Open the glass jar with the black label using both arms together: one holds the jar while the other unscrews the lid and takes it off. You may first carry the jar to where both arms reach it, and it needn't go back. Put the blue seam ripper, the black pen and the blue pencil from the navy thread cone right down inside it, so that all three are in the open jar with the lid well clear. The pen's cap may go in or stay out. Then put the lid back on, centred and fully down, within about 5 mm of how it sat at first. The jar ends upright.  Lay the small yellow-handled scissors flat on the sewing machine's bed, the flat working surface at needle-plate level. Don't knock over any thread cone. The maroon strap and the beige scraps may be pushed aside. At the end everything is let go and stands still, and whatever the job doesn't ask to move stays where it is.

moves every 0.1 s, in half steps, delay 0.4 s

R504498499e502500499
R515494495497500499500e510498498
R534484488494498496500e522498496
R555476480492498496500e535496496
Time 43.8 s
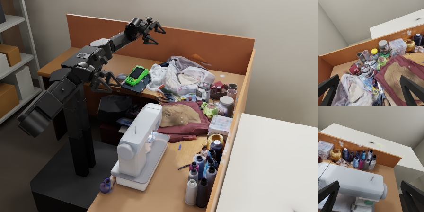C534 R450684562588534466475473407099e360696528 L502684704588535467456531416099e455697789

R570474470492500495500e547494496
R585476465490500495500e556494495
R598480460487500498500e564496496
R612484457485500499500e574496499
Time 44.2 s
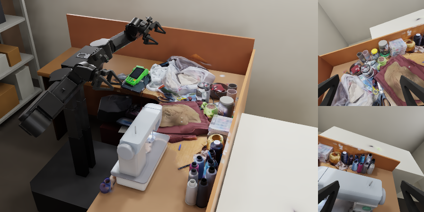C534 R454680561589529466475470408099e362696528 L502684704588535467456531416099e455697789

R622494456484500502500e579496501
R632506454478500504500e585498505
R640520453477500506500e588500508
R646540456475498513500e594504513
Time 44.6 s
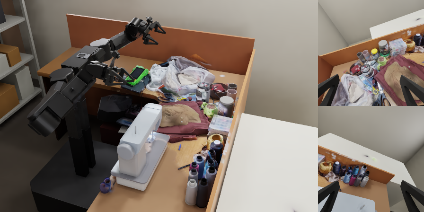C534 R470672556592518465475460412099e373694527 L502684704588535467456531416099e455697789

R649556459472496517500e596506518
R648572463473496518500e598508524
R646594468470496524500e598510530
R640614475470494530500e598514535
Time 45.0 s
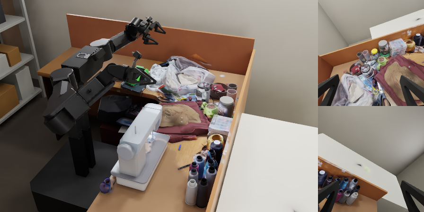C534 R495670551593510466477442422099e390693529 L502684704588535467456531416099e455697789

R630630476472492534500e595518540
R615642477472492536500e590520544
R601652478476492539500e585520548
R583660483477492542500e582520551
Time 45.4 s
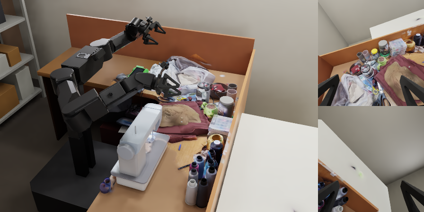C534 R524680549595512470490422439099e408694534 L502684704588535467456531416099e455697789

R566660482480492544500e577522553
R548656485482494543500e570524553
R531648480485496542500e561524552
R516640486489496540500e554522550
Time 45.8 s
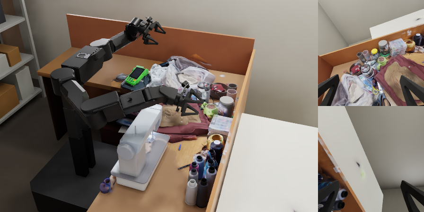C534 R546705549593528476516410459099e426696542 L502684704588535467456531416099e455697789

R505624483490498538500e549520546
R496610484491498535500e541520543
R491594486494502530500e535518538
R487576488496502525500e526516531
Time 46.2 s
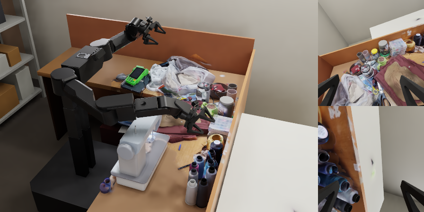C534 R556732549584549478544414474099e439699552 L502684704588535467456531416099e455697789

R488560490498502518500e518514521
R490542491500504511500e511512513
R492530495500502506500e506510506
R496522499
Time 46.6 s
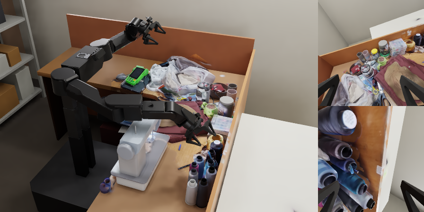C534 R556749548572565477562424481099e446702560 L502684704588535467456531416099e455697789

R494522500
R494520500
R494520502
R496516499
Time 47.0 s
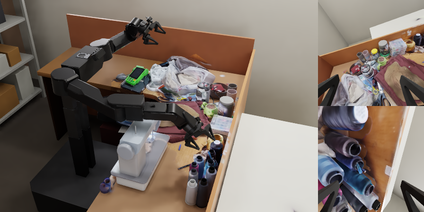C534 R555754547569568475566427482099e448702563 L502684704588535467456531416099e455697789

R497510499
hold
hold
hold
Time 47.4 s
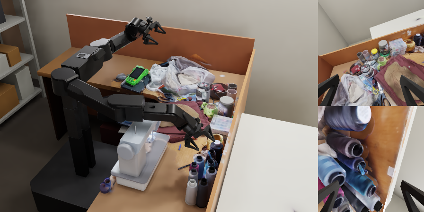C534 R555755547568569476567428481099e448703563 L502684704588535467456531416099e455697789

hold
R502506499501498502460
R504510499501498502460
R507516495498502501460
R509520495498500501466
R507528495499500503482
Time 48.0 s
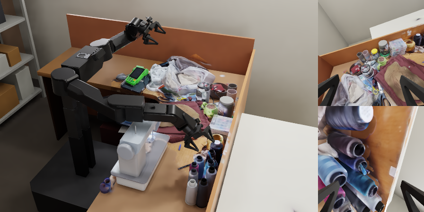C534 R554756547568569476567428481092e449703563 L502684704588535467456531416099e455697789

R505522492496502501495
R504512492
R505508492
R508508493
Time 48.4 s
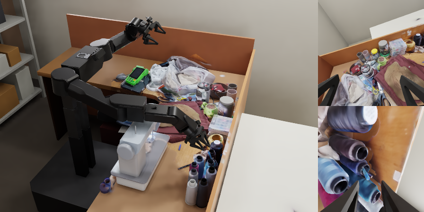C534 R556760547567571478568429481032e451704566 L502684704588535467456531416099e455697789

R507506495
R507508495
R507508489
R504506492
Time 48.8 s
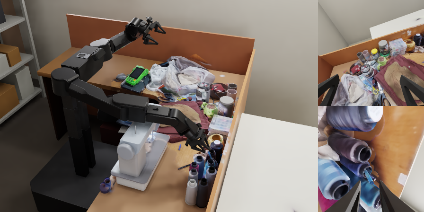C534 R557763546567570477568429481029e453706570 L502684704588535467456531416099e455697789

R502506493
R504504492e517502536
R502502493e516500532
R500498494
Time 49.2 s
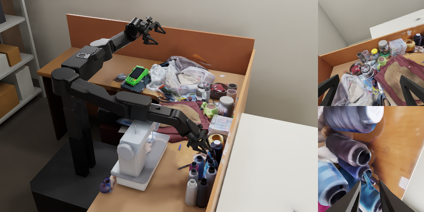C534 R558764546567570477568429481029e456706575 L502684704588535467456531416099e455697789

R498492490
R499492492
R500492494
R501492496
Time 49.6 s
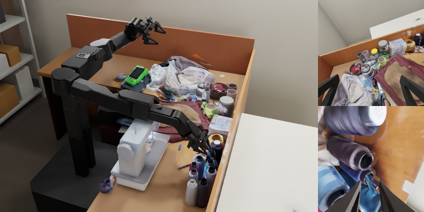C534 R559766547567571478568429480029e459706580 L502684704588535467456531416099e455697789

R500492494
R500496494
R499498496
hold
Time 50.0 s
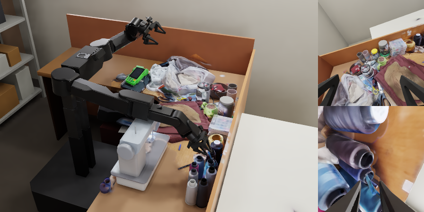C534 R559766546567571476568429482029e459706580 L502684704588535467456531416099e455697789

hold
hold
R502500506
R502500506
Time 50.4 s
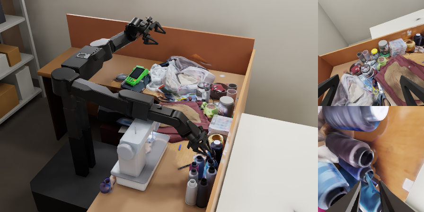C534 R558766545566571476568429482029e459706580 L502684704588535467456531416099e455697789

R506494504501500502492e517502541
R508488504501500502492e520502550
R507486495497506499487
R502494493500502500491
R498498490
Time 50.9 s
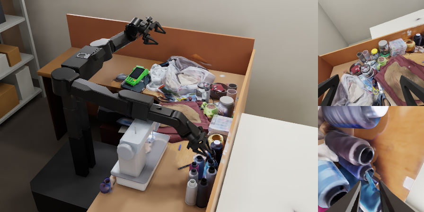C534 R558766545567571477568430482028e459706580 L502684704588535467456531416099e455697789

R499498492
R499498492
R499498492
R500500494498502501495
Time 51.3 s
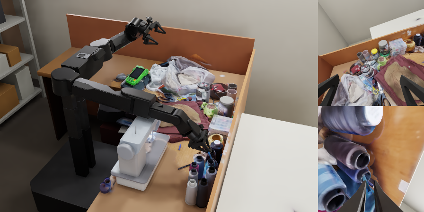C534 R560765546567570477568429482013e461706586 L502684704588535467456531416099e455697789

R501500496499500503495
hold
hold
hold
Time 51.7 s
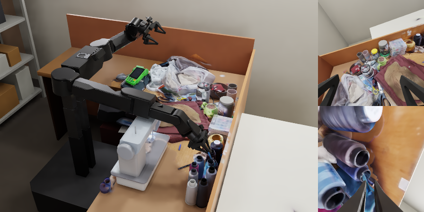C534 R559765545567570476568429481011e461706586 L502684704588535467456531416099e455697789

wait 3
R501498502
R501494504
R498490505502500506500
R495486508503500508500
R495474510503500508500
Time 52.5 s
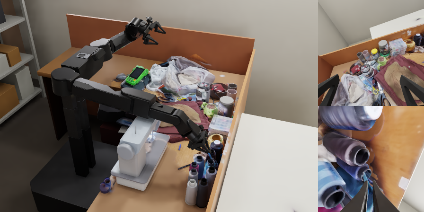C534 R559765545567571476568429481008e461706586 L502684704588535467456531416099e455697789

R496464512503500508500
R497452514503498508500
R495450517503498508500
R495450517503498508493
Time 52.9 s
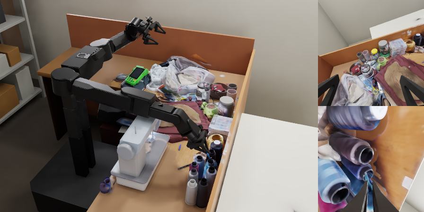C534 R557765545563574477572433480007e461705586 L502684704588535467456531416099e455697789

R496454518503498509493
R496456518503498508495
R497458516503498508495
R497466516501498504495
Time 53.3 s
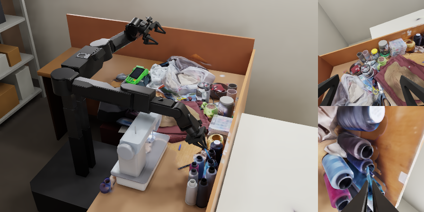C534 R554759547557579479576439478006e461700587 L502684704588535467456531416099e455697789

R499472515
R500480517
R498482518
R497482522e533528616
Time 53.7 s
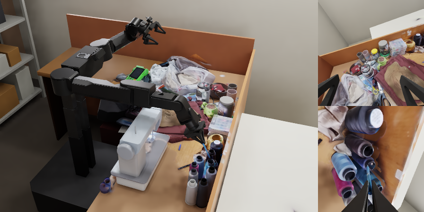C534 R552753550552583481580445477006e461696587 L502684704588535467456531416099e455697789

R494484530507490495495e547540658
R478492493481496507495e562556695
R476506492490498508495e562574684
R475514477491500510495e562594671
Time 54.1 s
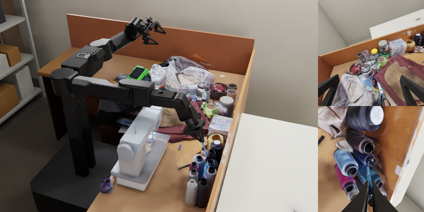C534 R551751553552584482579445473006e459693585 L502684704588535467456531416099e455697789

R488508491e563602669
R495508504e565604674
R496508506e565604674
R495506504e565604674
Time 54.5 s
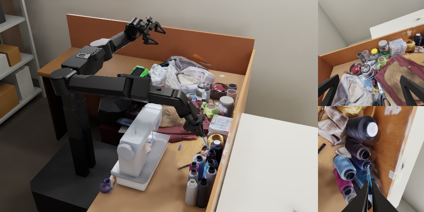C534 R551748554553582481579443478006e458686585 L502684704588535467456531416099e455697789

R497506503e565602674
R496506501e566604676
Re566604676
Re566604676
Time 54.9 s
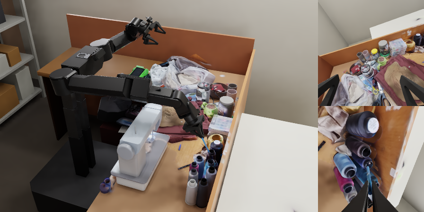C534 R551748554553583480580444478006e457686584 L502684704588535467456531416099e455697789

Re567604678
Re567604678
Re567604678
Re567604678
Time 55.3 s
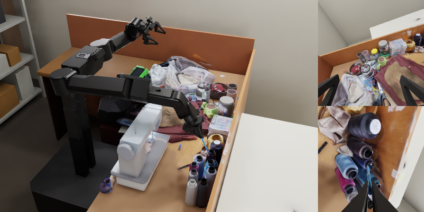C534 R550749554552583481580444478006e457686584 L502684704588535467456531416099e455697789

R489508506501498504495
R481516511500494506495
R463528520502490512495
R452530526501488515495e469488445
R460524525502488512495e473496448
R465538534510488511495
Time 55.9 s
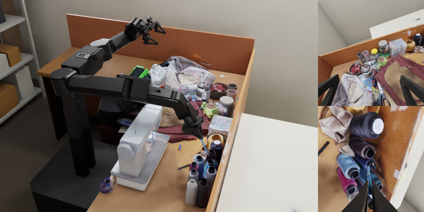C534 R549752555551584482581446478006e456686582 L502684704588535467456531416099e455697789

R464552530503488514495
R468546522500490513495
R470560506500492513495e492542467
R473568497500494511495e494554466
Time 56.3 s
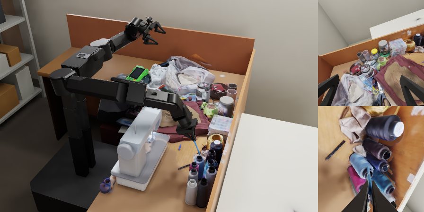C534 R541756557545588485586453482006e452684574 L502684704588535467456531416099e455697789

R481568511513498508495
R484548504503496508495
R491532499499498504495e499528492
R491532499498496505495e498530490
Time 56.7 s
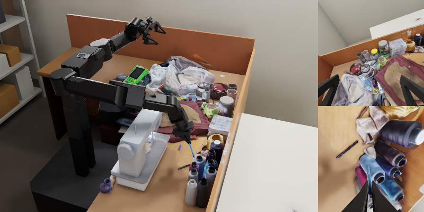C534 R536764560539591487591459490006e450686570 L502684704588535467456531416099e455697789

R492538507506498504495
R493530498
R497518497
R494518496
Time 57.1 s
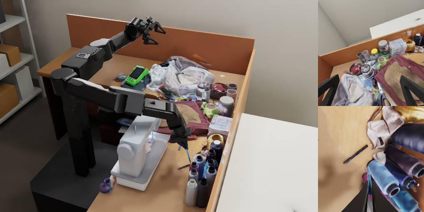C534 R533772560535593490593464491006e450693567 L502684704588535467456531416099e455697789

R494522494499500503495
R490526497
R493524498499498504495
R494518502
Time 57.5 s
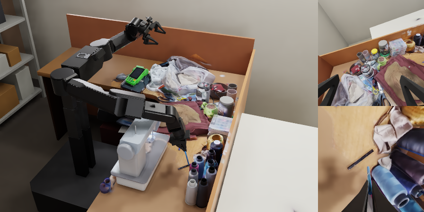C534 R531776561534594492594466492006e450696566 L502684704588535467456531416099e455697789

R499510498
R501508502
R501508502
R500508500
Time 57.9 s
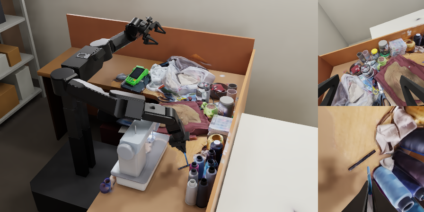C534 R531779561533594493594466492006e450697566 L502684704588535467456531416099e455697789

R500508500
R502504499
hold
hold
hold
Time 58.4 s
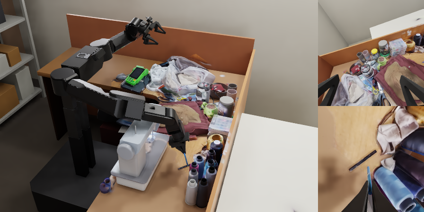C534 R530779561533594493594467492006e450697566 L502684704588535467456531416099e455697789

hold
hold
hold
hold
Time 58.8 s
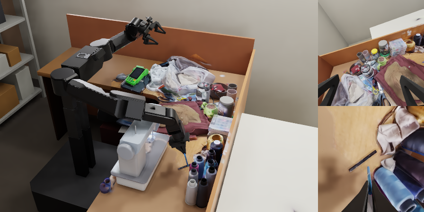C534 R531780561533594492594467492006e450698566 L502684704588535467456531416099e455697789

R499504503
R496508501
R494514502
R492516501
R493512498
R493510498502498499495
R493512498e490512484
R491514499
R491514503506502500495
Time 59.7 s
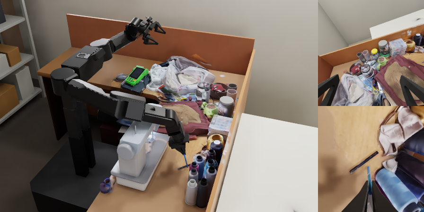C534 R530782561532594493594467492006e450699566 L502684704588535467456531416099e455697789

R494506500
R500500500500500500495
R500500500
hold
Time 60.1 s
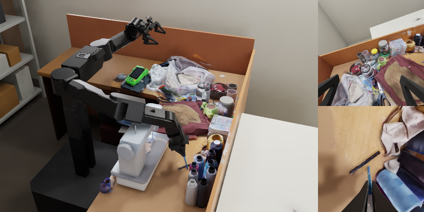C534 R530784560533594492594467494006e450701566 L502684704588535467456531416099e455697789

hold
R499498504500496500495
R496498508499492503495
R493498515498488505495
R494494519496484506495
R494494525498486505495
R496496529499490504495
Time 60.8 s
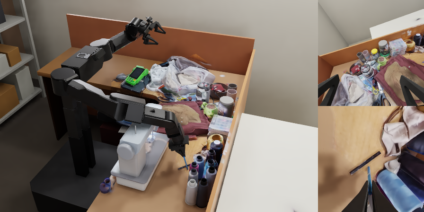C534 R530784560533594492594467494006e450701566 L502684704588535467456531416099e455697789

R498496524501492504495
R499496526503492503495
R499494526501494504495
R499494522501494504495
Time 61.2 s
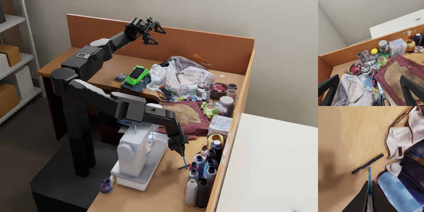C534 R529785561530595492595470501006e451700567 L502684704588535467456531416099e455697789

R499494522503494501495e499502498
R500494517e499502496
R501494515
R496500508
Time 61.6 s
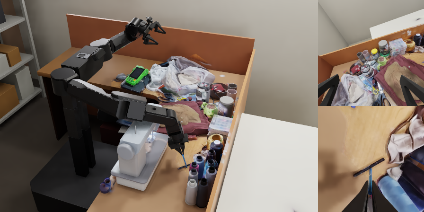C534 R528785565528596494596472503006e452700568 L502684704588535467456531416099e455697789

R497498503
R497500503
R497498503
R496498501
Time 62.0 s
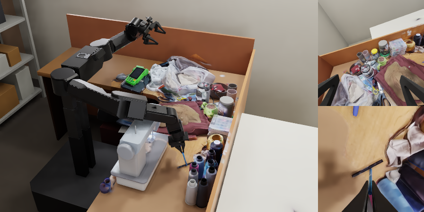C534 R528784567528596494596473504006e452700568 L502684704588535467456531416099e455697789

hold
hold
R499498496
R501498496
R499498496
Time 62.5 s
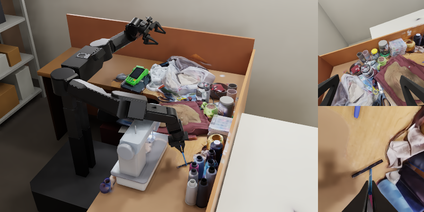C534 R528784568527596494596473505006e452700568 L502684704588535467456531416099e455697789

R501498497
hold
hold
hold
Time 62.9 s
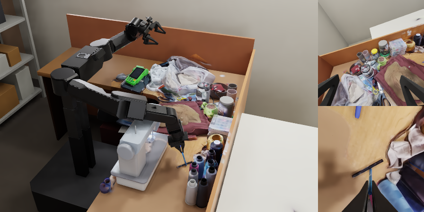C534 R528784567527596495596473505006e452700568 L502684704588535467456531416099e455697789

R498500501499496504495
R494500500499494509495
R497498503496494508495
R500500511496494508495
R500500513498496505495
R504500516
R502500518501496504495
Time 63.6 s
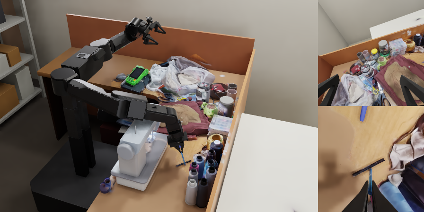C534 R527784568524597497597476507006e452699569 L502684704588535467456531416099e455697789

R500498523501496504495
R503498520499496503495e505506509
R501498521
R506498517
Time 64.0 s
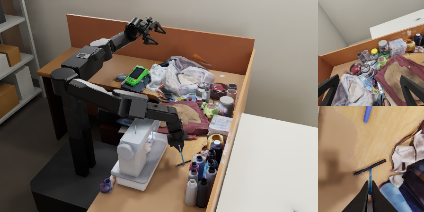C534 R526784569521598498597479509006e453699570 L502684704588535467456531416099e455697789

R502504510
R501504508
R501506508
R501504508
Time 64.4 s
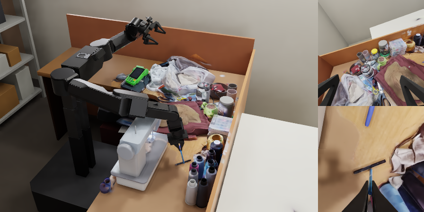C534 R526783570520598497598480510006e453699571 L502684704588535467456531416099e455697789

R501504508
R501506508
R500506506
R499504503
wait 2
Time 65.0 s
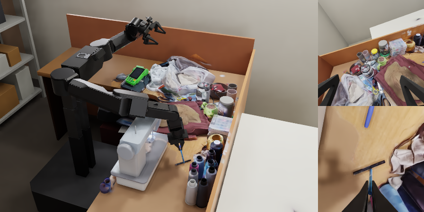C534 R526783571520598498598480510006e453699571 L502684704588535467456531416099e455697789

hold
R497498497499500503495
R494498494499500504495
R490498491499500504495
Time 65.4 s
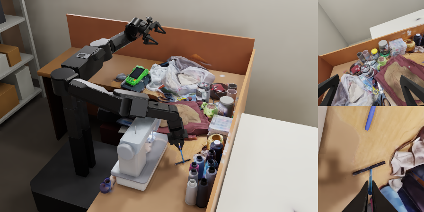C534 R526784572520598498598481511006e454699571 L502684704588535467456531416099e455697789

R486496486499502504495
R485494482500502506495
R481492477500504506495
R482494475498504505495
R481492477499504504495
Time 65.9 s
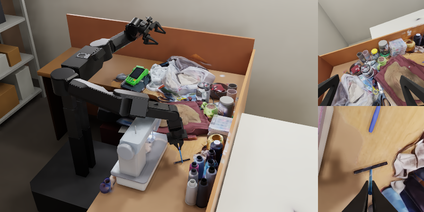C534 R524784572517599499598483511006e454699571 L502684704588535467456531416099e455697789

R484492485499502504495
R484494497502500506495
R488496509504498505495
R492496513
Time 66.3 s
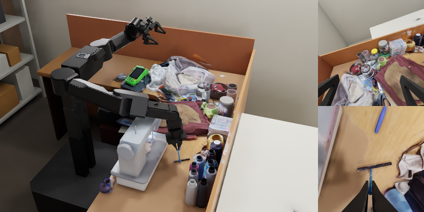C534 R522784572513599500599487510006e453699571 L502684704588535467456531416099e455697789

R494494519503496501495
R497494520504494501495
R497494516503496501495
R500494511501496502495
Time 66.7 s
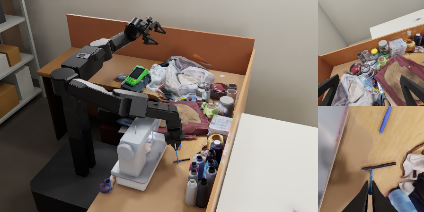C534 R520784572510600501599490509006e453699571 L502684704588535467456531416099e455697789

R500494517
R504494518502496499495
R504494518
R503494514
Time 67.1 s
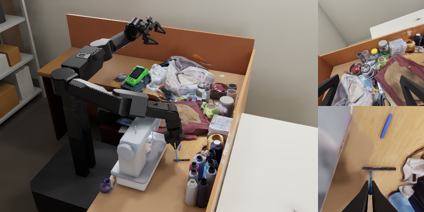C534 R519784574509600504599491511006e453698571 L502684704588535467456531416099e455697789

R500496513
R502496512
R501496508
R501496508
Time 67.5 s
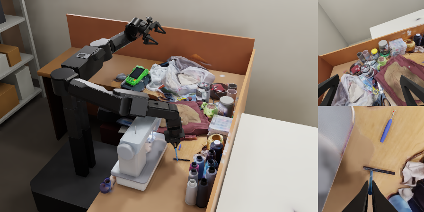C534 R519784576508600504599491511006e454698571 L502684704588535467456531416099e455697789

R501496508
R501496508
R502496506
R501496504
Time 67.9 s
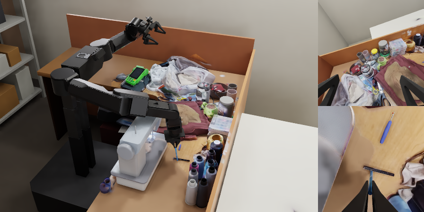C534 R519784577508600504599491512006e454698571 L502684704588535467456531416099e455697789

R501498504
hold
hold
hold
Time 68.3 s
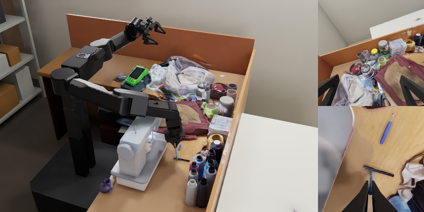C534 R519784577508600504599491512006e454698571 L502684704588535467456531416099e455697789

hold
hold
R503498497501498497495
R506498494501500496495
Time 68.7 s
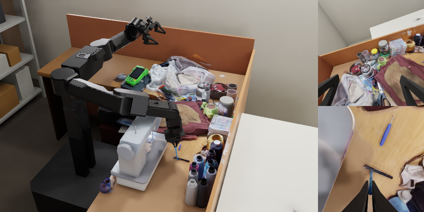C534 R519784578508600505599491513006e454698572 L502684704588535467456531416099e455697789

R507498491500500494495
R509498490500502494495
R507500495
R506500500497502499495
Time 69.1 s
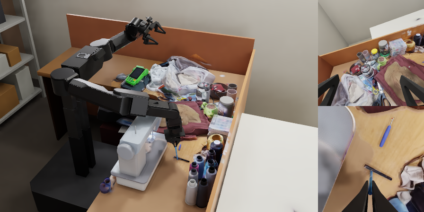C534 R519784578508599506599491513006e454698572 L502684704588535467456531416099e455697789

R510498505
R514496514497500499495
R516496515497500497495
R515496507499500496495
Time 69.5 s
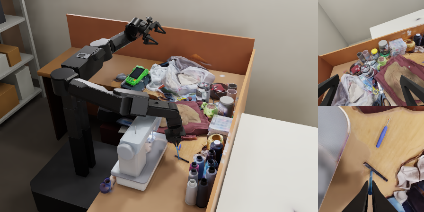C534 R521784579511599505598488514006e454698572 L502684704588535467456531416099e455697789

R516496503499502496495
R518498502496502495495
R518498504498502494495
R517500505500502494495
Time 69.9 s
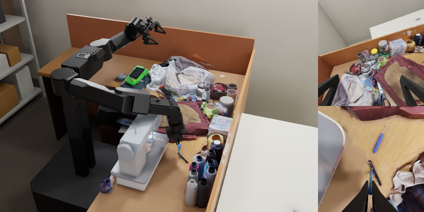C534 R522783583511599504598488517006e455698575 L502684704588535467456531416099e455697789

R514502497
R509504497503502497495
R513504500504502494495
R511506496
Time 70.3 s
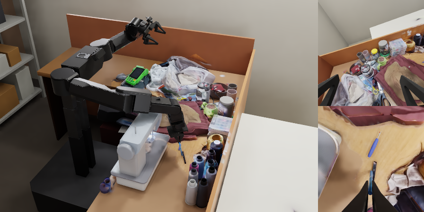C534 R525783586514599503597486519006e456698577 L502684704588535467456531416099e455697789

R506508498503504497495
R508508497
R502508495
R501508491
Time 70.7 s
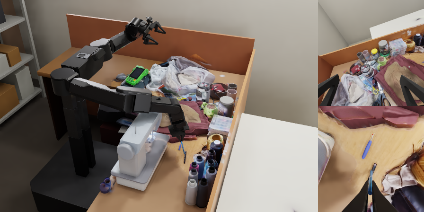C534 R527782588518598505596482519006e457698577 L502684704588535467456531416099e455697789

R501508491
R501508491
R501508491
R501508491
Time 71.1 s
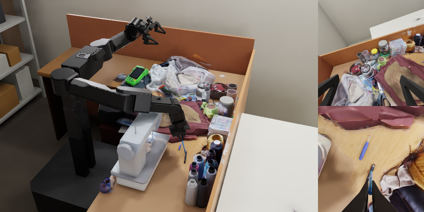C534 R528782589519598506596480519006e457699577 L502684704588535467456531416099e455697789

R499508492
R498508494
R496508495
R497508497
R497506499
R496506499
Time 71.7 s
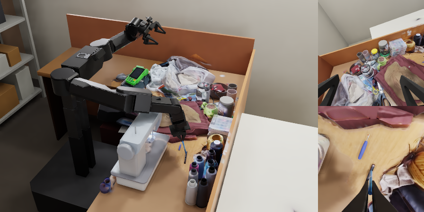C534 R529782588520598506596480518006e457699577 L502684704588535467456531416099e455697789

R497506499
R496506501
R496502499
R496498499
R498484501
R499470504502498499495
R509452524497492497495
R521438541489486493495
R528434573482474492495
R534428594479466489495
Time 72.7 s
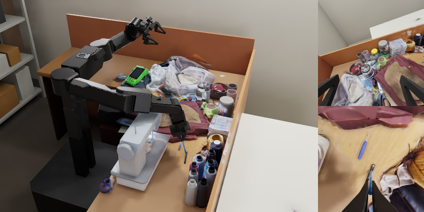C534 R529782588519598506597480517006e457699578 L502684704588535467456531416099e455697789

R517450587474458488495
R500472566468456488495
R482486556465454491495
R480486556464450490495
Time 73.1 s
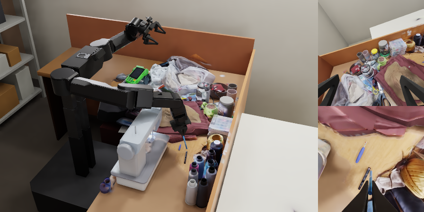C534 R531777597520598502594481527006e458696582 L502684704588535467456531416099e455697789

R479486565466448489495
R477490559466448489495e502484516
R476492558464448490495e502490518
R469498562469452492495
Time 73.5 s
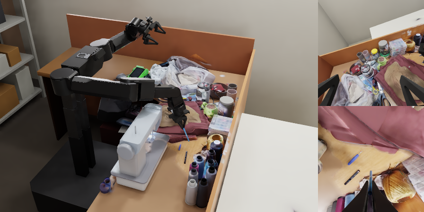C534 R530776608527595487581485556006e460692589 L502684704588535467456531416099e455697789

R473498567467450491495
R471502561466450493495
R474502546472460493495e507508519
R478500533478470493495e504518501
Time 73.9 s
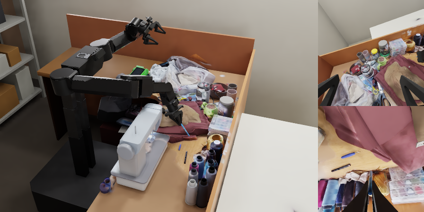C534 R527776616541587475558496582006e461690593 L502684704588535467456531416099e455697789

R473518525496486499495
R464538513499494503495
R471530502
R474526499
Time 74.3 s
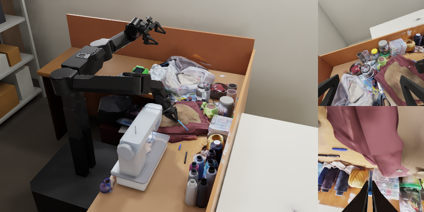C534 R524778626555578470532514594006e463691600 L502684704588535467456531416099e455697789

R477524496
R477524496e497532475
R477524496e496528478
R476528498504498505495
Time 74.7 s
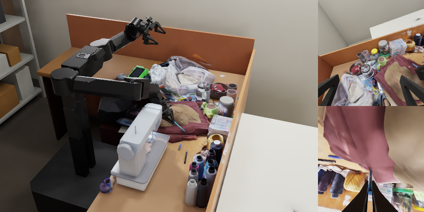C534 R519785629556577470528516595006e464698599 L502684704588535467456531416099e455697789

R483516495502498506519
R487510494501500504519
R494502494498500501515
R498494494
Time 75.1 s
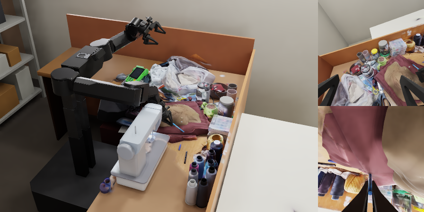C534 R517788629558576470528515595006e464704596 L502684704588535467456531416099e455697789

R500490494
R501490496
R501490496
R502492495
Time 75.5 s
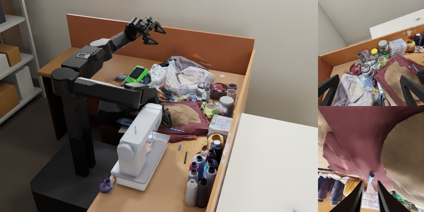C534 R515791630556578472528515595023e464705596 L502684704588535467456531416099e455697789

R501494496
R501496497
hold
hold
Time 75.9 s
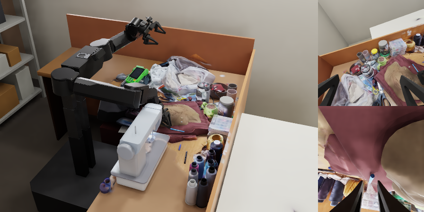C534 R514791630556578472527515595023e464705596 L502684704588535467456531416099e455697789

hold
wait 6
R493490505 L513512502500498506500
R486482507 L527524503500494513500
R473462518 L559552510503488531500
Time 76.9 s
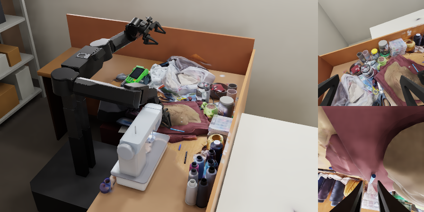C534 R514791629556578472527515595023e464705595 L502684704588535467456531416099e455697789

R460446525504498499500 L586576509505484543500
R457440533520500497540e486480461 L604588511503480550500
R454444532533506497540e480480445 L606592511502480552500e542480468
R468438518542512491540 L607594514503478554500e542476463
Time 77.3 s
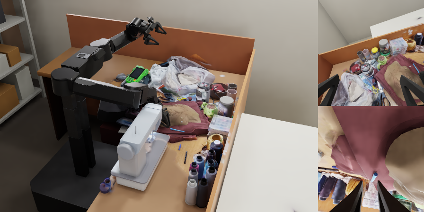C534 R512789629555578470528517594023e463705594 L504686705587539469457529415099e456697789

R465446521557516492540 L610576522505476549500
R460454519563516492532e452514403 L610572515501478549500
R452464520564514494515e448526408 L611582517503476548500
R447464519560514495500 L609596520504474552500e562476431
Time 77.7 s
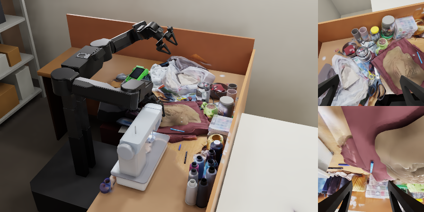C534 R503778634555581479532502595062e460702585 L522705707571568480459517410099e463696784

R449464523562514495500 L607598519505474554500e566472417
R449464525562514495500 L610578528507474544500
R449464523563514496500 L607564521502474540500
R454468519563514496500 L589580517503478531500
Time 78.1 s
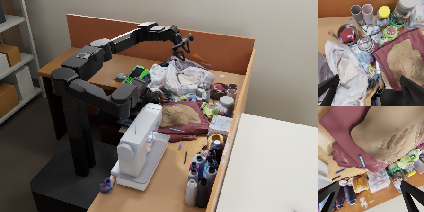C534 R497765637561579507542459581098e451704566 L542720709546588489467506406099e474693773

R458474513560516495500 L568604512502482523500e549510412
R472488506560516495500 L546600509503490514500e534510435
R481496500562514495500 L541582513510492503500
R490506491561518497500 L525560499
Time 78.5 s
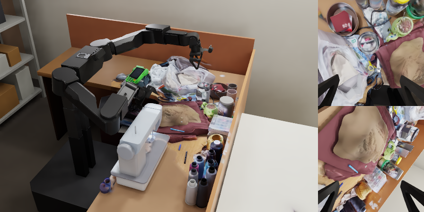C534 R490755642568565533547426549098e439716552 L561734711519598496477500403099e486691757

R491510488561518497500 L511552496
R495508491561518497500 L505526496
R494512489559518500500 L502512495e505488483
R497510491557516499500 L500508494e503482484
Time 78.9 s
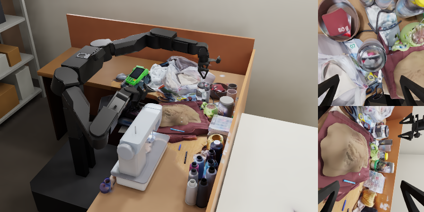C534 R487749643576542549545411506098e426733546 L570751711512599498482500402099e493693744

R498512490554516497500 L504498505506500500500
R502514493538514499500 L508482497
R501518502525508504500 L506486494
R506510504513504502500 L504492492
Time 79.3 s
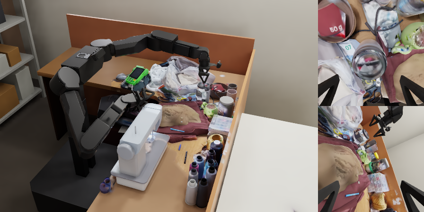C534 R486747641584514553539416461098e413751546 L571758711509600497483499401099e494695742

R507514502 L502494495
R507516502
R507514502
R505514502
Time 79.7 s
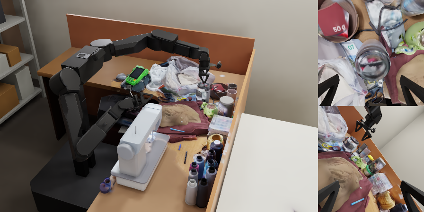C534 R485746639587500549533428439098e406761549 L571757711510600499483501401099e495694741

R503512501
R502508499
hold
hold
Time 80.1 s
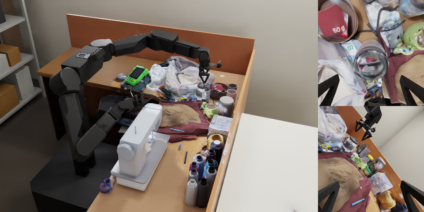C534 R486747639588499548533429438098e406762550 L571756711510599498483500401099e495694740

hold
hold
L498508501
L497516499
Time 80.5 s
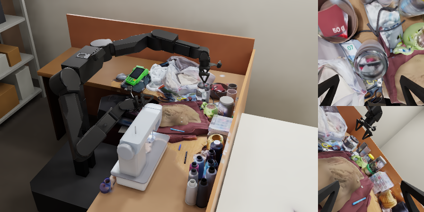C534 R486748639588500548534429438098e406763551 L571756711510599498483500401099e495694740

L495534498
L490552497501502502500
L487562498
L483568500502502506500e504520494
L487552498e504510494
L489540504506504504500
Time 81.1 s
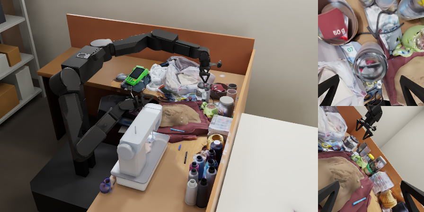C534 R486748639588500548534429438098e406763551 L573757710513599497484500401099e495694740

L492532496
L490538497
L489542500
L491538503
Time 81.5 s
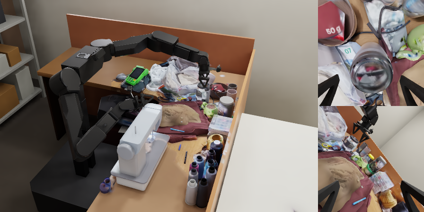C534 R486748639588500548534429438098e406763551 L572764711512599498484500401099e495696739

L491536503
L492536503
L490534502
L491528503
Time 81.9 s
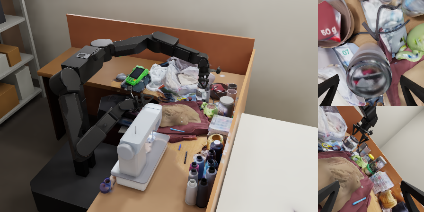C534 R486748639588500548534429438098e406763551 L572767710512599497482500402099e496697739

L492522501
L492522501
L492522503
L491522503
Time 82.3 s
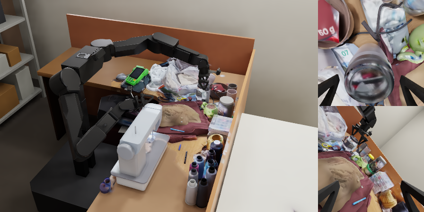C534 R486748639588500548534429438098e406763551 L572769710512599498483500402099e496698738

L492518503
L496510501
L497504499
hold
hold
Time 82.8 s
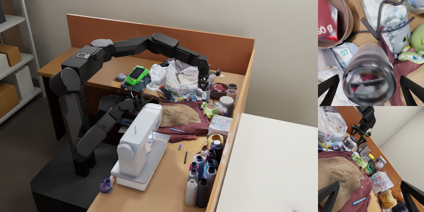C534 R486748639588500548534429438099e406763551 L571771710511599498482500402099e496699738

L498502501500500500466
L500502500500500500466
L500500500500500500480
L499500503500500500482
L500500500500500500482
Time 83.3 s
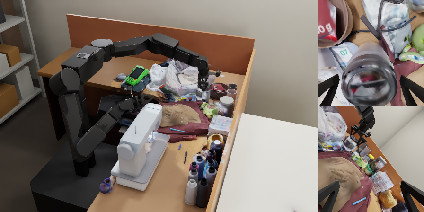C534 R486748639588500548534429438099e406763551 L571772710511599498482500402092e496700738

L501500502500500500482
L498492501
L496482499
L493454498
L490430495
L479404495499514492490
L475384494498522484490
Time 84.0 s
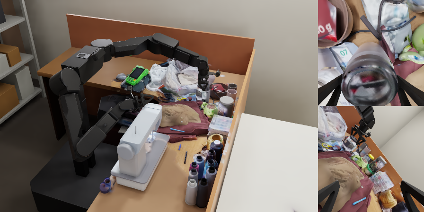C534 R486748639588500548534429438099e406763551 L571772710511599498483500401084e496699739

L455380493501532478490
L440386488503540478490e446428575
L431400474501546478490e446436568
L435408473502546476490
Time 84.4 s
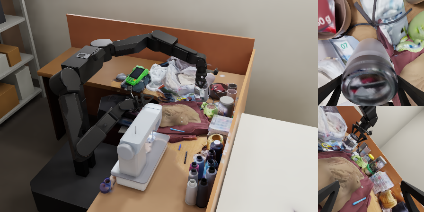C534 R486748639588500548534429438099e406763551 L566764709509600499478501403084e493695743

L442430470503550473490
L447446470503552473490
L450458467502552476490
L454460466501552474490
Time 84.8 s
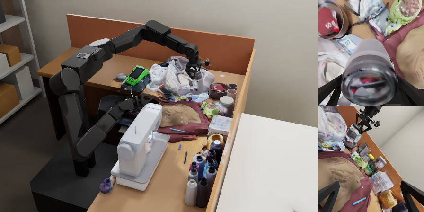C534 R486748639588500548534429438099e406763551 L554748707520598497453507412084e485684756

L458460466502552471490
L458460466501550472490
L458462466501550472490
L457462469502552471490
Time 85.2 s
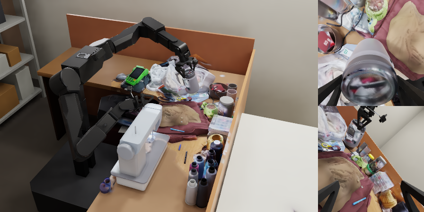C534 R486748639588500548534429438099e406763551 L543744701531594491425518436084e479682764

L457460469501550472490
L459460468501550472490
L459460468501550472490
L460458466501550472490
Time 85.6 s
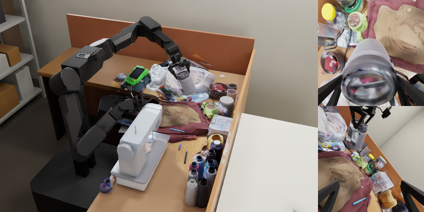C534 R486748639588500548534429438099e406763551 L533742693540589479410533470084e475682769

L462454465500550470490
L463450462498550471490
L462450465498550471490
L462452465498550471490
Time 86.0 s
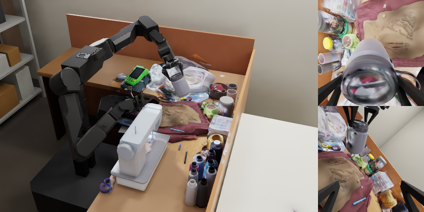C534 R486748639588500548534429438099e406763551 L523742687541585466411546506084e473682772

L460454466498550471490
L459454464497550469490
L459454462498550471490
L458456460498552471490
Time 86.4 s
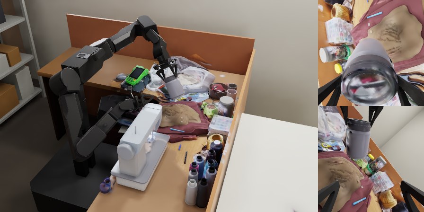C534 R486748639588500548534429438099e406763551 L514740680537580453428557540084e472682772

L463464456499546473490
L464472449498540477490
L476490445500528483490
L486500443498512490490
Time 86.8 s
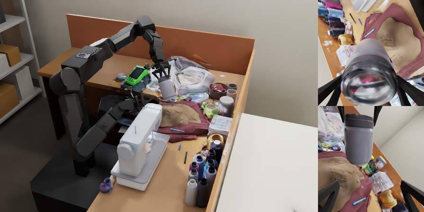C534 R486748639588500548534429438099e406763551 L505738674529576441457565563084e472682772

L496504455498506494490e531506468
L499500468497504497490e520508478
L505488483494500496490
L507478489495500493490
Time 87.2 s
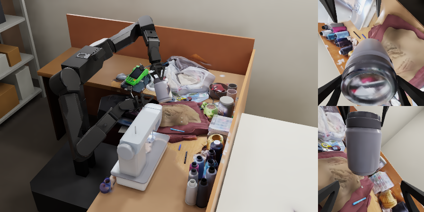C534 R486748639588500548534429438099e406763551 L499737666523573436479568570084e475681769

L507476489495502493490
L507476491495502493490
L507476491495500493490
L509476490497500491490
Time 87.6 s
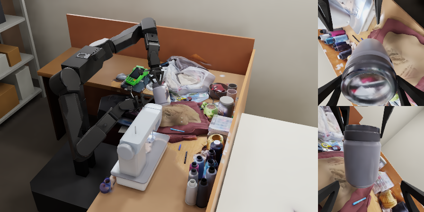C534 R486748639588500548534429438099e406763551 L497741662521574436480567571084e479682764

L505480492495502493490
L504482494
L504488499
L502492499
L502496499
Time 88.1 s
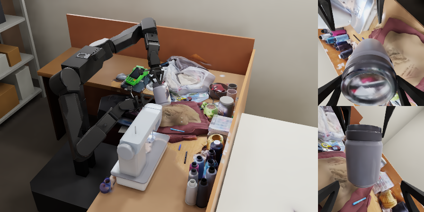C534 R486748639588500548534429438099e406763551 L498740661522573436481568571084e479682764

hold
hold
hold
hold
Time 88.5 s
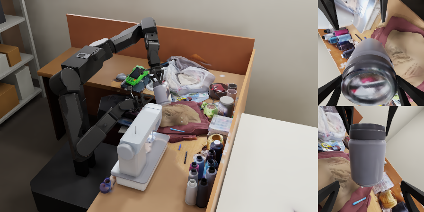C534 R486748639588500548534429438099e406763551 L498738660523572435482569570084e479682764

R509500507
R520502514
R541504525
R554506531
R560502531
R556494524
R539494514
R532498512
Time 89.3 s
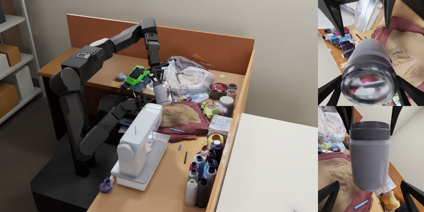C534 R490750643588500547534431436099e409765554 L498738660523572435483569570084e479682764

R528494513
R529492515
R523490511
R520494508
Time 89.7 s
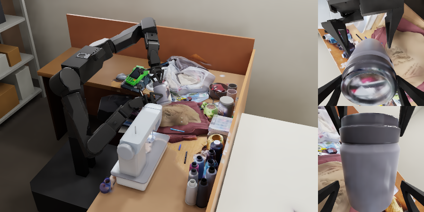C534 R499750647589500546533431436099e417767560 L498738660523572435483569570084e479682764

R513494506
R513492506
R515492507
R518492508
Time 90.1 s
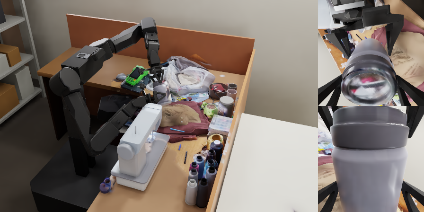C534 R503750649589500546533431436099e420766563 L498738660523572435483569570084e479682764

R514492510
R510492505497498499473
R505490502497498499473
R504490501497500499485
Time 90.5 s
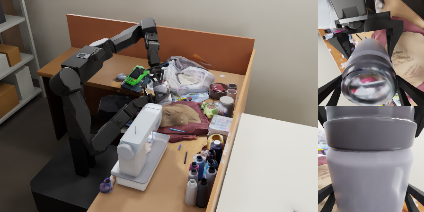C534 R505751650589500546533431436099e422766564 L498738660523572435483569570084e479682764

R503490501499498498486
R501490504499498496486
R503492501
R503492501
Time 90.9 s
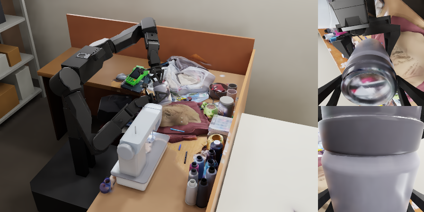C534 R507751651589500546533430436087e423766565 L498738660523572435483569570084e479682764

R501492502
R499494503 L498504501
R499496503 L496504501
R499496503 L496504501
R499496503 L496504501
R499496503 L498504501
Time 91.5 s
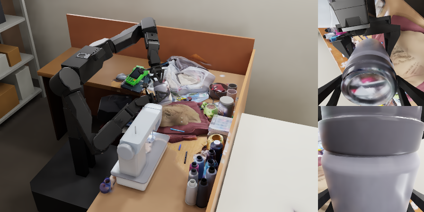C534 R507750651589500546533430437087e423765564 L499737660524572435483569570084e479682764

R499496503 L498504501496488512490
R499496503 L496504501491476522490
L498506501479458542490
R497502503 L496508501470440558490
R497506503 L502510506467430563490
R495504504 L500510506466428565490
R495504504 L498512507466428565490
R495506504 L496510508466428565490
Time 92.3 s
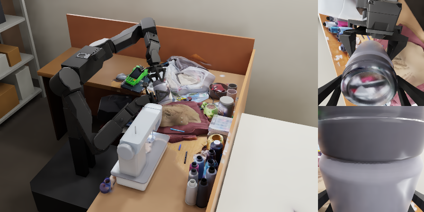C534 R508749651589499547532429437087e424765564 L498736660525569432451569553084e478683766

R497506503 L495510508466430565490
R495504504 L492510507466430564490
R493500505 L491508503467432563490
R491498505 L490510497468432565490
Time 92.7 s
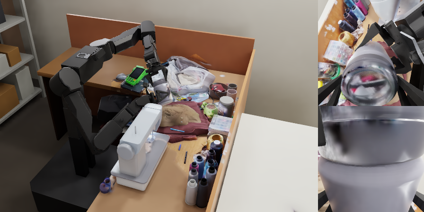C534 R508749650589499546532429437087e424765564 L499736659531564430408539496084e477690769

R492494503 L488508490470446553490
R494492502 L487506488475458541490e531588469
R494492502 L487502492485480523490e519572482
R495492504 L485498488492500507490
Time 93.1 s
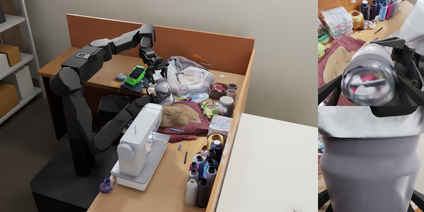C534 R508751650589500546533429438087e424765564 L500735662540564434422485439084e479696769

R495494504 L482494504
L481488511
L481482518e490520514
L480478520e488522515
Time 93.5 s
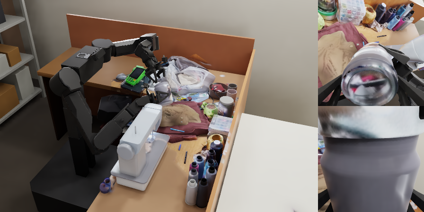C534 R508750650589500546532429437087e424765564 L499735662543564437448460424084e483707765

R503500497 L481502511
R504498494 L481524507505504507490
R504498494 L489526504505504507490
R505498496 L489526504504504505490
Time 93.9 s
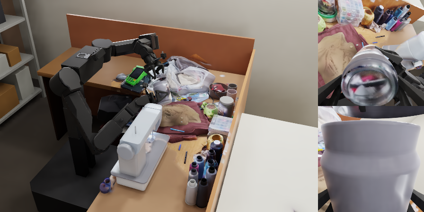C534 R507750652588500548534429439087e424765564 L498728664544562435447460425084e482707766

R505498496 L491526505504502505490
L491526503505502507490
L492518501
L494512500
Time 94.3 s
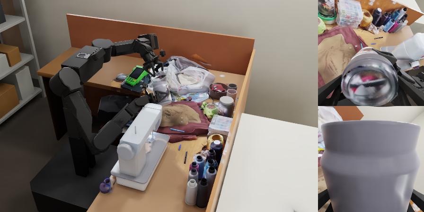C534 R506751652588501548534429438087e424765564 L497726665544562435446459426084e482708767

L496512499
L498506501
hold
hold
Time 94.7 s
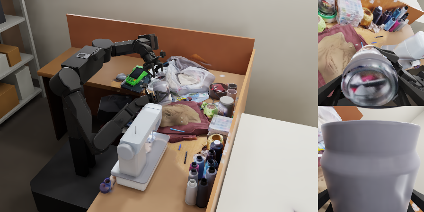C534 R507751652588500548534429438087e424765564 L497728665543563435447459426084e481709767

hold
hold
L505496509504502501490
L509490518507504502490
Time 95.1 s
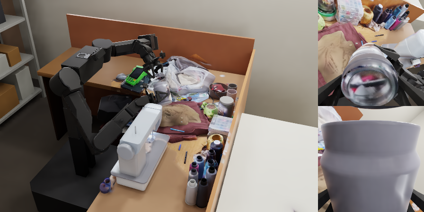C534 R507751652588501547534429438087e424765564 L496729666542564435447459426084e481709768

R485496493 L536478529515506499490
R472490487498496501490 L557468528521510499490
R434474471497490497490 L584500502527508503490e514464480
R408466452495488493490 L595526470529510502490e545480441
R392458443495486493490 L591554435531516510490
R386450454495482493490 L595558421534518507490
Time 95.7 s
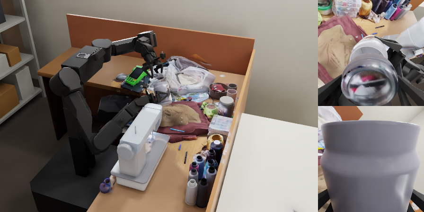C534 R506751651588501547534429438087e422765563 L495730669532572438440465428084e479705770

R377440466497476491490 L598564420534518507490
R388448445494480489490 L606554423534516505490
R402468425491486493490 L609552426533514503490
R407476425490484495490 L611552424533514503490
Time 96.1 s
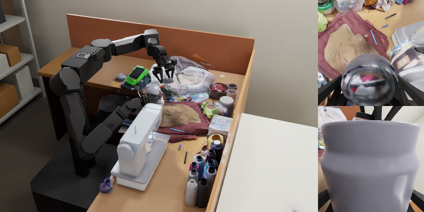C534 R492748641585503552538427443087e411759550 L510738663522585453432479430084e485700760

R428482447492486495490 L606554428530512502490
R452492462493494498490 L605556432528508501490
R474498488 L585566448519502500490e507506368
R483498500 L570578460512494498490e500520387
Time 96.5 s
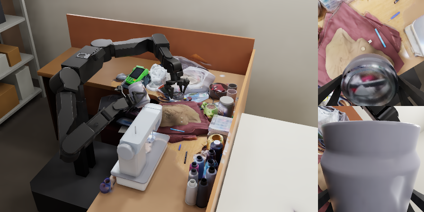C534 R472739630576499565541424450087e393746536 L526754649509596474421491440084e496699735

R487498500 L553586476508494499490
R488498502 L547586472504494499490
R489500500 L537582474
R489500500 L537576472
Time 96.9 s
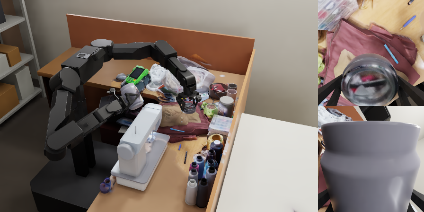C534 R466737624574500568542421454087e382737531 L541766636506599488415499447084e500700708

R491502499 L530554478
R496500499 L526536489501494497490
L518512496
L512502498
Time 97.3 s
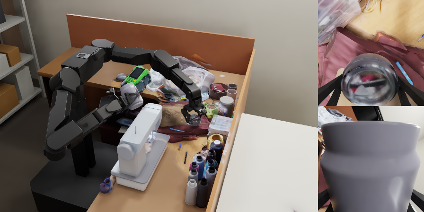C534 R465737624573500568542421455087e381737531 L548783631505599490415499447084e499709694

L504498492
L501498491
L500498489
L498498490
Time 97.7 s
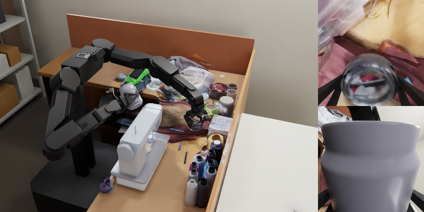C534 R464737624573501568543421455087e381736530 L552789630505599490416499445084e497714686

L498498490
L498498494
hold
hold
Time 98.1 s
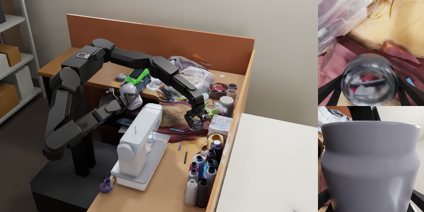C534 R464737624573501568543421455087e381736530 L552789629505599491416499445084e497714686

hold
L499504498
L499510498
L500514500
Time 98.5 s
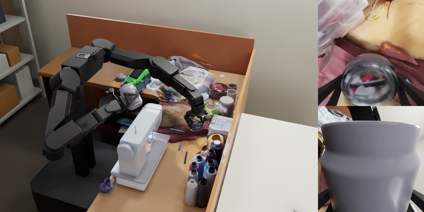C534 R464737624573501568543421455087e381736530 L552789629506599491416500446084e497714685

L501520502
L501516504
L501516504
L502516506
L502518506
L500520506
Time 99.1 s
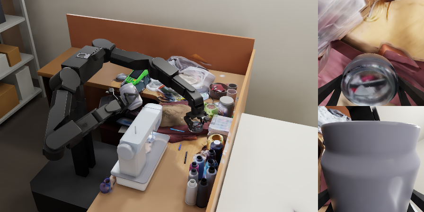C534 R464737624573501568543421455087e381736530 L552791628506599490416500446084e496715683

L501522508
L499524509
L499526509
L500500500500500500490
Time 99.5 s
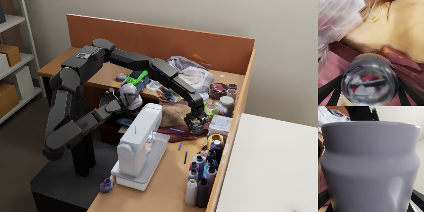C534 R464737624573501568543421455087e381736530 L552792627506599490416500446084e496716682

L500500500
hold
hold
L500500500500500500516
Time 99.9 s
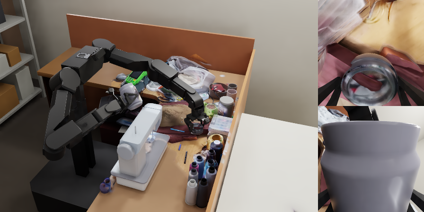C534 R464737624573501568543421455087e381736530 L552793627506599490416500446084e495717681

L500498500500500500516
L500498500500500500513
hold
hold
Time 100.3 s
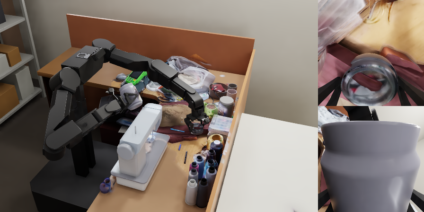C534 R464737624573501568543421455087e381736530 L552793627507599490416500446084e495717680

hold
L501488502
L501476502
L497452497
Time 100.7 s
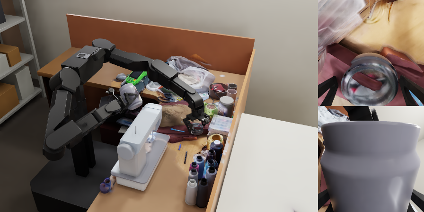C534 R464737624573501568543421455087e381736530 L552793627507599490416500446098e495717681

L507424502497502499500
L497416486488516496460
L478430470481526494460
L444458452475542496460
L428470437470554494470
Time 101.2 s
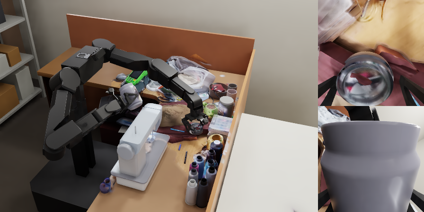C534 R464737624573501568543421455087e381736530 L550791626505599491415500447098e496715683

L425474434469556492486
L428472437469554492500
L444490446475544494500
L456508454480534497500
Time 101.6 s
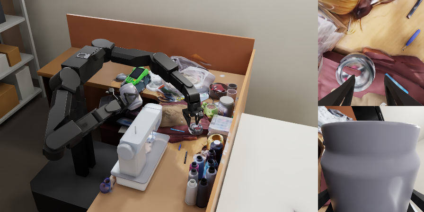C534 R464737624573501568543421455087e381736530 L544782619505597477406497467042e498710690

L478538463489516498500
L484566468496506501500
L491566480
L504548494
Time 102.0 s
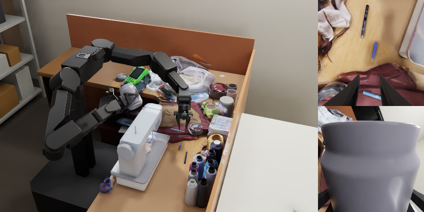C534 R464737624573501568543421455087e381736530 L530779607498591458400500505032e498710691

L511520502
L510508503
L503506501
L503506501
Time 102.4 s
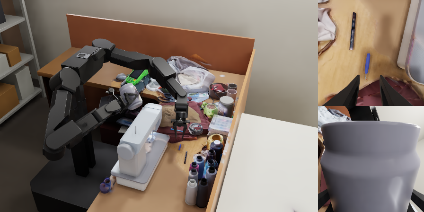C534 R464737624573501568543421455087e381736530 L526789601494589454401500512032e496715685

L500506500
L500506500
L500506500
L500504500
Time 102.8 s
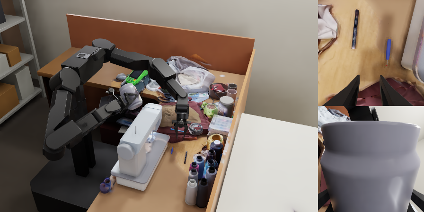C534 R464737624573501568543421455087e381736530 L527790601495589454401500510032e496716684

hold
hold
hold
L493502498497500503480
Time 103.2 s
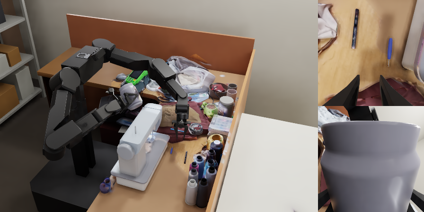C534 R464737624573501568543421455087e381736530 L527790601495589454401500510032e496717683

L488504496494500506480
L476510494491502516490
L472512493488502519500
L487506492488498515500
L487500492490500514500
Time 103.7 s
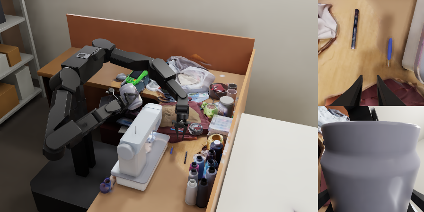C534 R464737624573501568543421455087e381736530 L527791601495589454401500510017e496717683

L490496491490498512500
L488498490490498512500
L484500491491500512500
L491498493493498509500
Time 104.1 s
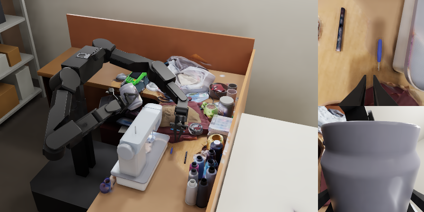C534 R464737624573501568543421455087e381736530 L522794600484585449401490514011e495721683

L490496491491498510500
L488496490491500510500
L494498494494498506500
L497494492495498504500
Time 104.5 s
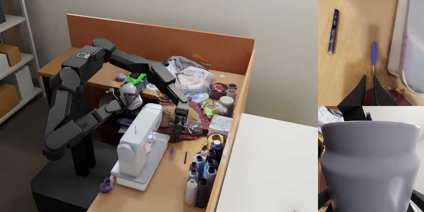C534 R464737624573501568543421455087e381736530 L519795599478581446402484514011e495724683

L500490494
L500490494
L502490493
L498490494
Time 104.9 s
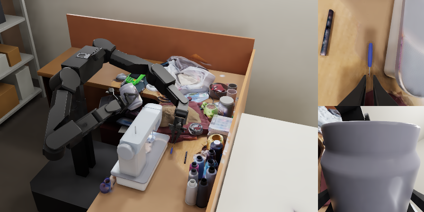C534 R464737624573501568543421455087e381736530 L517796599475579444403480515011e495725683

L499494496
L499496498
hold
hold
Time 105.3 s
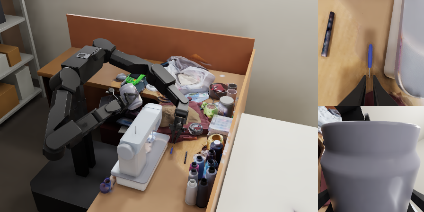C534 R464737624573501568543421455087e381736530 L517795598475578443403480515011e495725683

hold
L499502496
L497506492
L496510489
L494516489
L495518493
L500516500
L503516501
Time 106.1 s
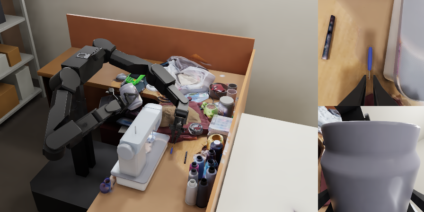C534 R464737624573501568543421455087e381736530 L517795597474577441403480515011e494725682

L503520501504500501500
L501522502
L503522501
L505520507
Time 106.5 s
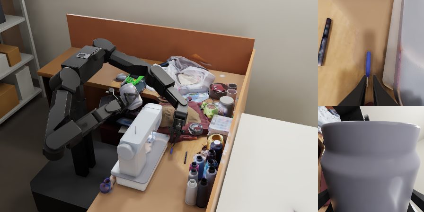C534 R464737624573501568543421455087e381736530 L516796595474576441403479515011e493727679

L507520508
L503522508
L500522506
L500522506
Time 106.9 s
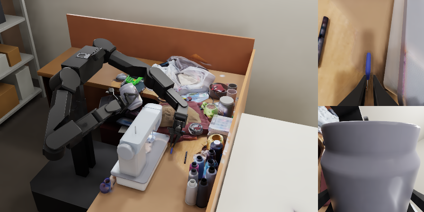C534 R464737624573501568543421455087e381736530 L516798594473576441404478515011e492728676

L501520508
L503520508
L501520508
L501522508506500498489
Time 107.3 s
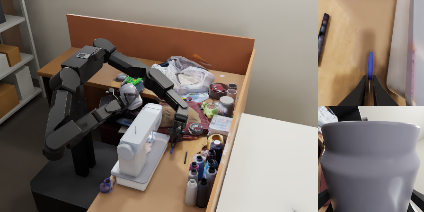C534 R464737624573501568543421455087e381736530 L516800594473576440404478515011e491729675

L500500500500500500489
L500500500500500500495
L500502500500500500495
L501504504502500499495
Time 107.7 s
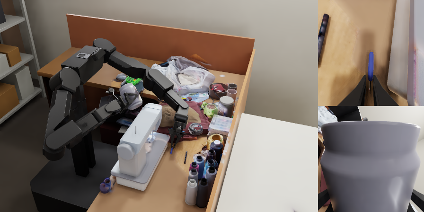C534 R464737624573501568543421455087e381736530 L516800594473575440404478515008e490729674

L504498505
L505494507
L515484512
L523474515
L530464519
L540454522
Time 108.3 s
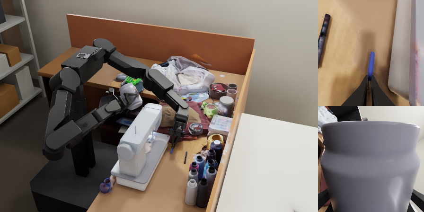C534 R464737624573501568543421455087e381736530 L516800594473575440404477515006e490729674

L541460519498496494495
L526474512
L508488505
L508488505
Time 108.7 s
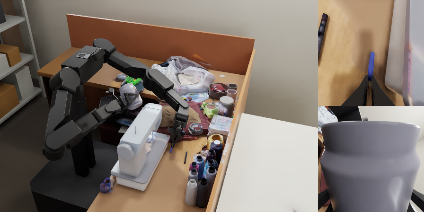C534 R464737624573501568543421455087e381736530 L517798595471575441404476516006e490729674

L513488508
L513488508
L513488506
L510492503
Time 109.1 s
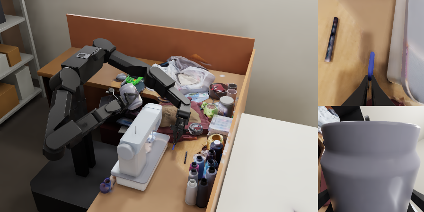C534 R464737624573501568543421455087e381736530 L519795596472575440404477515006e492727676

L503496501
hold
hold
hold
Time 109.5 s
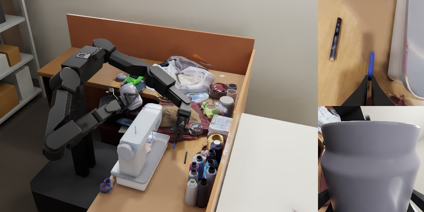C534 R464737624573501568543421455087e381736530 L520794597473575440404477515006e492726677

hold
L501486508502498499495
L498474518504496499495
L490440536501492497495
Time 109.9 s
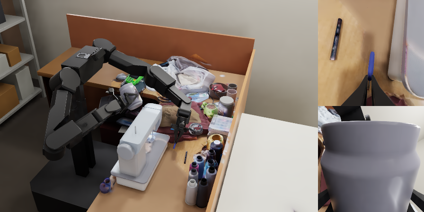C534 R464737624573501568543421455087e381736530 L520794597473575440404478515006e493725679

L478416546503490497495
L458400556503494497495
L450398554502494495495
L438412569502494495495
L434424588505492496495
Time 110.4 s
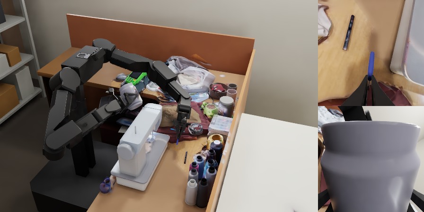C534 R464737624573501568543421455087e381736530 L524788603482579441402480503006e497721691

R510504511499502498490 L431434604506492498495
R522508520497506497490 L432438606505490496495
R547514549499508496490 L430438606506488494495e467472620
R569522567496512495490 L429438609506490494495e459472617
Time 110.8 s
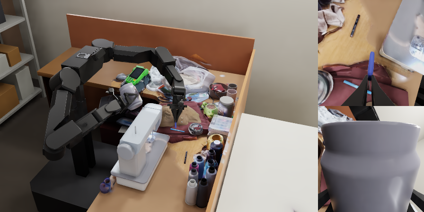C534 R464737624573501568543421455087e381737531 L520770618493582443402484490006e500710716

R586526573498512494490 L430438606504490494495
R595522563496514495490 L438438610506486494495
R609518548494516494490 L438438610506486494495
R615514541494514494490 L439440607506488494495
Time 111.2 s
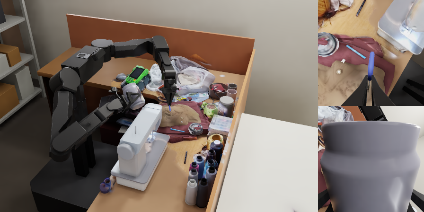C534 R469739629578502563538419456087e389743534 L511757641503585448404488476006e495702741

R616516532494514494490 L443442601506488494495
R615516529494514494490 L447444596506486494495
R588512521494510496490 L453456551504490494495
R562506518497506497490 L458466513501494497495
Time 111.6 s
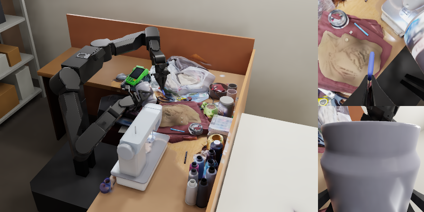C534 R487744640584502555531416455087e408756547 L501745664513587453407494463006e483695763

R531496510 L469490469
R518492508 L486502443501506497495
R509486507 L500520434502508499495
R509486507 L511532443503506501495
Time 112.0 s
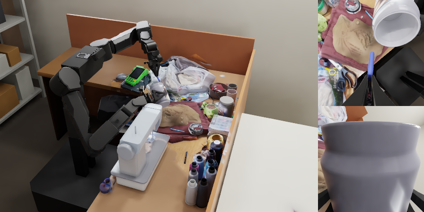C534 R504749644588502548526414456087e421759556 L493735681522588459413499451006e471692776

R507486508 L521544452504502505495
R509486507 L527554450505500507495
R506488506 L525552451504498505495
R502494506 L522548454504500505495
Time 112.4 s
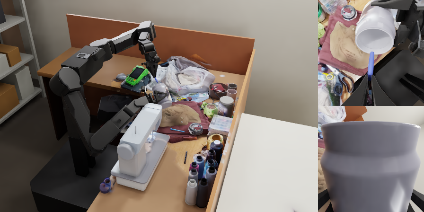C534 R506750644588502547526414456087e422760558 L491733672524587457412501453006e477689769

L516542467504500505495
L513536478504498505495
L504528488504500505495
L502522493504500505495
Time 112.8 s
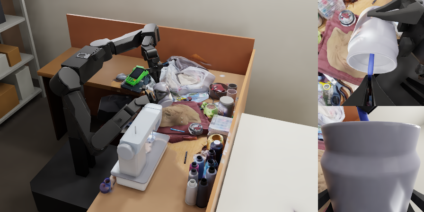C534 R507748645588501547524414456087e423759558 L496738663524587457412501453006e484690760

L501520496
L500520494
L498520494
L498520494
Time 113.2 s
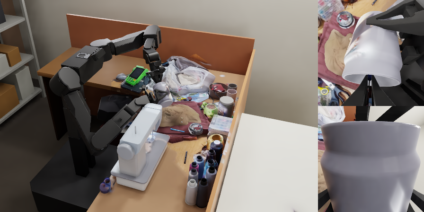C534 R507748646588501547524414456087e423759558 L498741659523588458412501453006e487691756

L499516496
L500508500
L500504500
hold
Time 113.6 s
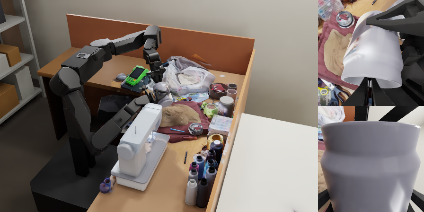C534 R507748646588501547524414456087e423759558 L498742659523588458412501453006e487692755

hold
hold
hold
hold
L499500498500500500518
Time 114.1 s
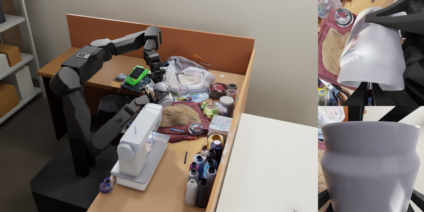C534 R507748646588501547524414456087e423759558 L498743659522589459412500453006e488692755

L499500498500500500518
L500500500500500500514
hold
hold
hold
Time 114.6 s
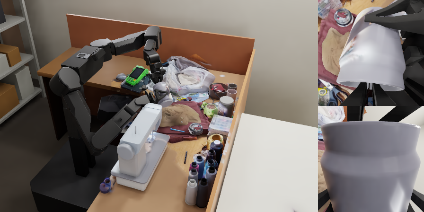C534 R507748646588501547524414456087e423759558 L498743658522589459412500453014e488692754

hold
L493492515
L487482528
L478464544
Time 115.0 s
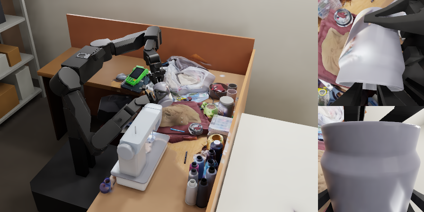C534 R507748646588501547524414456087e423759558 L498743658522589459412500453022e488692755

L469450556
R486498497 L483444540495502493500
R471494491501496502490 L494460524495502493500
R434484483503490503490 L506476511497504497500
R405478473505488502490 L517476507494504496500
R387474464505486502490 L537494474492504495511
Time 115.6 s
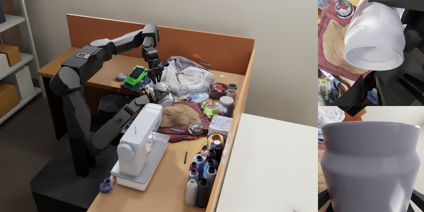C534 R507748645588501547524414456087e423759557 L495740667520590461412499452022e483691762

R378476468508484505490 L551514441491504493511
R379480459509482507490 L552540409494508494507
R384480451509482507490 L544558393494514496500
R400480436504486505490 L548562393495512498500
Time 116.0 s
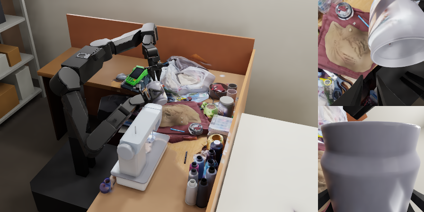C534 R497744642586501552527414456087e416755551 L496738668520589458410500456024e482691763

R408484433506484506490 L556560397494508496500
R432492448504488505490 L558558396494508496500
R453504464501496508490 L555558395494510496500
R472504489502496506490 L560558395495508493500
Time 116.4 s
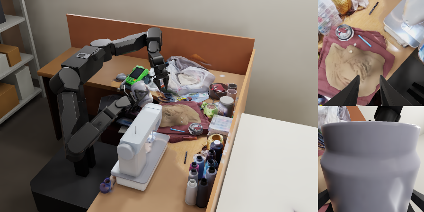C534 R476739633578500562536418455087e398748538 L505745650522584451407503464032e490695750

R478502499 L561560397496508495500
R487506498 L561558397494508496500
R487506500 L565560398494506494500e506546394
R487506500 L561564410496504495500e499546398
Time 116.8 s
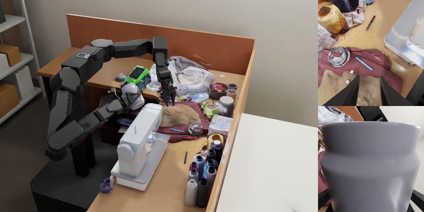C534 R466736624574500567540420456087e383737531 L515756628521580444404506472032e498702730

R487506500 L552566420496500499500
R491506499 L544566439
R496504499 L535572455499496498500
L523580470
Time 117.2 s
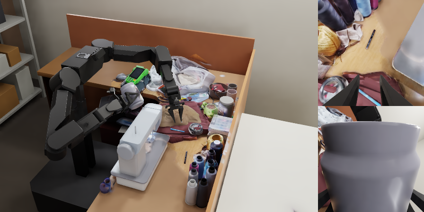C534 R465736624573500568541420456087e382736531 L525768606519577439402510482032e500710710

L518578474
L517554481
L512534487
L511512494
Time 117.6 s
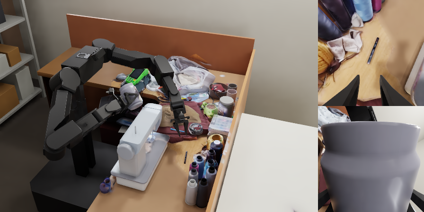C534 R464737624573501568541420456087e381736530 L531782594519575436402511483032e498718694

L506502498
L499498496
L496498495
L496496495
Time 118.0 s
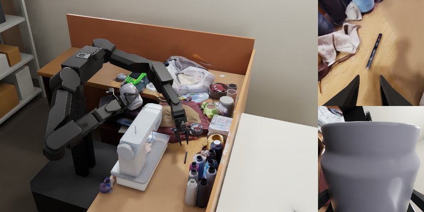C534 R464737624573501568542420456087e381736530 L533792591520575437402510482032e496723686

L496498495
L496498495
L497498497
hold
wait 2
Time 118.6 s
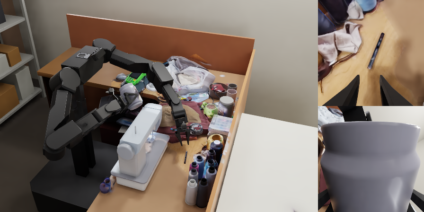C534 R464737624573501568542420456087e381736530 L533792590520575437402511482032e496724685

L501502496
L504506492
L504508492
L506512494
L507516495
L508516493
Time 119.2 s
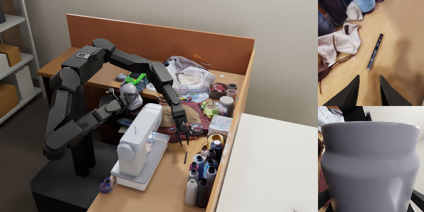C534 R464737624573501568542420456087e381736530 L533792590520575437402510482032e495724685

L505516492
L507512495
L508514497
L507514495500500500500
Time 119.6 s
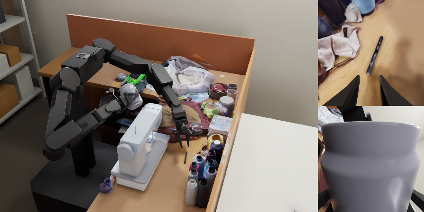C534 R464737624573501568542420456087e381736530 L533793588519575436402511482032e494724681

L506516494
L507518495
L509518495
L508514499
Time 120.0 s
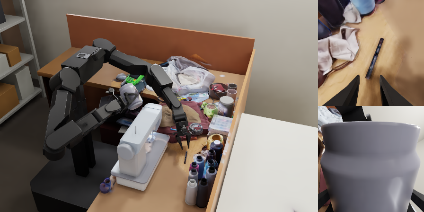C534 R464737624573501568542420456087e381736530 L534795586519575436402510483032e493725678

L508514497
L508514497
L506514498
L505514496
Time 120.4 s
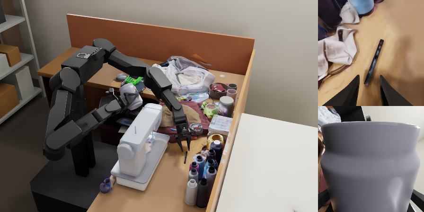C534 R464737624573501568542420456087e381736530 L534797584519574436402510483032e491726674

L507514495
L508514497
L508514499
L508516499
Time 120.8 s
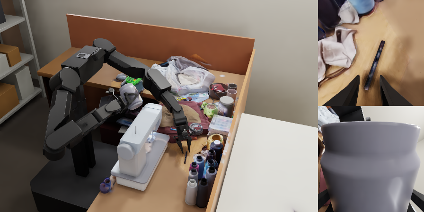C534 R464737624573501568542420456087e381736530 L535799582519574436402510483032e489727671

L500500500500500500500
L500500500
L496500499
L516500509
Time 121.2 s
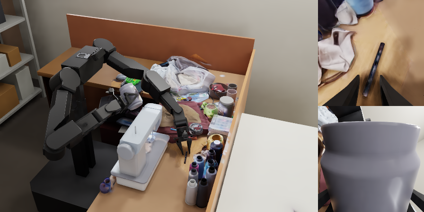C534 R464737624573501568542420456087e381736530 L535800581519574435402510484032e487728667

L508502504499496498492
L504504499499498498492
L497508499501500502487
L497508499503500501492
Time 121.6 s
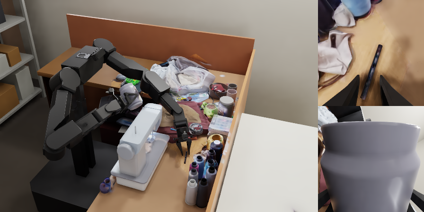C534 R464737624573501568542420456087e381736530 L534800580517574435402510485032e486728665

L502506499500498500489
L503506503500498500493
L501508504502498499488
L501508504502500499491
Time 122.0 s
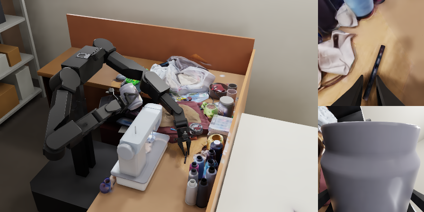C534 R464737624573501568542420456087e381736530 L535800579518574435402510484018e485728664

L496506501501500502493
L501506502501498502493
L498506501501500502493
L501506502
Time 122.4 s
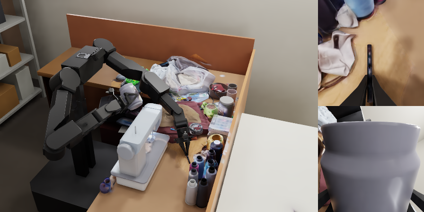C534 R464737624573501568542420456087e381736530 L535800579519573435402511484008e484728663

L499506503
L496496506
L495488510
L491468516
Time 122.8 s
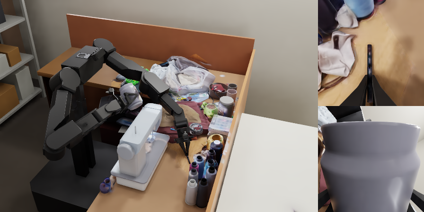C534 R464737624573501568542420456087e381736530 L536800579519574435402511484008e484728663

L496450518
L500452511
L506460498495504498493
L509462490495502498493
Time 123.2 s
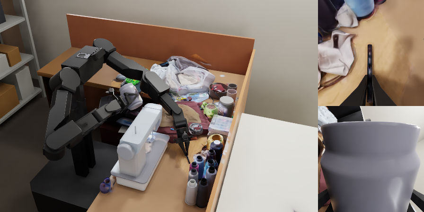C534 R464737624573501568542420456087e381736530 L535800580520574436402511482008e486728666

L513462489495500498493
L514462491494500496493
L514462493494500496493
L511472494
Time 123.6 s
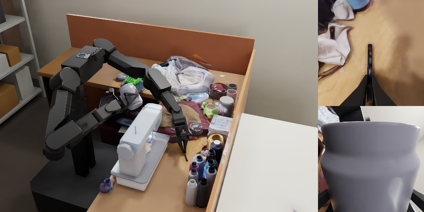C534 R464737624573501568542420456087e381736530 L532800583517576437402509484008e490727672

L511488502
L510496505
L508498504
L506498504
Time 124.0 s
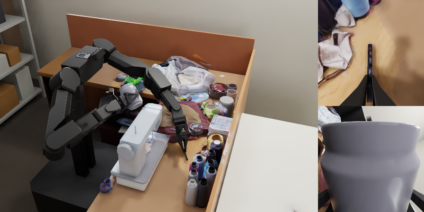C534 R464737624573501568542420456087e381736530 L533796581518575436402510485008e490726672

L505498502
hold
hold
hold
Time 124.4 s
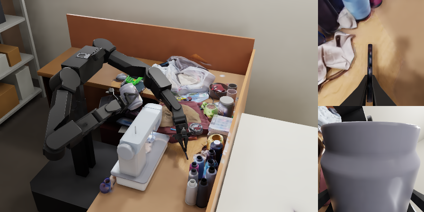C534 R464737624573501568542420456087e381736530 L533795582518574436402510485008e490725673

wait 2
L494486506501498502493
L488472515
L471440532501500502493
L458420543503498503493
L439406548502504506493
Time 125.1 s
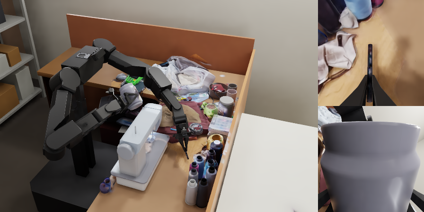C534 R464737624573501568542420456087e381736530 L534795582519574436402510483008e491725675

L430404549500504506493
L425418570502502506493
L426430591504500505493
L424440608504500505493
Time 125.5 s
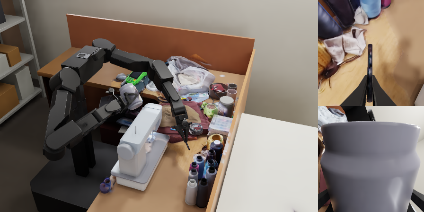C534 R464737624573501568542420456087e381736530 L533783591522577440403509476008e497719688

L424442613504500505493
R512504509500502500490 L422444613504500505493
R522506520499506498490 L424442613504500505493e479480618
R547514547499510496490 L425442616504498505493e471480619
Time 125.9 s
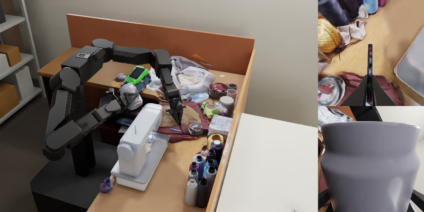C534 R464737624573501568542420456087e381736530 L525768608523580444405507470008e500711710

R568522565497512497490 L427444616502496506493
R585524571499512496490 L430444617504498505493
R598524560496514495490 L432442618505498502493
R612520545494516494490 L437442619505496502493
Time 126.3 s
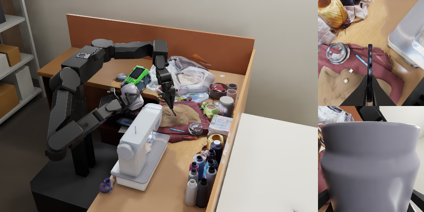C534 R467738626576502565539419456087e385740532 L514757633523583449407504464008e497705734

R617518536494516494490 L437444619503494503493
R619518529494516494490 L440448611504494501493
R616518526492514496490 L442450604504494501493
R590512519495510498490 L450460554503498501493
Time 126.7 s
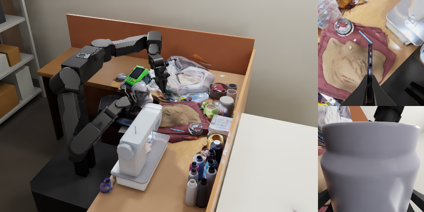C534 R481743638582502557533417455087e404754544 L503746657522586454409501459008e488699756

R564504513494508496490 L460470512
R534500507497506497490 L471492468
R519494506 L482506445502506499493
R511488507 L496522437504506499493
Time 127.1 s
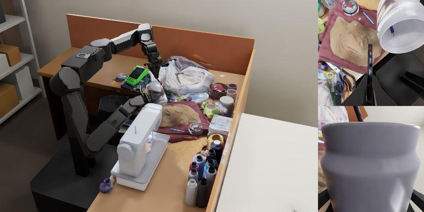C534 R501748644587502549527415455087e418759554 L494735679522588458412499452008e473695775

R511488507 L509534442504508499493
R511488507 L514548450504504505493
R508488504 L523552451504500505493
R504494501 L522552454504502505493e540508445
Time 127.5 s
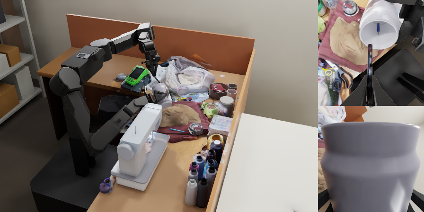C534 R506750645588502547526415455087e422759557 L491732675523588458413499451008e475693772

L518550455504502505493
L514542469506500504493
L506534475
L500528489
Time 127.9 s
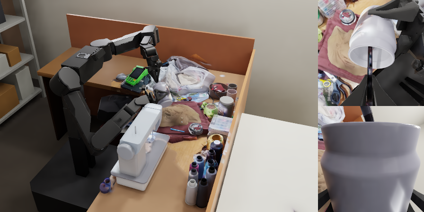C534 R507748645588501547525414455087e423759558 L495737664524587457412501452008e484694762

L496524495
L495522498
L493522498
L495522498
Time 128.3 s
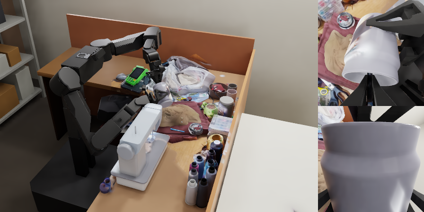C534 R507748645589501546525414455087e423759558 L498740659524587457412501452008e488694756

L493522498
L495516498
L497506497
L497504499
hold
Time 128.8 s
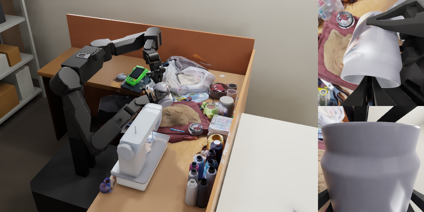C534 R507748645589501546525414456087e423759558 L498742659523588458412500453008e488694755

hold
hold
hold
L500500500500500500516
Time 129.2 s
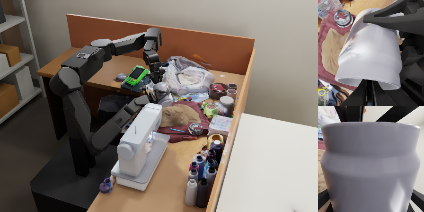C534 R507748645589501546525414456087e423759558 L497743658522588458412500453008e488695754

L500500500500500500516
L500500500500500500513
hold
hold
hold
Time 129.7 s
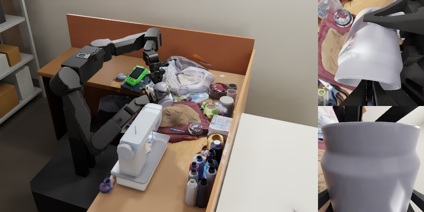C534 R507748645589501546525414456087e423759558 L497743658522588459412500453015e489695754

hold
L492490513
L484482527
L478462544
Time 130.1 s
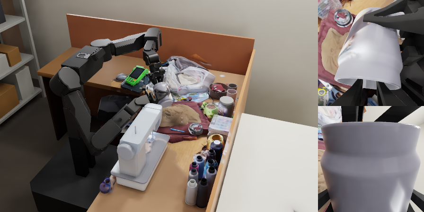C534 R507748645589501546525414456087e423759558 L497743658522588459412500453022e488695755

L472448559
R486496497500496500490 L490444544495498493500
R472492493 L499460528496500495500
R434484483503492501490 L511480513497494499511
R403478473506486504490 L525482510497484497511
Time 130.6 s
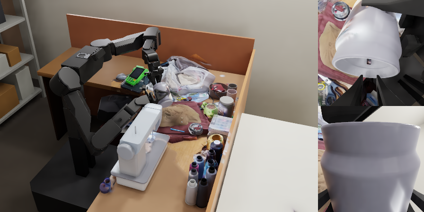C534 R507748645589501546525414456087e423759558 L494742664520590460412499453022e486695758

R384476468506484504490 L536508470499470496506
R380474467508484504490 L544534435499458496500
R379480461508482505490 L530562395503464501500
R384482451506482506490 L530580395503458503500
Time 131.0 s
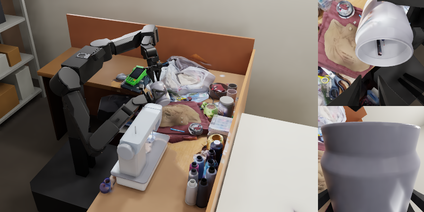C534 R501746644587501550527414456087e419757554 L494739668521589460413499451029e483693762

R398484437506484506490 L539582396503452503500
R408486433506484506490 L541580396501452504500
R432494448503490508490 L543580408501458504500
R452500462500494506490 L543582425501462504500
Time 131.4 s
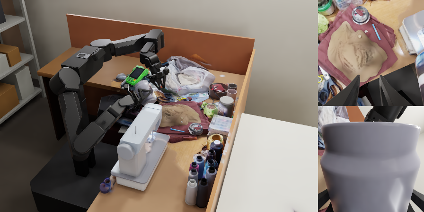C534 R481740636580500560534417455087e403750542 L503745655535588468433500426031e493696742

R471500489503494503490 L544582456501474502500
R482506498 L535586474501486502500
R487510500 L532582495501490502500
R487508500 L531578497499494503500
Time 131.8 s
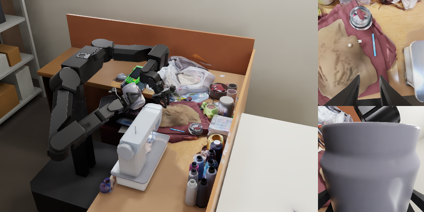C534 R467736624574500567540419456087e384738531 L510762636542589481459501409031e500708712

R487508500 L521554494
R487508500 L515534499
R491506499 L511508496
R494502500 L507498495
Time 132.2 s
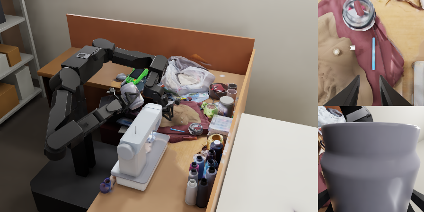C534 R466736624573499568540420456087e382736530 L516780631544589486466502406031e499722705

L505494496
L505494496
L505494496
L506494498
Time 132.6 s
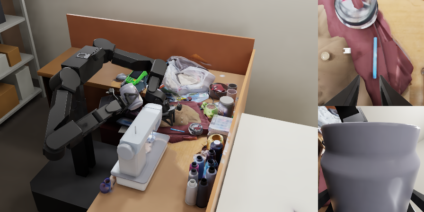C534 R464737624573500568541420456087e381736530 L518787631543589486467501406031e498728705

L502496499
L502498499
hold
hold
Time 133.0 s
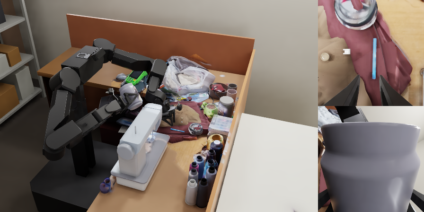C534 R464737624573500569542421456087e381736530 L518786631543589486467501406031e498728705

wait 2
L501504497
L504508494
L502510495
L502512493
L502512493
L504514492
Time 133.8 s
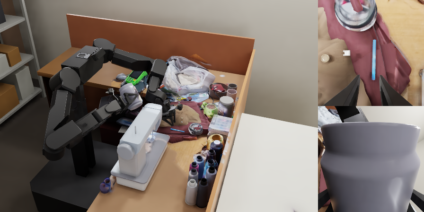C534 R464737624573500569542421456087e381736530 L519786630543589485467500406031e498728705

L504516492
L502512495501502502500
L502512495
L506514498
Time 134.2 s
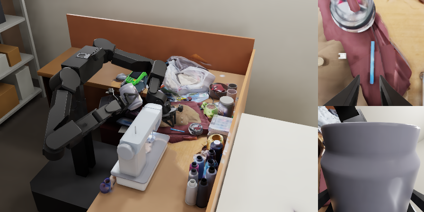C534 R464737624573500569542421456087e381736530 L520788629543589485467500406031e498729704

L505518496
L501512497
L501510497
L505510496
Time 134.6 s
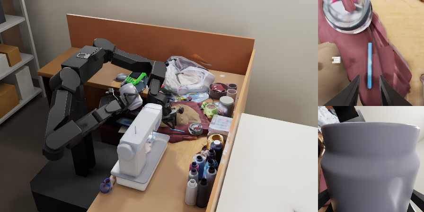C534 R464737624573500569542421456087e381736530 L521790628543589485466500406031e498731703

L504512499
L502514499
L504514499
L504512499
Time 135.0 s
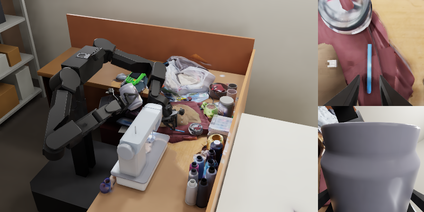C534 R464737624573500569542421456087e381736530 L521792627543589485466500406031e497732702

L504514499
L504518499
L500500500500500500500
L500500500
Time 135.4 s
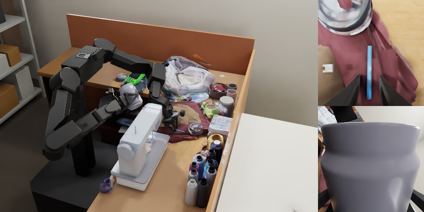C534 R464737624573500569542421456087e381736530 L522794627543589485466500406031e497733702

hold
hold
L500502500500500500493
L502504499500500500493
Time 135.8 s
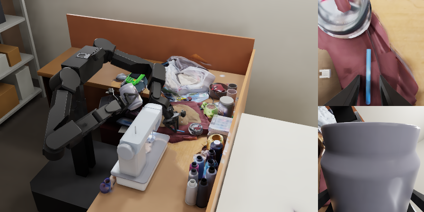C534 R464737624573500569542421456087e381736530 L523795626543589484466500406031e497734701

L502506499500500500487
L501508502500500500491
L498508501500500500489
L499508503501500502494
L499508503501500502488
L499508503501500502491
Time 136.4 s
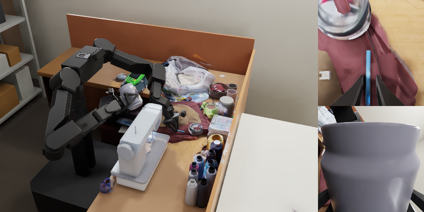C534 R464737624573500569542421456087e381736530 L524795626543589484466500406018e497734701

L497508503503500501495
L499506503503498501495
L498504501500500500495
hold
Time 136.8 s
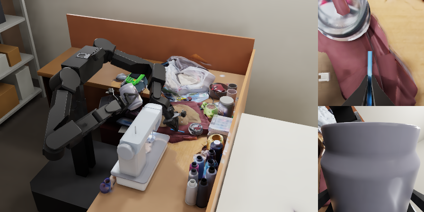C534 R464737624573500569542421456087e381736530 L524795626544588483465499406006e497734701

L497504503
L495496504
L493486505
L491466503
L488444502
L495450498
L508462497498504494495
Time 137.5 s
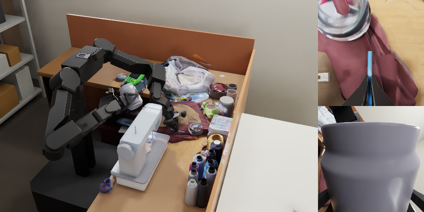C534 R464737624573500569542421456087e381736530 L524795626544588484466499406006e497734701

L511480507
L511482507
L511482507
L511482507
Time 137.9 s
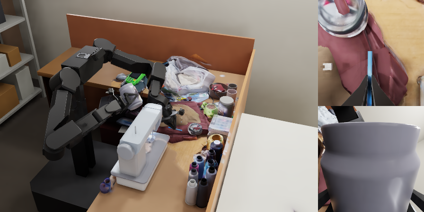C534 R464737624573500569542421456087e381736530 L521791625542589483465499406006e497732701

L508484504
L503490501
L500496500
hold
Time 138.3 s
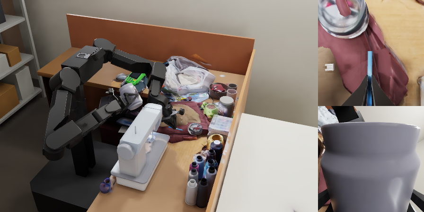C534 R464737624573500569542421456087e381736530 L521790626543589484465499406005e497731701

L503496501
hold
hold
hold
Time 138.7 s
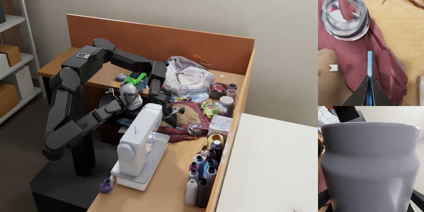C534 R464737624573500569542421456087e381736530 L522789626543589483465499406005e498730702

hold
L496488506
L490476514501504502495
L482448528501510502495
L477426542500514500495
L469410550499518498495
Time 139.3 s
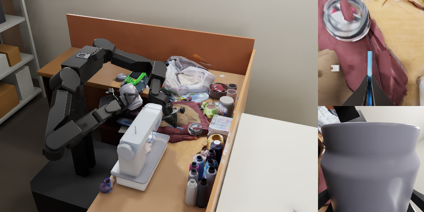C534 R464737624573500569542421456087e381736530 L522788626543589483465499406005e498729703

L462408554502522499495
R512504510498502501490 L455414563503528501495
R524506519497506499490 L454418574503530501495
R547512549499508496490 L452424590503534503495
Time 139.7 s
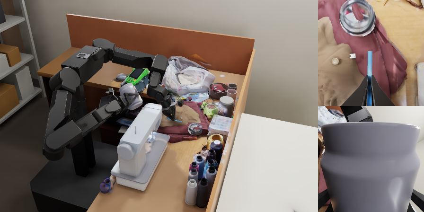C534 R464737624573500569542421456087e381736530 L519778633540590482460500408005e500720710

R569520567498512494490 L449426593503538503495
R586522573498512494490 L451428599503536503495
R599522562496516495490 L449430599503536503495
R613518546494516494490 L452428596503534503495
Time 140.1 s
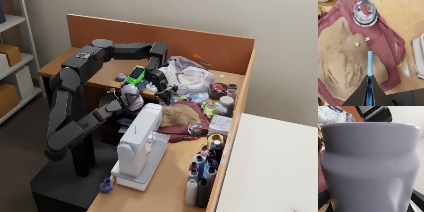C534 R467739626576502565540420456087e385740532 L510761647534591477443501418005e498705728

R618516538494514494490 L455426593501534502495
R618516527492516495490 L471436555497524499495
R616518526492516496490 L482456526499510498495
R588512521494510496490 L482472492499512498495
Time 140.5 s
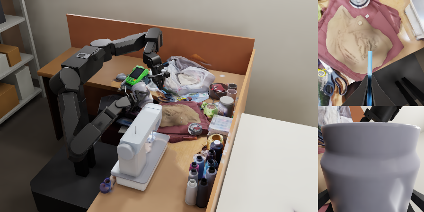C534 R481744638582502557533417455087e404754544 L499748668522594474422500437005e488694754

R564504517497506497490 L485474482497510499495e499470492
R536496506497504497490 L490484472499506498495e508464476
R521492505 L496492465502506495495
R511486507 L499512451502506499495
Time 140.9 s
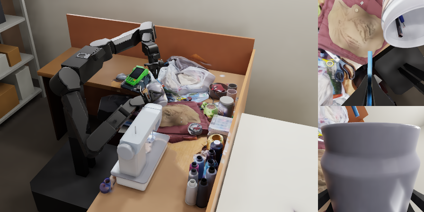C534 R501748644587502549527415456087e418759554 L493738679516595472414499449005e477690769

R511486507 L510522445
R511486507 L520532444
R508488505 L528540447e538498440
R503496503 L529542451e535500443
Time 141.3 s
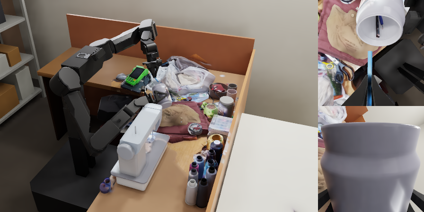C534 R506750645588503547527415456087e422759557 L491735675516594471413500451005e479685765

L526536454
L520526461
L516528473
L510518486
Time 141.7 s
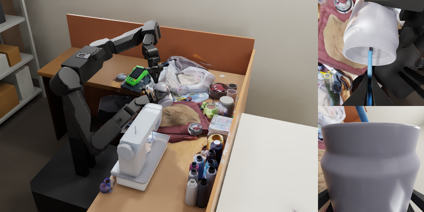C534 R507749645588502547525414456087e423759558 L494739665516594470412500453005e485684756

L507514489
L503512490
L503512490
L503512490
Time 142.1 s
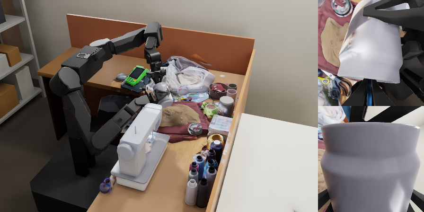C534 R507749645588502547525414456087e423759558 L497742660516594471412500452005e488684750

L503512490
L502508493
L501504497
hold
hold
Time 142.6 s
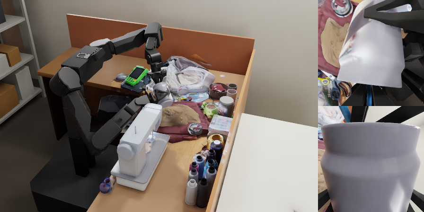C534 R507749645588502547525414456087e424758558 L497743659516594471412500452005e489685749

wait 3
L500500500500500500518
L500500500500500500518
L500500500500500500514
hold
hold
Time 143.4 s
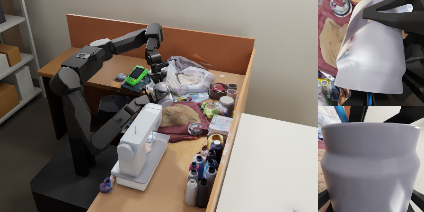C534 R508749645588502547525414456087e424758558 L498744659515595471412500452007e489685748

hold
hold
L492490513
L486482526
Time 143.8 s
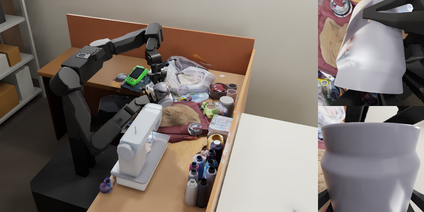C534 R508749645588502547525414456087e424758558 L498744659515595471412500452022e489685748

L478464544
L471450560
R486496497503498501490 L485446546496500495500
R471492491505496502490 L496462529496502495500
R434482481511492507490 L515478518497500499540
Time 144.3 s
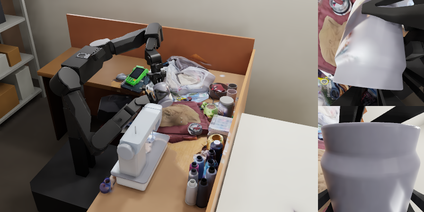C534 R508749645588502547525414456087e424758558 L496744661514595473412499452022e488685750

R406478470516490509490 L533480516500498500540
R385478465517486511490 L567498486503492501540e509480473
R378482470520484514490 L593516458505490502540e530480436
R379478459520484514490 L601534433513492506533
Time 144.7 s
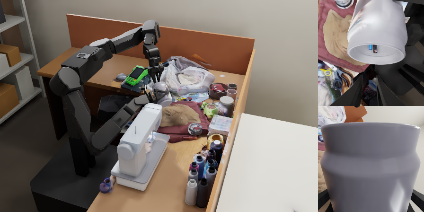C534 R505747645587502549527415455087e422758556 L494739668514595473411500454029e484683757

R386474450523482515490 L604540422511492507516
R398480437522484513490 L607554425511490507500
R409484431520486514490 L611556430513488506500
R432496446514490514490 L610552428513488506500
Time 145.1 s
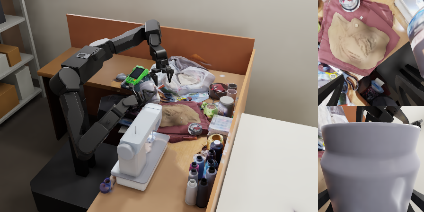C534 R486742639582502557538424447087e407754545 L506740664513596476412500453089e487682751

R451500465505494509490 L612550427511488507500
R471502489505494507490 L603556439510488505500
R478506499 L595562451507486502500e506536381
R487508500 L574570465504490501500e501540402
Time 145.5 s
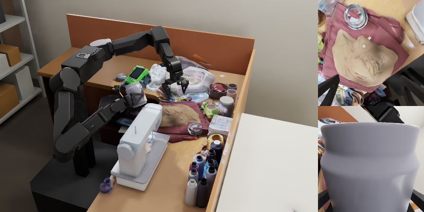C534 R469737627575499566551437441087e388744534 L525750647509598484413500451098e496685727

R487506500 L561574474503492501500
R487506500 L549574478501492502500
R490506502 L546574481502492499500
R494504500 L536550487501494497500
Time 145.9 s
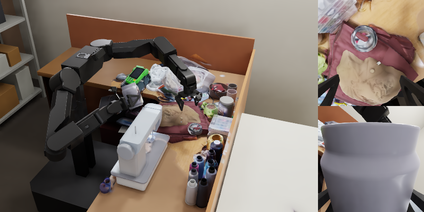C534 R466736624573500568554440441087e381739531 L541762633506599490414500449098e499693703

L528530494501494497500
L521508505
L513500508
L504500505
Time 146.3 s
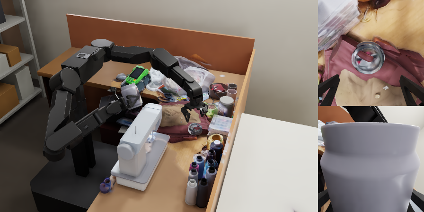C534 R464737624573500568555441441086e380739531 L549777627505599490415499448098e497703688

L501500504
L501500504
L501500504
L501498504
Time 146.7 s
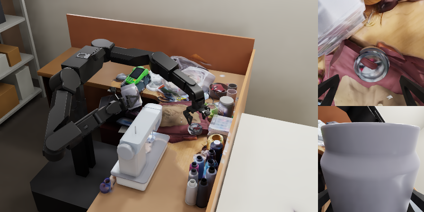C534 R464737624573500568555441441086e380739531 L552779626506599491416500446098e496706683

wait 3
L500508500
L497518499
L495538498501498502500
L491550499
L492542496
L494530494
L501522496
L499524498
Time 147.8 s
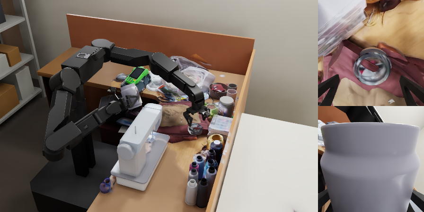C534 R464737624573500568555441441086e380739531 L552783627506599491416500446098e496708683

L497524499
L497520497
L496518495
L496518495
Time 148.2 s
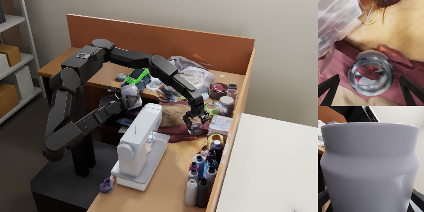C534 R464737624573500568555441441086e380739531 L551788626506599491416500446098e495712681

L497518497
L497512497
L499506496
L499504496500500500466
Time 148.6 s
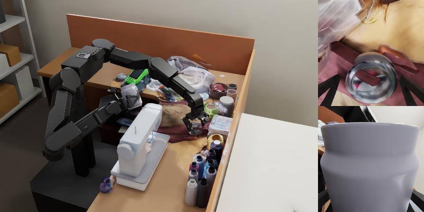C534 R464737624573500568555441441086e380739531 L551791626506599491416500445098e495714680

L496504495500500500466
L497504497500500500480
L495504498500500500482
L497504497500500500482
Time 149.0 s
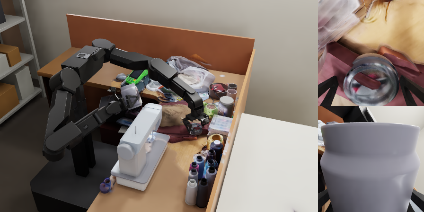C534 R464737624573500568555441441086e380739531 L551793626506599491416500445092e495715679

L495504498501502502482
L497504499
L499502496
hold
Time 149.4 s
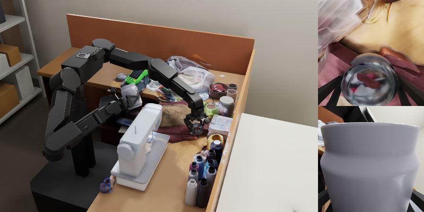C534 R464737624573500568555441441086e380739531 L552793626507599491417501445084e494715679

hold
hold
L498490501
L498478501497500499490
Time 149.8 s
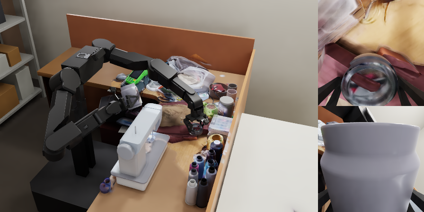C534 R464737624573500568555441441086e380739531 L551793626506599491416500445084e494715679

L488448509
L479422518496500499490
L468390535491498499490
L455376546486496497490
L436376553484498497490
L424378553484500497490
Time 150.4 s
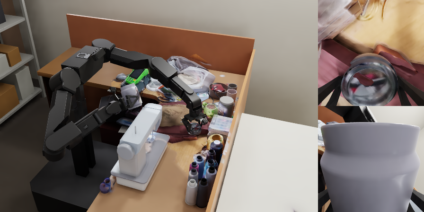C534 R464737624573500568555441441086e380739531 L549791627506599492417501444084e496712684

R512504510499504498490 L418378551480496497490
R525506521497506497490 L420378555477492496490e478450638
R548512551499508496490 L418382562474488492490e468464641
R571522568496512495490 L416386560469486492490
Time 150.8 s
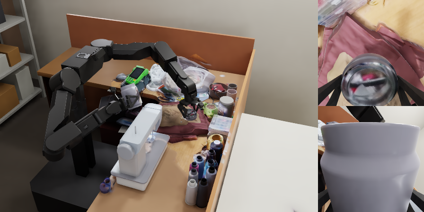C534 R464737624573500568555441441086e380739532 L541773638509599487422499437084e500698708

R587524577498512494490 L409386561469486492490
R599524568495516493490 L414382561471484489490
R610522558494516494490 L412384564471484489490
R613524555494514496490 L415384565470482488490
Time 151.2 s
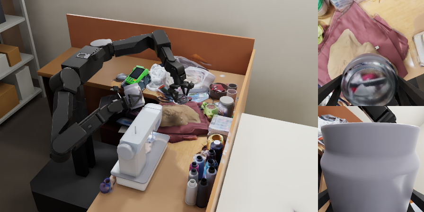C534 R469739629577502563550438440086e388747536 L527754650514596475431491428084e496690733

R615524548492516495490 L421396558472484487490
R613524546492514495490 L427406550476486485490e458522571
R586516537494510496490 L444448520483492489490e488536530
R562510524495508498490 L456488490487500492490
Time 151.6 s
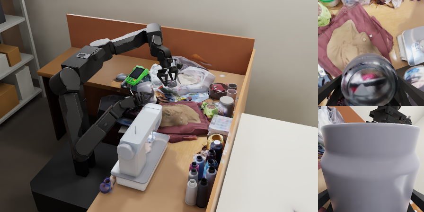C534 R487745642584501555542434438086e408761550 L512735663522589460444478420084e487687754

R534500511497504497490 L469530479
R520492508 L474530463497506499490
R511486507 L481524471e529536464
R509486507 L482516481e521532475
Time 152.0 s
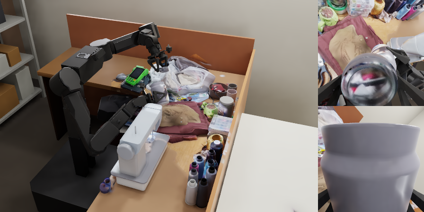C534 R504750650588501548535431437086e421765562 L501721670534581451452470417084e481690764

R509486507 L492510484
R508490505 L498510484
R504496505 L503512486
L506514487
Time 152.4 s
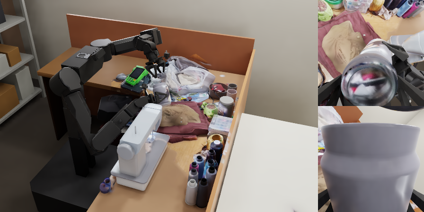C534 R506751650588502547535431437086e422765563 L498728665533581451452470418084e486697759

L502518495
L501520502497500499490
L498518507492500495490
L494518513489500493490
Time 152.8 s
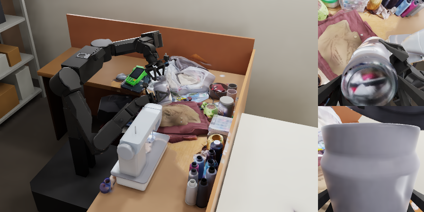C534 R507750651588501547534430437086e424765564 L498730662533580450451469419084e488700756

R498492501 L490518512484502491490
R498490501 L491514505479502489490
R497490503 L490512497480502490490
R495490504 L495508493482502492490
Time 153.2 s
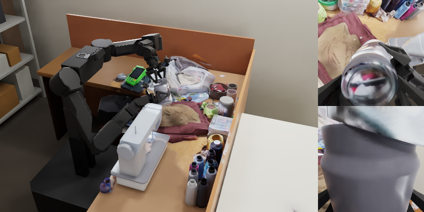C534 R507751651589502546534430438086e424765564 L499734661536576446450467420084e488705756

R494490506 L497506491490502497490
R491492510 L497506492
R491492510 L499502492
R491492510 L497502492
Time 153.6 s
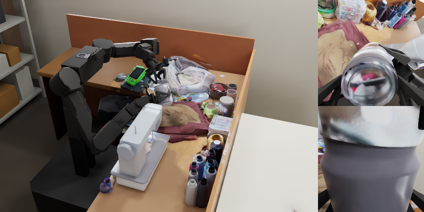C534 R508751650589502545533430437087e424765564 L500736661542565437448460424084e485714761

R491492512 L499502496
R491492512
R491492512
R491492510
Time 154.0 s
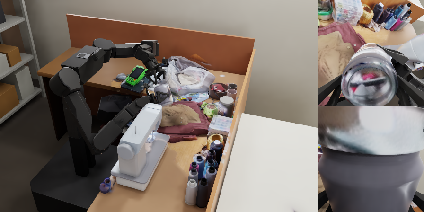C534 R508751649589502545533430437087e424765564 L499736660542563435447458426084e485716762

R491492512
R491492512
R491492510 L499502498508518487490
R493492509 L499502496515534471490
R490494514 L501508508530550455490
R490494514 L501508508537566438490
R490496514 L504508511540568434490
R495500510 L511504513538564435490
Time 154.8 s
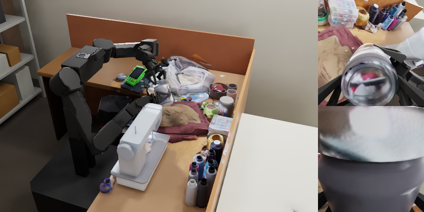C534 R508750648590501544532430436086e424765564 L499736658541560432437465431084e484714763

R496498508 L512500510536566436490
R496498508 L514500510534566436490
R498494505 L516498509531560440490
R498494505 L517496507531556444490
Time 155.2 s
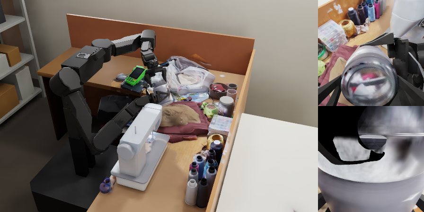C534 R508750650589501546533429437086e424764564 L498737658533561428406517471084e479703769

R498496501 L516496503528550449490
R500496500 L500500500500500500490
R500496500 L500500500500500500490
R497500503 L499506509508516487490
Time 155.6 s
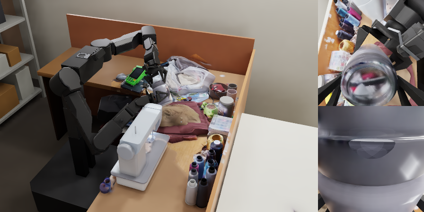C534 R507751651588501547534429438086e424765564 L497738659525565428425560528084e478697770

R497498503 L500496506503504497490
R498494501 L504494505
R498494501 L503494503
R498494501 L502490510
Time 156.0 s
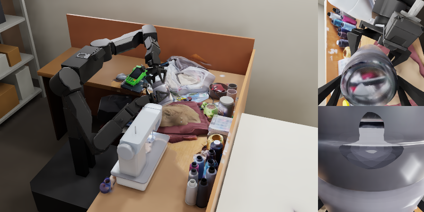C534 R507750650589501546533429438086e424765564 L497738658523566429438567542084e479695768

R498496501 L499484515
L496482518
L496480518
R502504495 L499484515
R504506492 L500488513
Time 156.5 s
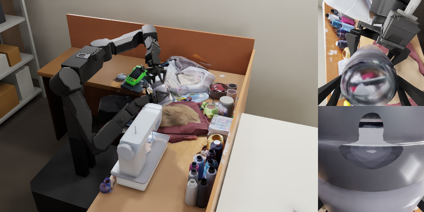C534 R507750651588501547534429438086e424765564 L496738659522567429439566544084e479695769

R505508490 L500490511
R505510490 L500490511
R507510489 L501492508
R509512488497504503490 L503494508
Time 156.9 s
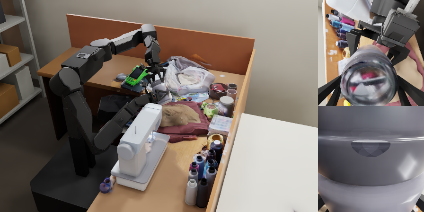C534 R506749652588500548534430437086e424765564 L496736660522567429439566544084e478694770

R509514488497504503490 L502494506
R508512487 L502494506
R508514487497504503490 L501494504
R508514487497504503490 L503494503
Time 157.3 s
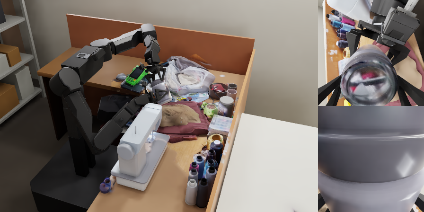C534 R506748652587499548534430437086e424765564 L495736661522567429439566544084e477694770

R508514487497504503515 L504494505
R508514487497504503515 L504494505
R508514487497504503512 L503494503
R505518492495502504500 L502494499
R505518492 L502494499
R504516494 L502494499
R502514495 L502496499
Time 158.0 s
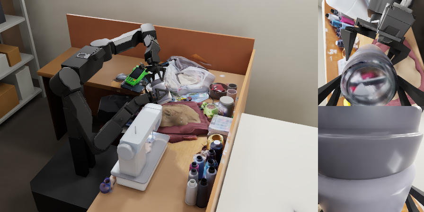C534 R506747652588498548533430437099e424765565 L495736661522567429439566544084e477694771

R491514488
R481512483
R456508473
R433504467
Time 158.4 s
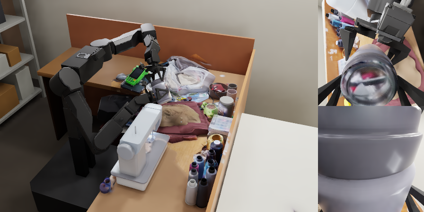C534 R506747652588498548533430437099e424764564 L495736661522568430439566544084e477694771

R413500459 L510500498504492505490
R405498460 L521500494508484510490
R397486457 L544494480511472517490
R391482452 L566484465515460522490
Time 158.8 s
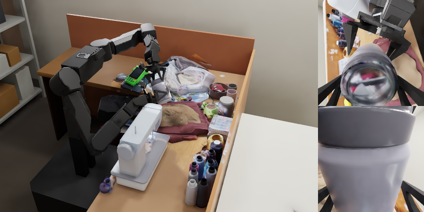C534 R503748648588500547533428439100e420763560 L495735661522567429439566543084e477693771

R385476442 L580488452517458524490
R384474438 L587494445517456528490
R386472437505496502500 L596506435517454528490
R389472436508496505500 L600512430517454524490
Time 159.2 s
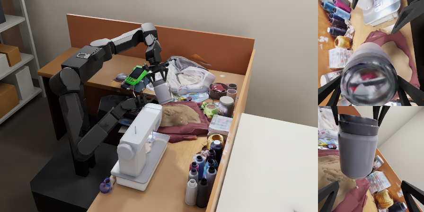C534 R487746636589500546531428438100e405760548 L500737663525576441424554537084e479691767

R396476429512496510500 L602516423517456524490
R402474423516496514500 L600516423516456526490
R408476416519498517500 L604522422516454526490
R412478415519498518500 L604530424516452526490
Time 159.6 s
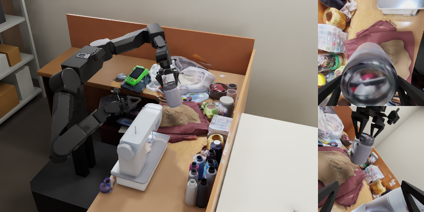C534 R467740620589499546532429437100e381745535 L516738654524589461406531514084e489686749

R418486419518498521500 L594542432516456526490
R425488421516500520500 L586550439513462523490
R445500441511500517500 L568562458507472514490e497528375
R466512453505502515500 L552572473503482508490e492530403
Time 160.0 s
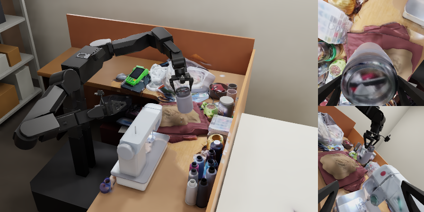C534 R449733602588497548538443427100e355711530 L534740641515597480402513487084e496685723

R487514475505502509500 L535574491507492502490
R497516486500502506500 L526574490503494501490
R497512497 L510560486
R499512496 L502546482
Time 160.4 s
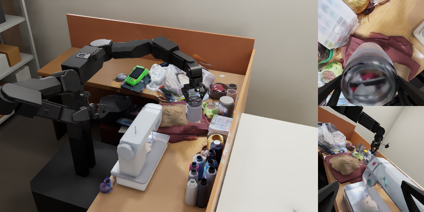C534 R436726589587499549543454423100e343675539 L548749631505599488405501468084e498689699

R499512498 L500522483
R499512498 L499512485
R498508501 L495512487
R499506498 L493514488
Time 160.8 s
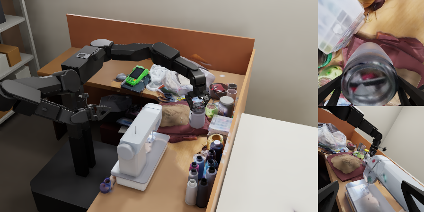C534 R435727587587500549544455422100e343672540 L552760632505599490406501465084e497695691

L493512486
L491512488
L495506493
hold
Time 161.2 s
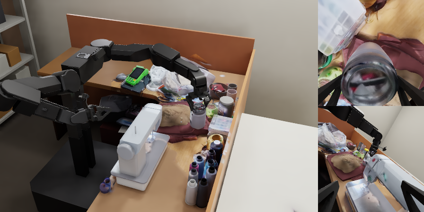C534 R435728586587501549544456422100e343672540 L553761632505599490407501464084e497696690

hold
hold
L499508498
L497512499
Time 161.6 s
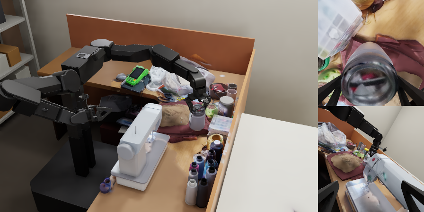C534 R435728586587501549544456422100e343672540 L552762630505599490406501465084e497697688

L495516498
L494518496
L492514495
L491518493
L489522493
L489522493e498500488
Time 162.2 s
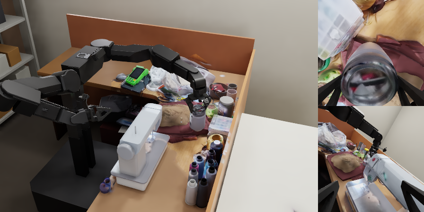C534 R435728586587501549544456422100e343672540 L553762630506599490406502465084e497697688

L489524498e498502488
L500500500500500500490
L500500500
hold
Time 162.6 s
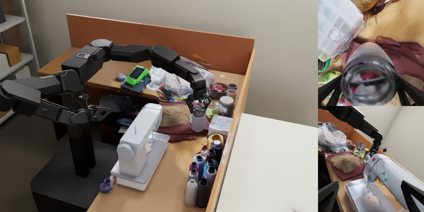C534 R435728586587501549544456422100e343672540 L553763628506599488407502464084e497697688

L497502503
L497502503501502502517
L499502503501502502517
L499502503500500500514
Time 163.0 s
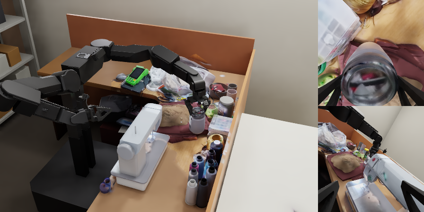C534 R435728586587501549544456422100e343672540 L552765627506599488406501465084e496697686

hold
L496504501
L496502499
hold
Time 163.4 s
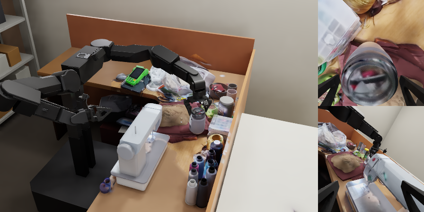C534 R435728586587501549544456422100e343672540 L552765627506599488406501465098e496697686

hold
hold
hold
hold
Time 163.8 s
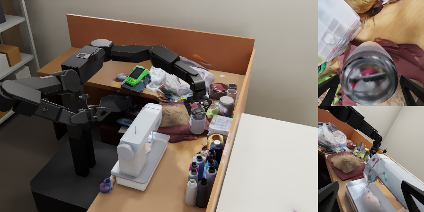C534 R435728586587501549544456422100e343672540 L552765627506599488406501465099e496697686

L500488500
L500478500
L502454506499496498500
L505434513499494496500
L505444549499480492460
L503470584500464487460
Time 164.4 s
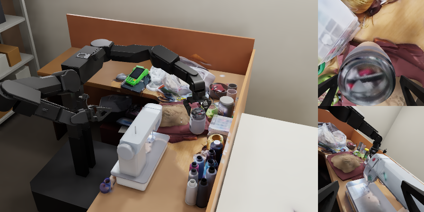C534 R435728586587501549544456422100e343672540 L551765627505599488406500465099e497697687

L486502620501458485460
L478522633503452484468
L467528633503452486484
L470524628504450482495
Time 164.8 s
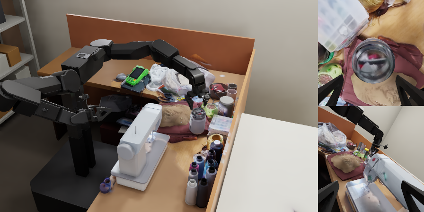C534 R435728586587501549544456422100e343672540 L553756633511599489412504452075e497690695

L474520628502450482500
L477520630502450482500
L481524630500448483500
L480532626501448485500e484542580
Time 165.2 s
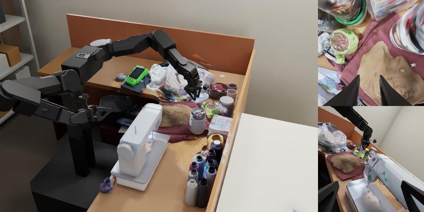C534 R435728586587501549544456422100e343672540 L552760660526596498441514420032e497686720

L478552608498454490500
L478570587497464492500
L479578565499470496500
L485582552499476496500
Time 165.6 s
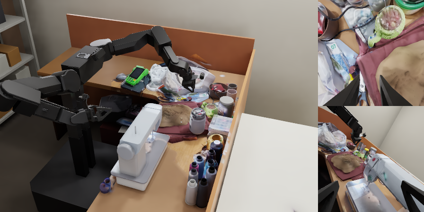C534 R435728586587501549544456422100e343672540 L550762688540591513482522404032e494688737

L485586548499478496500
L487584553499474496500
L493560545497478499500
L498542535498484501500
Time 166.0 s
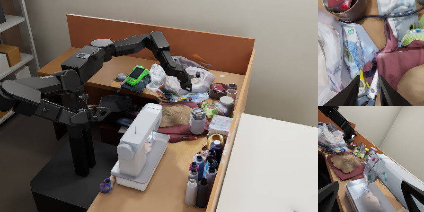C534 R435728586587501549544456422100e343672540 L548775705543587524508523403032e493700746

L504516524499490498500
L502508516500494500500
L501506515
L501504515
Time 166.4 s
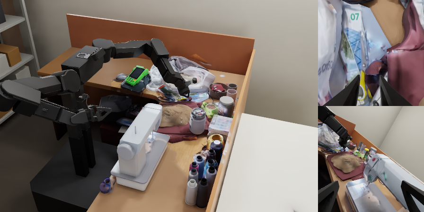C534 R435728586587501549544456422100e343672540 L545788711542586528520522404032e492713749

L501504515
L501504515
L502506510
L500504506
hold
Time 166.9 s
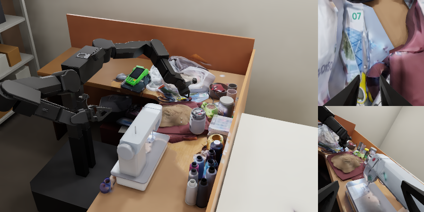C534 R435728586587501549544456422100e343672540 L545789712542586529521521405032e492715750

hold
hold
L501506502
L501512504
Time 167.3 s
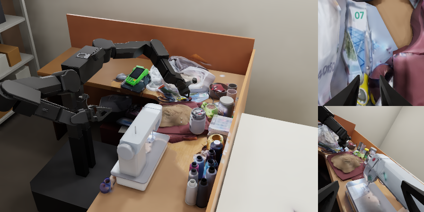C534 R435728586587501549544456422100e343672540 L545790714541586529523521405032e492715750

L499512504500498500500
L501512504
L503512501
L501516504498498501500
L501516502
L501516504
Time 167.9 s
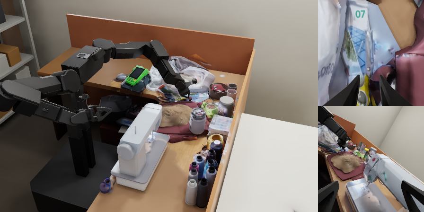C534 R435728586587501549544456422100e343672540 L545792715541586530524521405032e491716751

L503514503
L505510502
L504512501
L504512501
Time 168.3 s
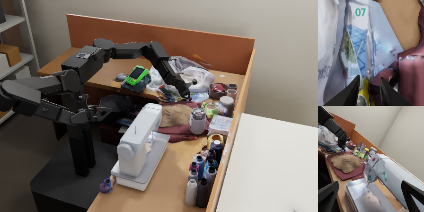C534 R435728586587501549544456422100e343672540 L546794716541586530525521405032e491718751

L504512499
L503512497
L505514496
L502514495
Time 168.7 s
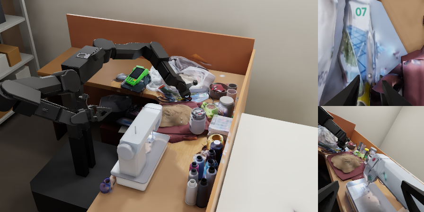C534 R435728586587501549544456422100e343672540 L547796717541586530525521405032e491720751

L505512496
L505514496
L503514497
L502518495
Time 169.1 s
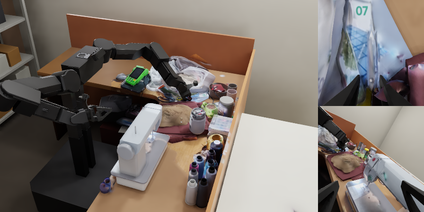C534 R435728586587501549544456422100e343672540 L548798718541586530526521406032e491721751

L501524497
L500500500500500500500
L500500500
L501500496
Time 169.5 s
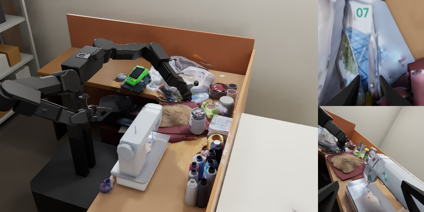C534 R435728586587501549544456422100e343672540 L549799719541586529526520405032e490721751

L500500494
L502504495500502500492
L505510496500502500492
L504512499500500500484
L500514500500500500489
L498514501503500501489
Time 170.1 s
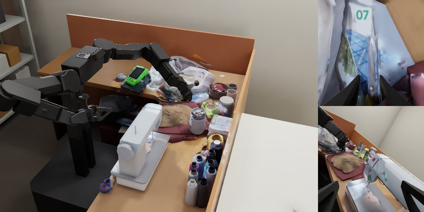C534 R435728586587501549544456422100e343672540 L550799719542586529526519405030e490721751

L496512501503500503491
L496510501503500503492
L498510505503500501492
L497510503503500501492
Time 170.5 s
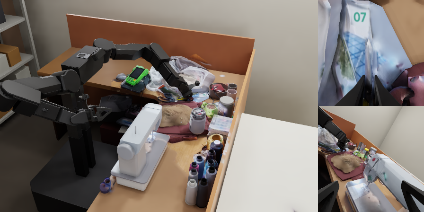C534 R435728586587501549544456422100e343672540 L551799719543586527526517405015e490722751

L502504506
L506500504
L521496511
L535494515
L542488521
L541482519506498498490
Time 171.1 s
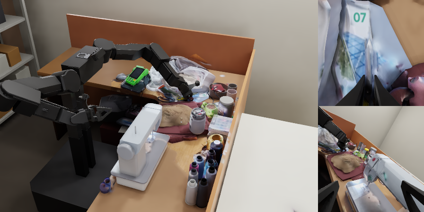C534 R435728586587501549544456422100e343672540 L552799719543586527526517405014e490722751

L531466514
L524446513
L519432500
L516426496
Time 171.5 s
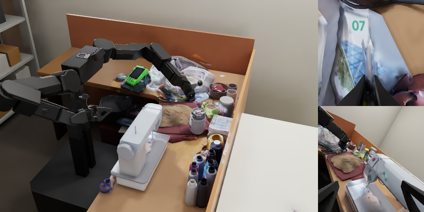C534 R435728586587501549544456422100e343672540 L556799720541587526525517405014e491720750

L509448497
L507472495
L502486493
L502486495
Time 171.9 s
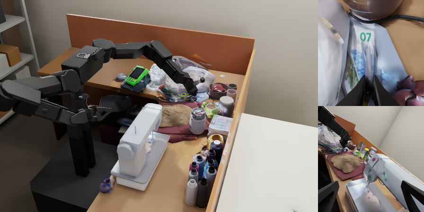C534 R435728586587501549544456422100e343672540 L559793722540587529527520406014e492716749

L502486495
L504486494
L505486496
L505490496
L501494496
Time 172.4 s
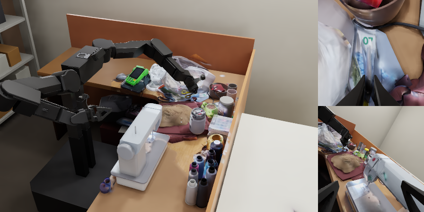C534 R435728586587501549544456422100e343672540 L560789722541587529526519406014e492713749

L501498496
hold
hold
hold
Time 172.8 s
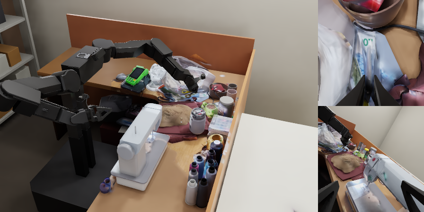C534 R435728586587501549544456422100e343672540 L560788722542586529526519405014e492712750

L498488494500502500490
L494476489500506500490
L485452478501514497490
L475434473502518495490
L458434454504530494490
L443444438504540494490
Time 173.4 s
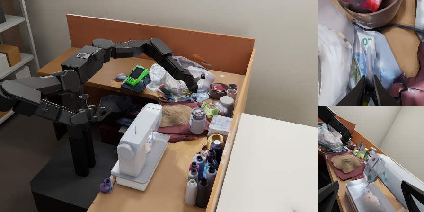C534 R435728586587501549544456422100e343672540 L560787721542586529525519405014e492711750

L418466421507554495490
L405476413510562492490
L393486409511566494490
L389486404511568494490
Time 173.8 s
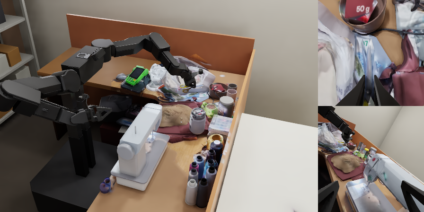C534 R435728586587501549544456422100e343672540 L555774715550583524511522403014e490703753

L390484408511566494490
L390484408511566494490e505486485
L392484407512566493490e510492480
L386492403511566496490
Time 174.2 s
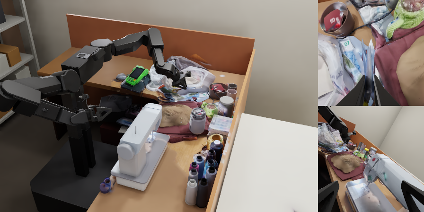C534 R435728586587501549544456422100e343672540 L539768699563578507473530408014e488697755

L393492398511568494490
L399490398512568493490
L409502395512566491490e526512444
L416512390512568491490e528530441
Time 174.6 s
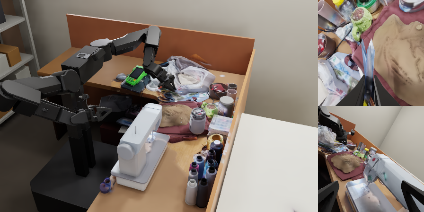C534 R435728586587501549544456422100e343672540 L520763683567573485440541431014e489693753

L420530391510562498490
L427528386512564491490
L434526383511564490490e526524412
L439526390514560491490e520530420
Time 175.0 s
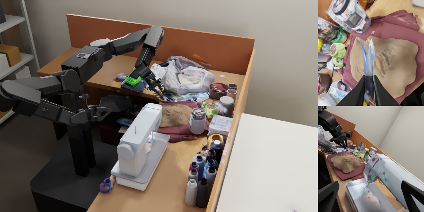C534 R435728586587501549544456422100e343672540 L502760662559570460419552472014e493690741

L452520392504542494490
L457518392504534494490
L459518400502522499490
L471516408e504550418
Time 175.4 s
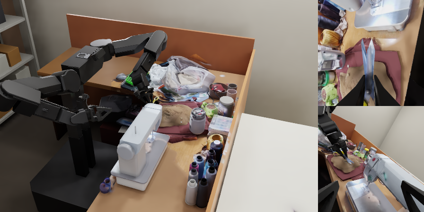C534 R435728586587501549544456422100e343672540 L485765641539572443420557518013e498692725

L474518411e502560425
L468524412
L478522415
L481524418
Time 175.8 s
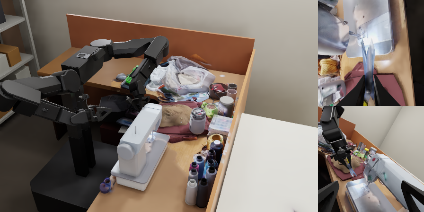C534 R435728586587501549544456422100e343672540 L478767622530573438429560536013e499694708

L489532428
L491532433
L493526451
L493520462
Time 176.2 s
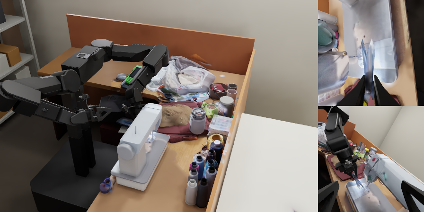C534 R435728586587501549544456422100e343672540 L473770607529572437429561536013e499701694

L490514478
L489512487
L487508492
L487508492
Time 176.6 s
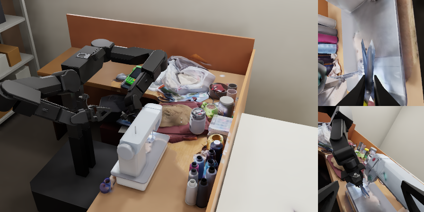C534 R435728586587501549544456422100e343672540 L474774597530572437429561535013e497704685

L487510492
L489508493
L494502496
hold
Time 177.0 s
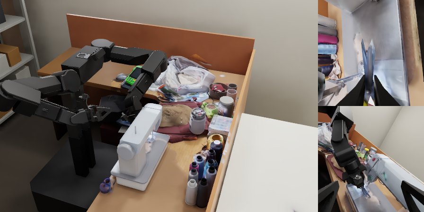C534 R435728586587501549544456422100e343672540 L474774596531572438429561535013e496705684

hold
hold
hold
L496504495
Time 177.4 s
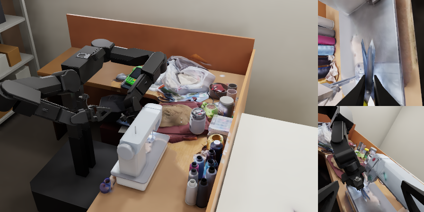C534 R435728586587501549544456422100e343672540 L472775595529572438428559535013e496706683

L494504489
L493506486
L493506488502500499490
L499504492
L499506492
L501510491
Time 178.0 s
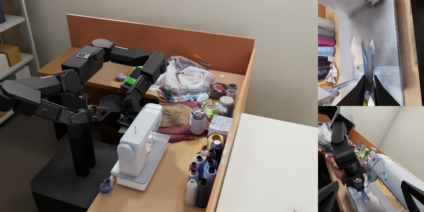C534 R435728586587501549544456422100e343672540 L471776593529572437428559535013e496707682

L500508494
L499510496
L501514497e500520500
L500518500e501524502
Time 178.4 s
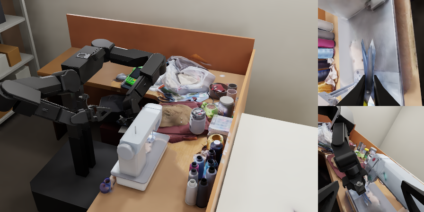C534 R435728586587501549544456422100e343672540 L471776591529573438428559535013e495707679

L500518500
L500500500
L500500500500500500490
hold
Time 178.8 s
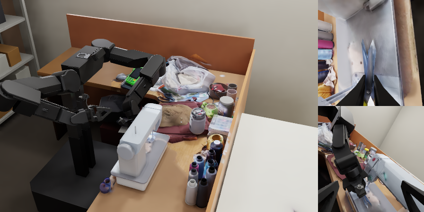C534 R435728586587501549544456422100e343672540 L470778590529573437427559535013e495709678

L501504502
L501504502500500500515
L501504502500500500515
L501504502502500499512
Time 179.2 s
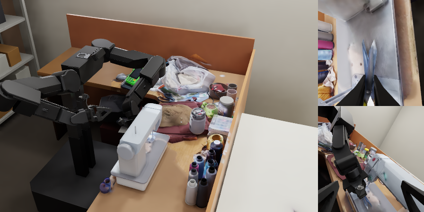C534 R435728586587501549544456422100e343672540 L470778589529572437427559535013e495710678

hold
hold
hold
hold
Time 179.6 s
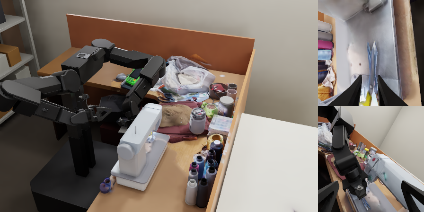C534 R435728586587501549544456422100e343672540 L470778589528573437427559535025e495711678

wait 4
L498492505
L495486510
L491474527
L485458540
L490442561
L494436577
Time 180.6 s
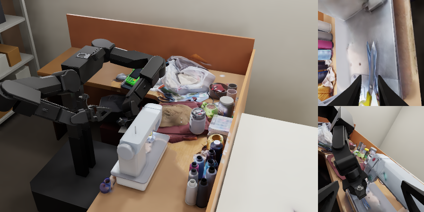C534 R435728586587501549544456422100e343672540 L470779589529573438427559535026e495710679

L494434594
L490432601
L490434601
L489436598
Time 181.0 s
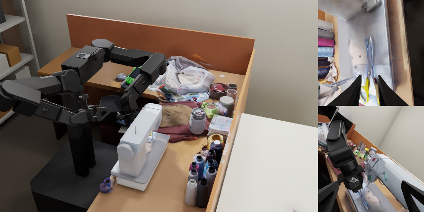C534 R435728586587501549544456422100e343672540 L467772597529573438428559536026e496707684

L490450572
L491462550
L494480525
L498486513e501500521
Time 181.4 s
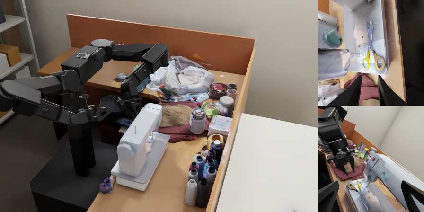C534 R435728586587501549544456422100e343672540 L467761615529573438427558536026e499699700

L503490508
L503492508
L503496509
L501496508
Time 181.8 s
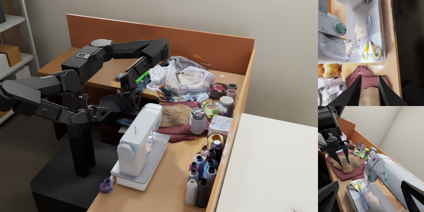C534 R435728586587501549544456422100e343672540 L465756623528573438428558537026e500696708

L500496506
L499498503
hold
hold
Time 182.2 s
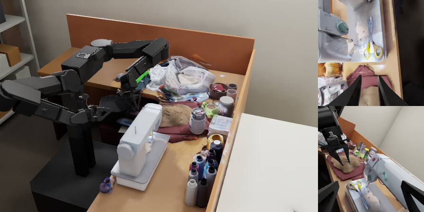C534 R435728586587501549544456422100e343672540 L466755623528573438427559536026e500696709

hold
hold
hold
hold
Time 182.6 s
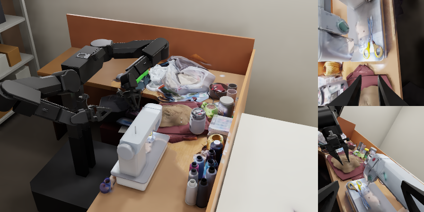C534 R435728586587501549544456422100e343672540 L466755624528573438427559536026e500696710

hold
hold
hold
hold
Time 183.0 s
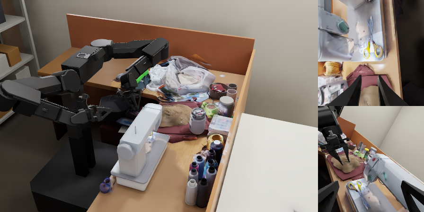C534 R435728586587501549544456422100e343672540 L466755624528573437427559536026e500696710

hold
hold
hold
hold
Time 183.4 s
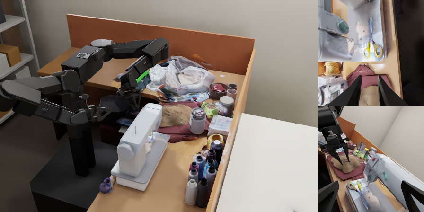C534 R435728586587501549544456422100e343672540 L466755624528573437427559536026e500696710

done
